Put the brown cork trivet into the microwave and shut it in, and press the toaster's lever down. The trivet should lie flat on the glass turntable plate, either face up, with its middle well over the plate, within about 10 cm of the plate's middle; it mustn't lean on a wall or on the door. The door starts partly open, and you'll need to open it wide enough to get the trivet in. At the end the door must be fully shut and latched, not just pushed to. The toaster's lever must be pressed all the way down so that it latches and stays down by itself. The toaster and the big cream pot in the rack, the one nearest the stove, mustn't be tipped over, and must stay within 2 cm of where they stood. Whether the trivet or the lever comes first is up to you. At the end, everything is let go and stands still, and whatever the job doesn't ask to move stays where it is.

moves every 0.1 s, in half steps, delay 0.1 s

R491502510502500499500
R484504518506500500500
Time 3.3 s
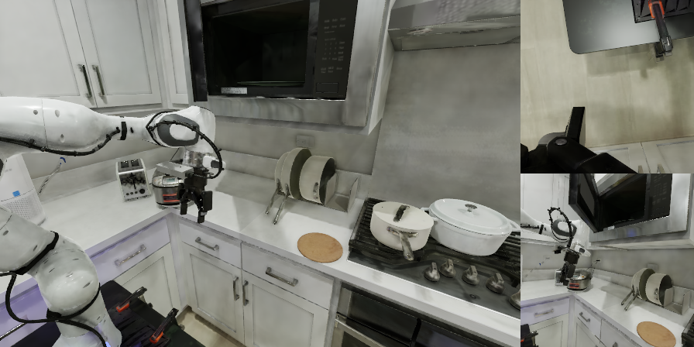C521 R442599407487596474422506562087e359532350

R462508541513500498488
R443512562521500498488
R444510560520502496491
R437510562522502496489
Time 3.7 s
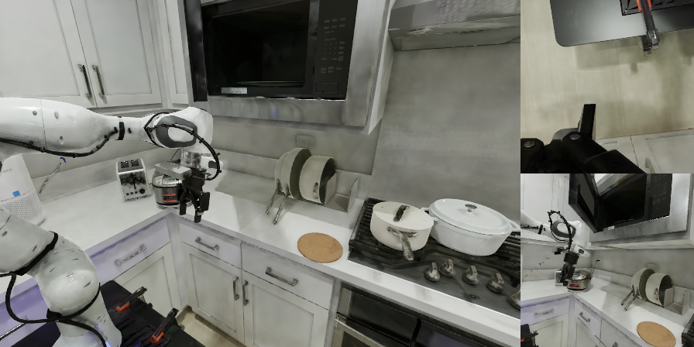C521 R438601412486597478421503561075e358533349

R432510565525502495489
R428512572528502496490
R441510555522502496500
R439510557522504496488
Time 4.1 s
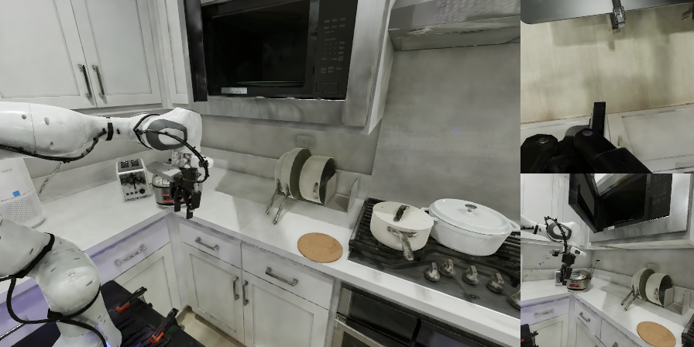C521 R429602423487599489421496561063e354535344

R437510562524504497488
R430512571528504496491
R441510555522502496500
R439508555522502496489
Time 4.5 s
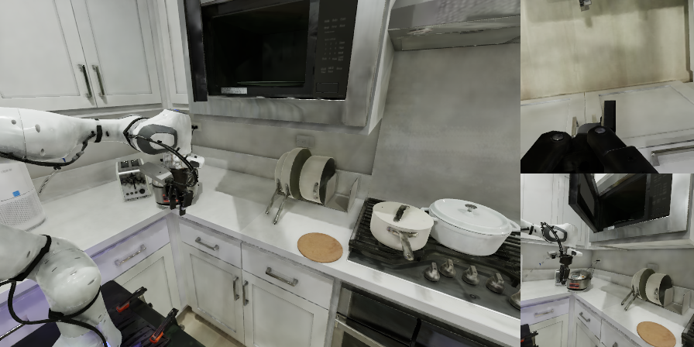C521 R421604432488599499421491560052e352537340

R436506560524504497489
R428508570526504497489
R441506555521504498500
R441506557521502498488
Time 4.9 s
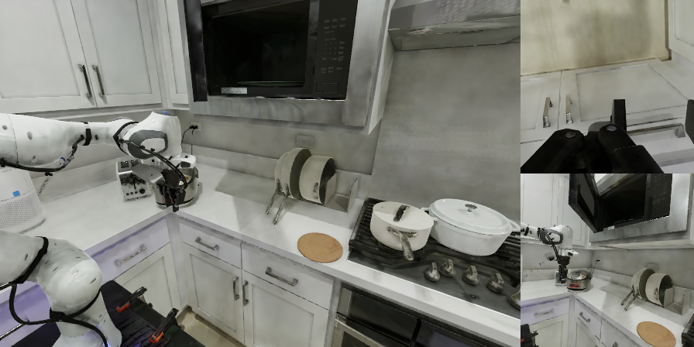C521 R414605439489599508421487559040e350538337

R438506560523502499488
R430506571528502498490
R441504555521504498500
R439504555521504498489
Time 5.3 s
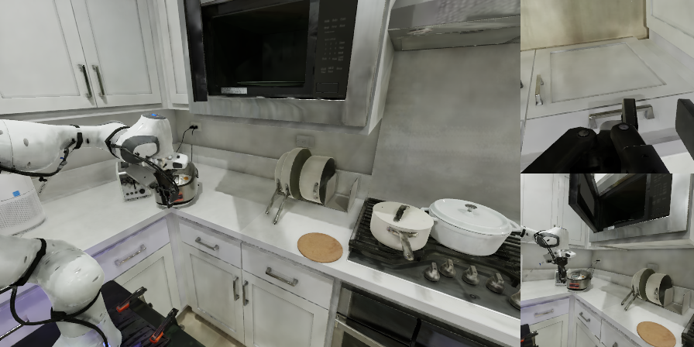C521 R405606450490598519420481557028e349540333

R438502558523504499489
R429502568525504499491
R442502553521502500500
R442502553521502500489
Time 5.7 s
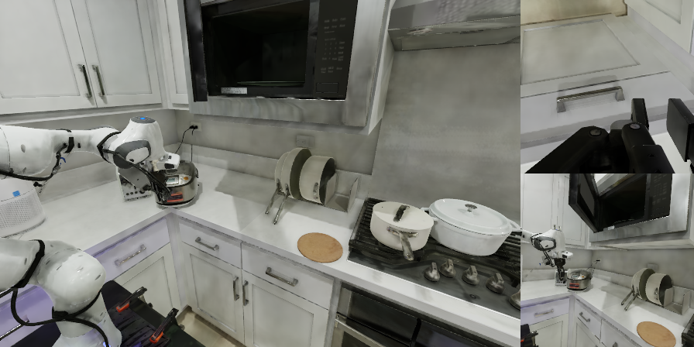C521 R397607457491596528420476555017e349542331

R440502559523504501489
R431502567525504499491
R442502551519504500500
R440502553516504503495
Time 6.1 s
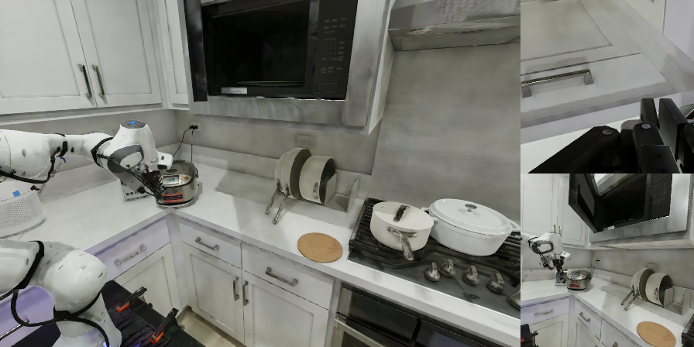C521 R389607466492592537420471553006e349542330

R440500559513504504495
R433500569515504507500
R446502559510504507500
R445504563505504510500
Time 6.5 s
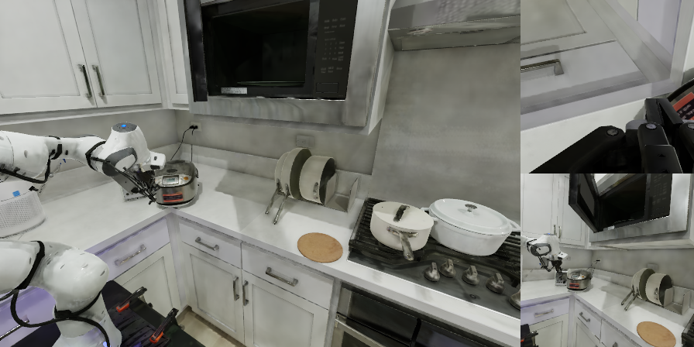C521 R380607475491589544421466551001e351541331

R443502568503504511500
R434498580502504515499
R445496569500504513499
R444498575500504515499
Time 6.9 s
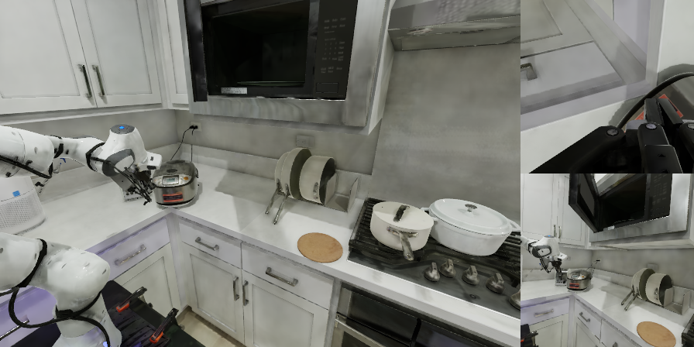C521 R373608481488588545423463552001e353538336

R442496579500504515499
R434496586499504516499
R444496573500504513499
R441496576500504515499
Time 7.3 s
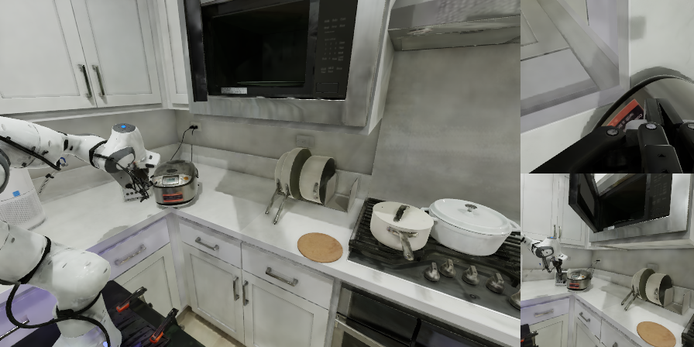C521 R365608490484588545425459553001e355535344

R438496579499504516499
R431494588499504516499
R444496575500504515499
R441496576500504515499
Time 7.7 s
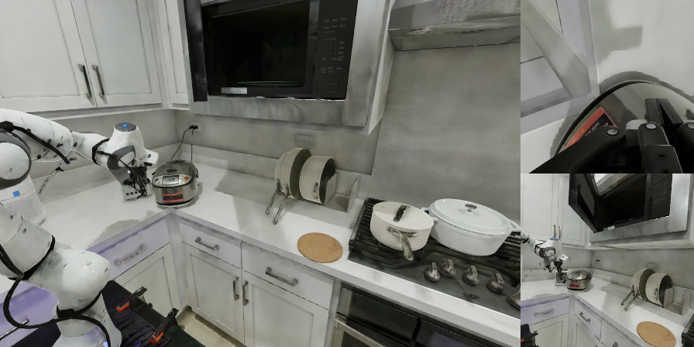C521 R357608500479587544429455554001e358532354

R438496579499504516499
R429494587499504518499
R442494574500504515499
R441494576500504515499
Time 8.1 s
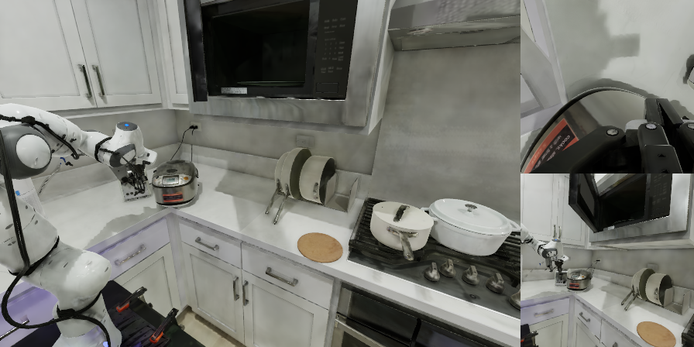C521 R349608508474586544432452555001e360530363

R438494579501504517499
R429494587500504519499
R442494572500504515499
R439494575499504516499
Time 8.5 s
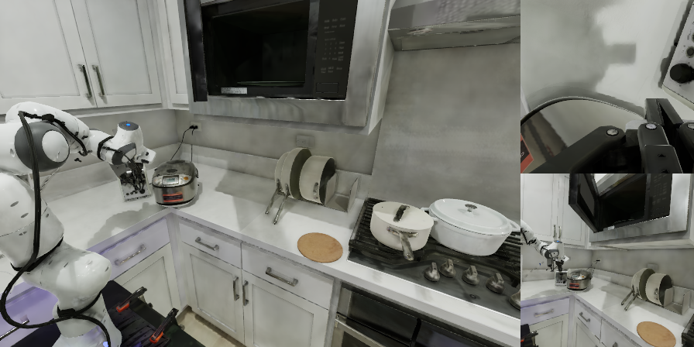C521 R342608516470585544435449556001e362530371

R437494581499504516499
R432492584499504516499
R442494574500504515499
R447494570500504513499
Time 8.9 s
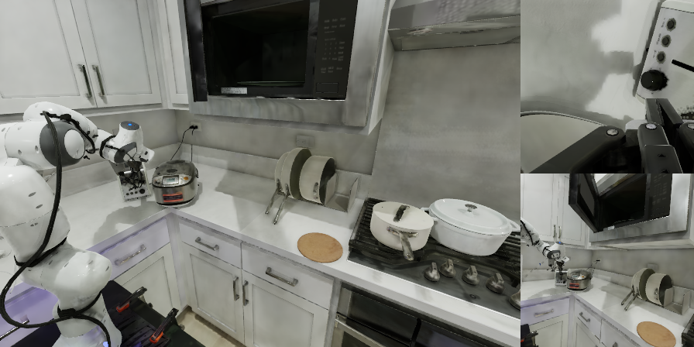C521 R333608526465583543439445557001e363530382

R456494562500504513499
R460492557501504511499
R464492550500504508499
R468492544500504508499
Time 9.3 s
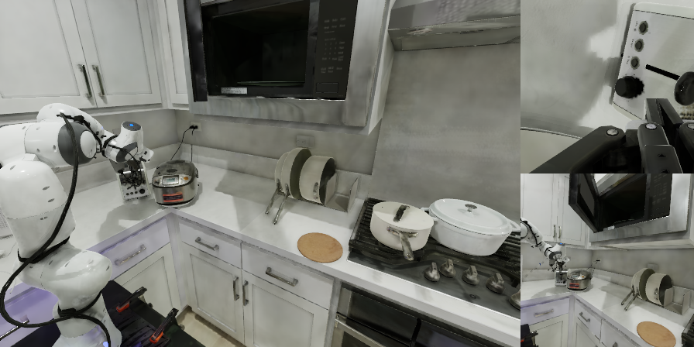C521 R328608532461582543442442558001e365532389

R473494540500504506499
R482494530
R483494528
R484494526
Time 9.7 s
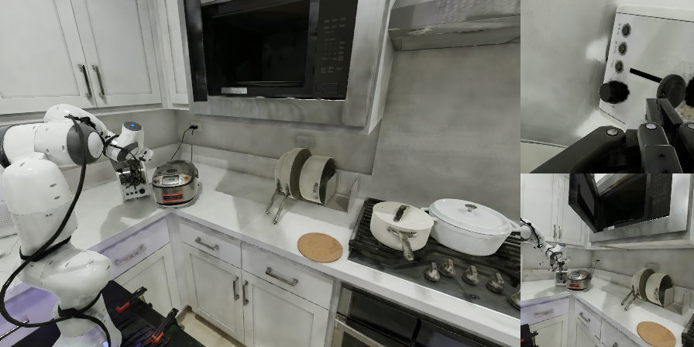C521 R325608535459581543444441558001e365533392

R481494528501502502499
R481494528
R484496524
R489496522
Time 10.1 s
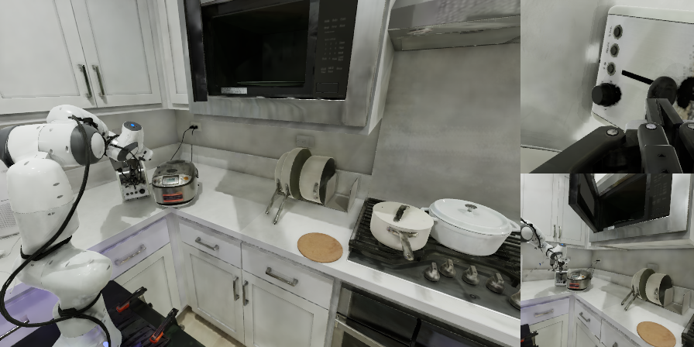C521 R323608537458580543445440558001e365533394

R493496517
R493494515
R494494513
R494494513
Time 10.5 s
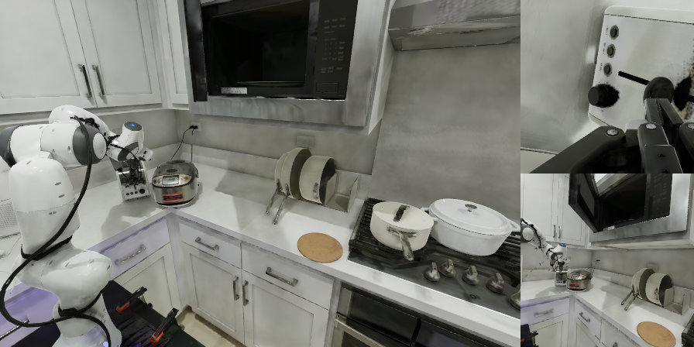C521 R323608538458580543445440558001e365534395

R495496511
R498498508
R499500504
hold
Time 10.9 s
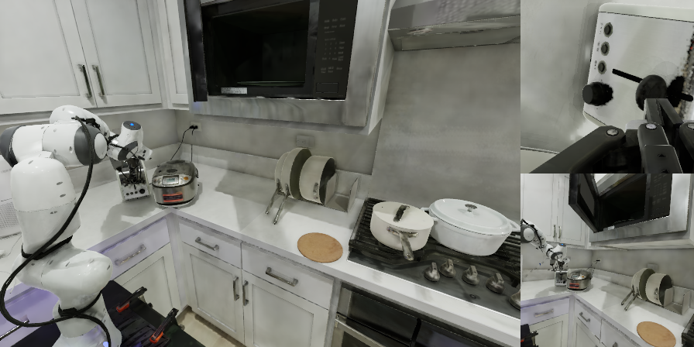C521 R322607539459580544446440558001e365534396

hold
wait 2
R493504508500502500499
R488508519501504502499
R475518540503510503499
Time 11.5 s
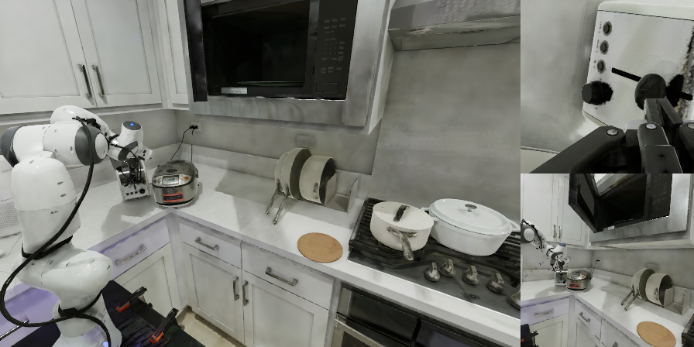C521 R322608540459580544446440559001e365534397

R466526556505512506499
R467542555503512505499
R471554546503508505499
R484564531
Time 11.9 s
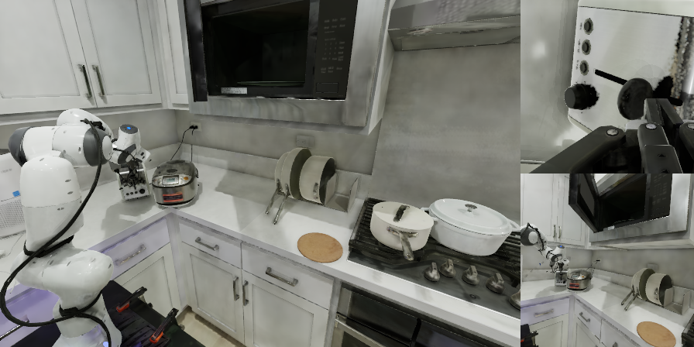C521 R317612547460578548451437561001e365537403

R497570518
R501570509
R504574501
R504574495
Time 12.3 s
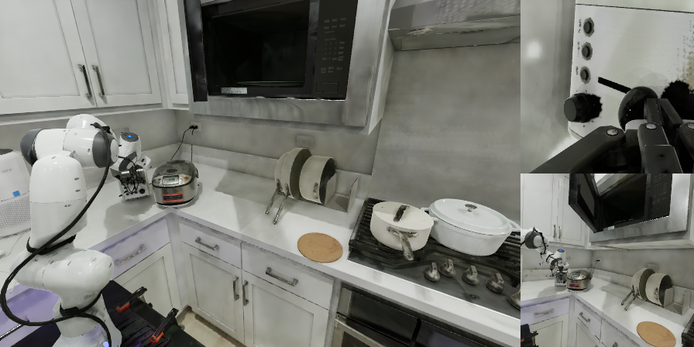C521 R316620550461577550453436561001e366539409

R505572491
R505566489
R506560487
R506556487
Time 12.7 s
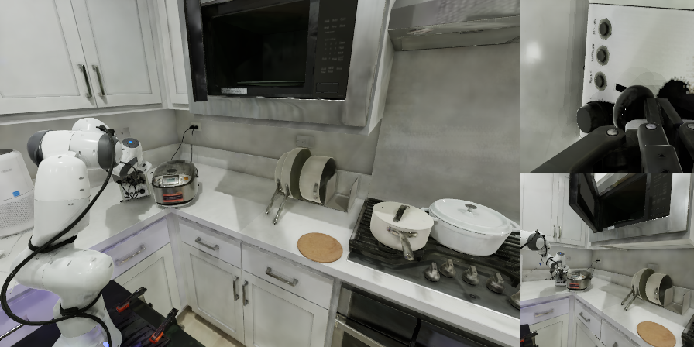C521 R316627551461577550453436561001e366541412

R507554485
R507554485
R507554485
R507556485
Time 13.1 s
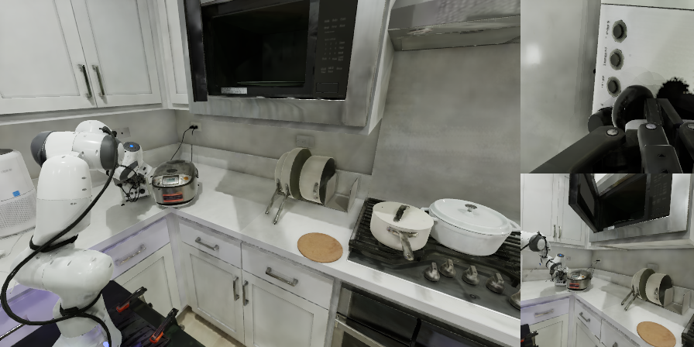C521 R316630551461577550453436561001e366542413

R507556485
R507554485
R507548483
R507536483
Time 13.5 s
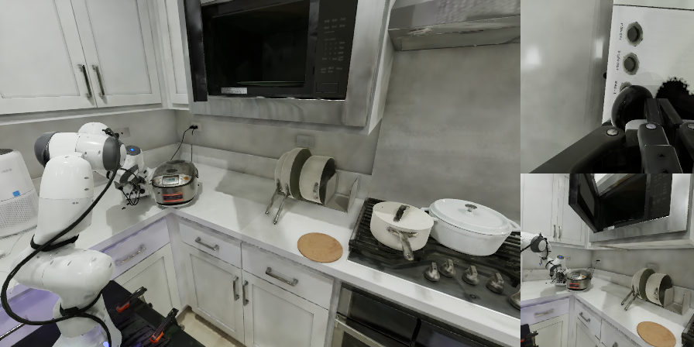C521 R315634551461577551453436561001e366543415

R508532481
R510502480496496499499
R511470478496496499499
R516430469496496499499
R521398460494496498499
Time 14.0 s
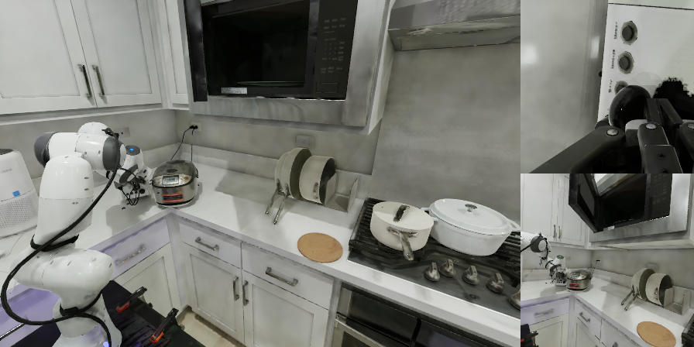C521 R315632551461576552453435560001e366543414

R535376442494498500499
R548366427494498498499
R550386425494500498499
R546414424494500500499
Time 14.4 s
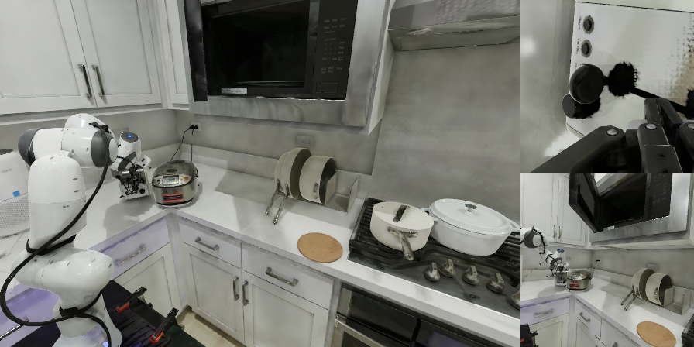C521 R318612547461576551451435559001e365537404

R532456437492500500499
R523486451491500501499
R516504463493500502499
R513510471493500502499
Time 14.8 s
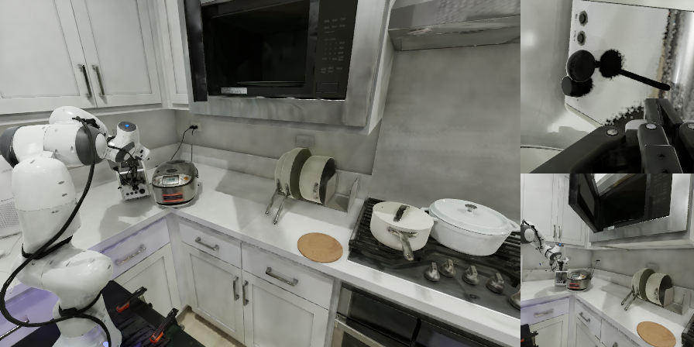C521 R321605543461577551451436559001e365534396

R513510472495500503499
R514506475
R513502479
R510498482
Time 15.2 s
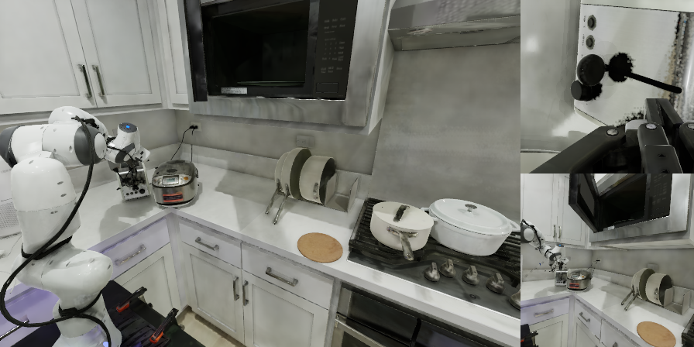C521 R322607541461577550453437561001e365534395

R505496489
R500498494
hold
R499502504
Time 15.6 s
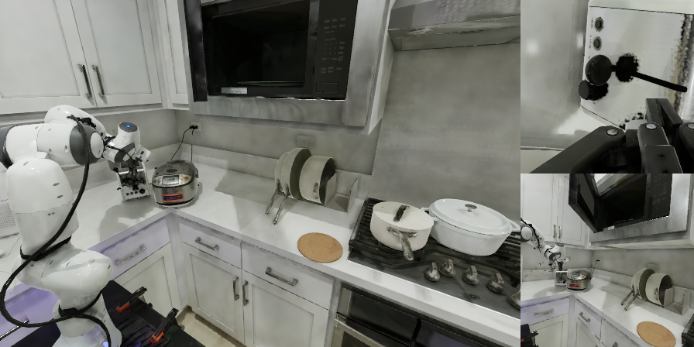C521 R323606539461578549452437561001e365533393

R498502506
R498502506
R498502506
R498502506
R498502506
R498502506
R498502506
R498500506
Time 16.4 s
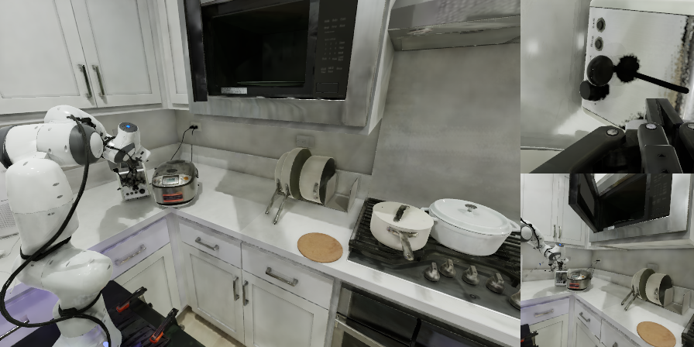C521 R323607539461578549451437561001e365533393

R498498506
R498496506
R498496506
R498496506
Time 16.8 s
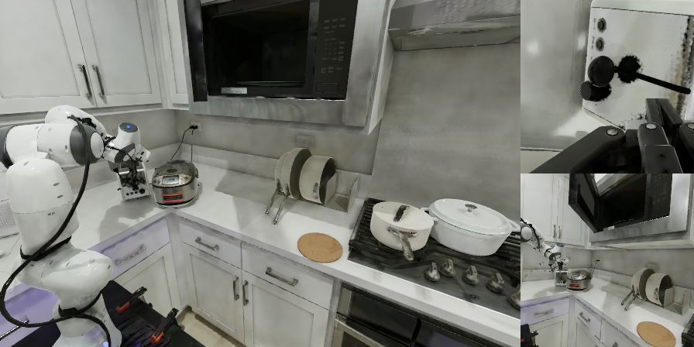C521 R323607539461578549452437561001e365533393

R499498504
hold
hold
hold
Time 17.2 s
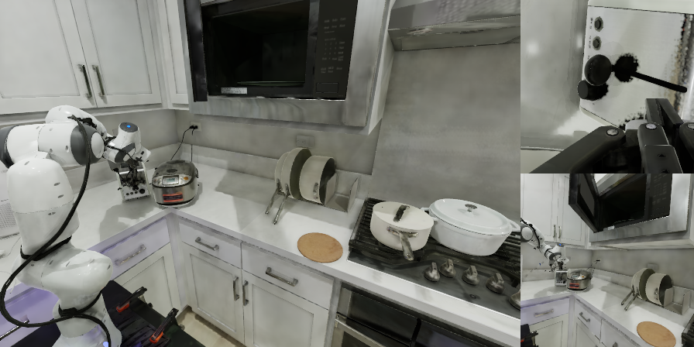C521 R322606539460578549452437561001e365533394

hold
R509494497504502501499
R521488494507502504499
R546472487516504509499
R570460477522506511499
R575462468522506509499
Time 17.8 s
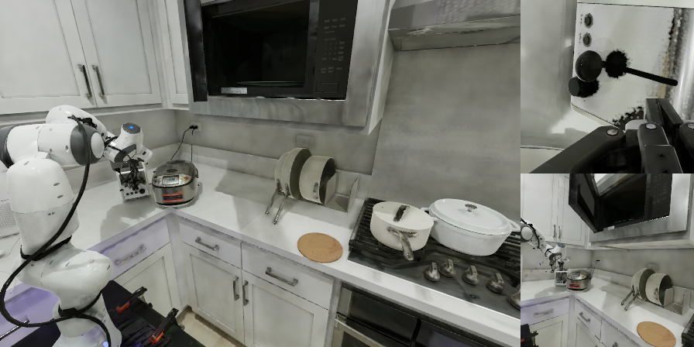C521 R324604541457573552455432558001e365533393

R596448452529508509499
R612436442536510513499
R630424431540512514499
R639420423541514517499
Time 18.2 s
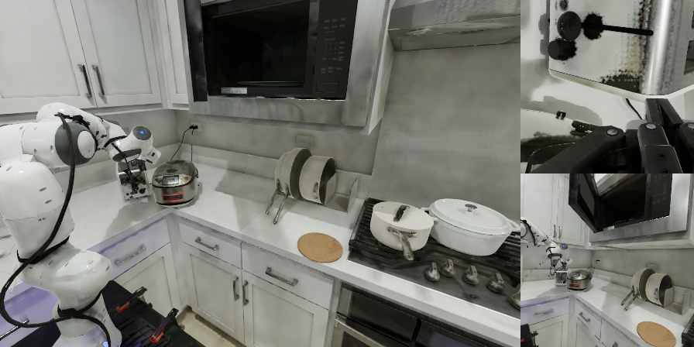C521 R337596539453560564463420547001e365531384

R635418416541512517499
R628418412538508518499
R622418410538506518499
R620418409536506517499
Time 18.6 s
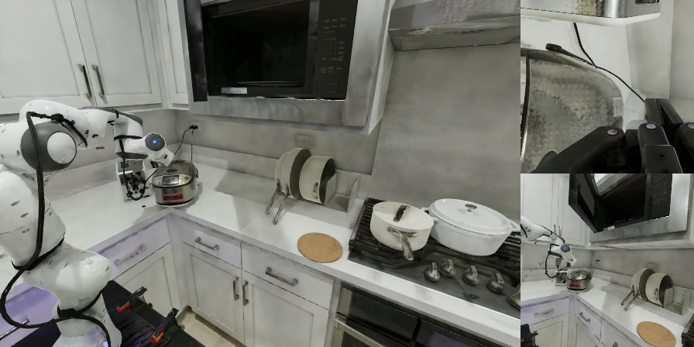C521 R358583532453540579474408531001e365530371

R616420408536506519499
R614422407536506519499
R597434415530504518499
R582446423527504515499
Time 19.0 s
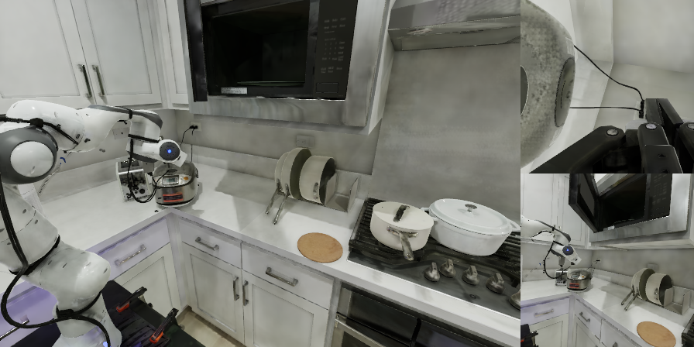C521 R378569522453519586484402513001e365530360

R567456431523504513499
R544470445515502511499
R544472446515502511499
R549470444517502512499
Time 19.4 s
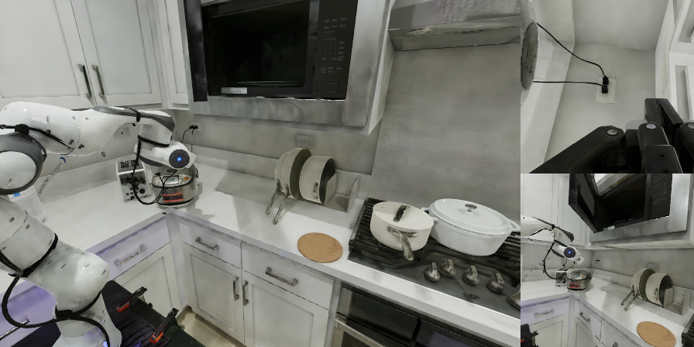C521 R391560514455506589490401501001e365531354

R558464440519502512499
R547474448515502511499
R550472446515502511499
R551470444515502511499
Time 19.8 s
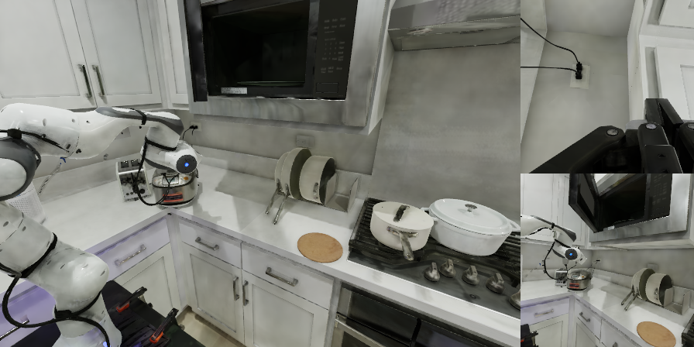C521 R400554508456496590494401492001e365531352

R556466440517502514499
R546474447515502511499
R546474445515502511499
R549472444515500511499
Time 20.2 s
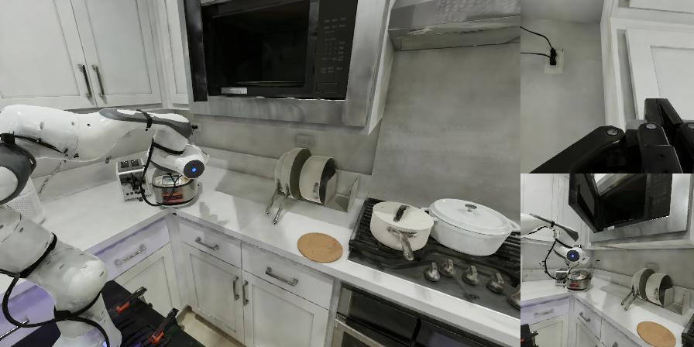C521 R408549503458487590497401485001e366532350

R556468440517500514499
R545476449515500513499
R547472448515502511499
R549470448515502511499
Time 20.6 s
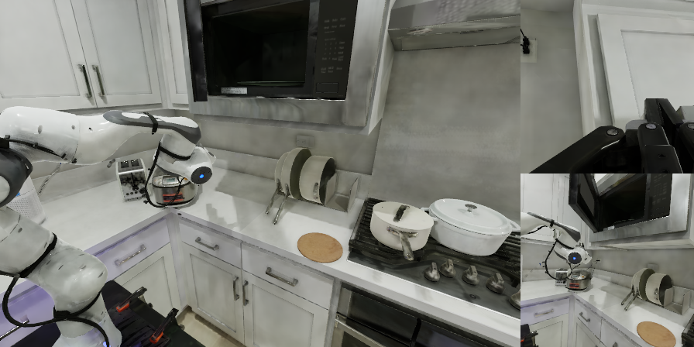C521 R418544495460477589502403476001e367532349

R557466444517502512499
R546472451514500510499
R548472452515500511499
R553470451515500513499
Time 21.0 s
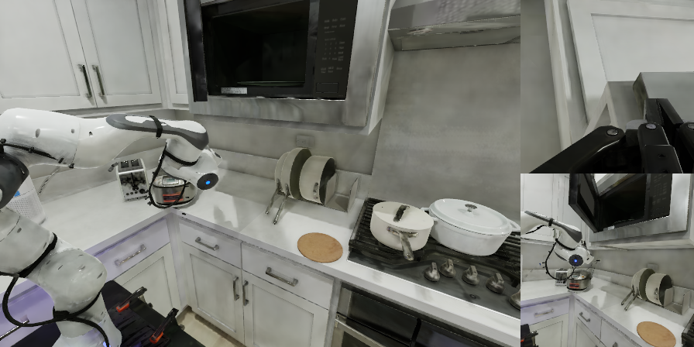C521 R426539489463469588505405469001e368532348

R562468448517500514499
R552476460514500510499
R554478460511498512499
R557476459513498512499
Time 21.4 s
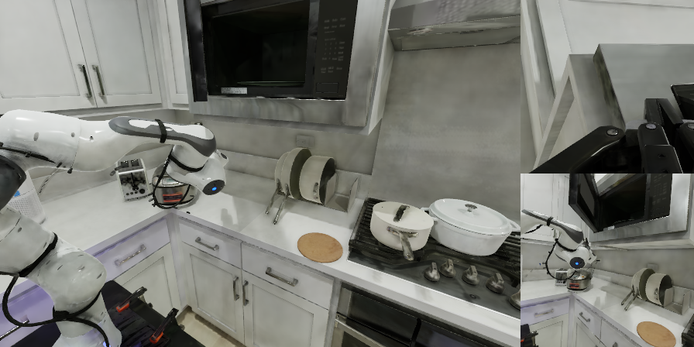C521 R435533481466459585508409460001e369532348

R565472453515498513499
R554478460511498512499
R557478459510498514499
R558476455510496514499
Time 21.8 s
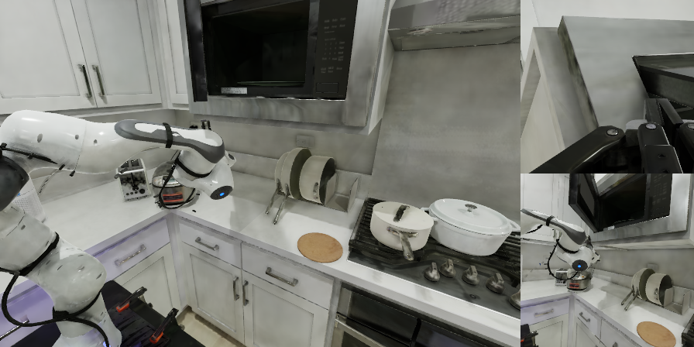C521 R443529475469452582509412453001e371532349

R566472449514496517499
R555480458510494516499
R557480459510494516499
R557478457510494514499
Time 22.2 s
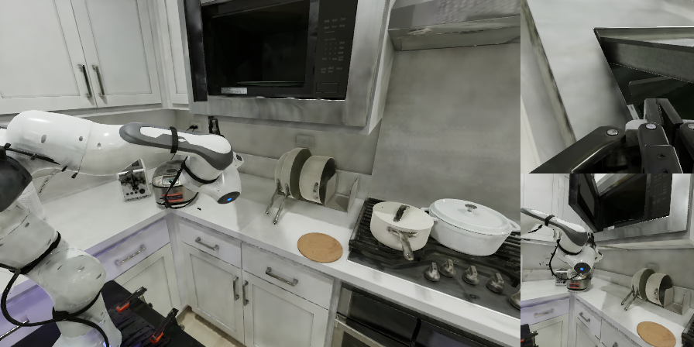C521 R453524467473444578512417445001e374532351

R566474449512494514499
R554480460509494513499
R555464458514492515499
R558444455520492517499
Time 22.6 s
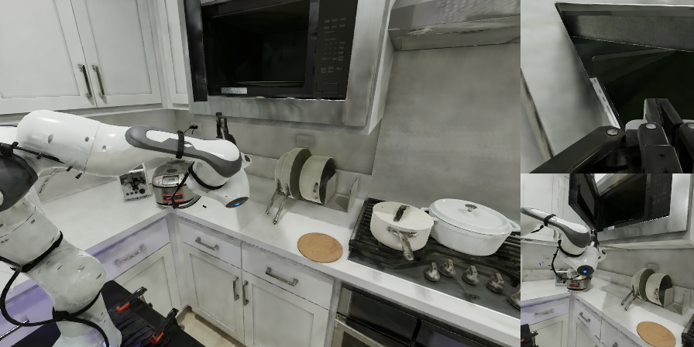C521 R462519459476437574514422439001e376532354

R545416462524488518499
R532396472526486518499
R502396486523482515499
R480404492521482515499
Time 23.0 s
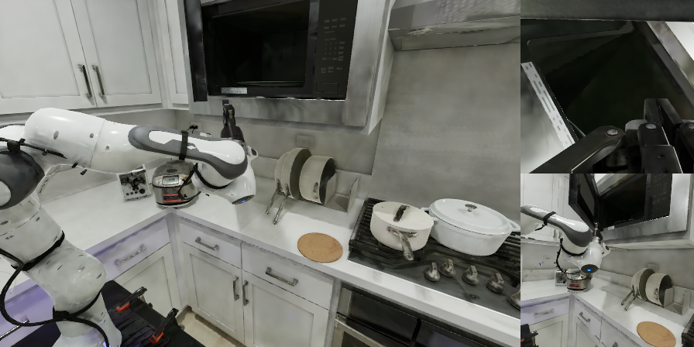C521 R468505453479426564519433429001e378531355

R457434491513482512499
R440458486507484511499
R425480479503486511499
R414494474500486513499
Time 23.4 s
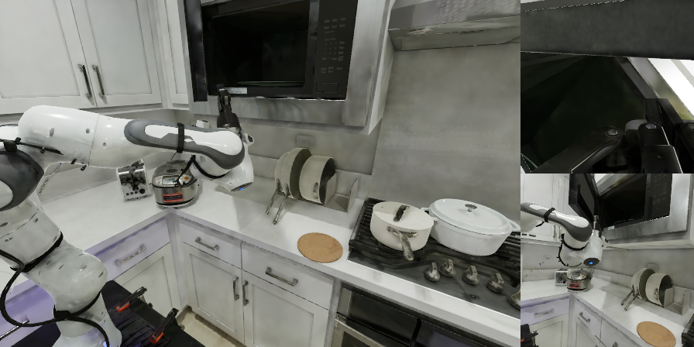C521 R463496453476422558523437425001e376532353

R398506471498484512499
R388512470495484509499
R403516474494486506499
R392516477495484503499
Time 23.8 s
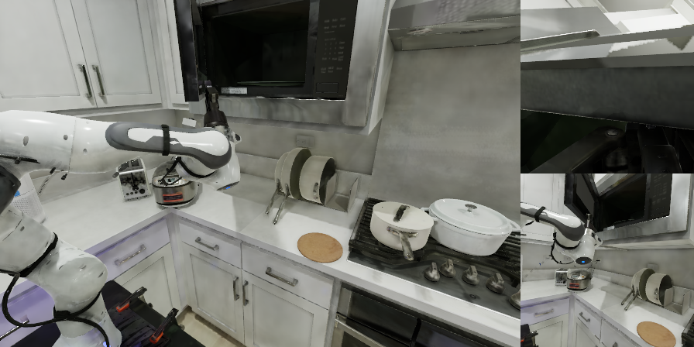C521 R451494450476420555529440425001e371534343

R391518481493484502499
R405520490493486504499
R399522494491484503499
R394522497491484501499
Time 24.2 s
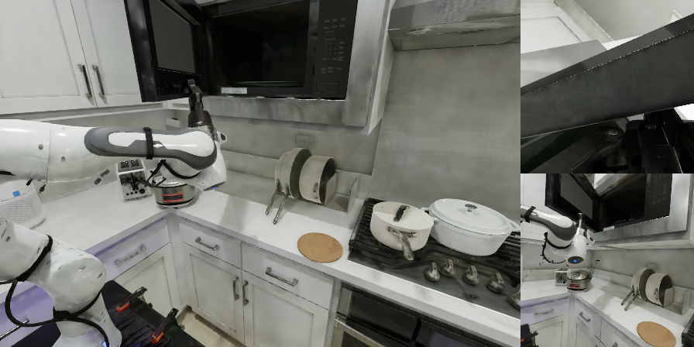C521 R439493447473419552533441426001e365537335

R406522498491486501499
R399522502491484501499
R395522508491484501499
R408522507491486501499
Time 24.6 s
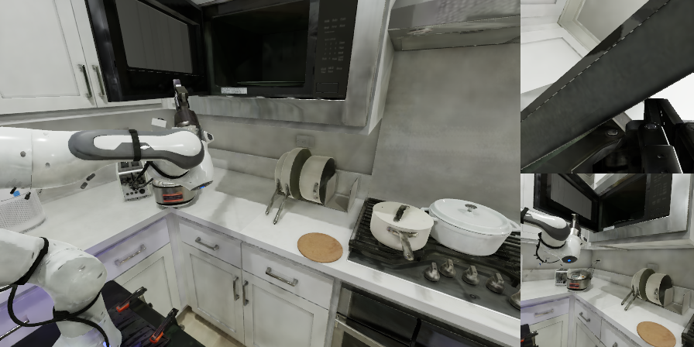C521 R429494448470419551537441428001e362540330

R404522512491486501499
R410520514493486504499
R414518515493488504499
R438516512494490505499
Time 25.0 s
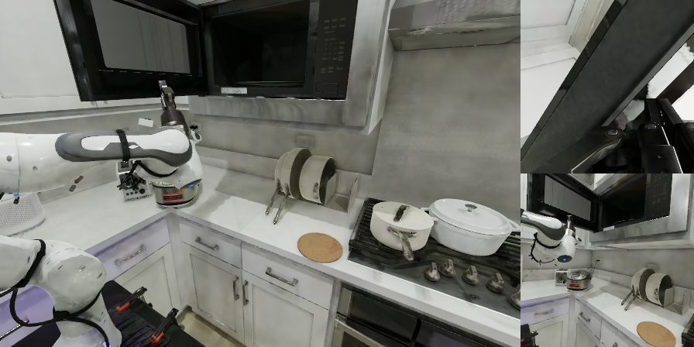C521 R417494449466421551540439431001e359542327

R446514511494490505499
R455514511496492505499
R456514514496492507499
R458514514496492507499
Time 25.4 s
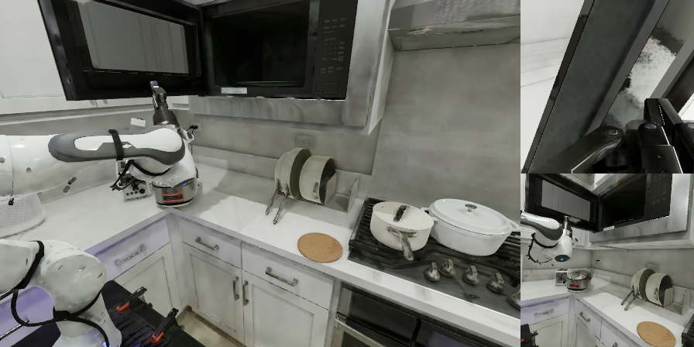C521 R409495451464421550542439433001e357544325

R460514513496494505499
R467512511496494505499
R470512510496496505499
R470512510496496505499
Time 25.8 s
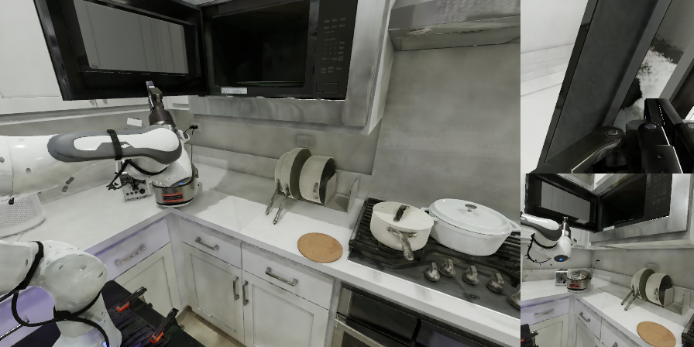C521 R406495452463421549544439434001e357544324

R467512511494496505499
R470514510494494505499
R475514507495496503499
R482514505496496505499
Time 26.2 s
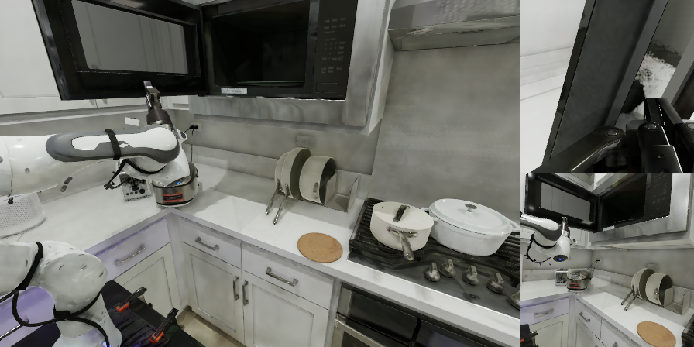C521 R403495453463421549544439435001e357545323

R486514504496496505499
R486514504496496505499
R486512504497498503499
R489510503
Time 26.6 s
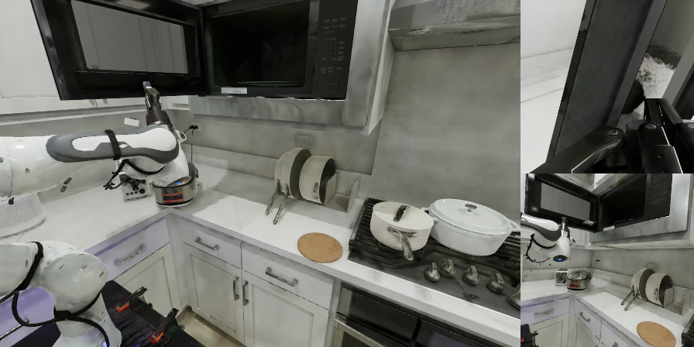C521 R403495453463421549545439435001e357545323

R491506501
R494504500
hold
hold
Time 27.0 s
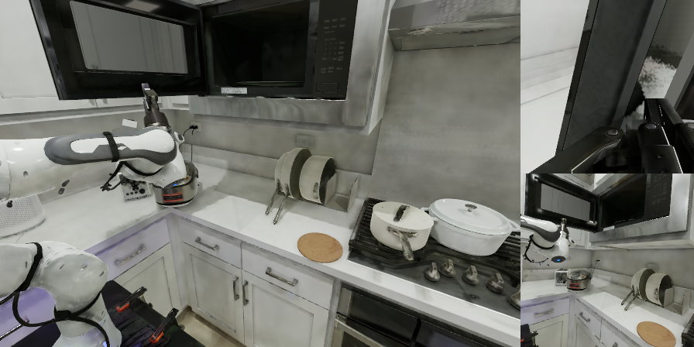C521 R401496453464421549546439436001e357546322

hold
hold
R503498503
hold
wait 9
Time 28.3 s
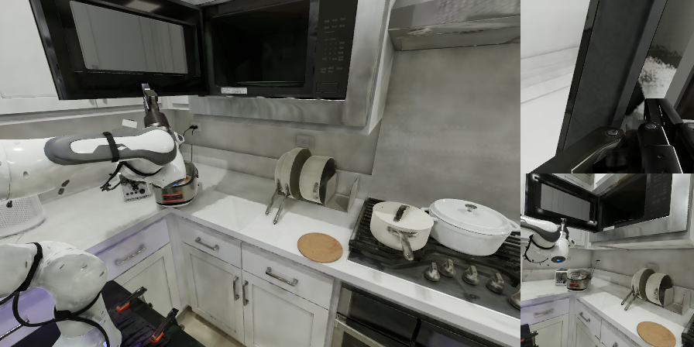C521 R402496454464421550546439436001e357546322

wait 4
R505510497496500499499
R513520498495500496499
R530544497488504492499
R547568496481506488499
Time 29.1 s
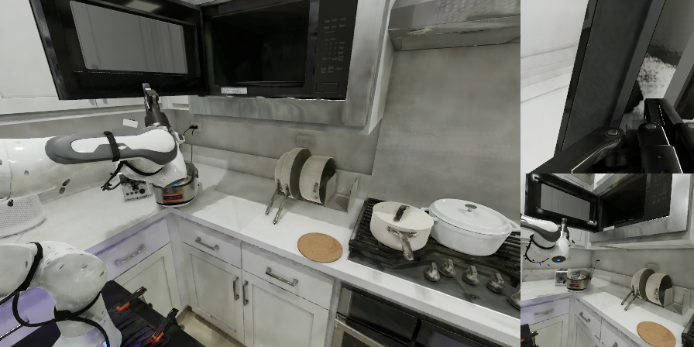C521 R402497454464421550546438436001e357545322

R544564493481504488499
R549568490479504487499
R549572490477502487499
R555578490473502485499
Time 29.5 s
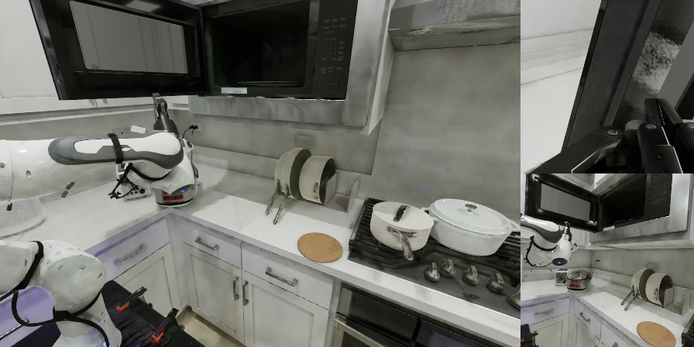C521 R410507455463429560538429440001e356544324

R564578488471504487499
R569576488469506486499
R571574488469506486499
R571574486466506488499
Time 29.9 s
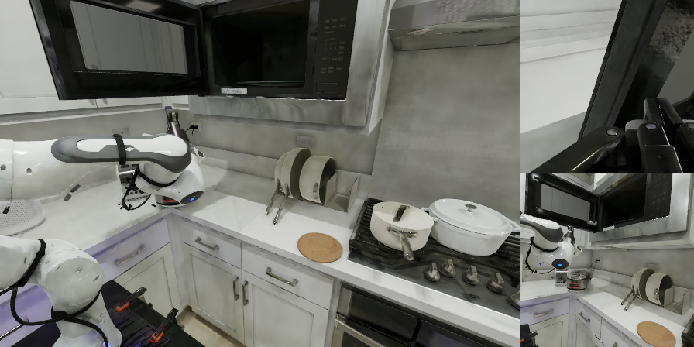C521 R419516454463439570530421447001e356542327

R573574487466506489499
R575574487466506489499
R554556489473504494499
R556558488473504494499
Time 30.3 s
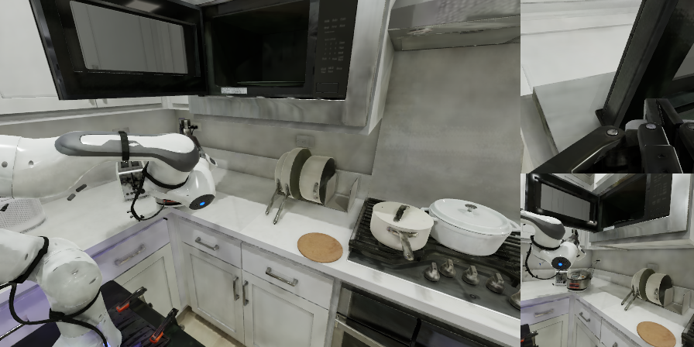C521 R430525453464452580522413457001e356540332

R559562487471504493499
R569572481467506492499
R558558482473504494499
R560558481472506496499
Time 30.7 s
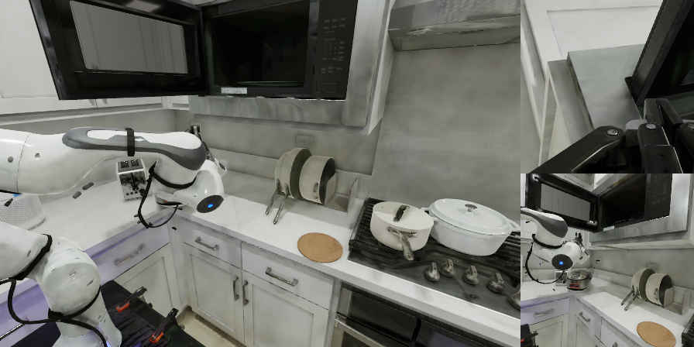C521 R440534453467464587515407467001e359537336

R563562480470506495499
R570572476466508494499
R559558478472506496499
R561560477472508496499
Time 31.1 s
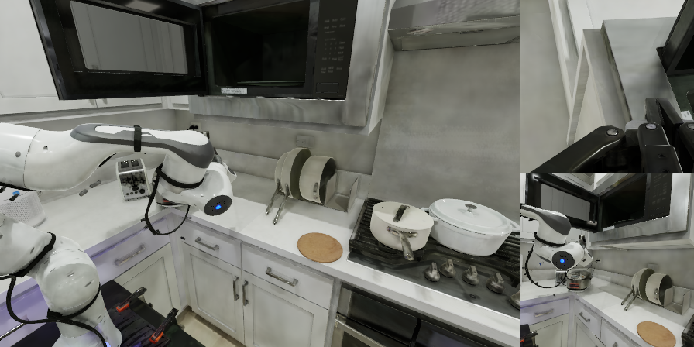C521 R447541451469474591510404476001e361535340

R564564476470508495499
R571572472466510494499
R558558474472508496499
R561560473472508496499
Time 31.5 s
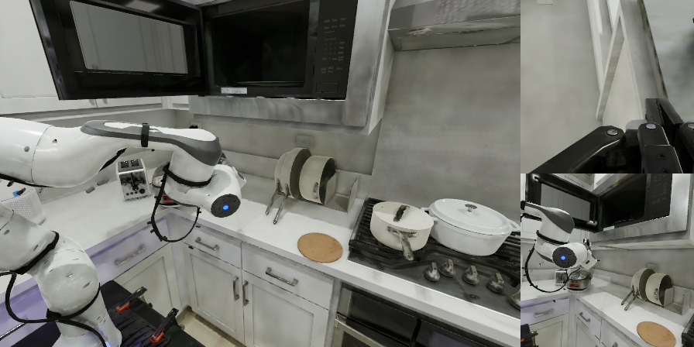C521 R457549449474487596505401488001e364534344

R566564470472508496499
R575572467469510493499
R560560468475508494499
R563562471474510496499
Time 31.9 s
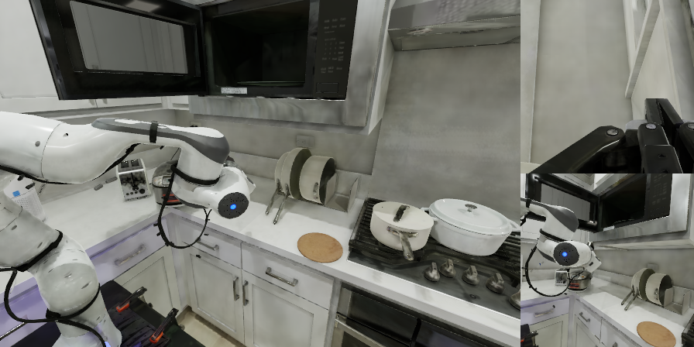C521 R466556447479498598502400498001e368532348

R567566472472514496499
R573572472470516497499
R579574474468518501499
R580576477468522503499
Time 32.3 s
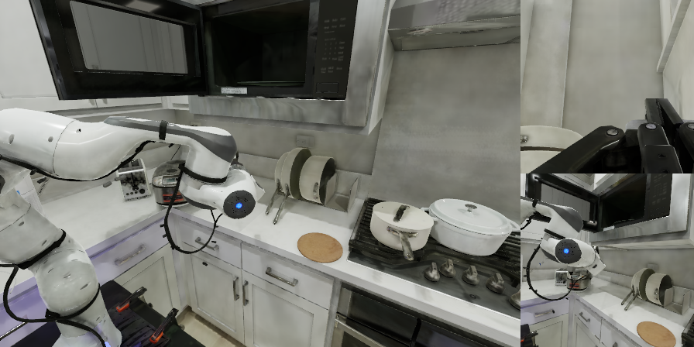C521 R476564445486509599500400509001e371531352

R579574480469522505499
R577574482468524509499
R577572482467526511499
R572568482469526511499
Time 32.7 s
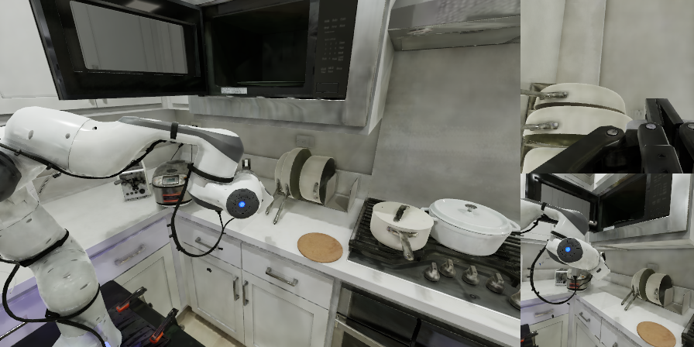C521 R488574445499521598503402521001e374531357

R573568481469526513499
R576570477469528513499
R573568474469526513499
R576570471469528513499
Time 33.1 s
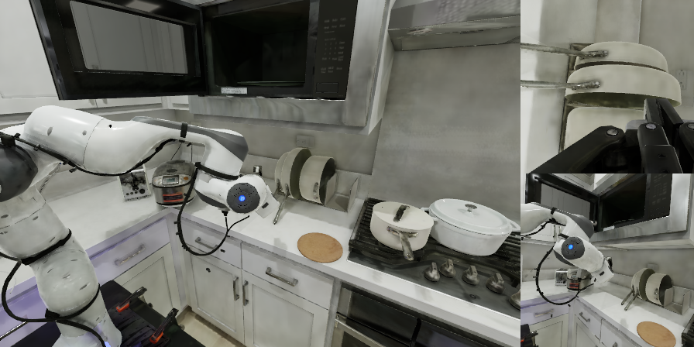C521 R497581445509531595509405531001e377531360

R576570469469528513499
R573566468471528512499
R574566464471528512499
R577568461469530513499
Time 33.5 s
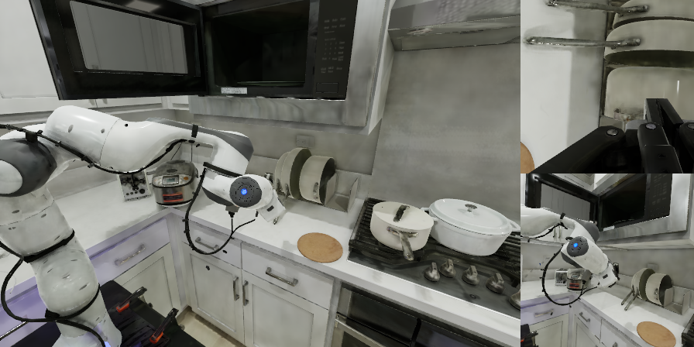C521 R509592443521545587519411541001e382531366

R571562461471528512499
R571564459471530512499
R574566456471532512499
R568560456473530513499
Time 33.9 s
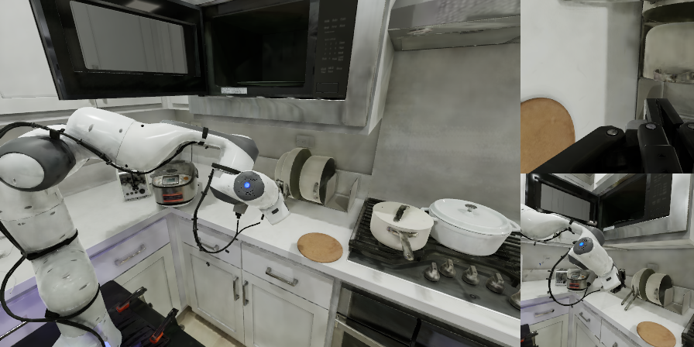C521 R517599441529555578527417548001e386532371

R568560454471530512499
R567556452474530511499
R565552453474530511499
R548538460481522509499
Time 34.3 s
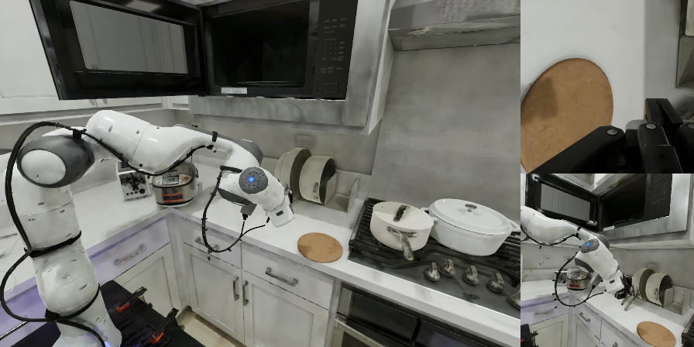C521 R526608437536565567537424554001e390533376

R543532463483520507499
R538526464486518506499
R535524462486518506499
R530522465486516506499
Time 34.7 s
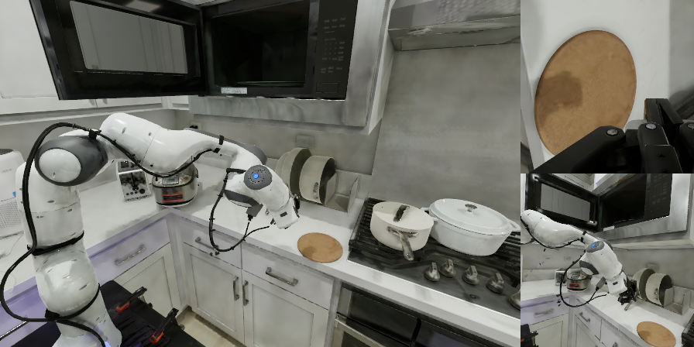C521 R532612435540570559543429556001e394535380

R527518466488516505499
R523516467490514505499
R520514469491512503499
R520514469490512505499
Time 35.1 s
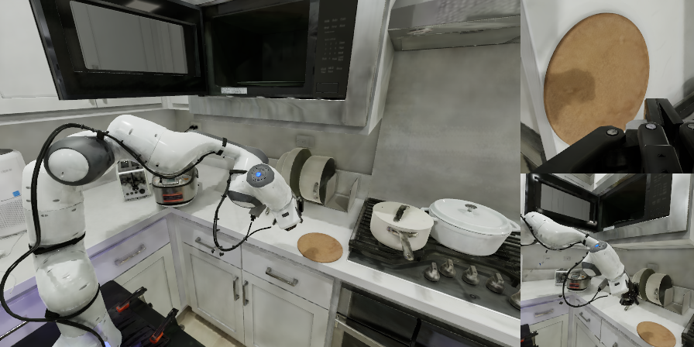C521 R535615433541573554547432556001e396536383

R521514467490512505499
R518510470491512503499
R513506471493510502499
R511504472495508503499
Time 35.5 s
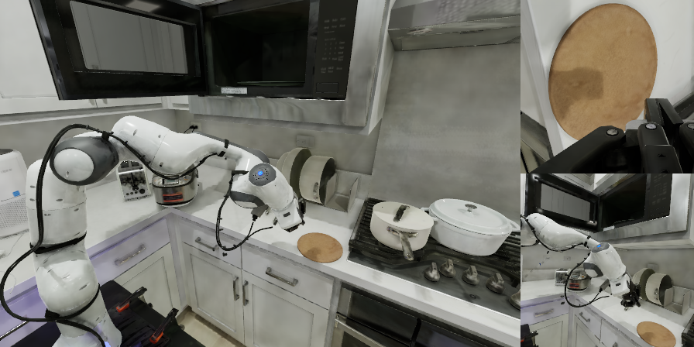C521 R536617432542575551549434557001e397537384

R506502473495506503499
R506500473495506503499
R506500473495506503499
R505500476498506501499
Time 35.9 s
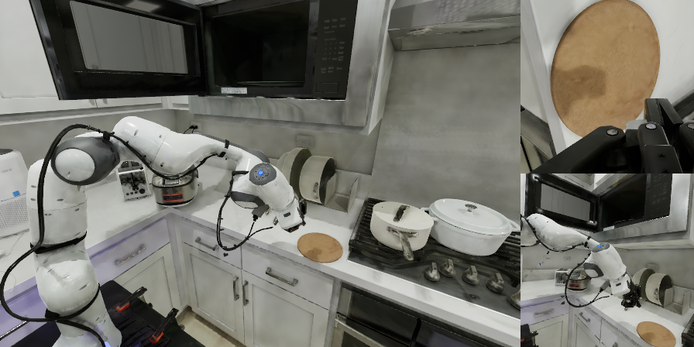C521 R537617431543576549550435557001e397537384

R503500484
R500502492
R497502497
hold
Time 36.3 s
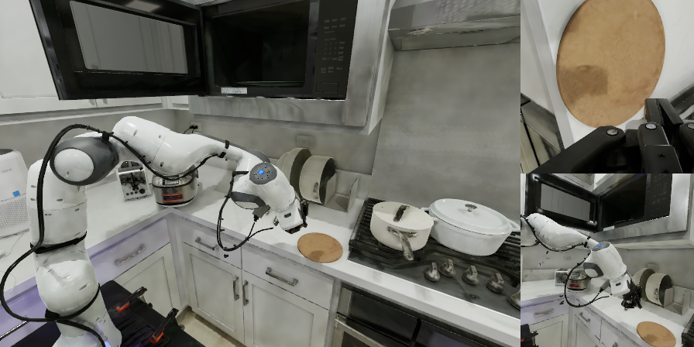C521 R538617429543576548552435556001e398537384

R496502501
R496502501
R496502501
R496502501
R496502501
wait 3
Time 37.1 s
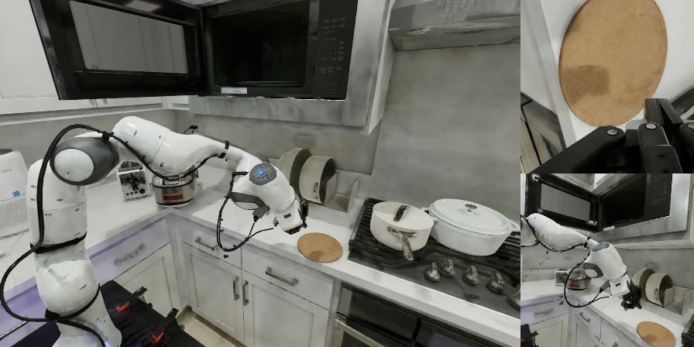C521 R538617429543576548552436556001e398537384

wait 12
R513508512
R525514522
R545528539
R565540553
R583548563
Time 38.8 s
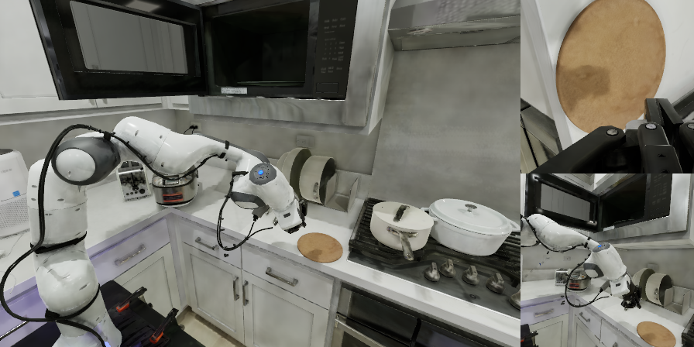C521 R538618432543576548551436557001e399538385

R595554567
R600556564
R602556565
R587544550
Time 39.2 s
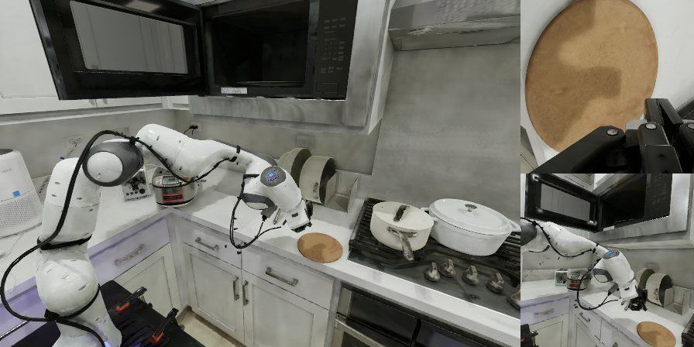C521 R547625442543577547551436558001e407545394

R584544553
R585544557
R589546565
R575542554505500504499
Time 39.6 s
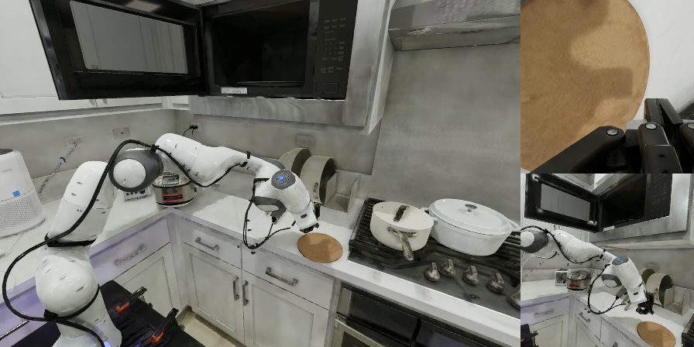C521 R556630449544577546550436558001e415553400

R579546558505500506499
R580548560505498506499
R586550568505498504499
R575546556
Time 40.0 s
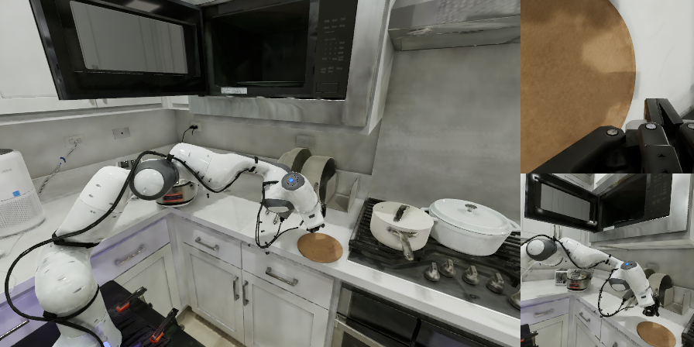C521 R564635456544577547550436558001e422563405

R575552556
R574558558
R577558561505500506499
R571572555
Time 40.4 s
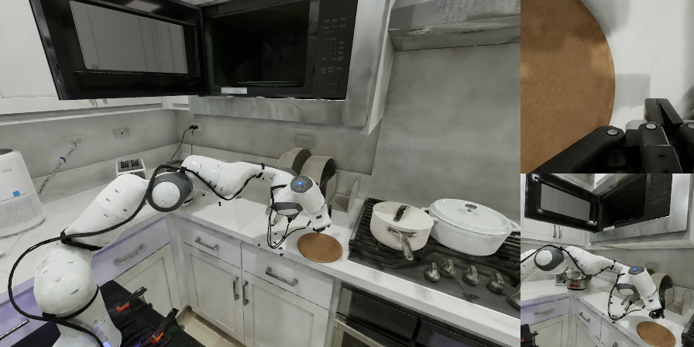C521 R571640463544576547550435557001e429573407

R563586547
R546588533
R531582522
R517564512
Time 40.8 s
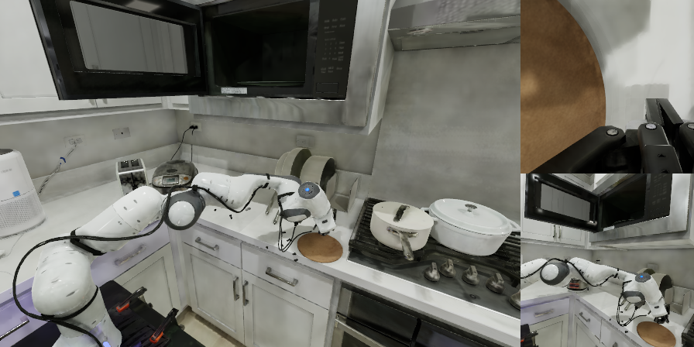C521 R578649468544576547551435557001e435588408

R510544507
R498526493
R486516483
R472514468
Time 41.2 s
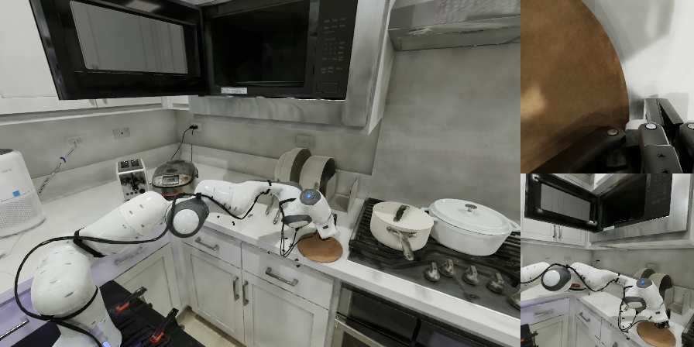C521 R579654468544577547551436557001e437593407

R457512457
R444512451501496504499
R434512448503496505499
R431512454503496505499
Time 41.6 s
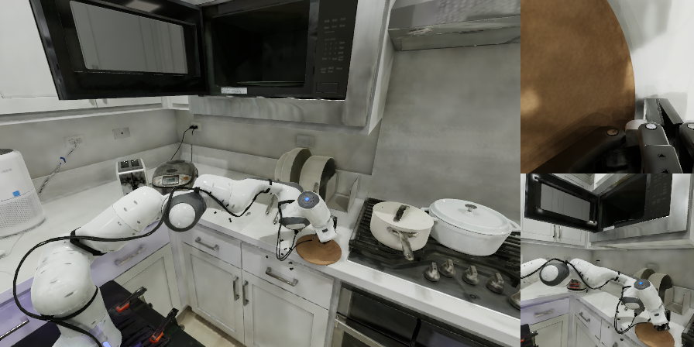C521 R577654461545576546551435557001e435585407

R430514456503496505499
R437510466503496505499
R447508473
R456488480
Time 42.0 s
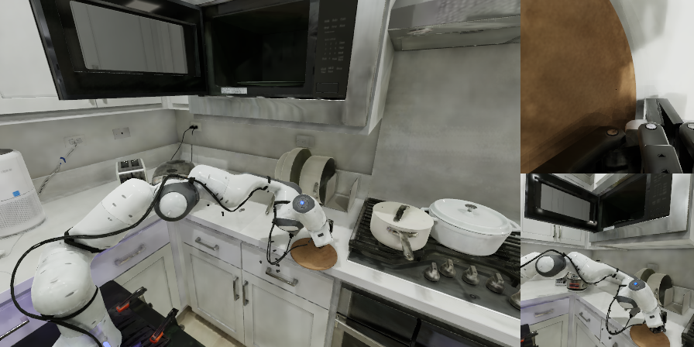C521 R570654456544577547551436557001e431575405

R464470483
R459450471504496499499
R451440456507496498499
R440452436510494495499
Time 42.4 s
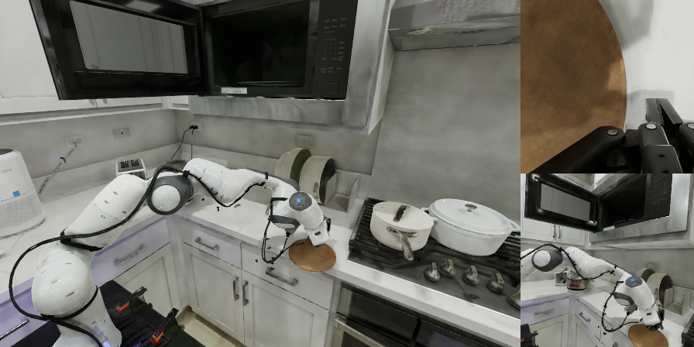C521 R567648453544576548551435557001e427568403

R432470423515492492499
R425486416517490491499
R424496414519488491499
R424496414520488489499
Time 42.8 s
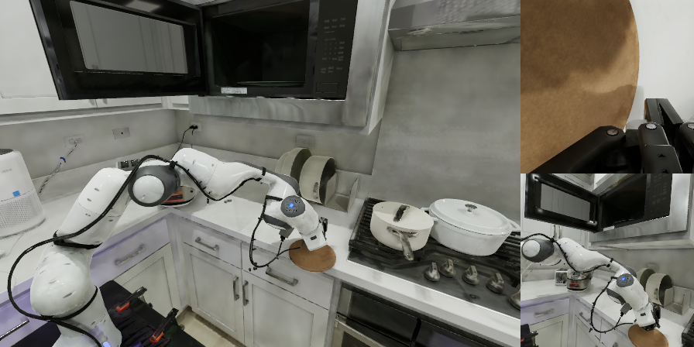C521 R560644441546571554546429554001e422557396

R425494416518488489499
R438492441516490490499
R437488445517490491499
R438486443520488489499
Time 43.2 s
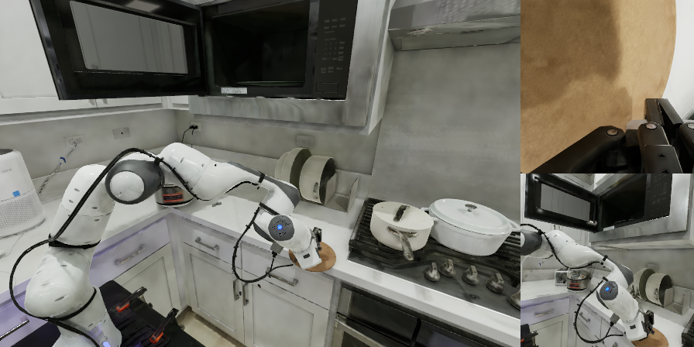C521 R553644430547566559541425551001e418551388

R436488434522488488499
R450488445517490491499
R452486445517492491499
R458484454517492491499
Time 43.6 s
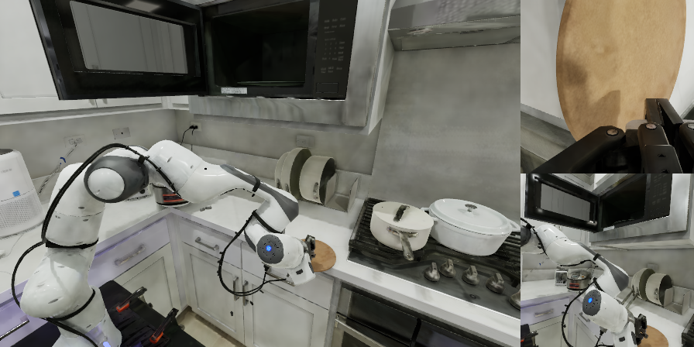C521 R545644419547559565535419548001e414546381

R460484459518492489499
R467486458516494490499
R472486462514494490499
R480486471513496491499
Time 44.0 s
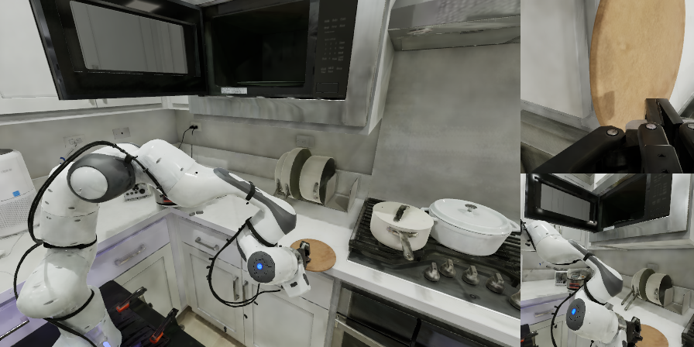C521 R540643414547555569531416545001e412543378

R486484477511496493499
R489486480511498493499
R491486481511498493499
R492486479511498493499
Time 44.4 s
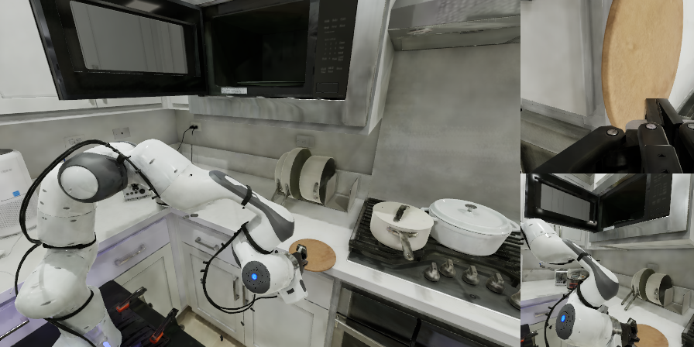C521 R537643411547552572529415543001e410542376

R492488477511498493499
R496486478511498493499
R499486483508500494499
R504486489508500494499
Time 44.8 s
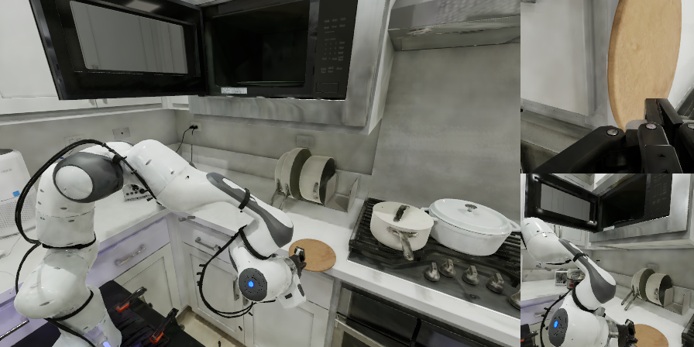C521 R535643409546551573528414542001e409542375

R504488493508500494499
R506488495508500494499
R506488494507500496499
R506488494506500495499
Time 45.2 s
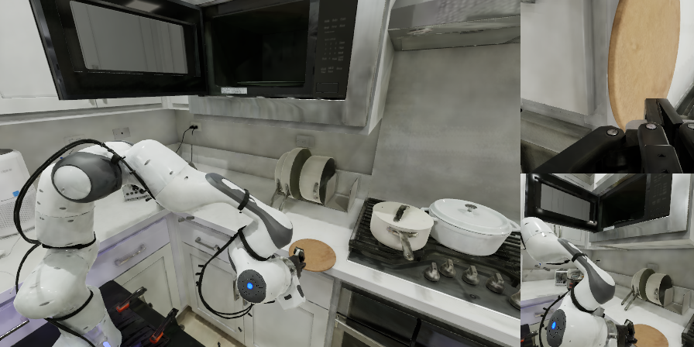C521 R535642409547549573527413541001e409541374

R506490494506500495499
R506494495
R503498497
hold
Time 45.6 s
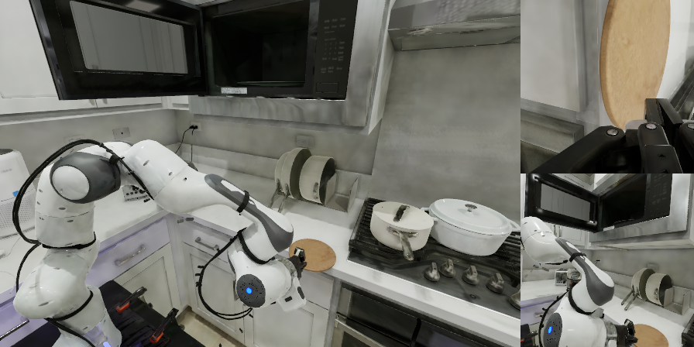C521 R535641407548547575525412539001e409541374

hold
R501504502
R501504502
R501504502
R501504502
R501504502
R501504502
R501504502
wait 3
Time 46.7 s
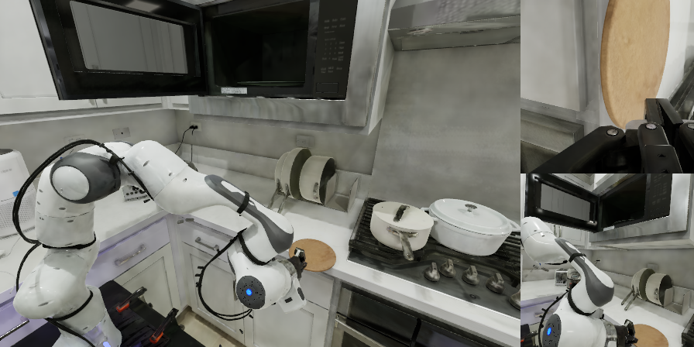C521 R535641407548547575526412539001e409541374

hold
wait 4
R502504499505500497514
R502510501510498495505
R499524502521496487517
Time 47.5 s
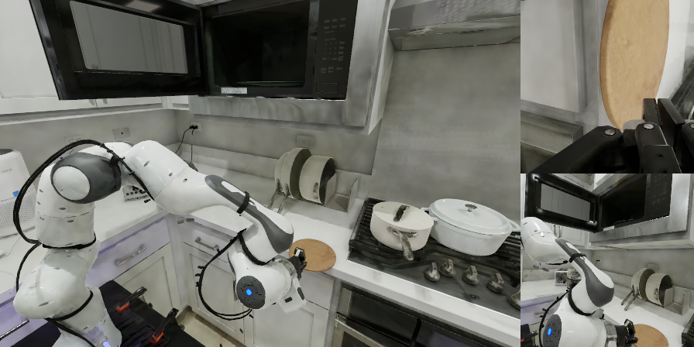C521 R535641408548545575525411538012e411542374

R499538498531494482508
R498550493539492476527
R497558491543492476518
R498558493543492476530
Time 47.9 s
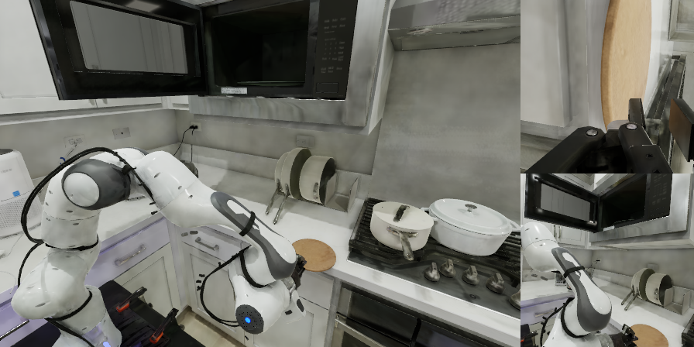C521 R535645410549529583515404524024e416546373

R500554500543492476523
R512540516536492480518
R522530530526494483509
R534516546516496490500
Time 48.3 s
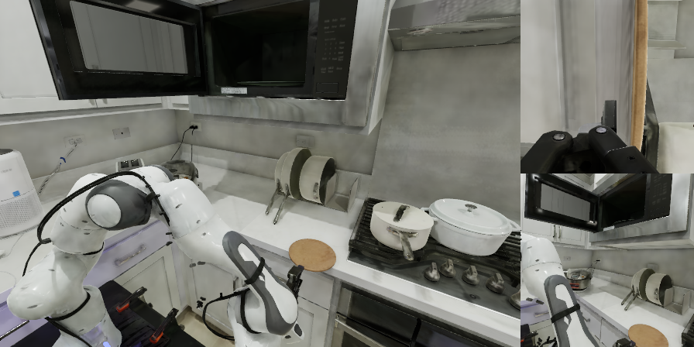C521 R534654410548504588503400504055e428557370

R539504558508496494500
R535496555505498497500
R531496549
R522502532499500502489
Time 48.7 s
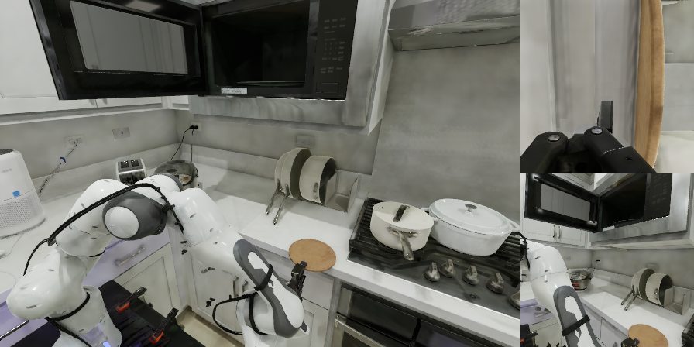C521 R539654418547499588499400499055e432562371

R516506517499500504489
R510508507499500504471
R508508500499500504480
R506506500499500504482
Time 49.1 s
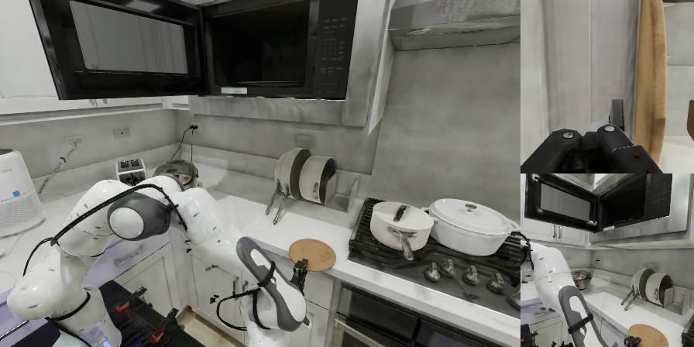C521 R540654420546498589498400499032e433563372

R506506500499500504492
R504504501
R502502501
R501502502
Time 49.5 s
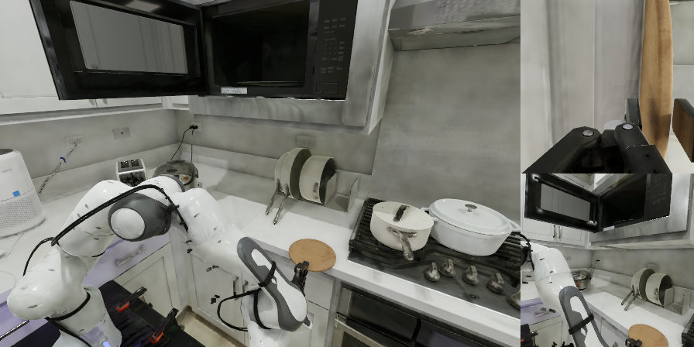C521 R541655420546499589499400500024e433563372

hold
hold
hold
hold
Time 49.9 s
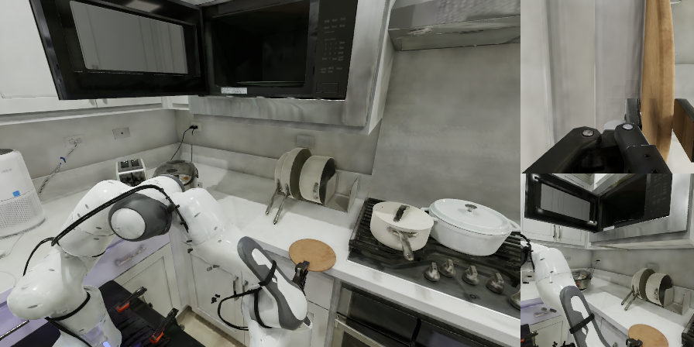C521 R541655421547500589500400500024e433563372

R499500498500500500481
R499500498500500500481
R499500498500500500484
R498500499500500500494
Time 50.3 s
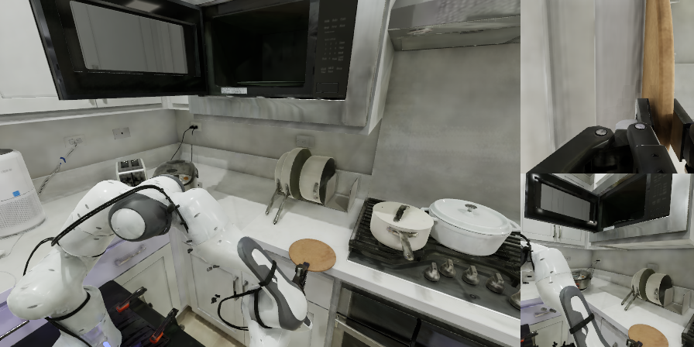C521 R541655421547499588500400499008e433563372

hold
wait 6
R496500499500500500492
R496500499500500500492
R496500499500500500492
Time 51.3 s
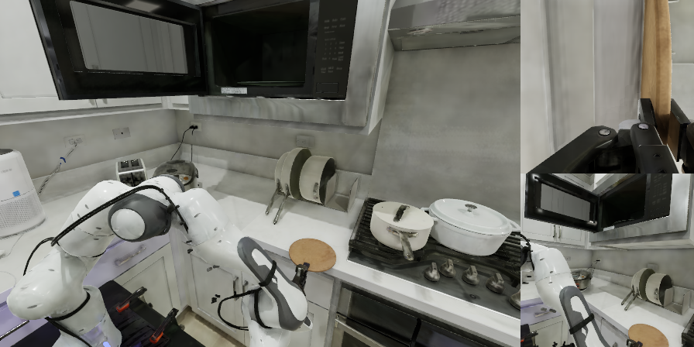C521 R541655421547499588500400499008e433563372

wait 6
R496498499
R496494501
R494472500
R493448502
R493418504
R492392506
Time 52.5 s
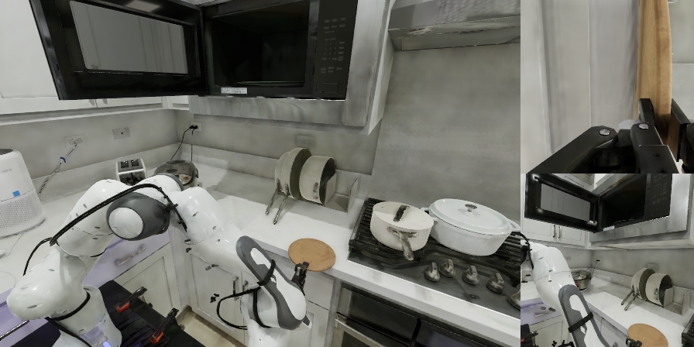C521 R540653420547499588500400499008e432562372

R494394506
R493408508
R493438510
R495464511
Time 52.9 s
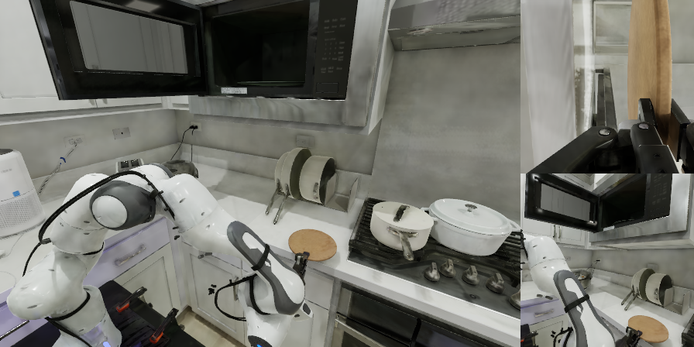C521 R540641420547499588500400499008e427555371

R496482511
R500488513
R503486511
R503484509
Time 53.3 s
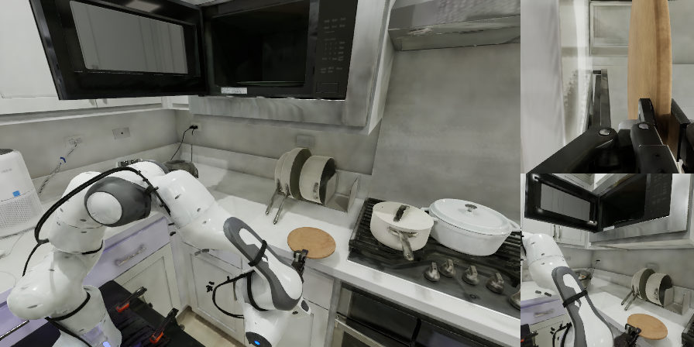C521 R539639421547499588500400499008e425553371

R505486506
R506490500
R505496497
R504500495
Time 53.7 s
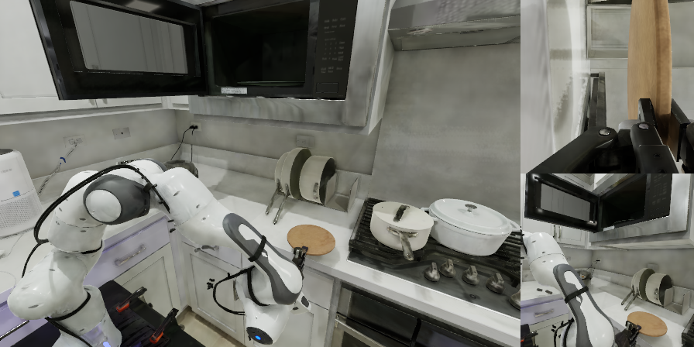C521 R539637422546499589500400499008e424552372

R503504497
R502504499
hold
hold
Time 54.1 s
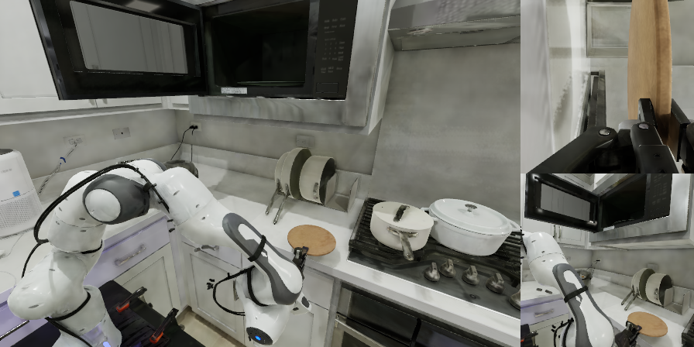C521 R539637421547500588500400500008e423552372

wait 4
R496486501500498500492
R491470503
R474430509500494500492
R456392514500490500492
R438360519498488499492
R426344517498488499492
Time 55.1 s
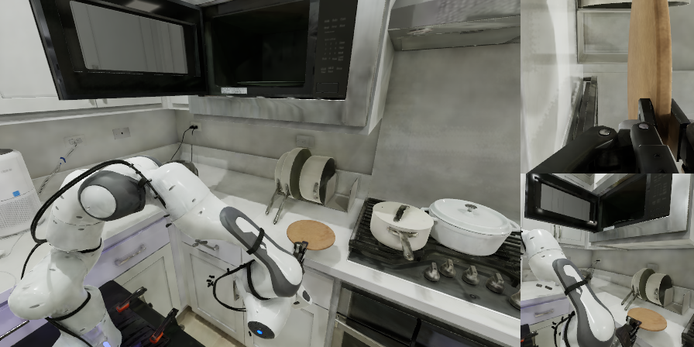C521 R537627424543499590500400498008e418548372

R416342516498488501492
R410348514496490501492
R401358507495490503492
R394364503495490503492
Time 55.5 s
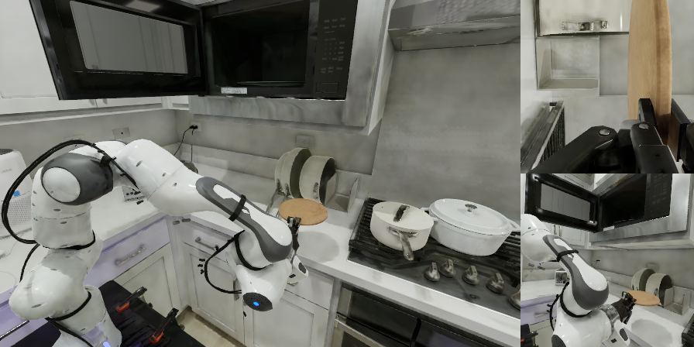C521 R530606426538498592499400498008e406540371

R387370499495492503492
R382374495498492501492
R380378495498494501492
R378380494496494501492
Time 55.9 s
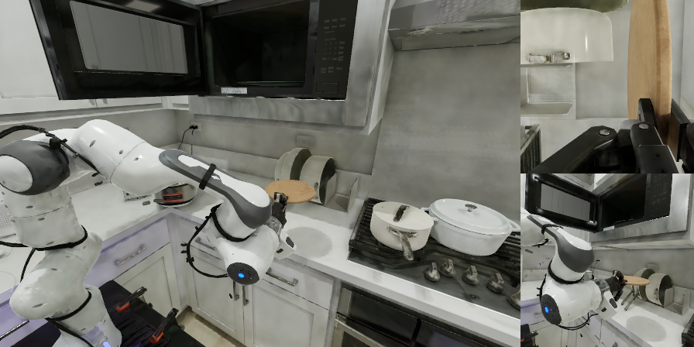C521 R516583426533498594500400498008e386532368

R378380494496494501492
R378380494496492501492
R384378496496494501492
R392378496496494501492
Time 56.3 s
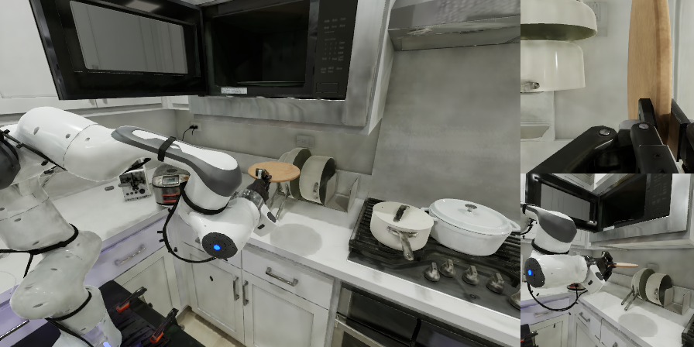C521 R503566426529498596500400498008e369530365

R412372500
R428368503
R445364508
R459358510494502498492
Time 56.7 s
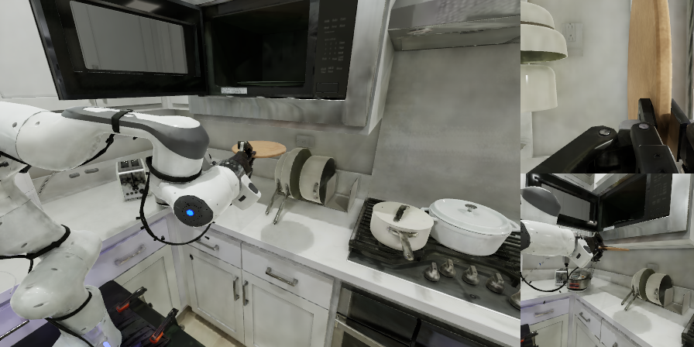C521 R491545425527498596501400497008e354531362

R468356515494502498492
R474354517494502500492
R476354518492502500492
R480354517492504500492
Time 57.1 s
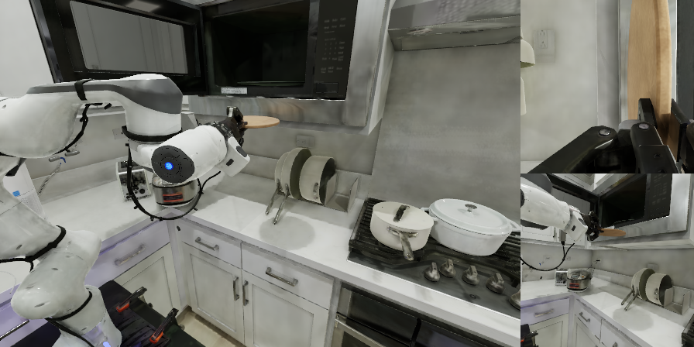C521 R485522426527497596501400497008e347532361

R481354519492504500492
R485354521494504500492
R497364537494504500492
R509374551494506498492
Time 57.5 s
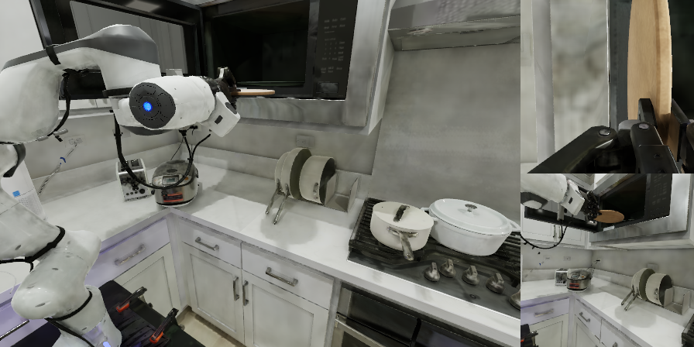C521 R481499427528497596501400497008e346533361

R529412576494506498492
R543446593494504500492
R548472594494504500492
R552490597494504500492
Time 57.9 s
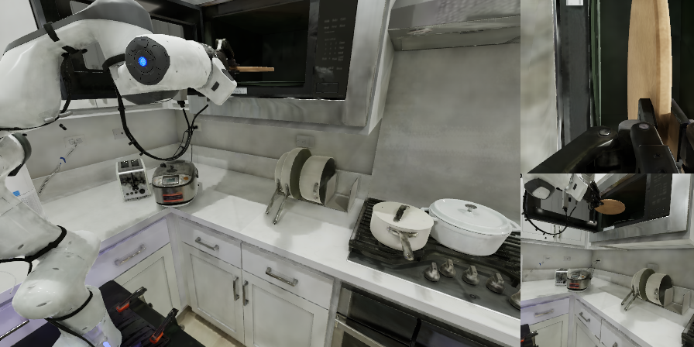C521 R481485435530497595501400497008e350532363

R549496599494504498492
R547500600494502498492
R535498576494502498492
R535498576
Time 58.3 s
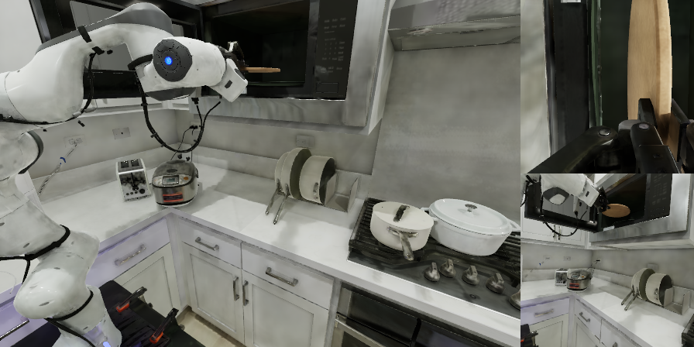C521 R487486450530498595501400498008e358530366

R538498581
R540498594496504499492
R533500577
R534502580
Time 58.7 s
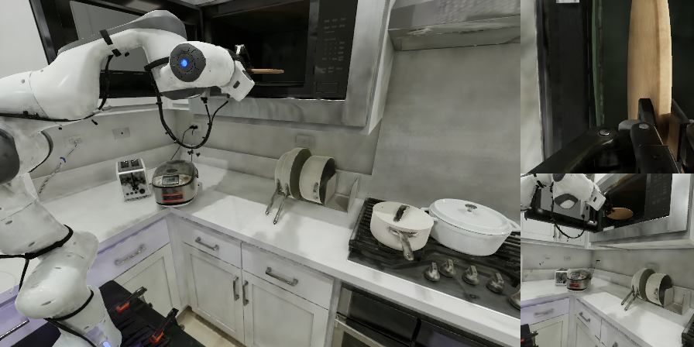C521 R490486459531499595502400498008e363530368

R538502581
R536502574
R534506573
R535512571
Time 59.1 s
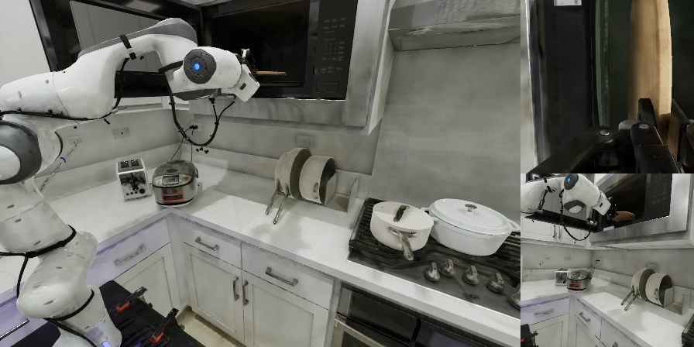C521 R494487471531499595502400498008e369530371

R529516557495502496492
R524520545495502496492
R518516529495502496492
R512512516493502496492
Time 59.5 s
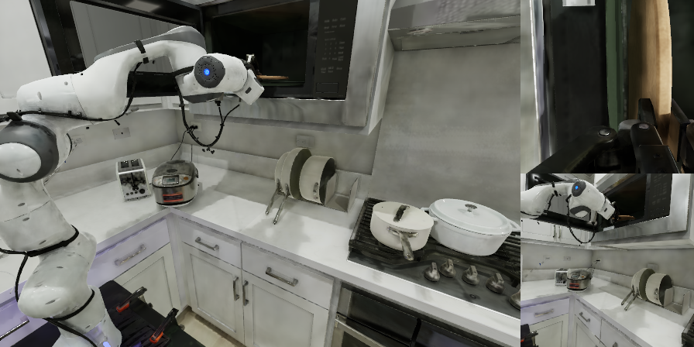C521 R497491477531500595503400499008e373530374

R509506511494502494492
R505502510495502494492
R505500510495502494522
R505500510497502495522
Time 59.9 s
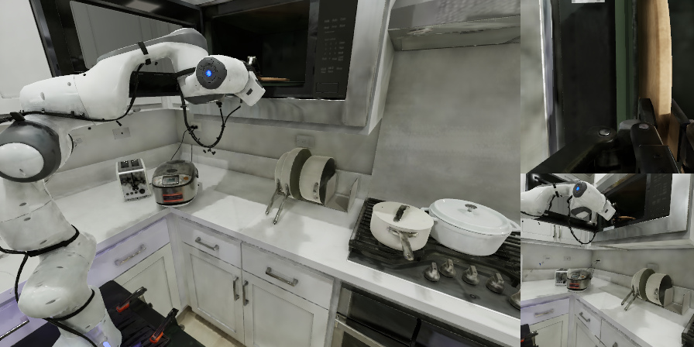C521 R497491477531501595503400500008e374530374

R505500510497502495521
R505500510497502495512
R505502510495502494500
R506502506
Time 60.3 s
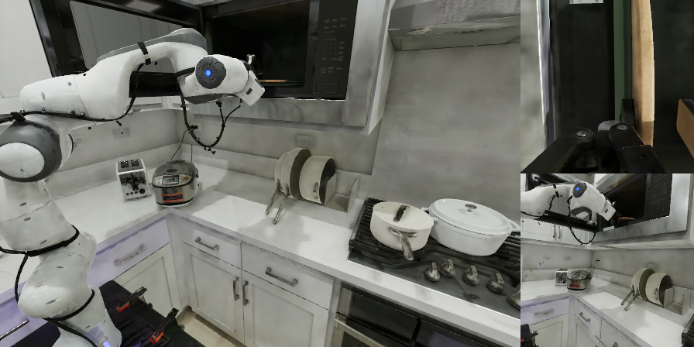C521 R497491478532501595502400501030e374530374

R506502502
R504502499
R503502497
hold
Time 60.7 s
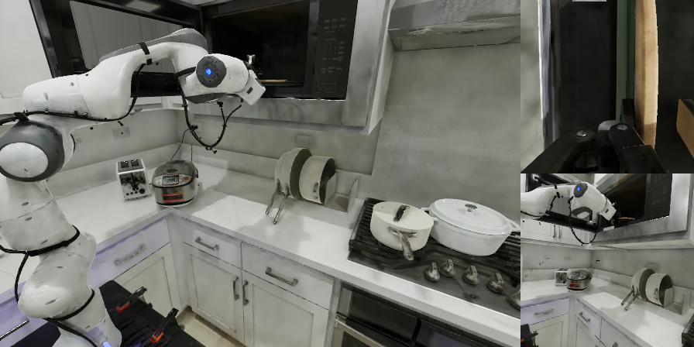C521 R498491479532502595501400502030e375530374

hold
hold
R494500492
R492500485498500501500
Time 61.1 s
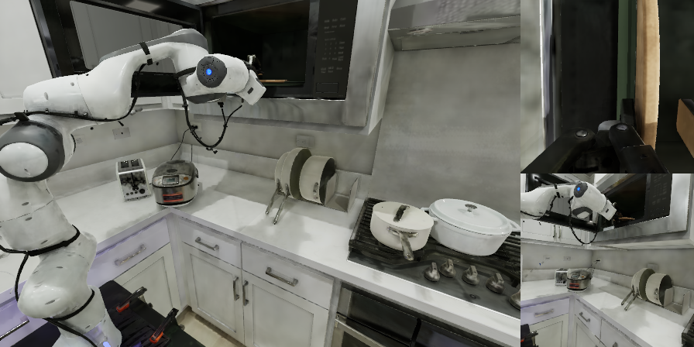C521 R498491478532502595501400502030e375530374

R485500468493500502500
R479500458490498505500
R474498456491498508500
R469500457486496512500
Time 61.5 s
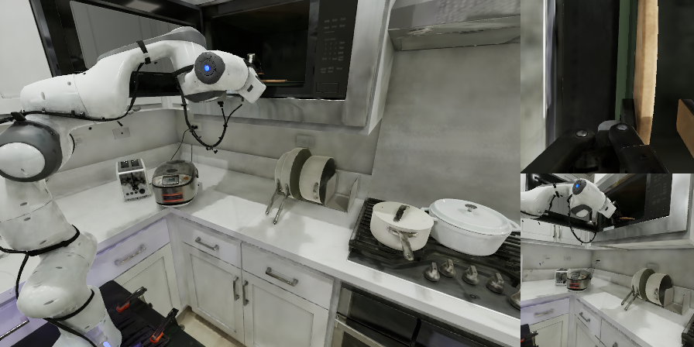C521 R499491476534504594499400505030e374530374

R470502462481496513500
R471502466479496514500
R477498472483498514500
R478496476478498516500
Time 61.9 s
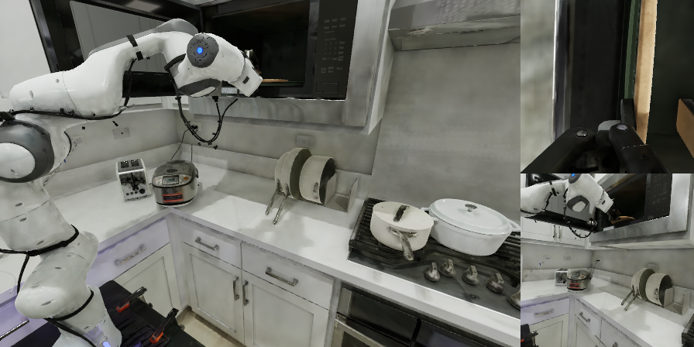C521 R496490471533515593502401515030e372530373

R478496476469498520500
R481494480471498518500
R488492484476498516500
R495496490488498513500
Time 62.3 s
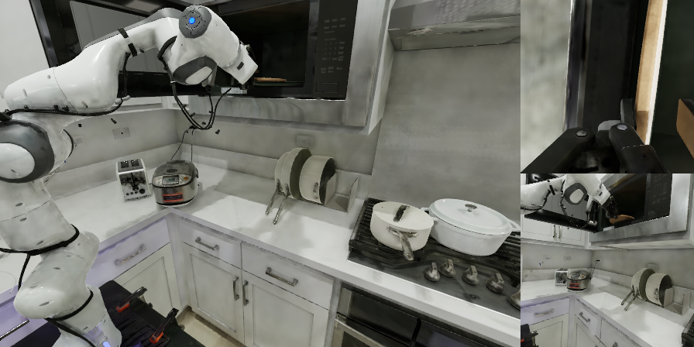C521 R493489468533530590507405529030e374530373

R499500496492498512500
R499504498497498510500
R496504499497498510500
R494504498500498508500
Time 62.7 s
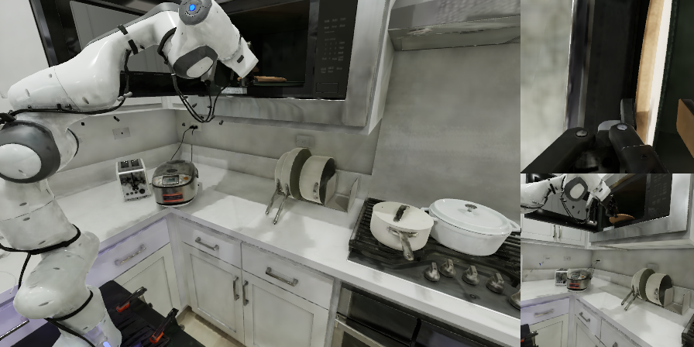C521 R494489467532533589508405532030e376530374

R492502498500498508500
R493500496500498506500
R495500496
R497500497
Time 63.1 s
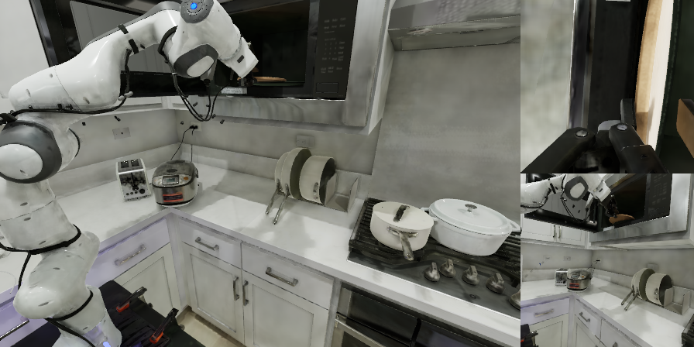C521 R493489467531534589511406532030e376530374

hold
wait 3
R499500504504500499500
R501500504509500497500
R501500509521500494500
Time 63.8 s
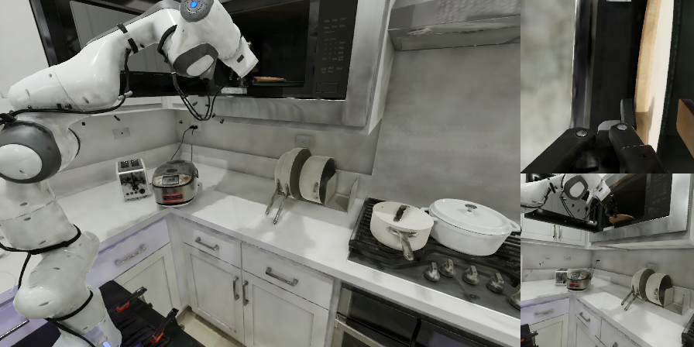C521 R493490467530534589511406532030e376530374

R503498511533500489500
R503502511538500485500
R500506506539502483500
R496508499532504485500
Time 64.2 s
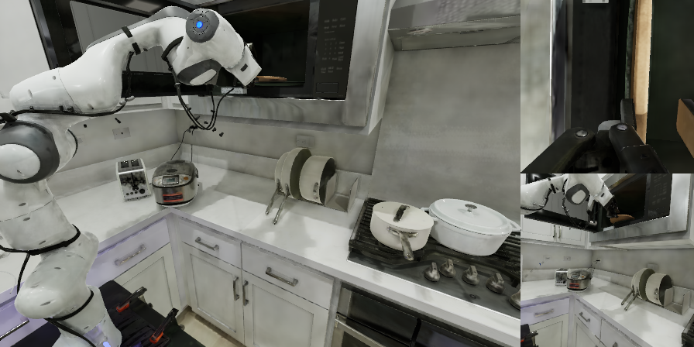C521 R494488470529520594508402518030e375530373

R494510494525506487500
R492510491516506490500
R491508489511506493500
R493506489506506494470
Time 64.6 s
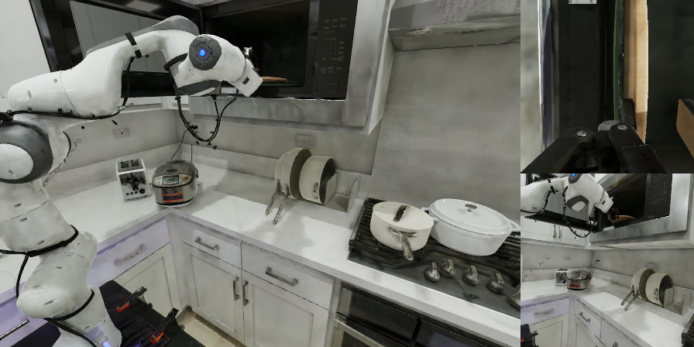C521 R495489471530508595504400507030e372530372

R495504490506506495470
R495504490504506495473
R497506491504504495483
R496506493503504497491
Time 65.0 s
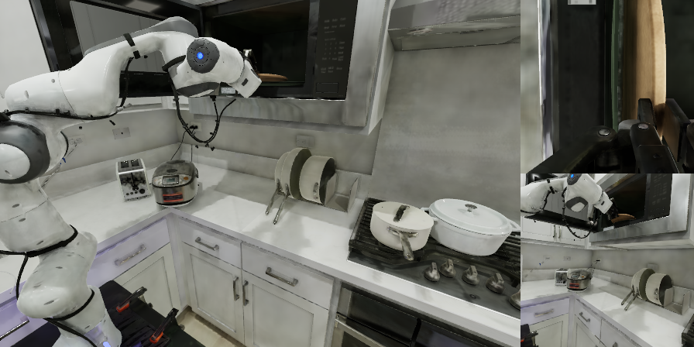C521 R494489470531506595503400506008e370530372

R495504494502502499492
R497500497501502498492
hold
hold
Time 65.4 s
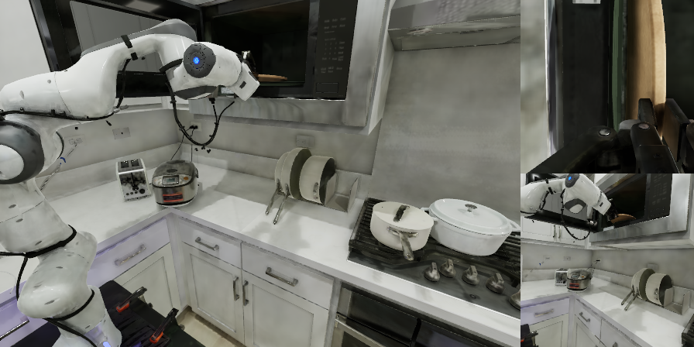C521 R494489469532505595502400505008e369529371

hold
R503500503
R503500503
R505500504
R507500511
R511500520502500499492
R514502529
R516500536504500499492
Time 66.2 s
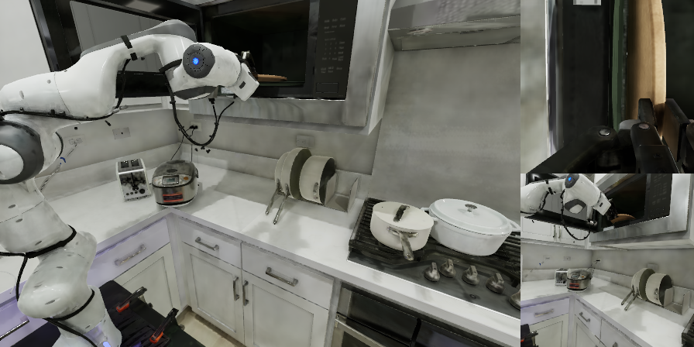C521 R494490470532505594502400505008e369530371

R517498534504500499492
R515496534
R516494530505498497492
R515492527
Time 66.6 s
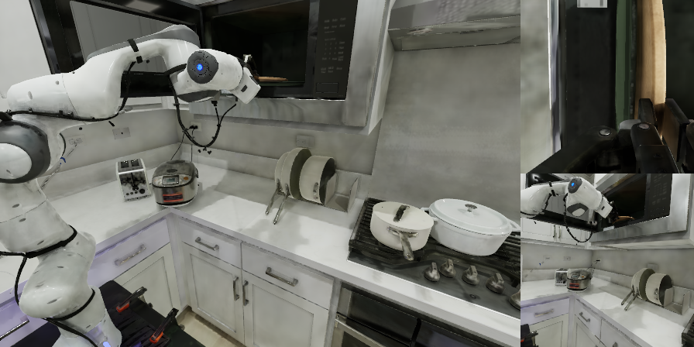C521 R495491474532504594502400503008e370530372

R514492521
R514492521
R514492523
R511490520
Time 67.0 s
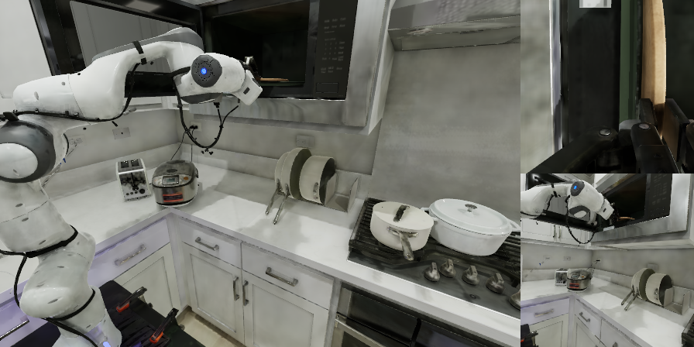C521 R496492477532503595501400503008e372530373

R511490520
R510490516
R509488513
R509488511
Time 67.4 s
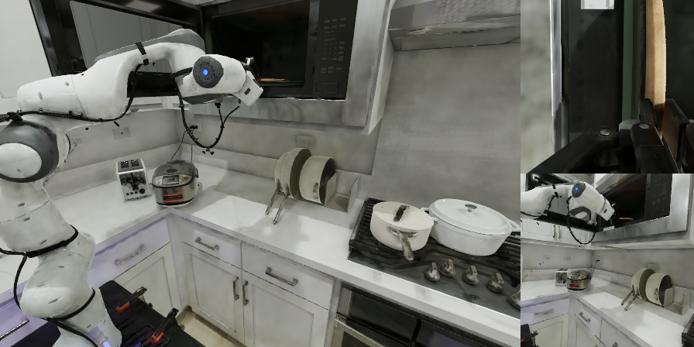C521 R496492478532503595501400503008e373530373

R507488511
R508488509
R508488509502500499538
R508490509502500501538
R507494504502500501537
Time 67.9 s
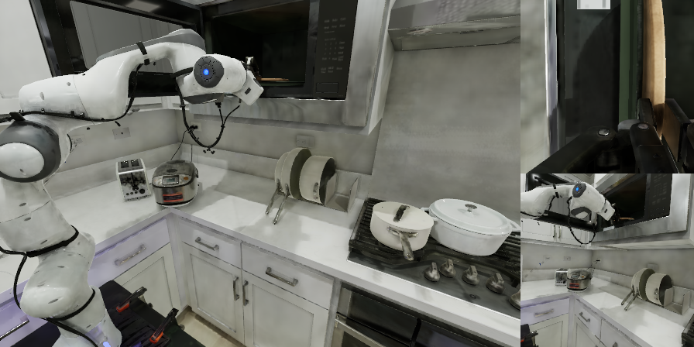C521 R496492479532502595501400502013e374530374

R506498502500500500528
R502500499500500500518
R501502496500500500509
R499502496
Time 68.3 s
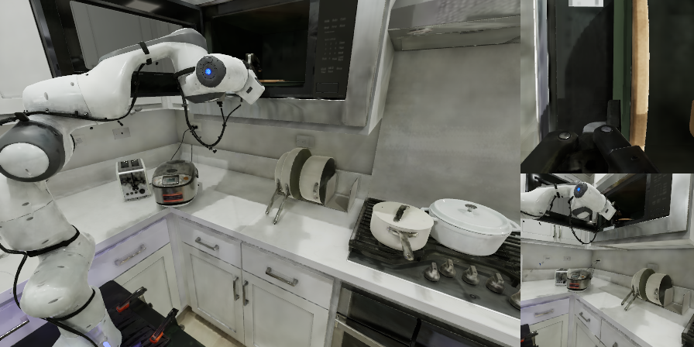C521 R497491480532501595501400501046e375530374

R499502498
R496502499
R496502499
R496502499
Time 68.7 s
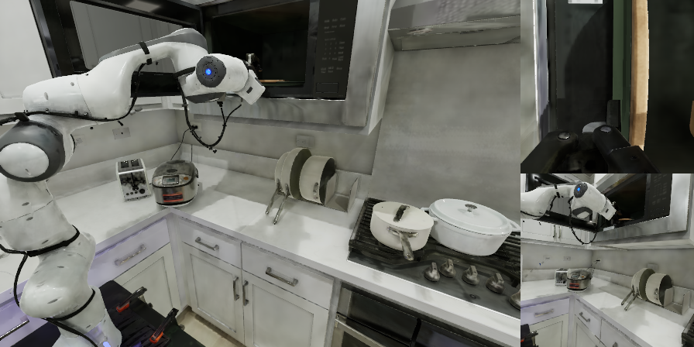C521 R497491479532501595501400501046e375530374

R496502499
R496502499
R496502499
R496502499
R496502499
R496502499
R496502499
R496502499
R496502499
R496502499
R496504499
R498504499
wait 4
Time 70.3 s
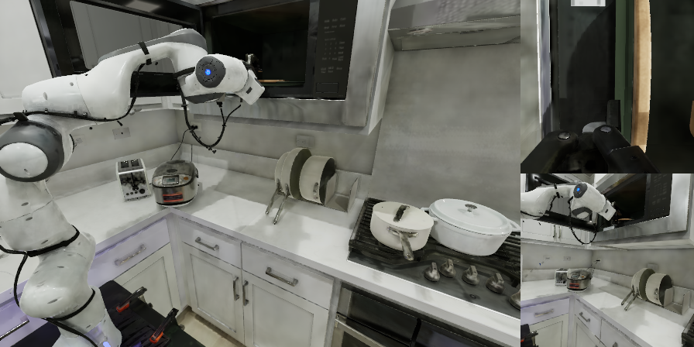C521 R497491479532501595501400501046e374530374

hold
R498498493495500503500
R498498487491500503500
R495498475479502508500
R494498467467502513500
R495492467459502517500
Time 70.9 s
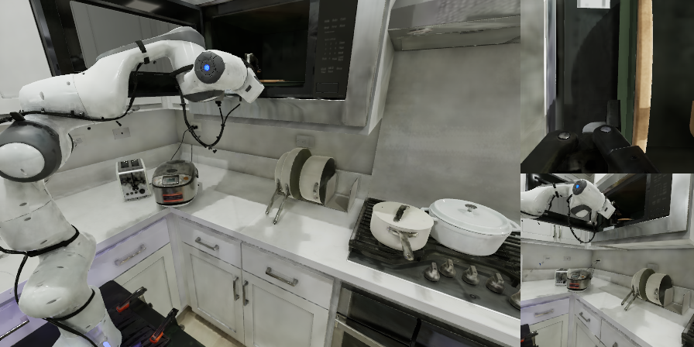C521 R496492478531507595501400507046e374530374

R499488470457504518500
R508488480464504516500
R518490489471506514500
R526494497482506511500
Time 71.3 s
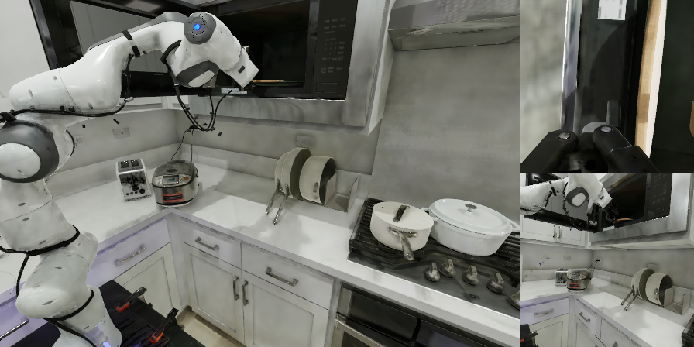C521 R492491473529527592507404526046e374530374

R531496501489506507500
R529496502494504505460
R525496501494504505460
R521494500497506503460
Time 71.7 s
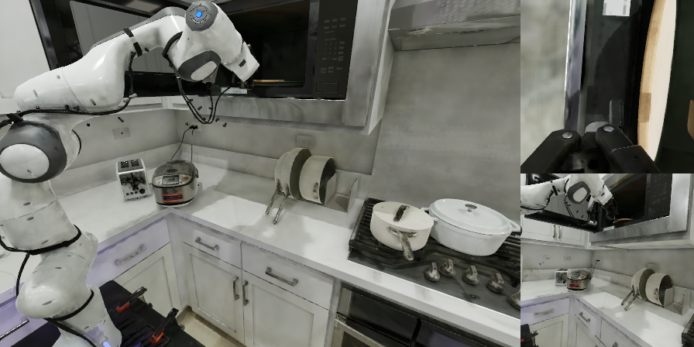C521 R493491473528532590509405531038e378530375

R519494500497506503467
R516494501497504503476
R510494503499502502486
R505494504
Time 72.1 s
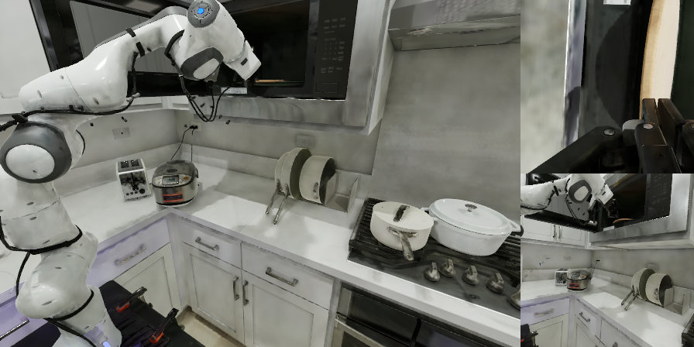C521 R495491472530534589511406532000e380531375

R501496504
R497498503
R495500503
R496502501
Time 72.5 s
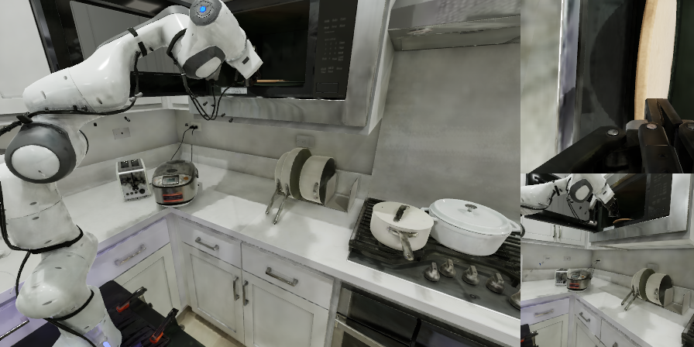C521 R496490473530534589511406532000e381531376

hold
hold
hold
R501502504
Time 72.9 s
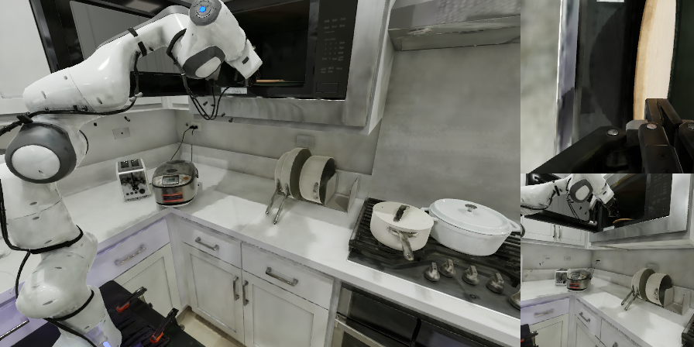C521 R495490473530534589511406532000e381531376

R502502513498500499500
R510502530496500501500
R516502545
R523498555
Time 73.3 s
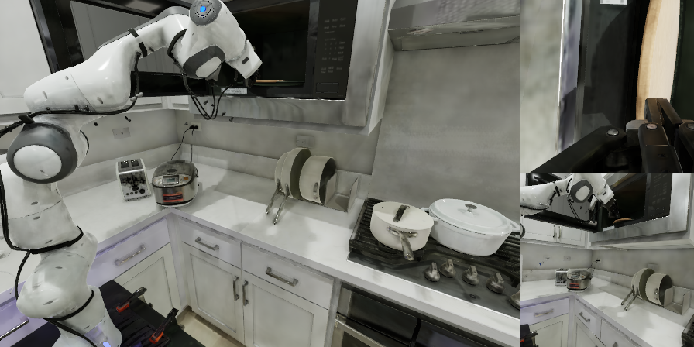C521 R495491475530536589512407534000e382531376

R525494560500500500500
R529490561
R529486557502502499500
R525484547
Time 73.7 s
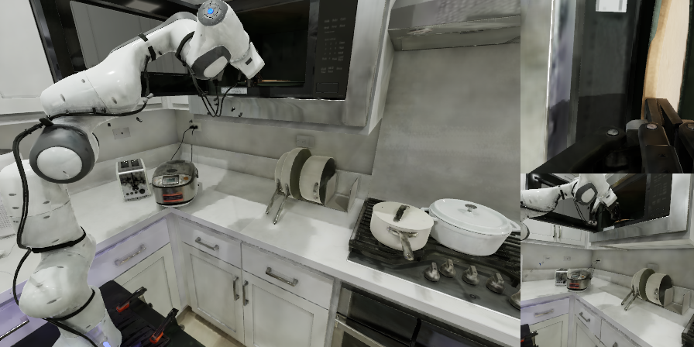C521 R497492482529538588512408536000e387533379

R525482541
R523482534
R520484531504502499500
R518484529
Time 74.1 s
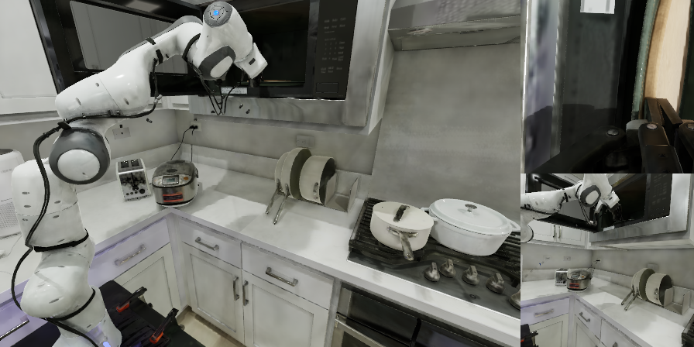C521 R499492487529539588513408537000e392535383

R517484526
R515484526
R515486526
R513486521
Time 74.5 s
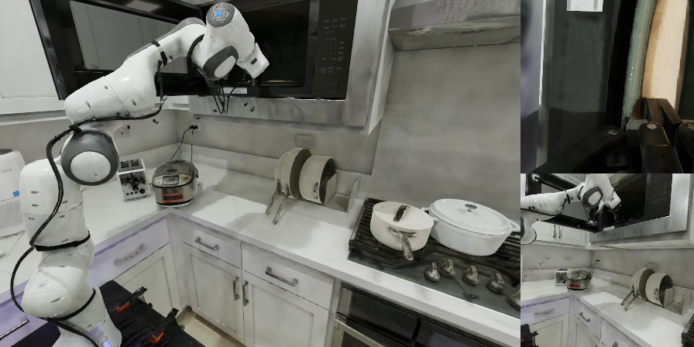C521 R501492490529539587513408537000e396536385

R510488516
R507488511
R506488506
R505488506
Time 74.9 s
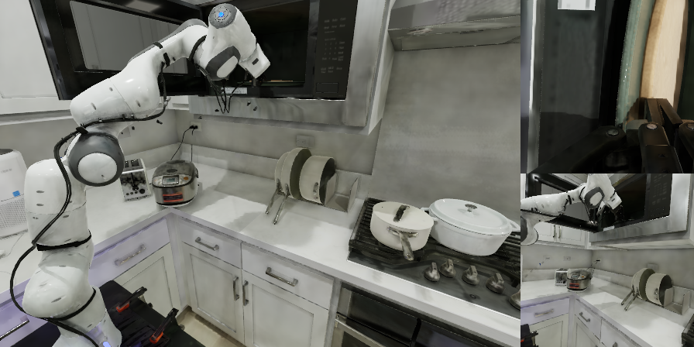C521 R501492491529539588513408536000e397537386

R503490505
R505492506
R506494502
R507496498
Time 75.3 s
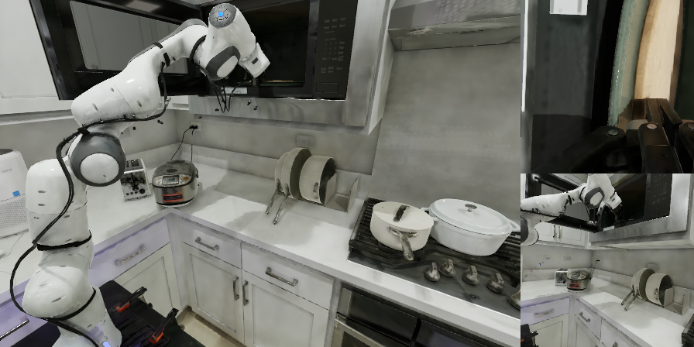C521 R501490492529538588513407536000e398537386

R506498495
R503498497
hold
hold
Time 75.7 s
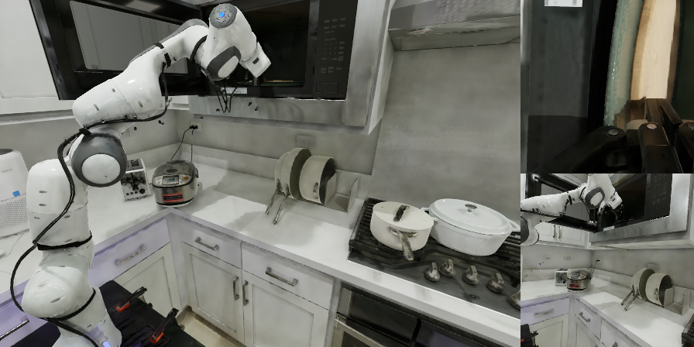C521 R502490492530537588513407535000e398538386

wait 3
R497498491
R493496481
R483492453502500499500
R472488429505498497500
R467490436505496497500
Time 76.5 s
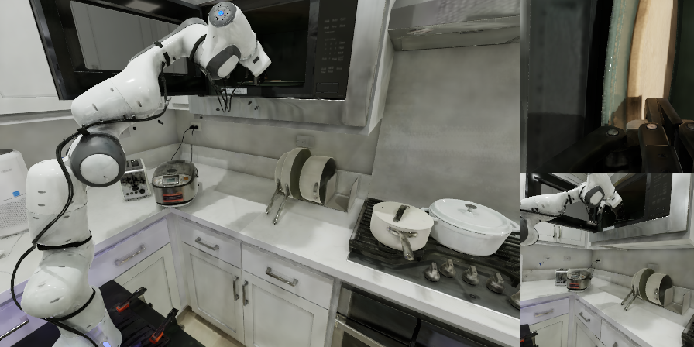C521 R502489489530536588513407534000e397537385

R458496424512494495500
R452504416516490495500
R452510410519490493500
R443522407528492492500
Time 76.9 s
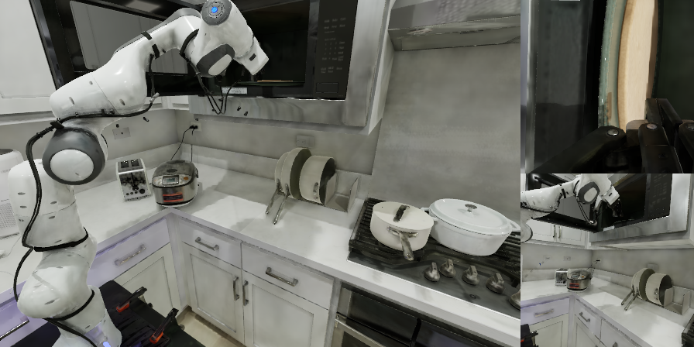C521 R498485479528529592510404527000e388533379

R429532409536490490500
R413548427545490491500
R406564440549490490500
R398574452550490492500
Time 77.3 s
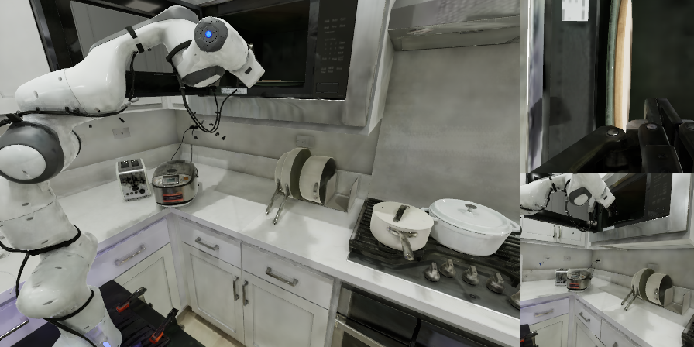C521 R490487472521509597504400508000e373530372

R396578458552490493500
R420562461539496495500
R421558457542496494500
R417552456546496493500
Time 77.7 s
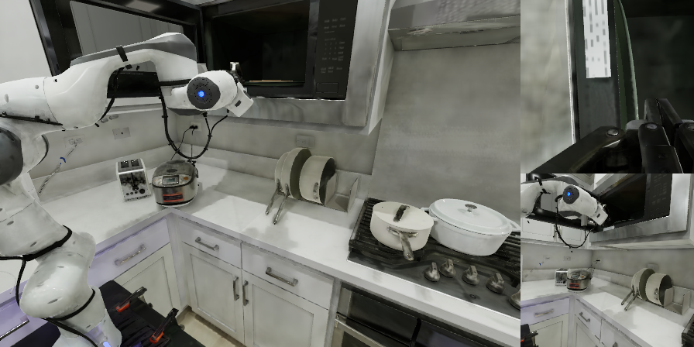C521 R480495471516490598502401490000e361530366

R431540458539496495500
R424544456542492494500
R417542449546490493500
R431532454542492494500
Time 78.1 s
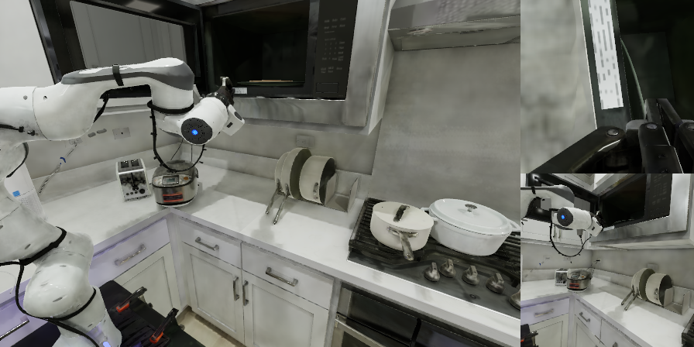C521 R471501469512473596501404473000e354531361

R430538449544494493500
R422538447549492492500
R434530448544494493500
R430534449545494495500
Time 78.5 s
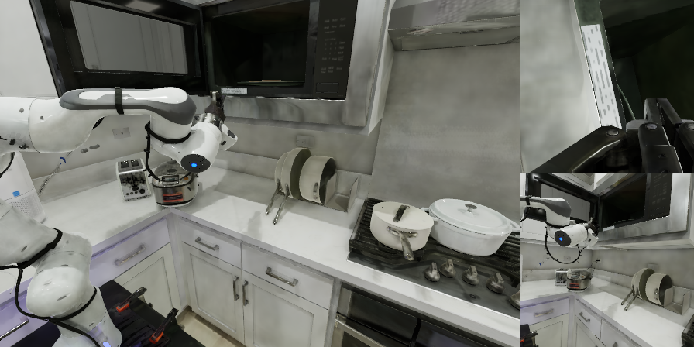C521 R462508467505457590501410457000e350532357

R424532447547494496500
R434524450543494496500
R425522458542492500500
R417514464541490502500
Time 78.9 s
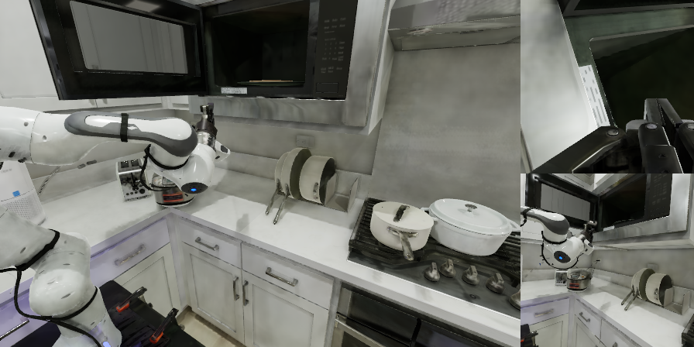C521 R451514465498441581504419441000e348533353

R418508468539490503500
R413504476538488505500
R412500479536488507500
R409498484536486507500
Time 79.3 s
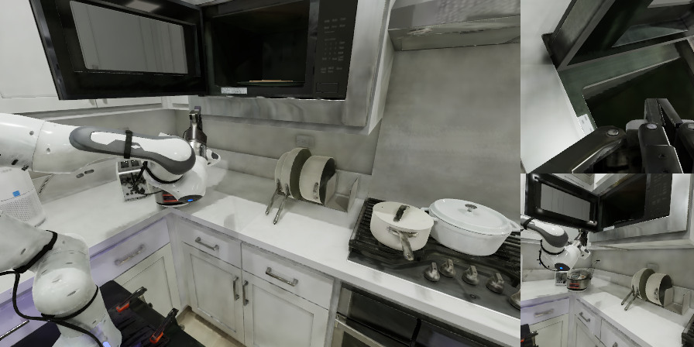C521 R437515466491431571512428432000e348534350

R431498481529492507500
R432498483529492507500
R429496485529490509500
R417496489533488510500
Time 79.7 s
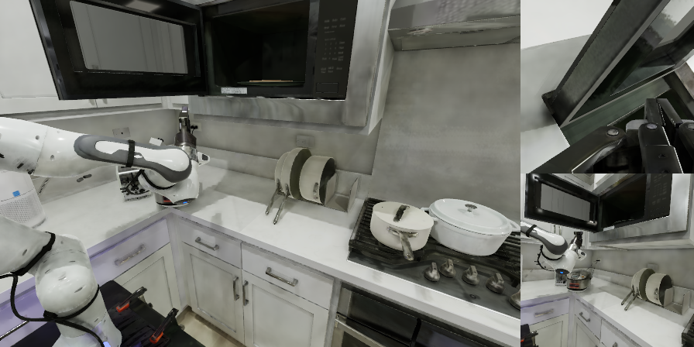C521 R425516469486424563521436426000e349534348

R435498486527492508500
R436500489527492508500
R436500489528490511500e536500480
R429500493530488511500e546496485
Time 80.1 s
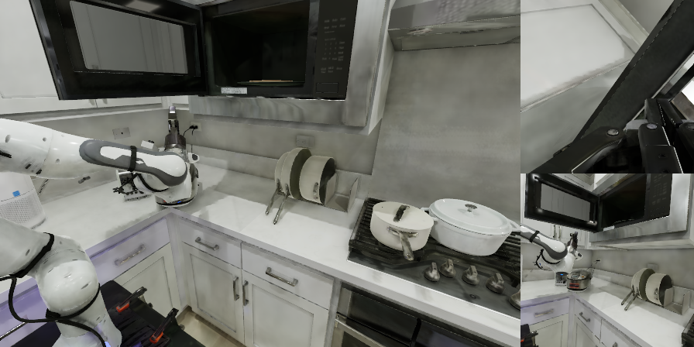C521 R412515471482418554531443424000e352534347

R448502492526492510500
R452504494528492513500
R452502492528492513500
R442502497529490513500e564490516
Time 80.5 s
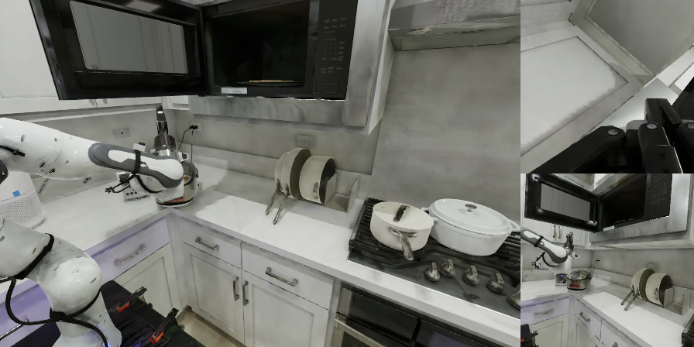C521 R400515474479413544541451423000e357534347

R459502496524496511500e560492508
R462482495525494514500
R466458489526492516500
R478428483524494516500
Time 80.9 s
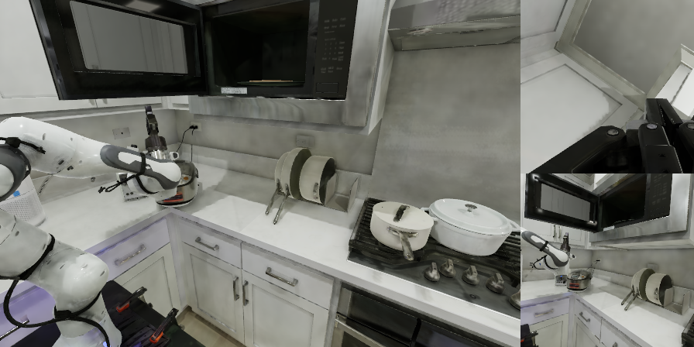C521 R388514476478408534550460423000e363532348

R490408478521496513500e544508472
R507414477517502512500e545510463
R522428475511506512500
R527456479505508510500
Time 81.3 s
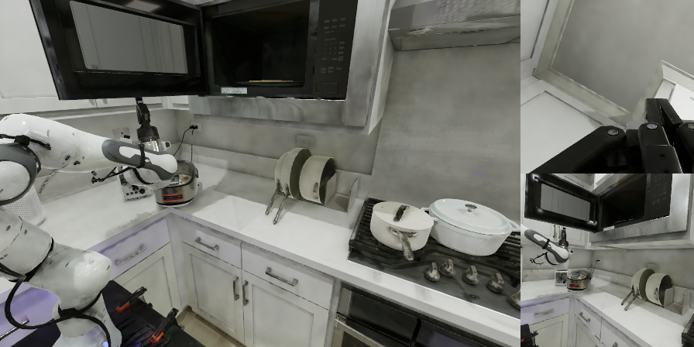C521 R383502475479405525556468424000e367533347

R529478482503510509500
R528490484501510509500
R529496486501510509500
R529498488501510509500
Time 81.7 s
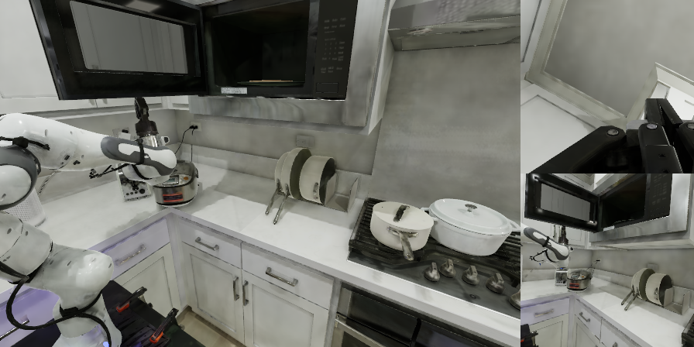C521 R383499474479405524556468424000e368533345

R529498488501510509500
R525498487502510507500
R516500488503506505500
R507502492
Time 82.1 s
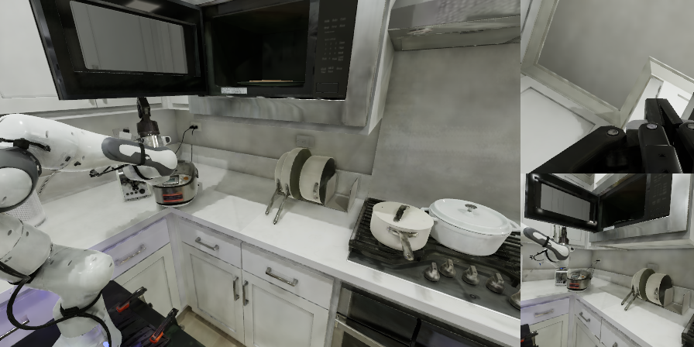C521 R386499473482405524555470422000e369534344

R502504494
R499504498
hold
hold
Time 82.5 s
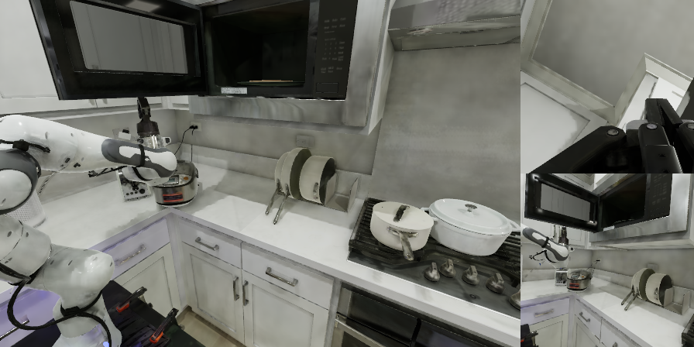C521 R387499472483404524554471421000e370534343

hold
R506498494
R514498490
R531498474500502500500
R545498462500504500500e521516460
R559498445498508499500e520524443
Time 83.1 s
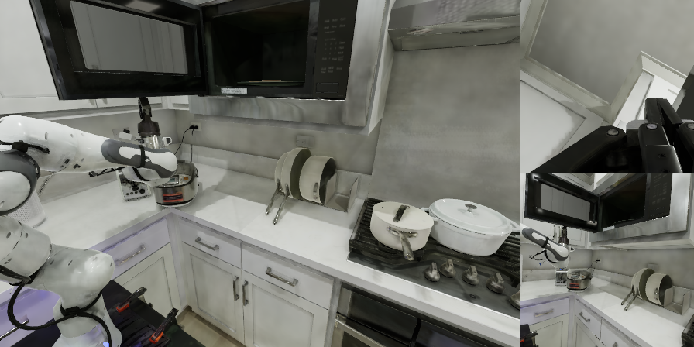C521 R389499471485404524553472420000e370534342

R564500436499510498500
R555498437499512496500
R558496432499514496500
R557500436496516493500e498532437
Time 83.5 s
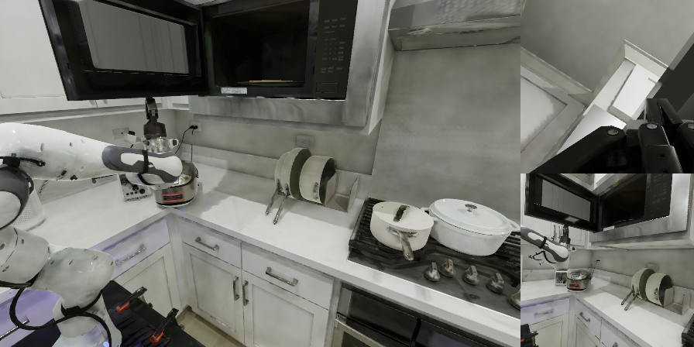C521 R401499462489404524548473417000e372538334

R557500438496516493500e495534440
R561502437494518492500
R563500438494518492500
R562500442494518492500
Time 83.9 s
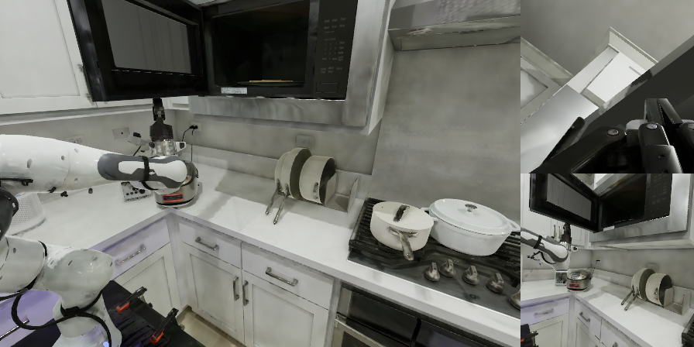C521 R412499453491404526541472413000e371542327

R567500445493516489500
R572500451490514491500
R573500460488512490500
R578498465488510490500
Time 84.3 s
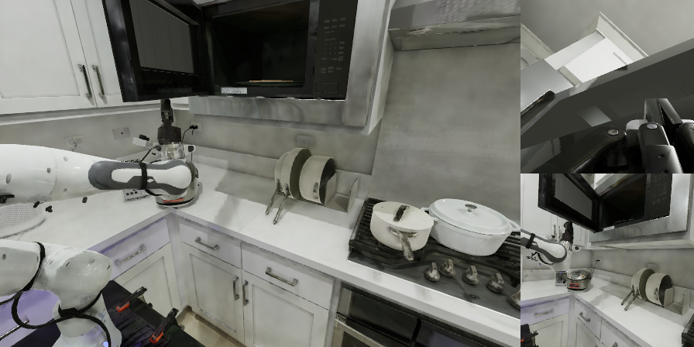C521 R422499446492404528532471410000e369544323

R583494469486510491500e489494509
R583494475486508491500e493490515
R587494481484508491500
R590494486482510490500
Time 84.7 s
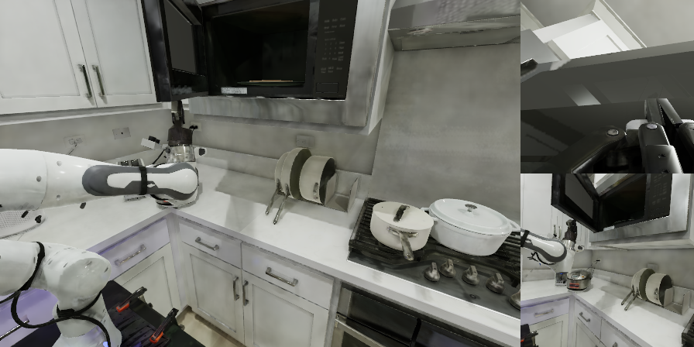C521 R435499438494405532524468409000e367544323

R590496494480510490500
R593496503476510490500
R597498511474512490500
R596498515473512492500
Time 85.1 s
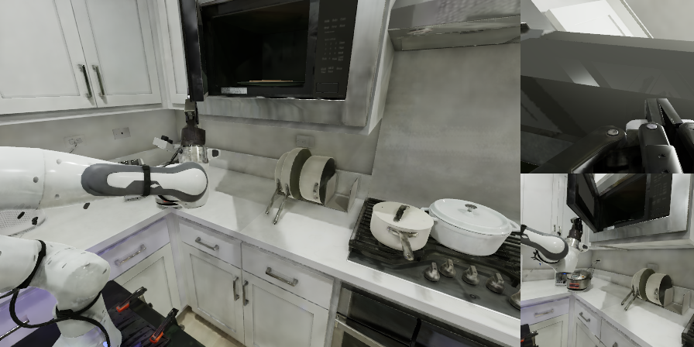C521 R448499435496408538516462409000e367542326

R599498518471512491500
R602500521471512493500
R600500522471512493500
R602500529471512493500
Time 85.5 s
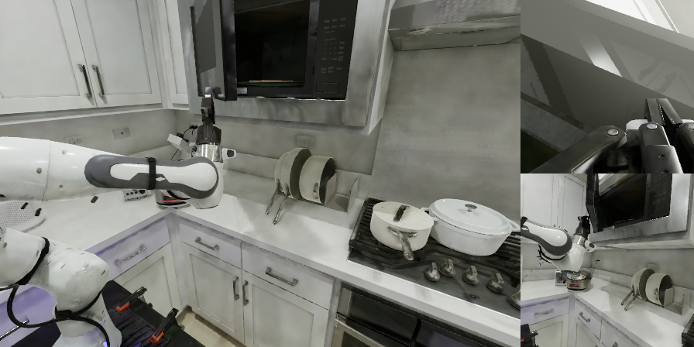C521 R462499435499411546508454412000e369539331

R602500535469512493500
R599502539468510494500
R600502548468510496500
R601502552468510496500
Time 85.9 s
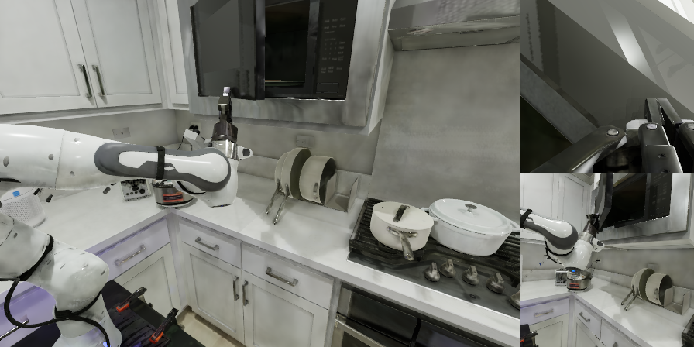C521 R474499437502415553501447415000e372536338

R598502555468510496500
R600502556465510498500
R604502555465512498500
R592502549469510499500
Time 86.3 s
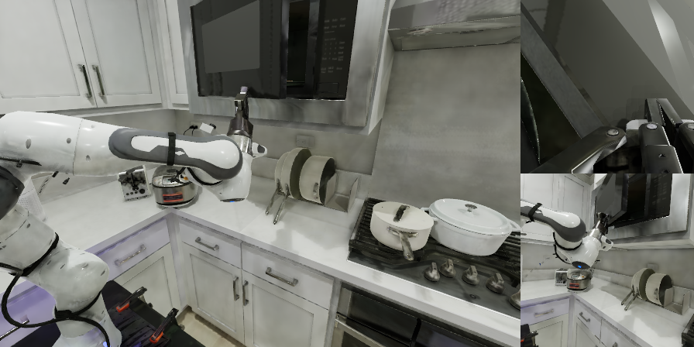C521 R489499443508423563494437423000e377533348

R592502547469508499500
R595504546468508501500
R588504546470506501500
R579504549474504503500
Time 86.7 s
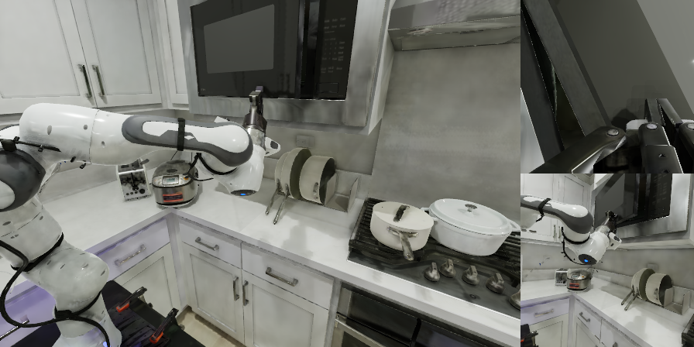C521 R499499447512428569490430429000e380532356

R565506555479502502500
R553506558485500502500
R548504556489498501500
R546502554491498501500
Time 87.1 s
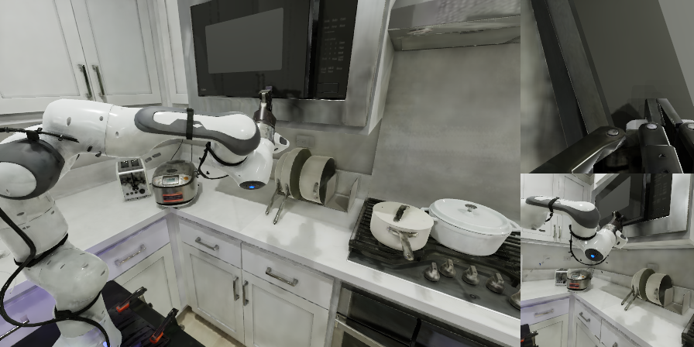C521 R506499454513433573488426434000e384531366

R542502548493498502500
R537502543493496502500
R534500538495496503500
R533500537495496503500
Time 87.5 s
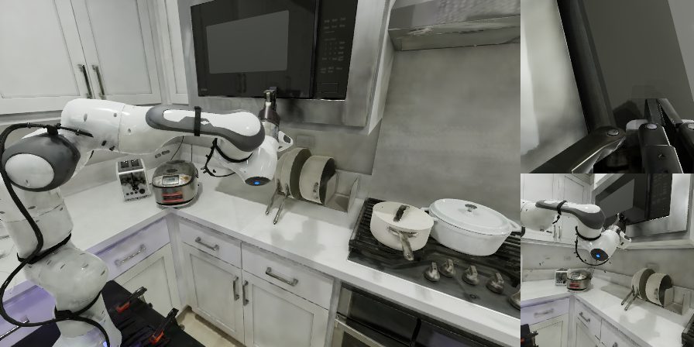C521 R509499458514434574488425435000e386532371

R533504543493496502500
R535508550491496501500
R535510555491496501500
R534512559491496501500
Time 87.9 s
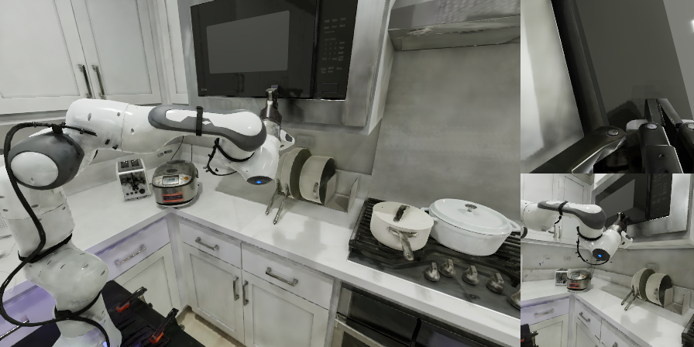C521 R510498458513432572488426433000e387532373

R534512559489496501500
R534514561489496503500
R534514561489496503500
R532514558489496503500
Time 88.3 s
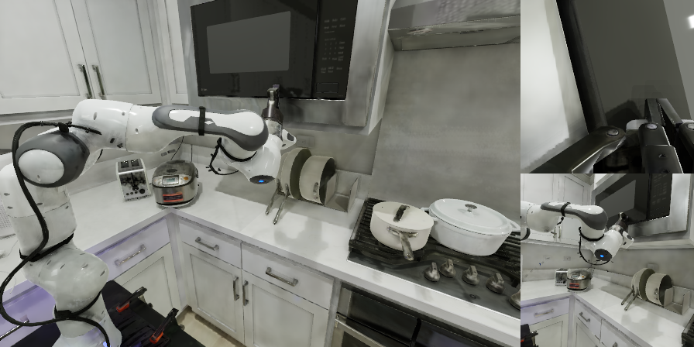C521 R512498460513432572487427433000e388533376

R530514557489496503500
R529514555489496503500
R528514552491496503500
R525514549491496503500
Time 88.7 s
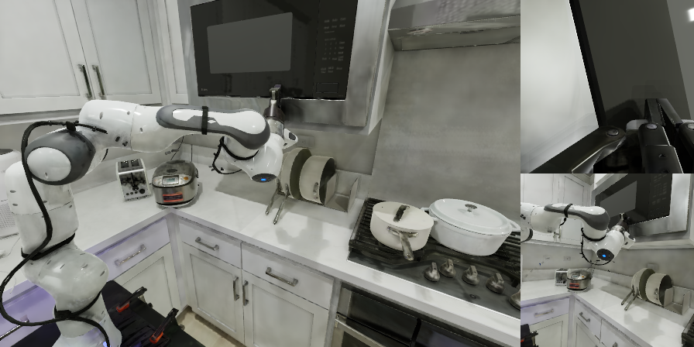C521 R513497462513432572487426434000e389533378

R522514544491496503500
R519514539491496503500
R506514514491496503500
R490514491491496503500
R475516465491496503500
R462516440491496503500
R459516435491498503500
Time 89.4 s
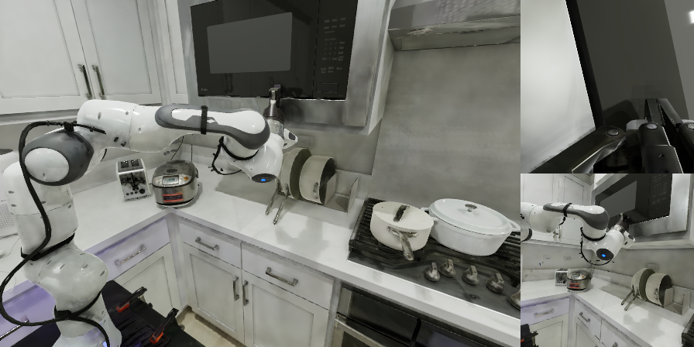C521 R512498460513433573488426434000e388533376

R452518425491498503516
R447524421489500503516
R444534424487500502535
R443538428485502502526
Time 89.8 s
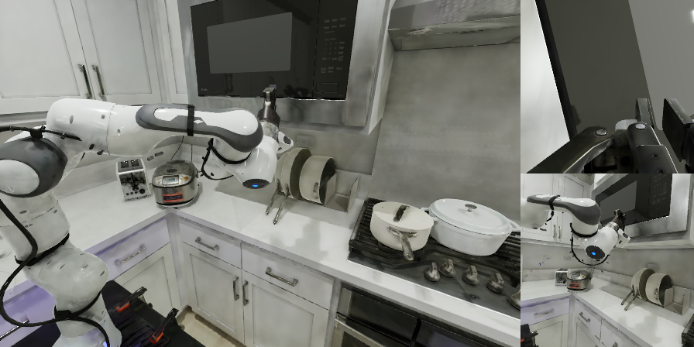C521 R507500448515436576489423437016e383532362

R443540434485502502540
R444536443485502500537
R452530458485500500528
R458528466486500498539
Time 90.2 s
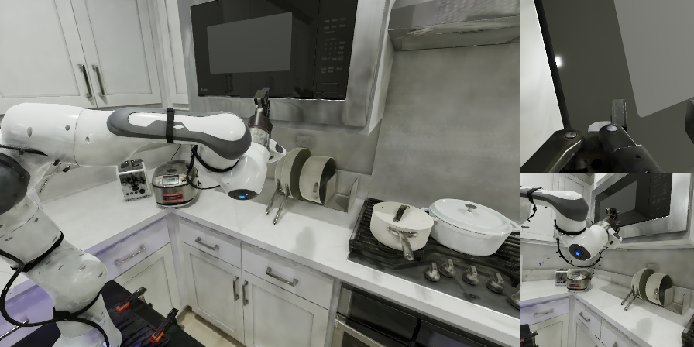C521 R502504439516440578490420441045e377532351

R466526475488500498529
R470524480487500500520
R476522484487502500511
R477520487488500498500
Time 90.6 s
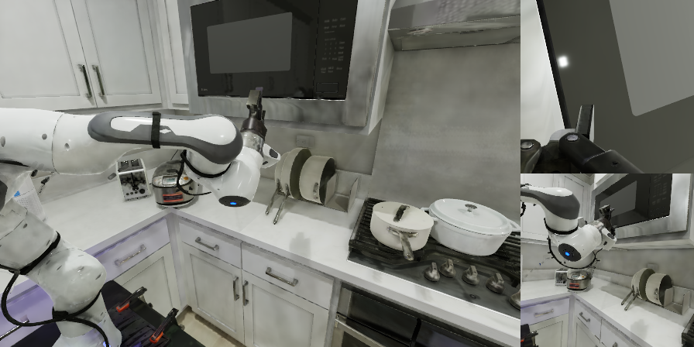C521 R499506434517442579490419443078e374533345

R480516490488500498500
R482516490488500498508
R484516491488500498508
R482516490488500498506
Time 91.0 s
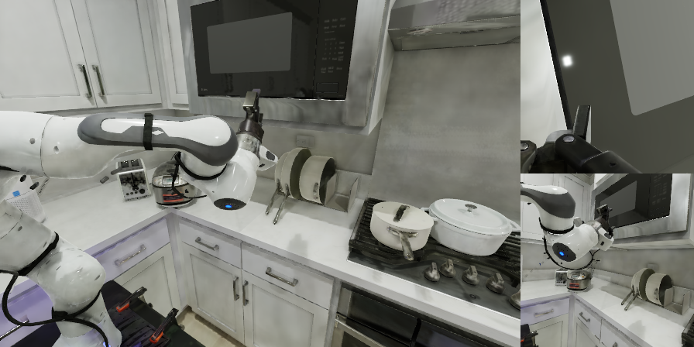C521 R497508432517443580490418444084e371534343

R485514493489500501500
R489512496489500501500
R489510501492500500500
R491510501492500500500
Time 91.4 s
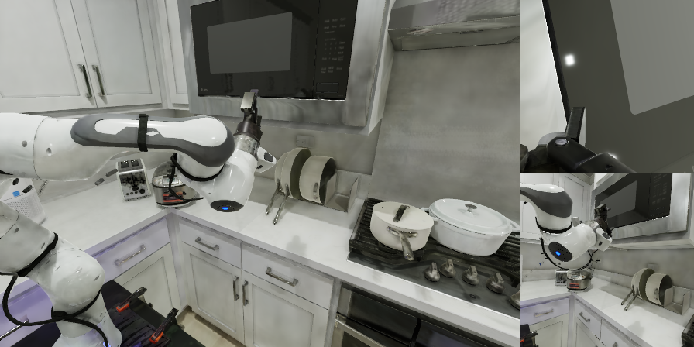C521 R496508430517444581489417445087e370535341

R493510504492500500500
R494510505492500500500
R495508503492500500500
R498504501
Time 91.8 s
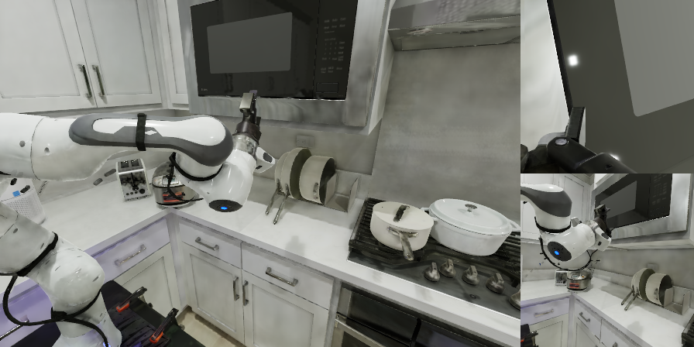C521 R495509431517446582489416447087e369535341

hold
hold
hold
hold
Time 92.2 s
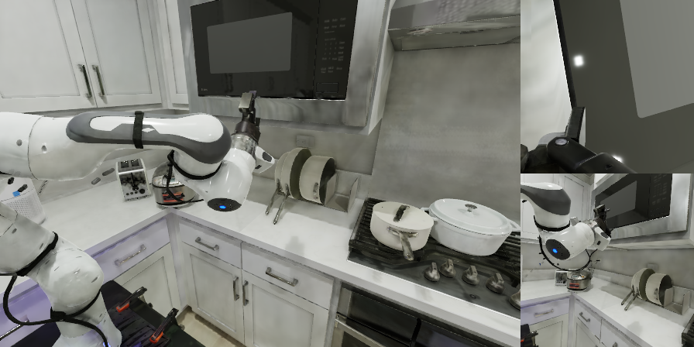C521 R495510431517447583488415448087e369535341

hold
hold
hold
hold
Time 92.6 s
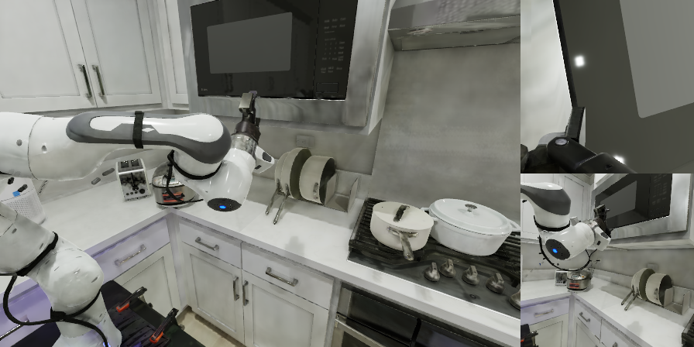C521 R495510431517447583489415448087e369535341

hold
hold
hold
hold
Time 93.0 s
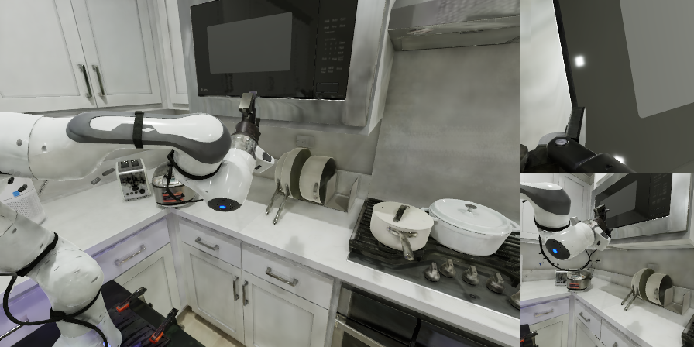C521 R495510431517447583489415448087e369535341

hold
hold
hold
hold
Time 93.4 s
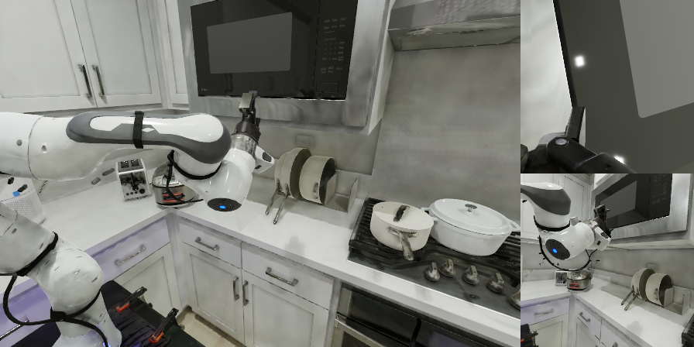C521 R495510431517447583489415448087e369535341

done
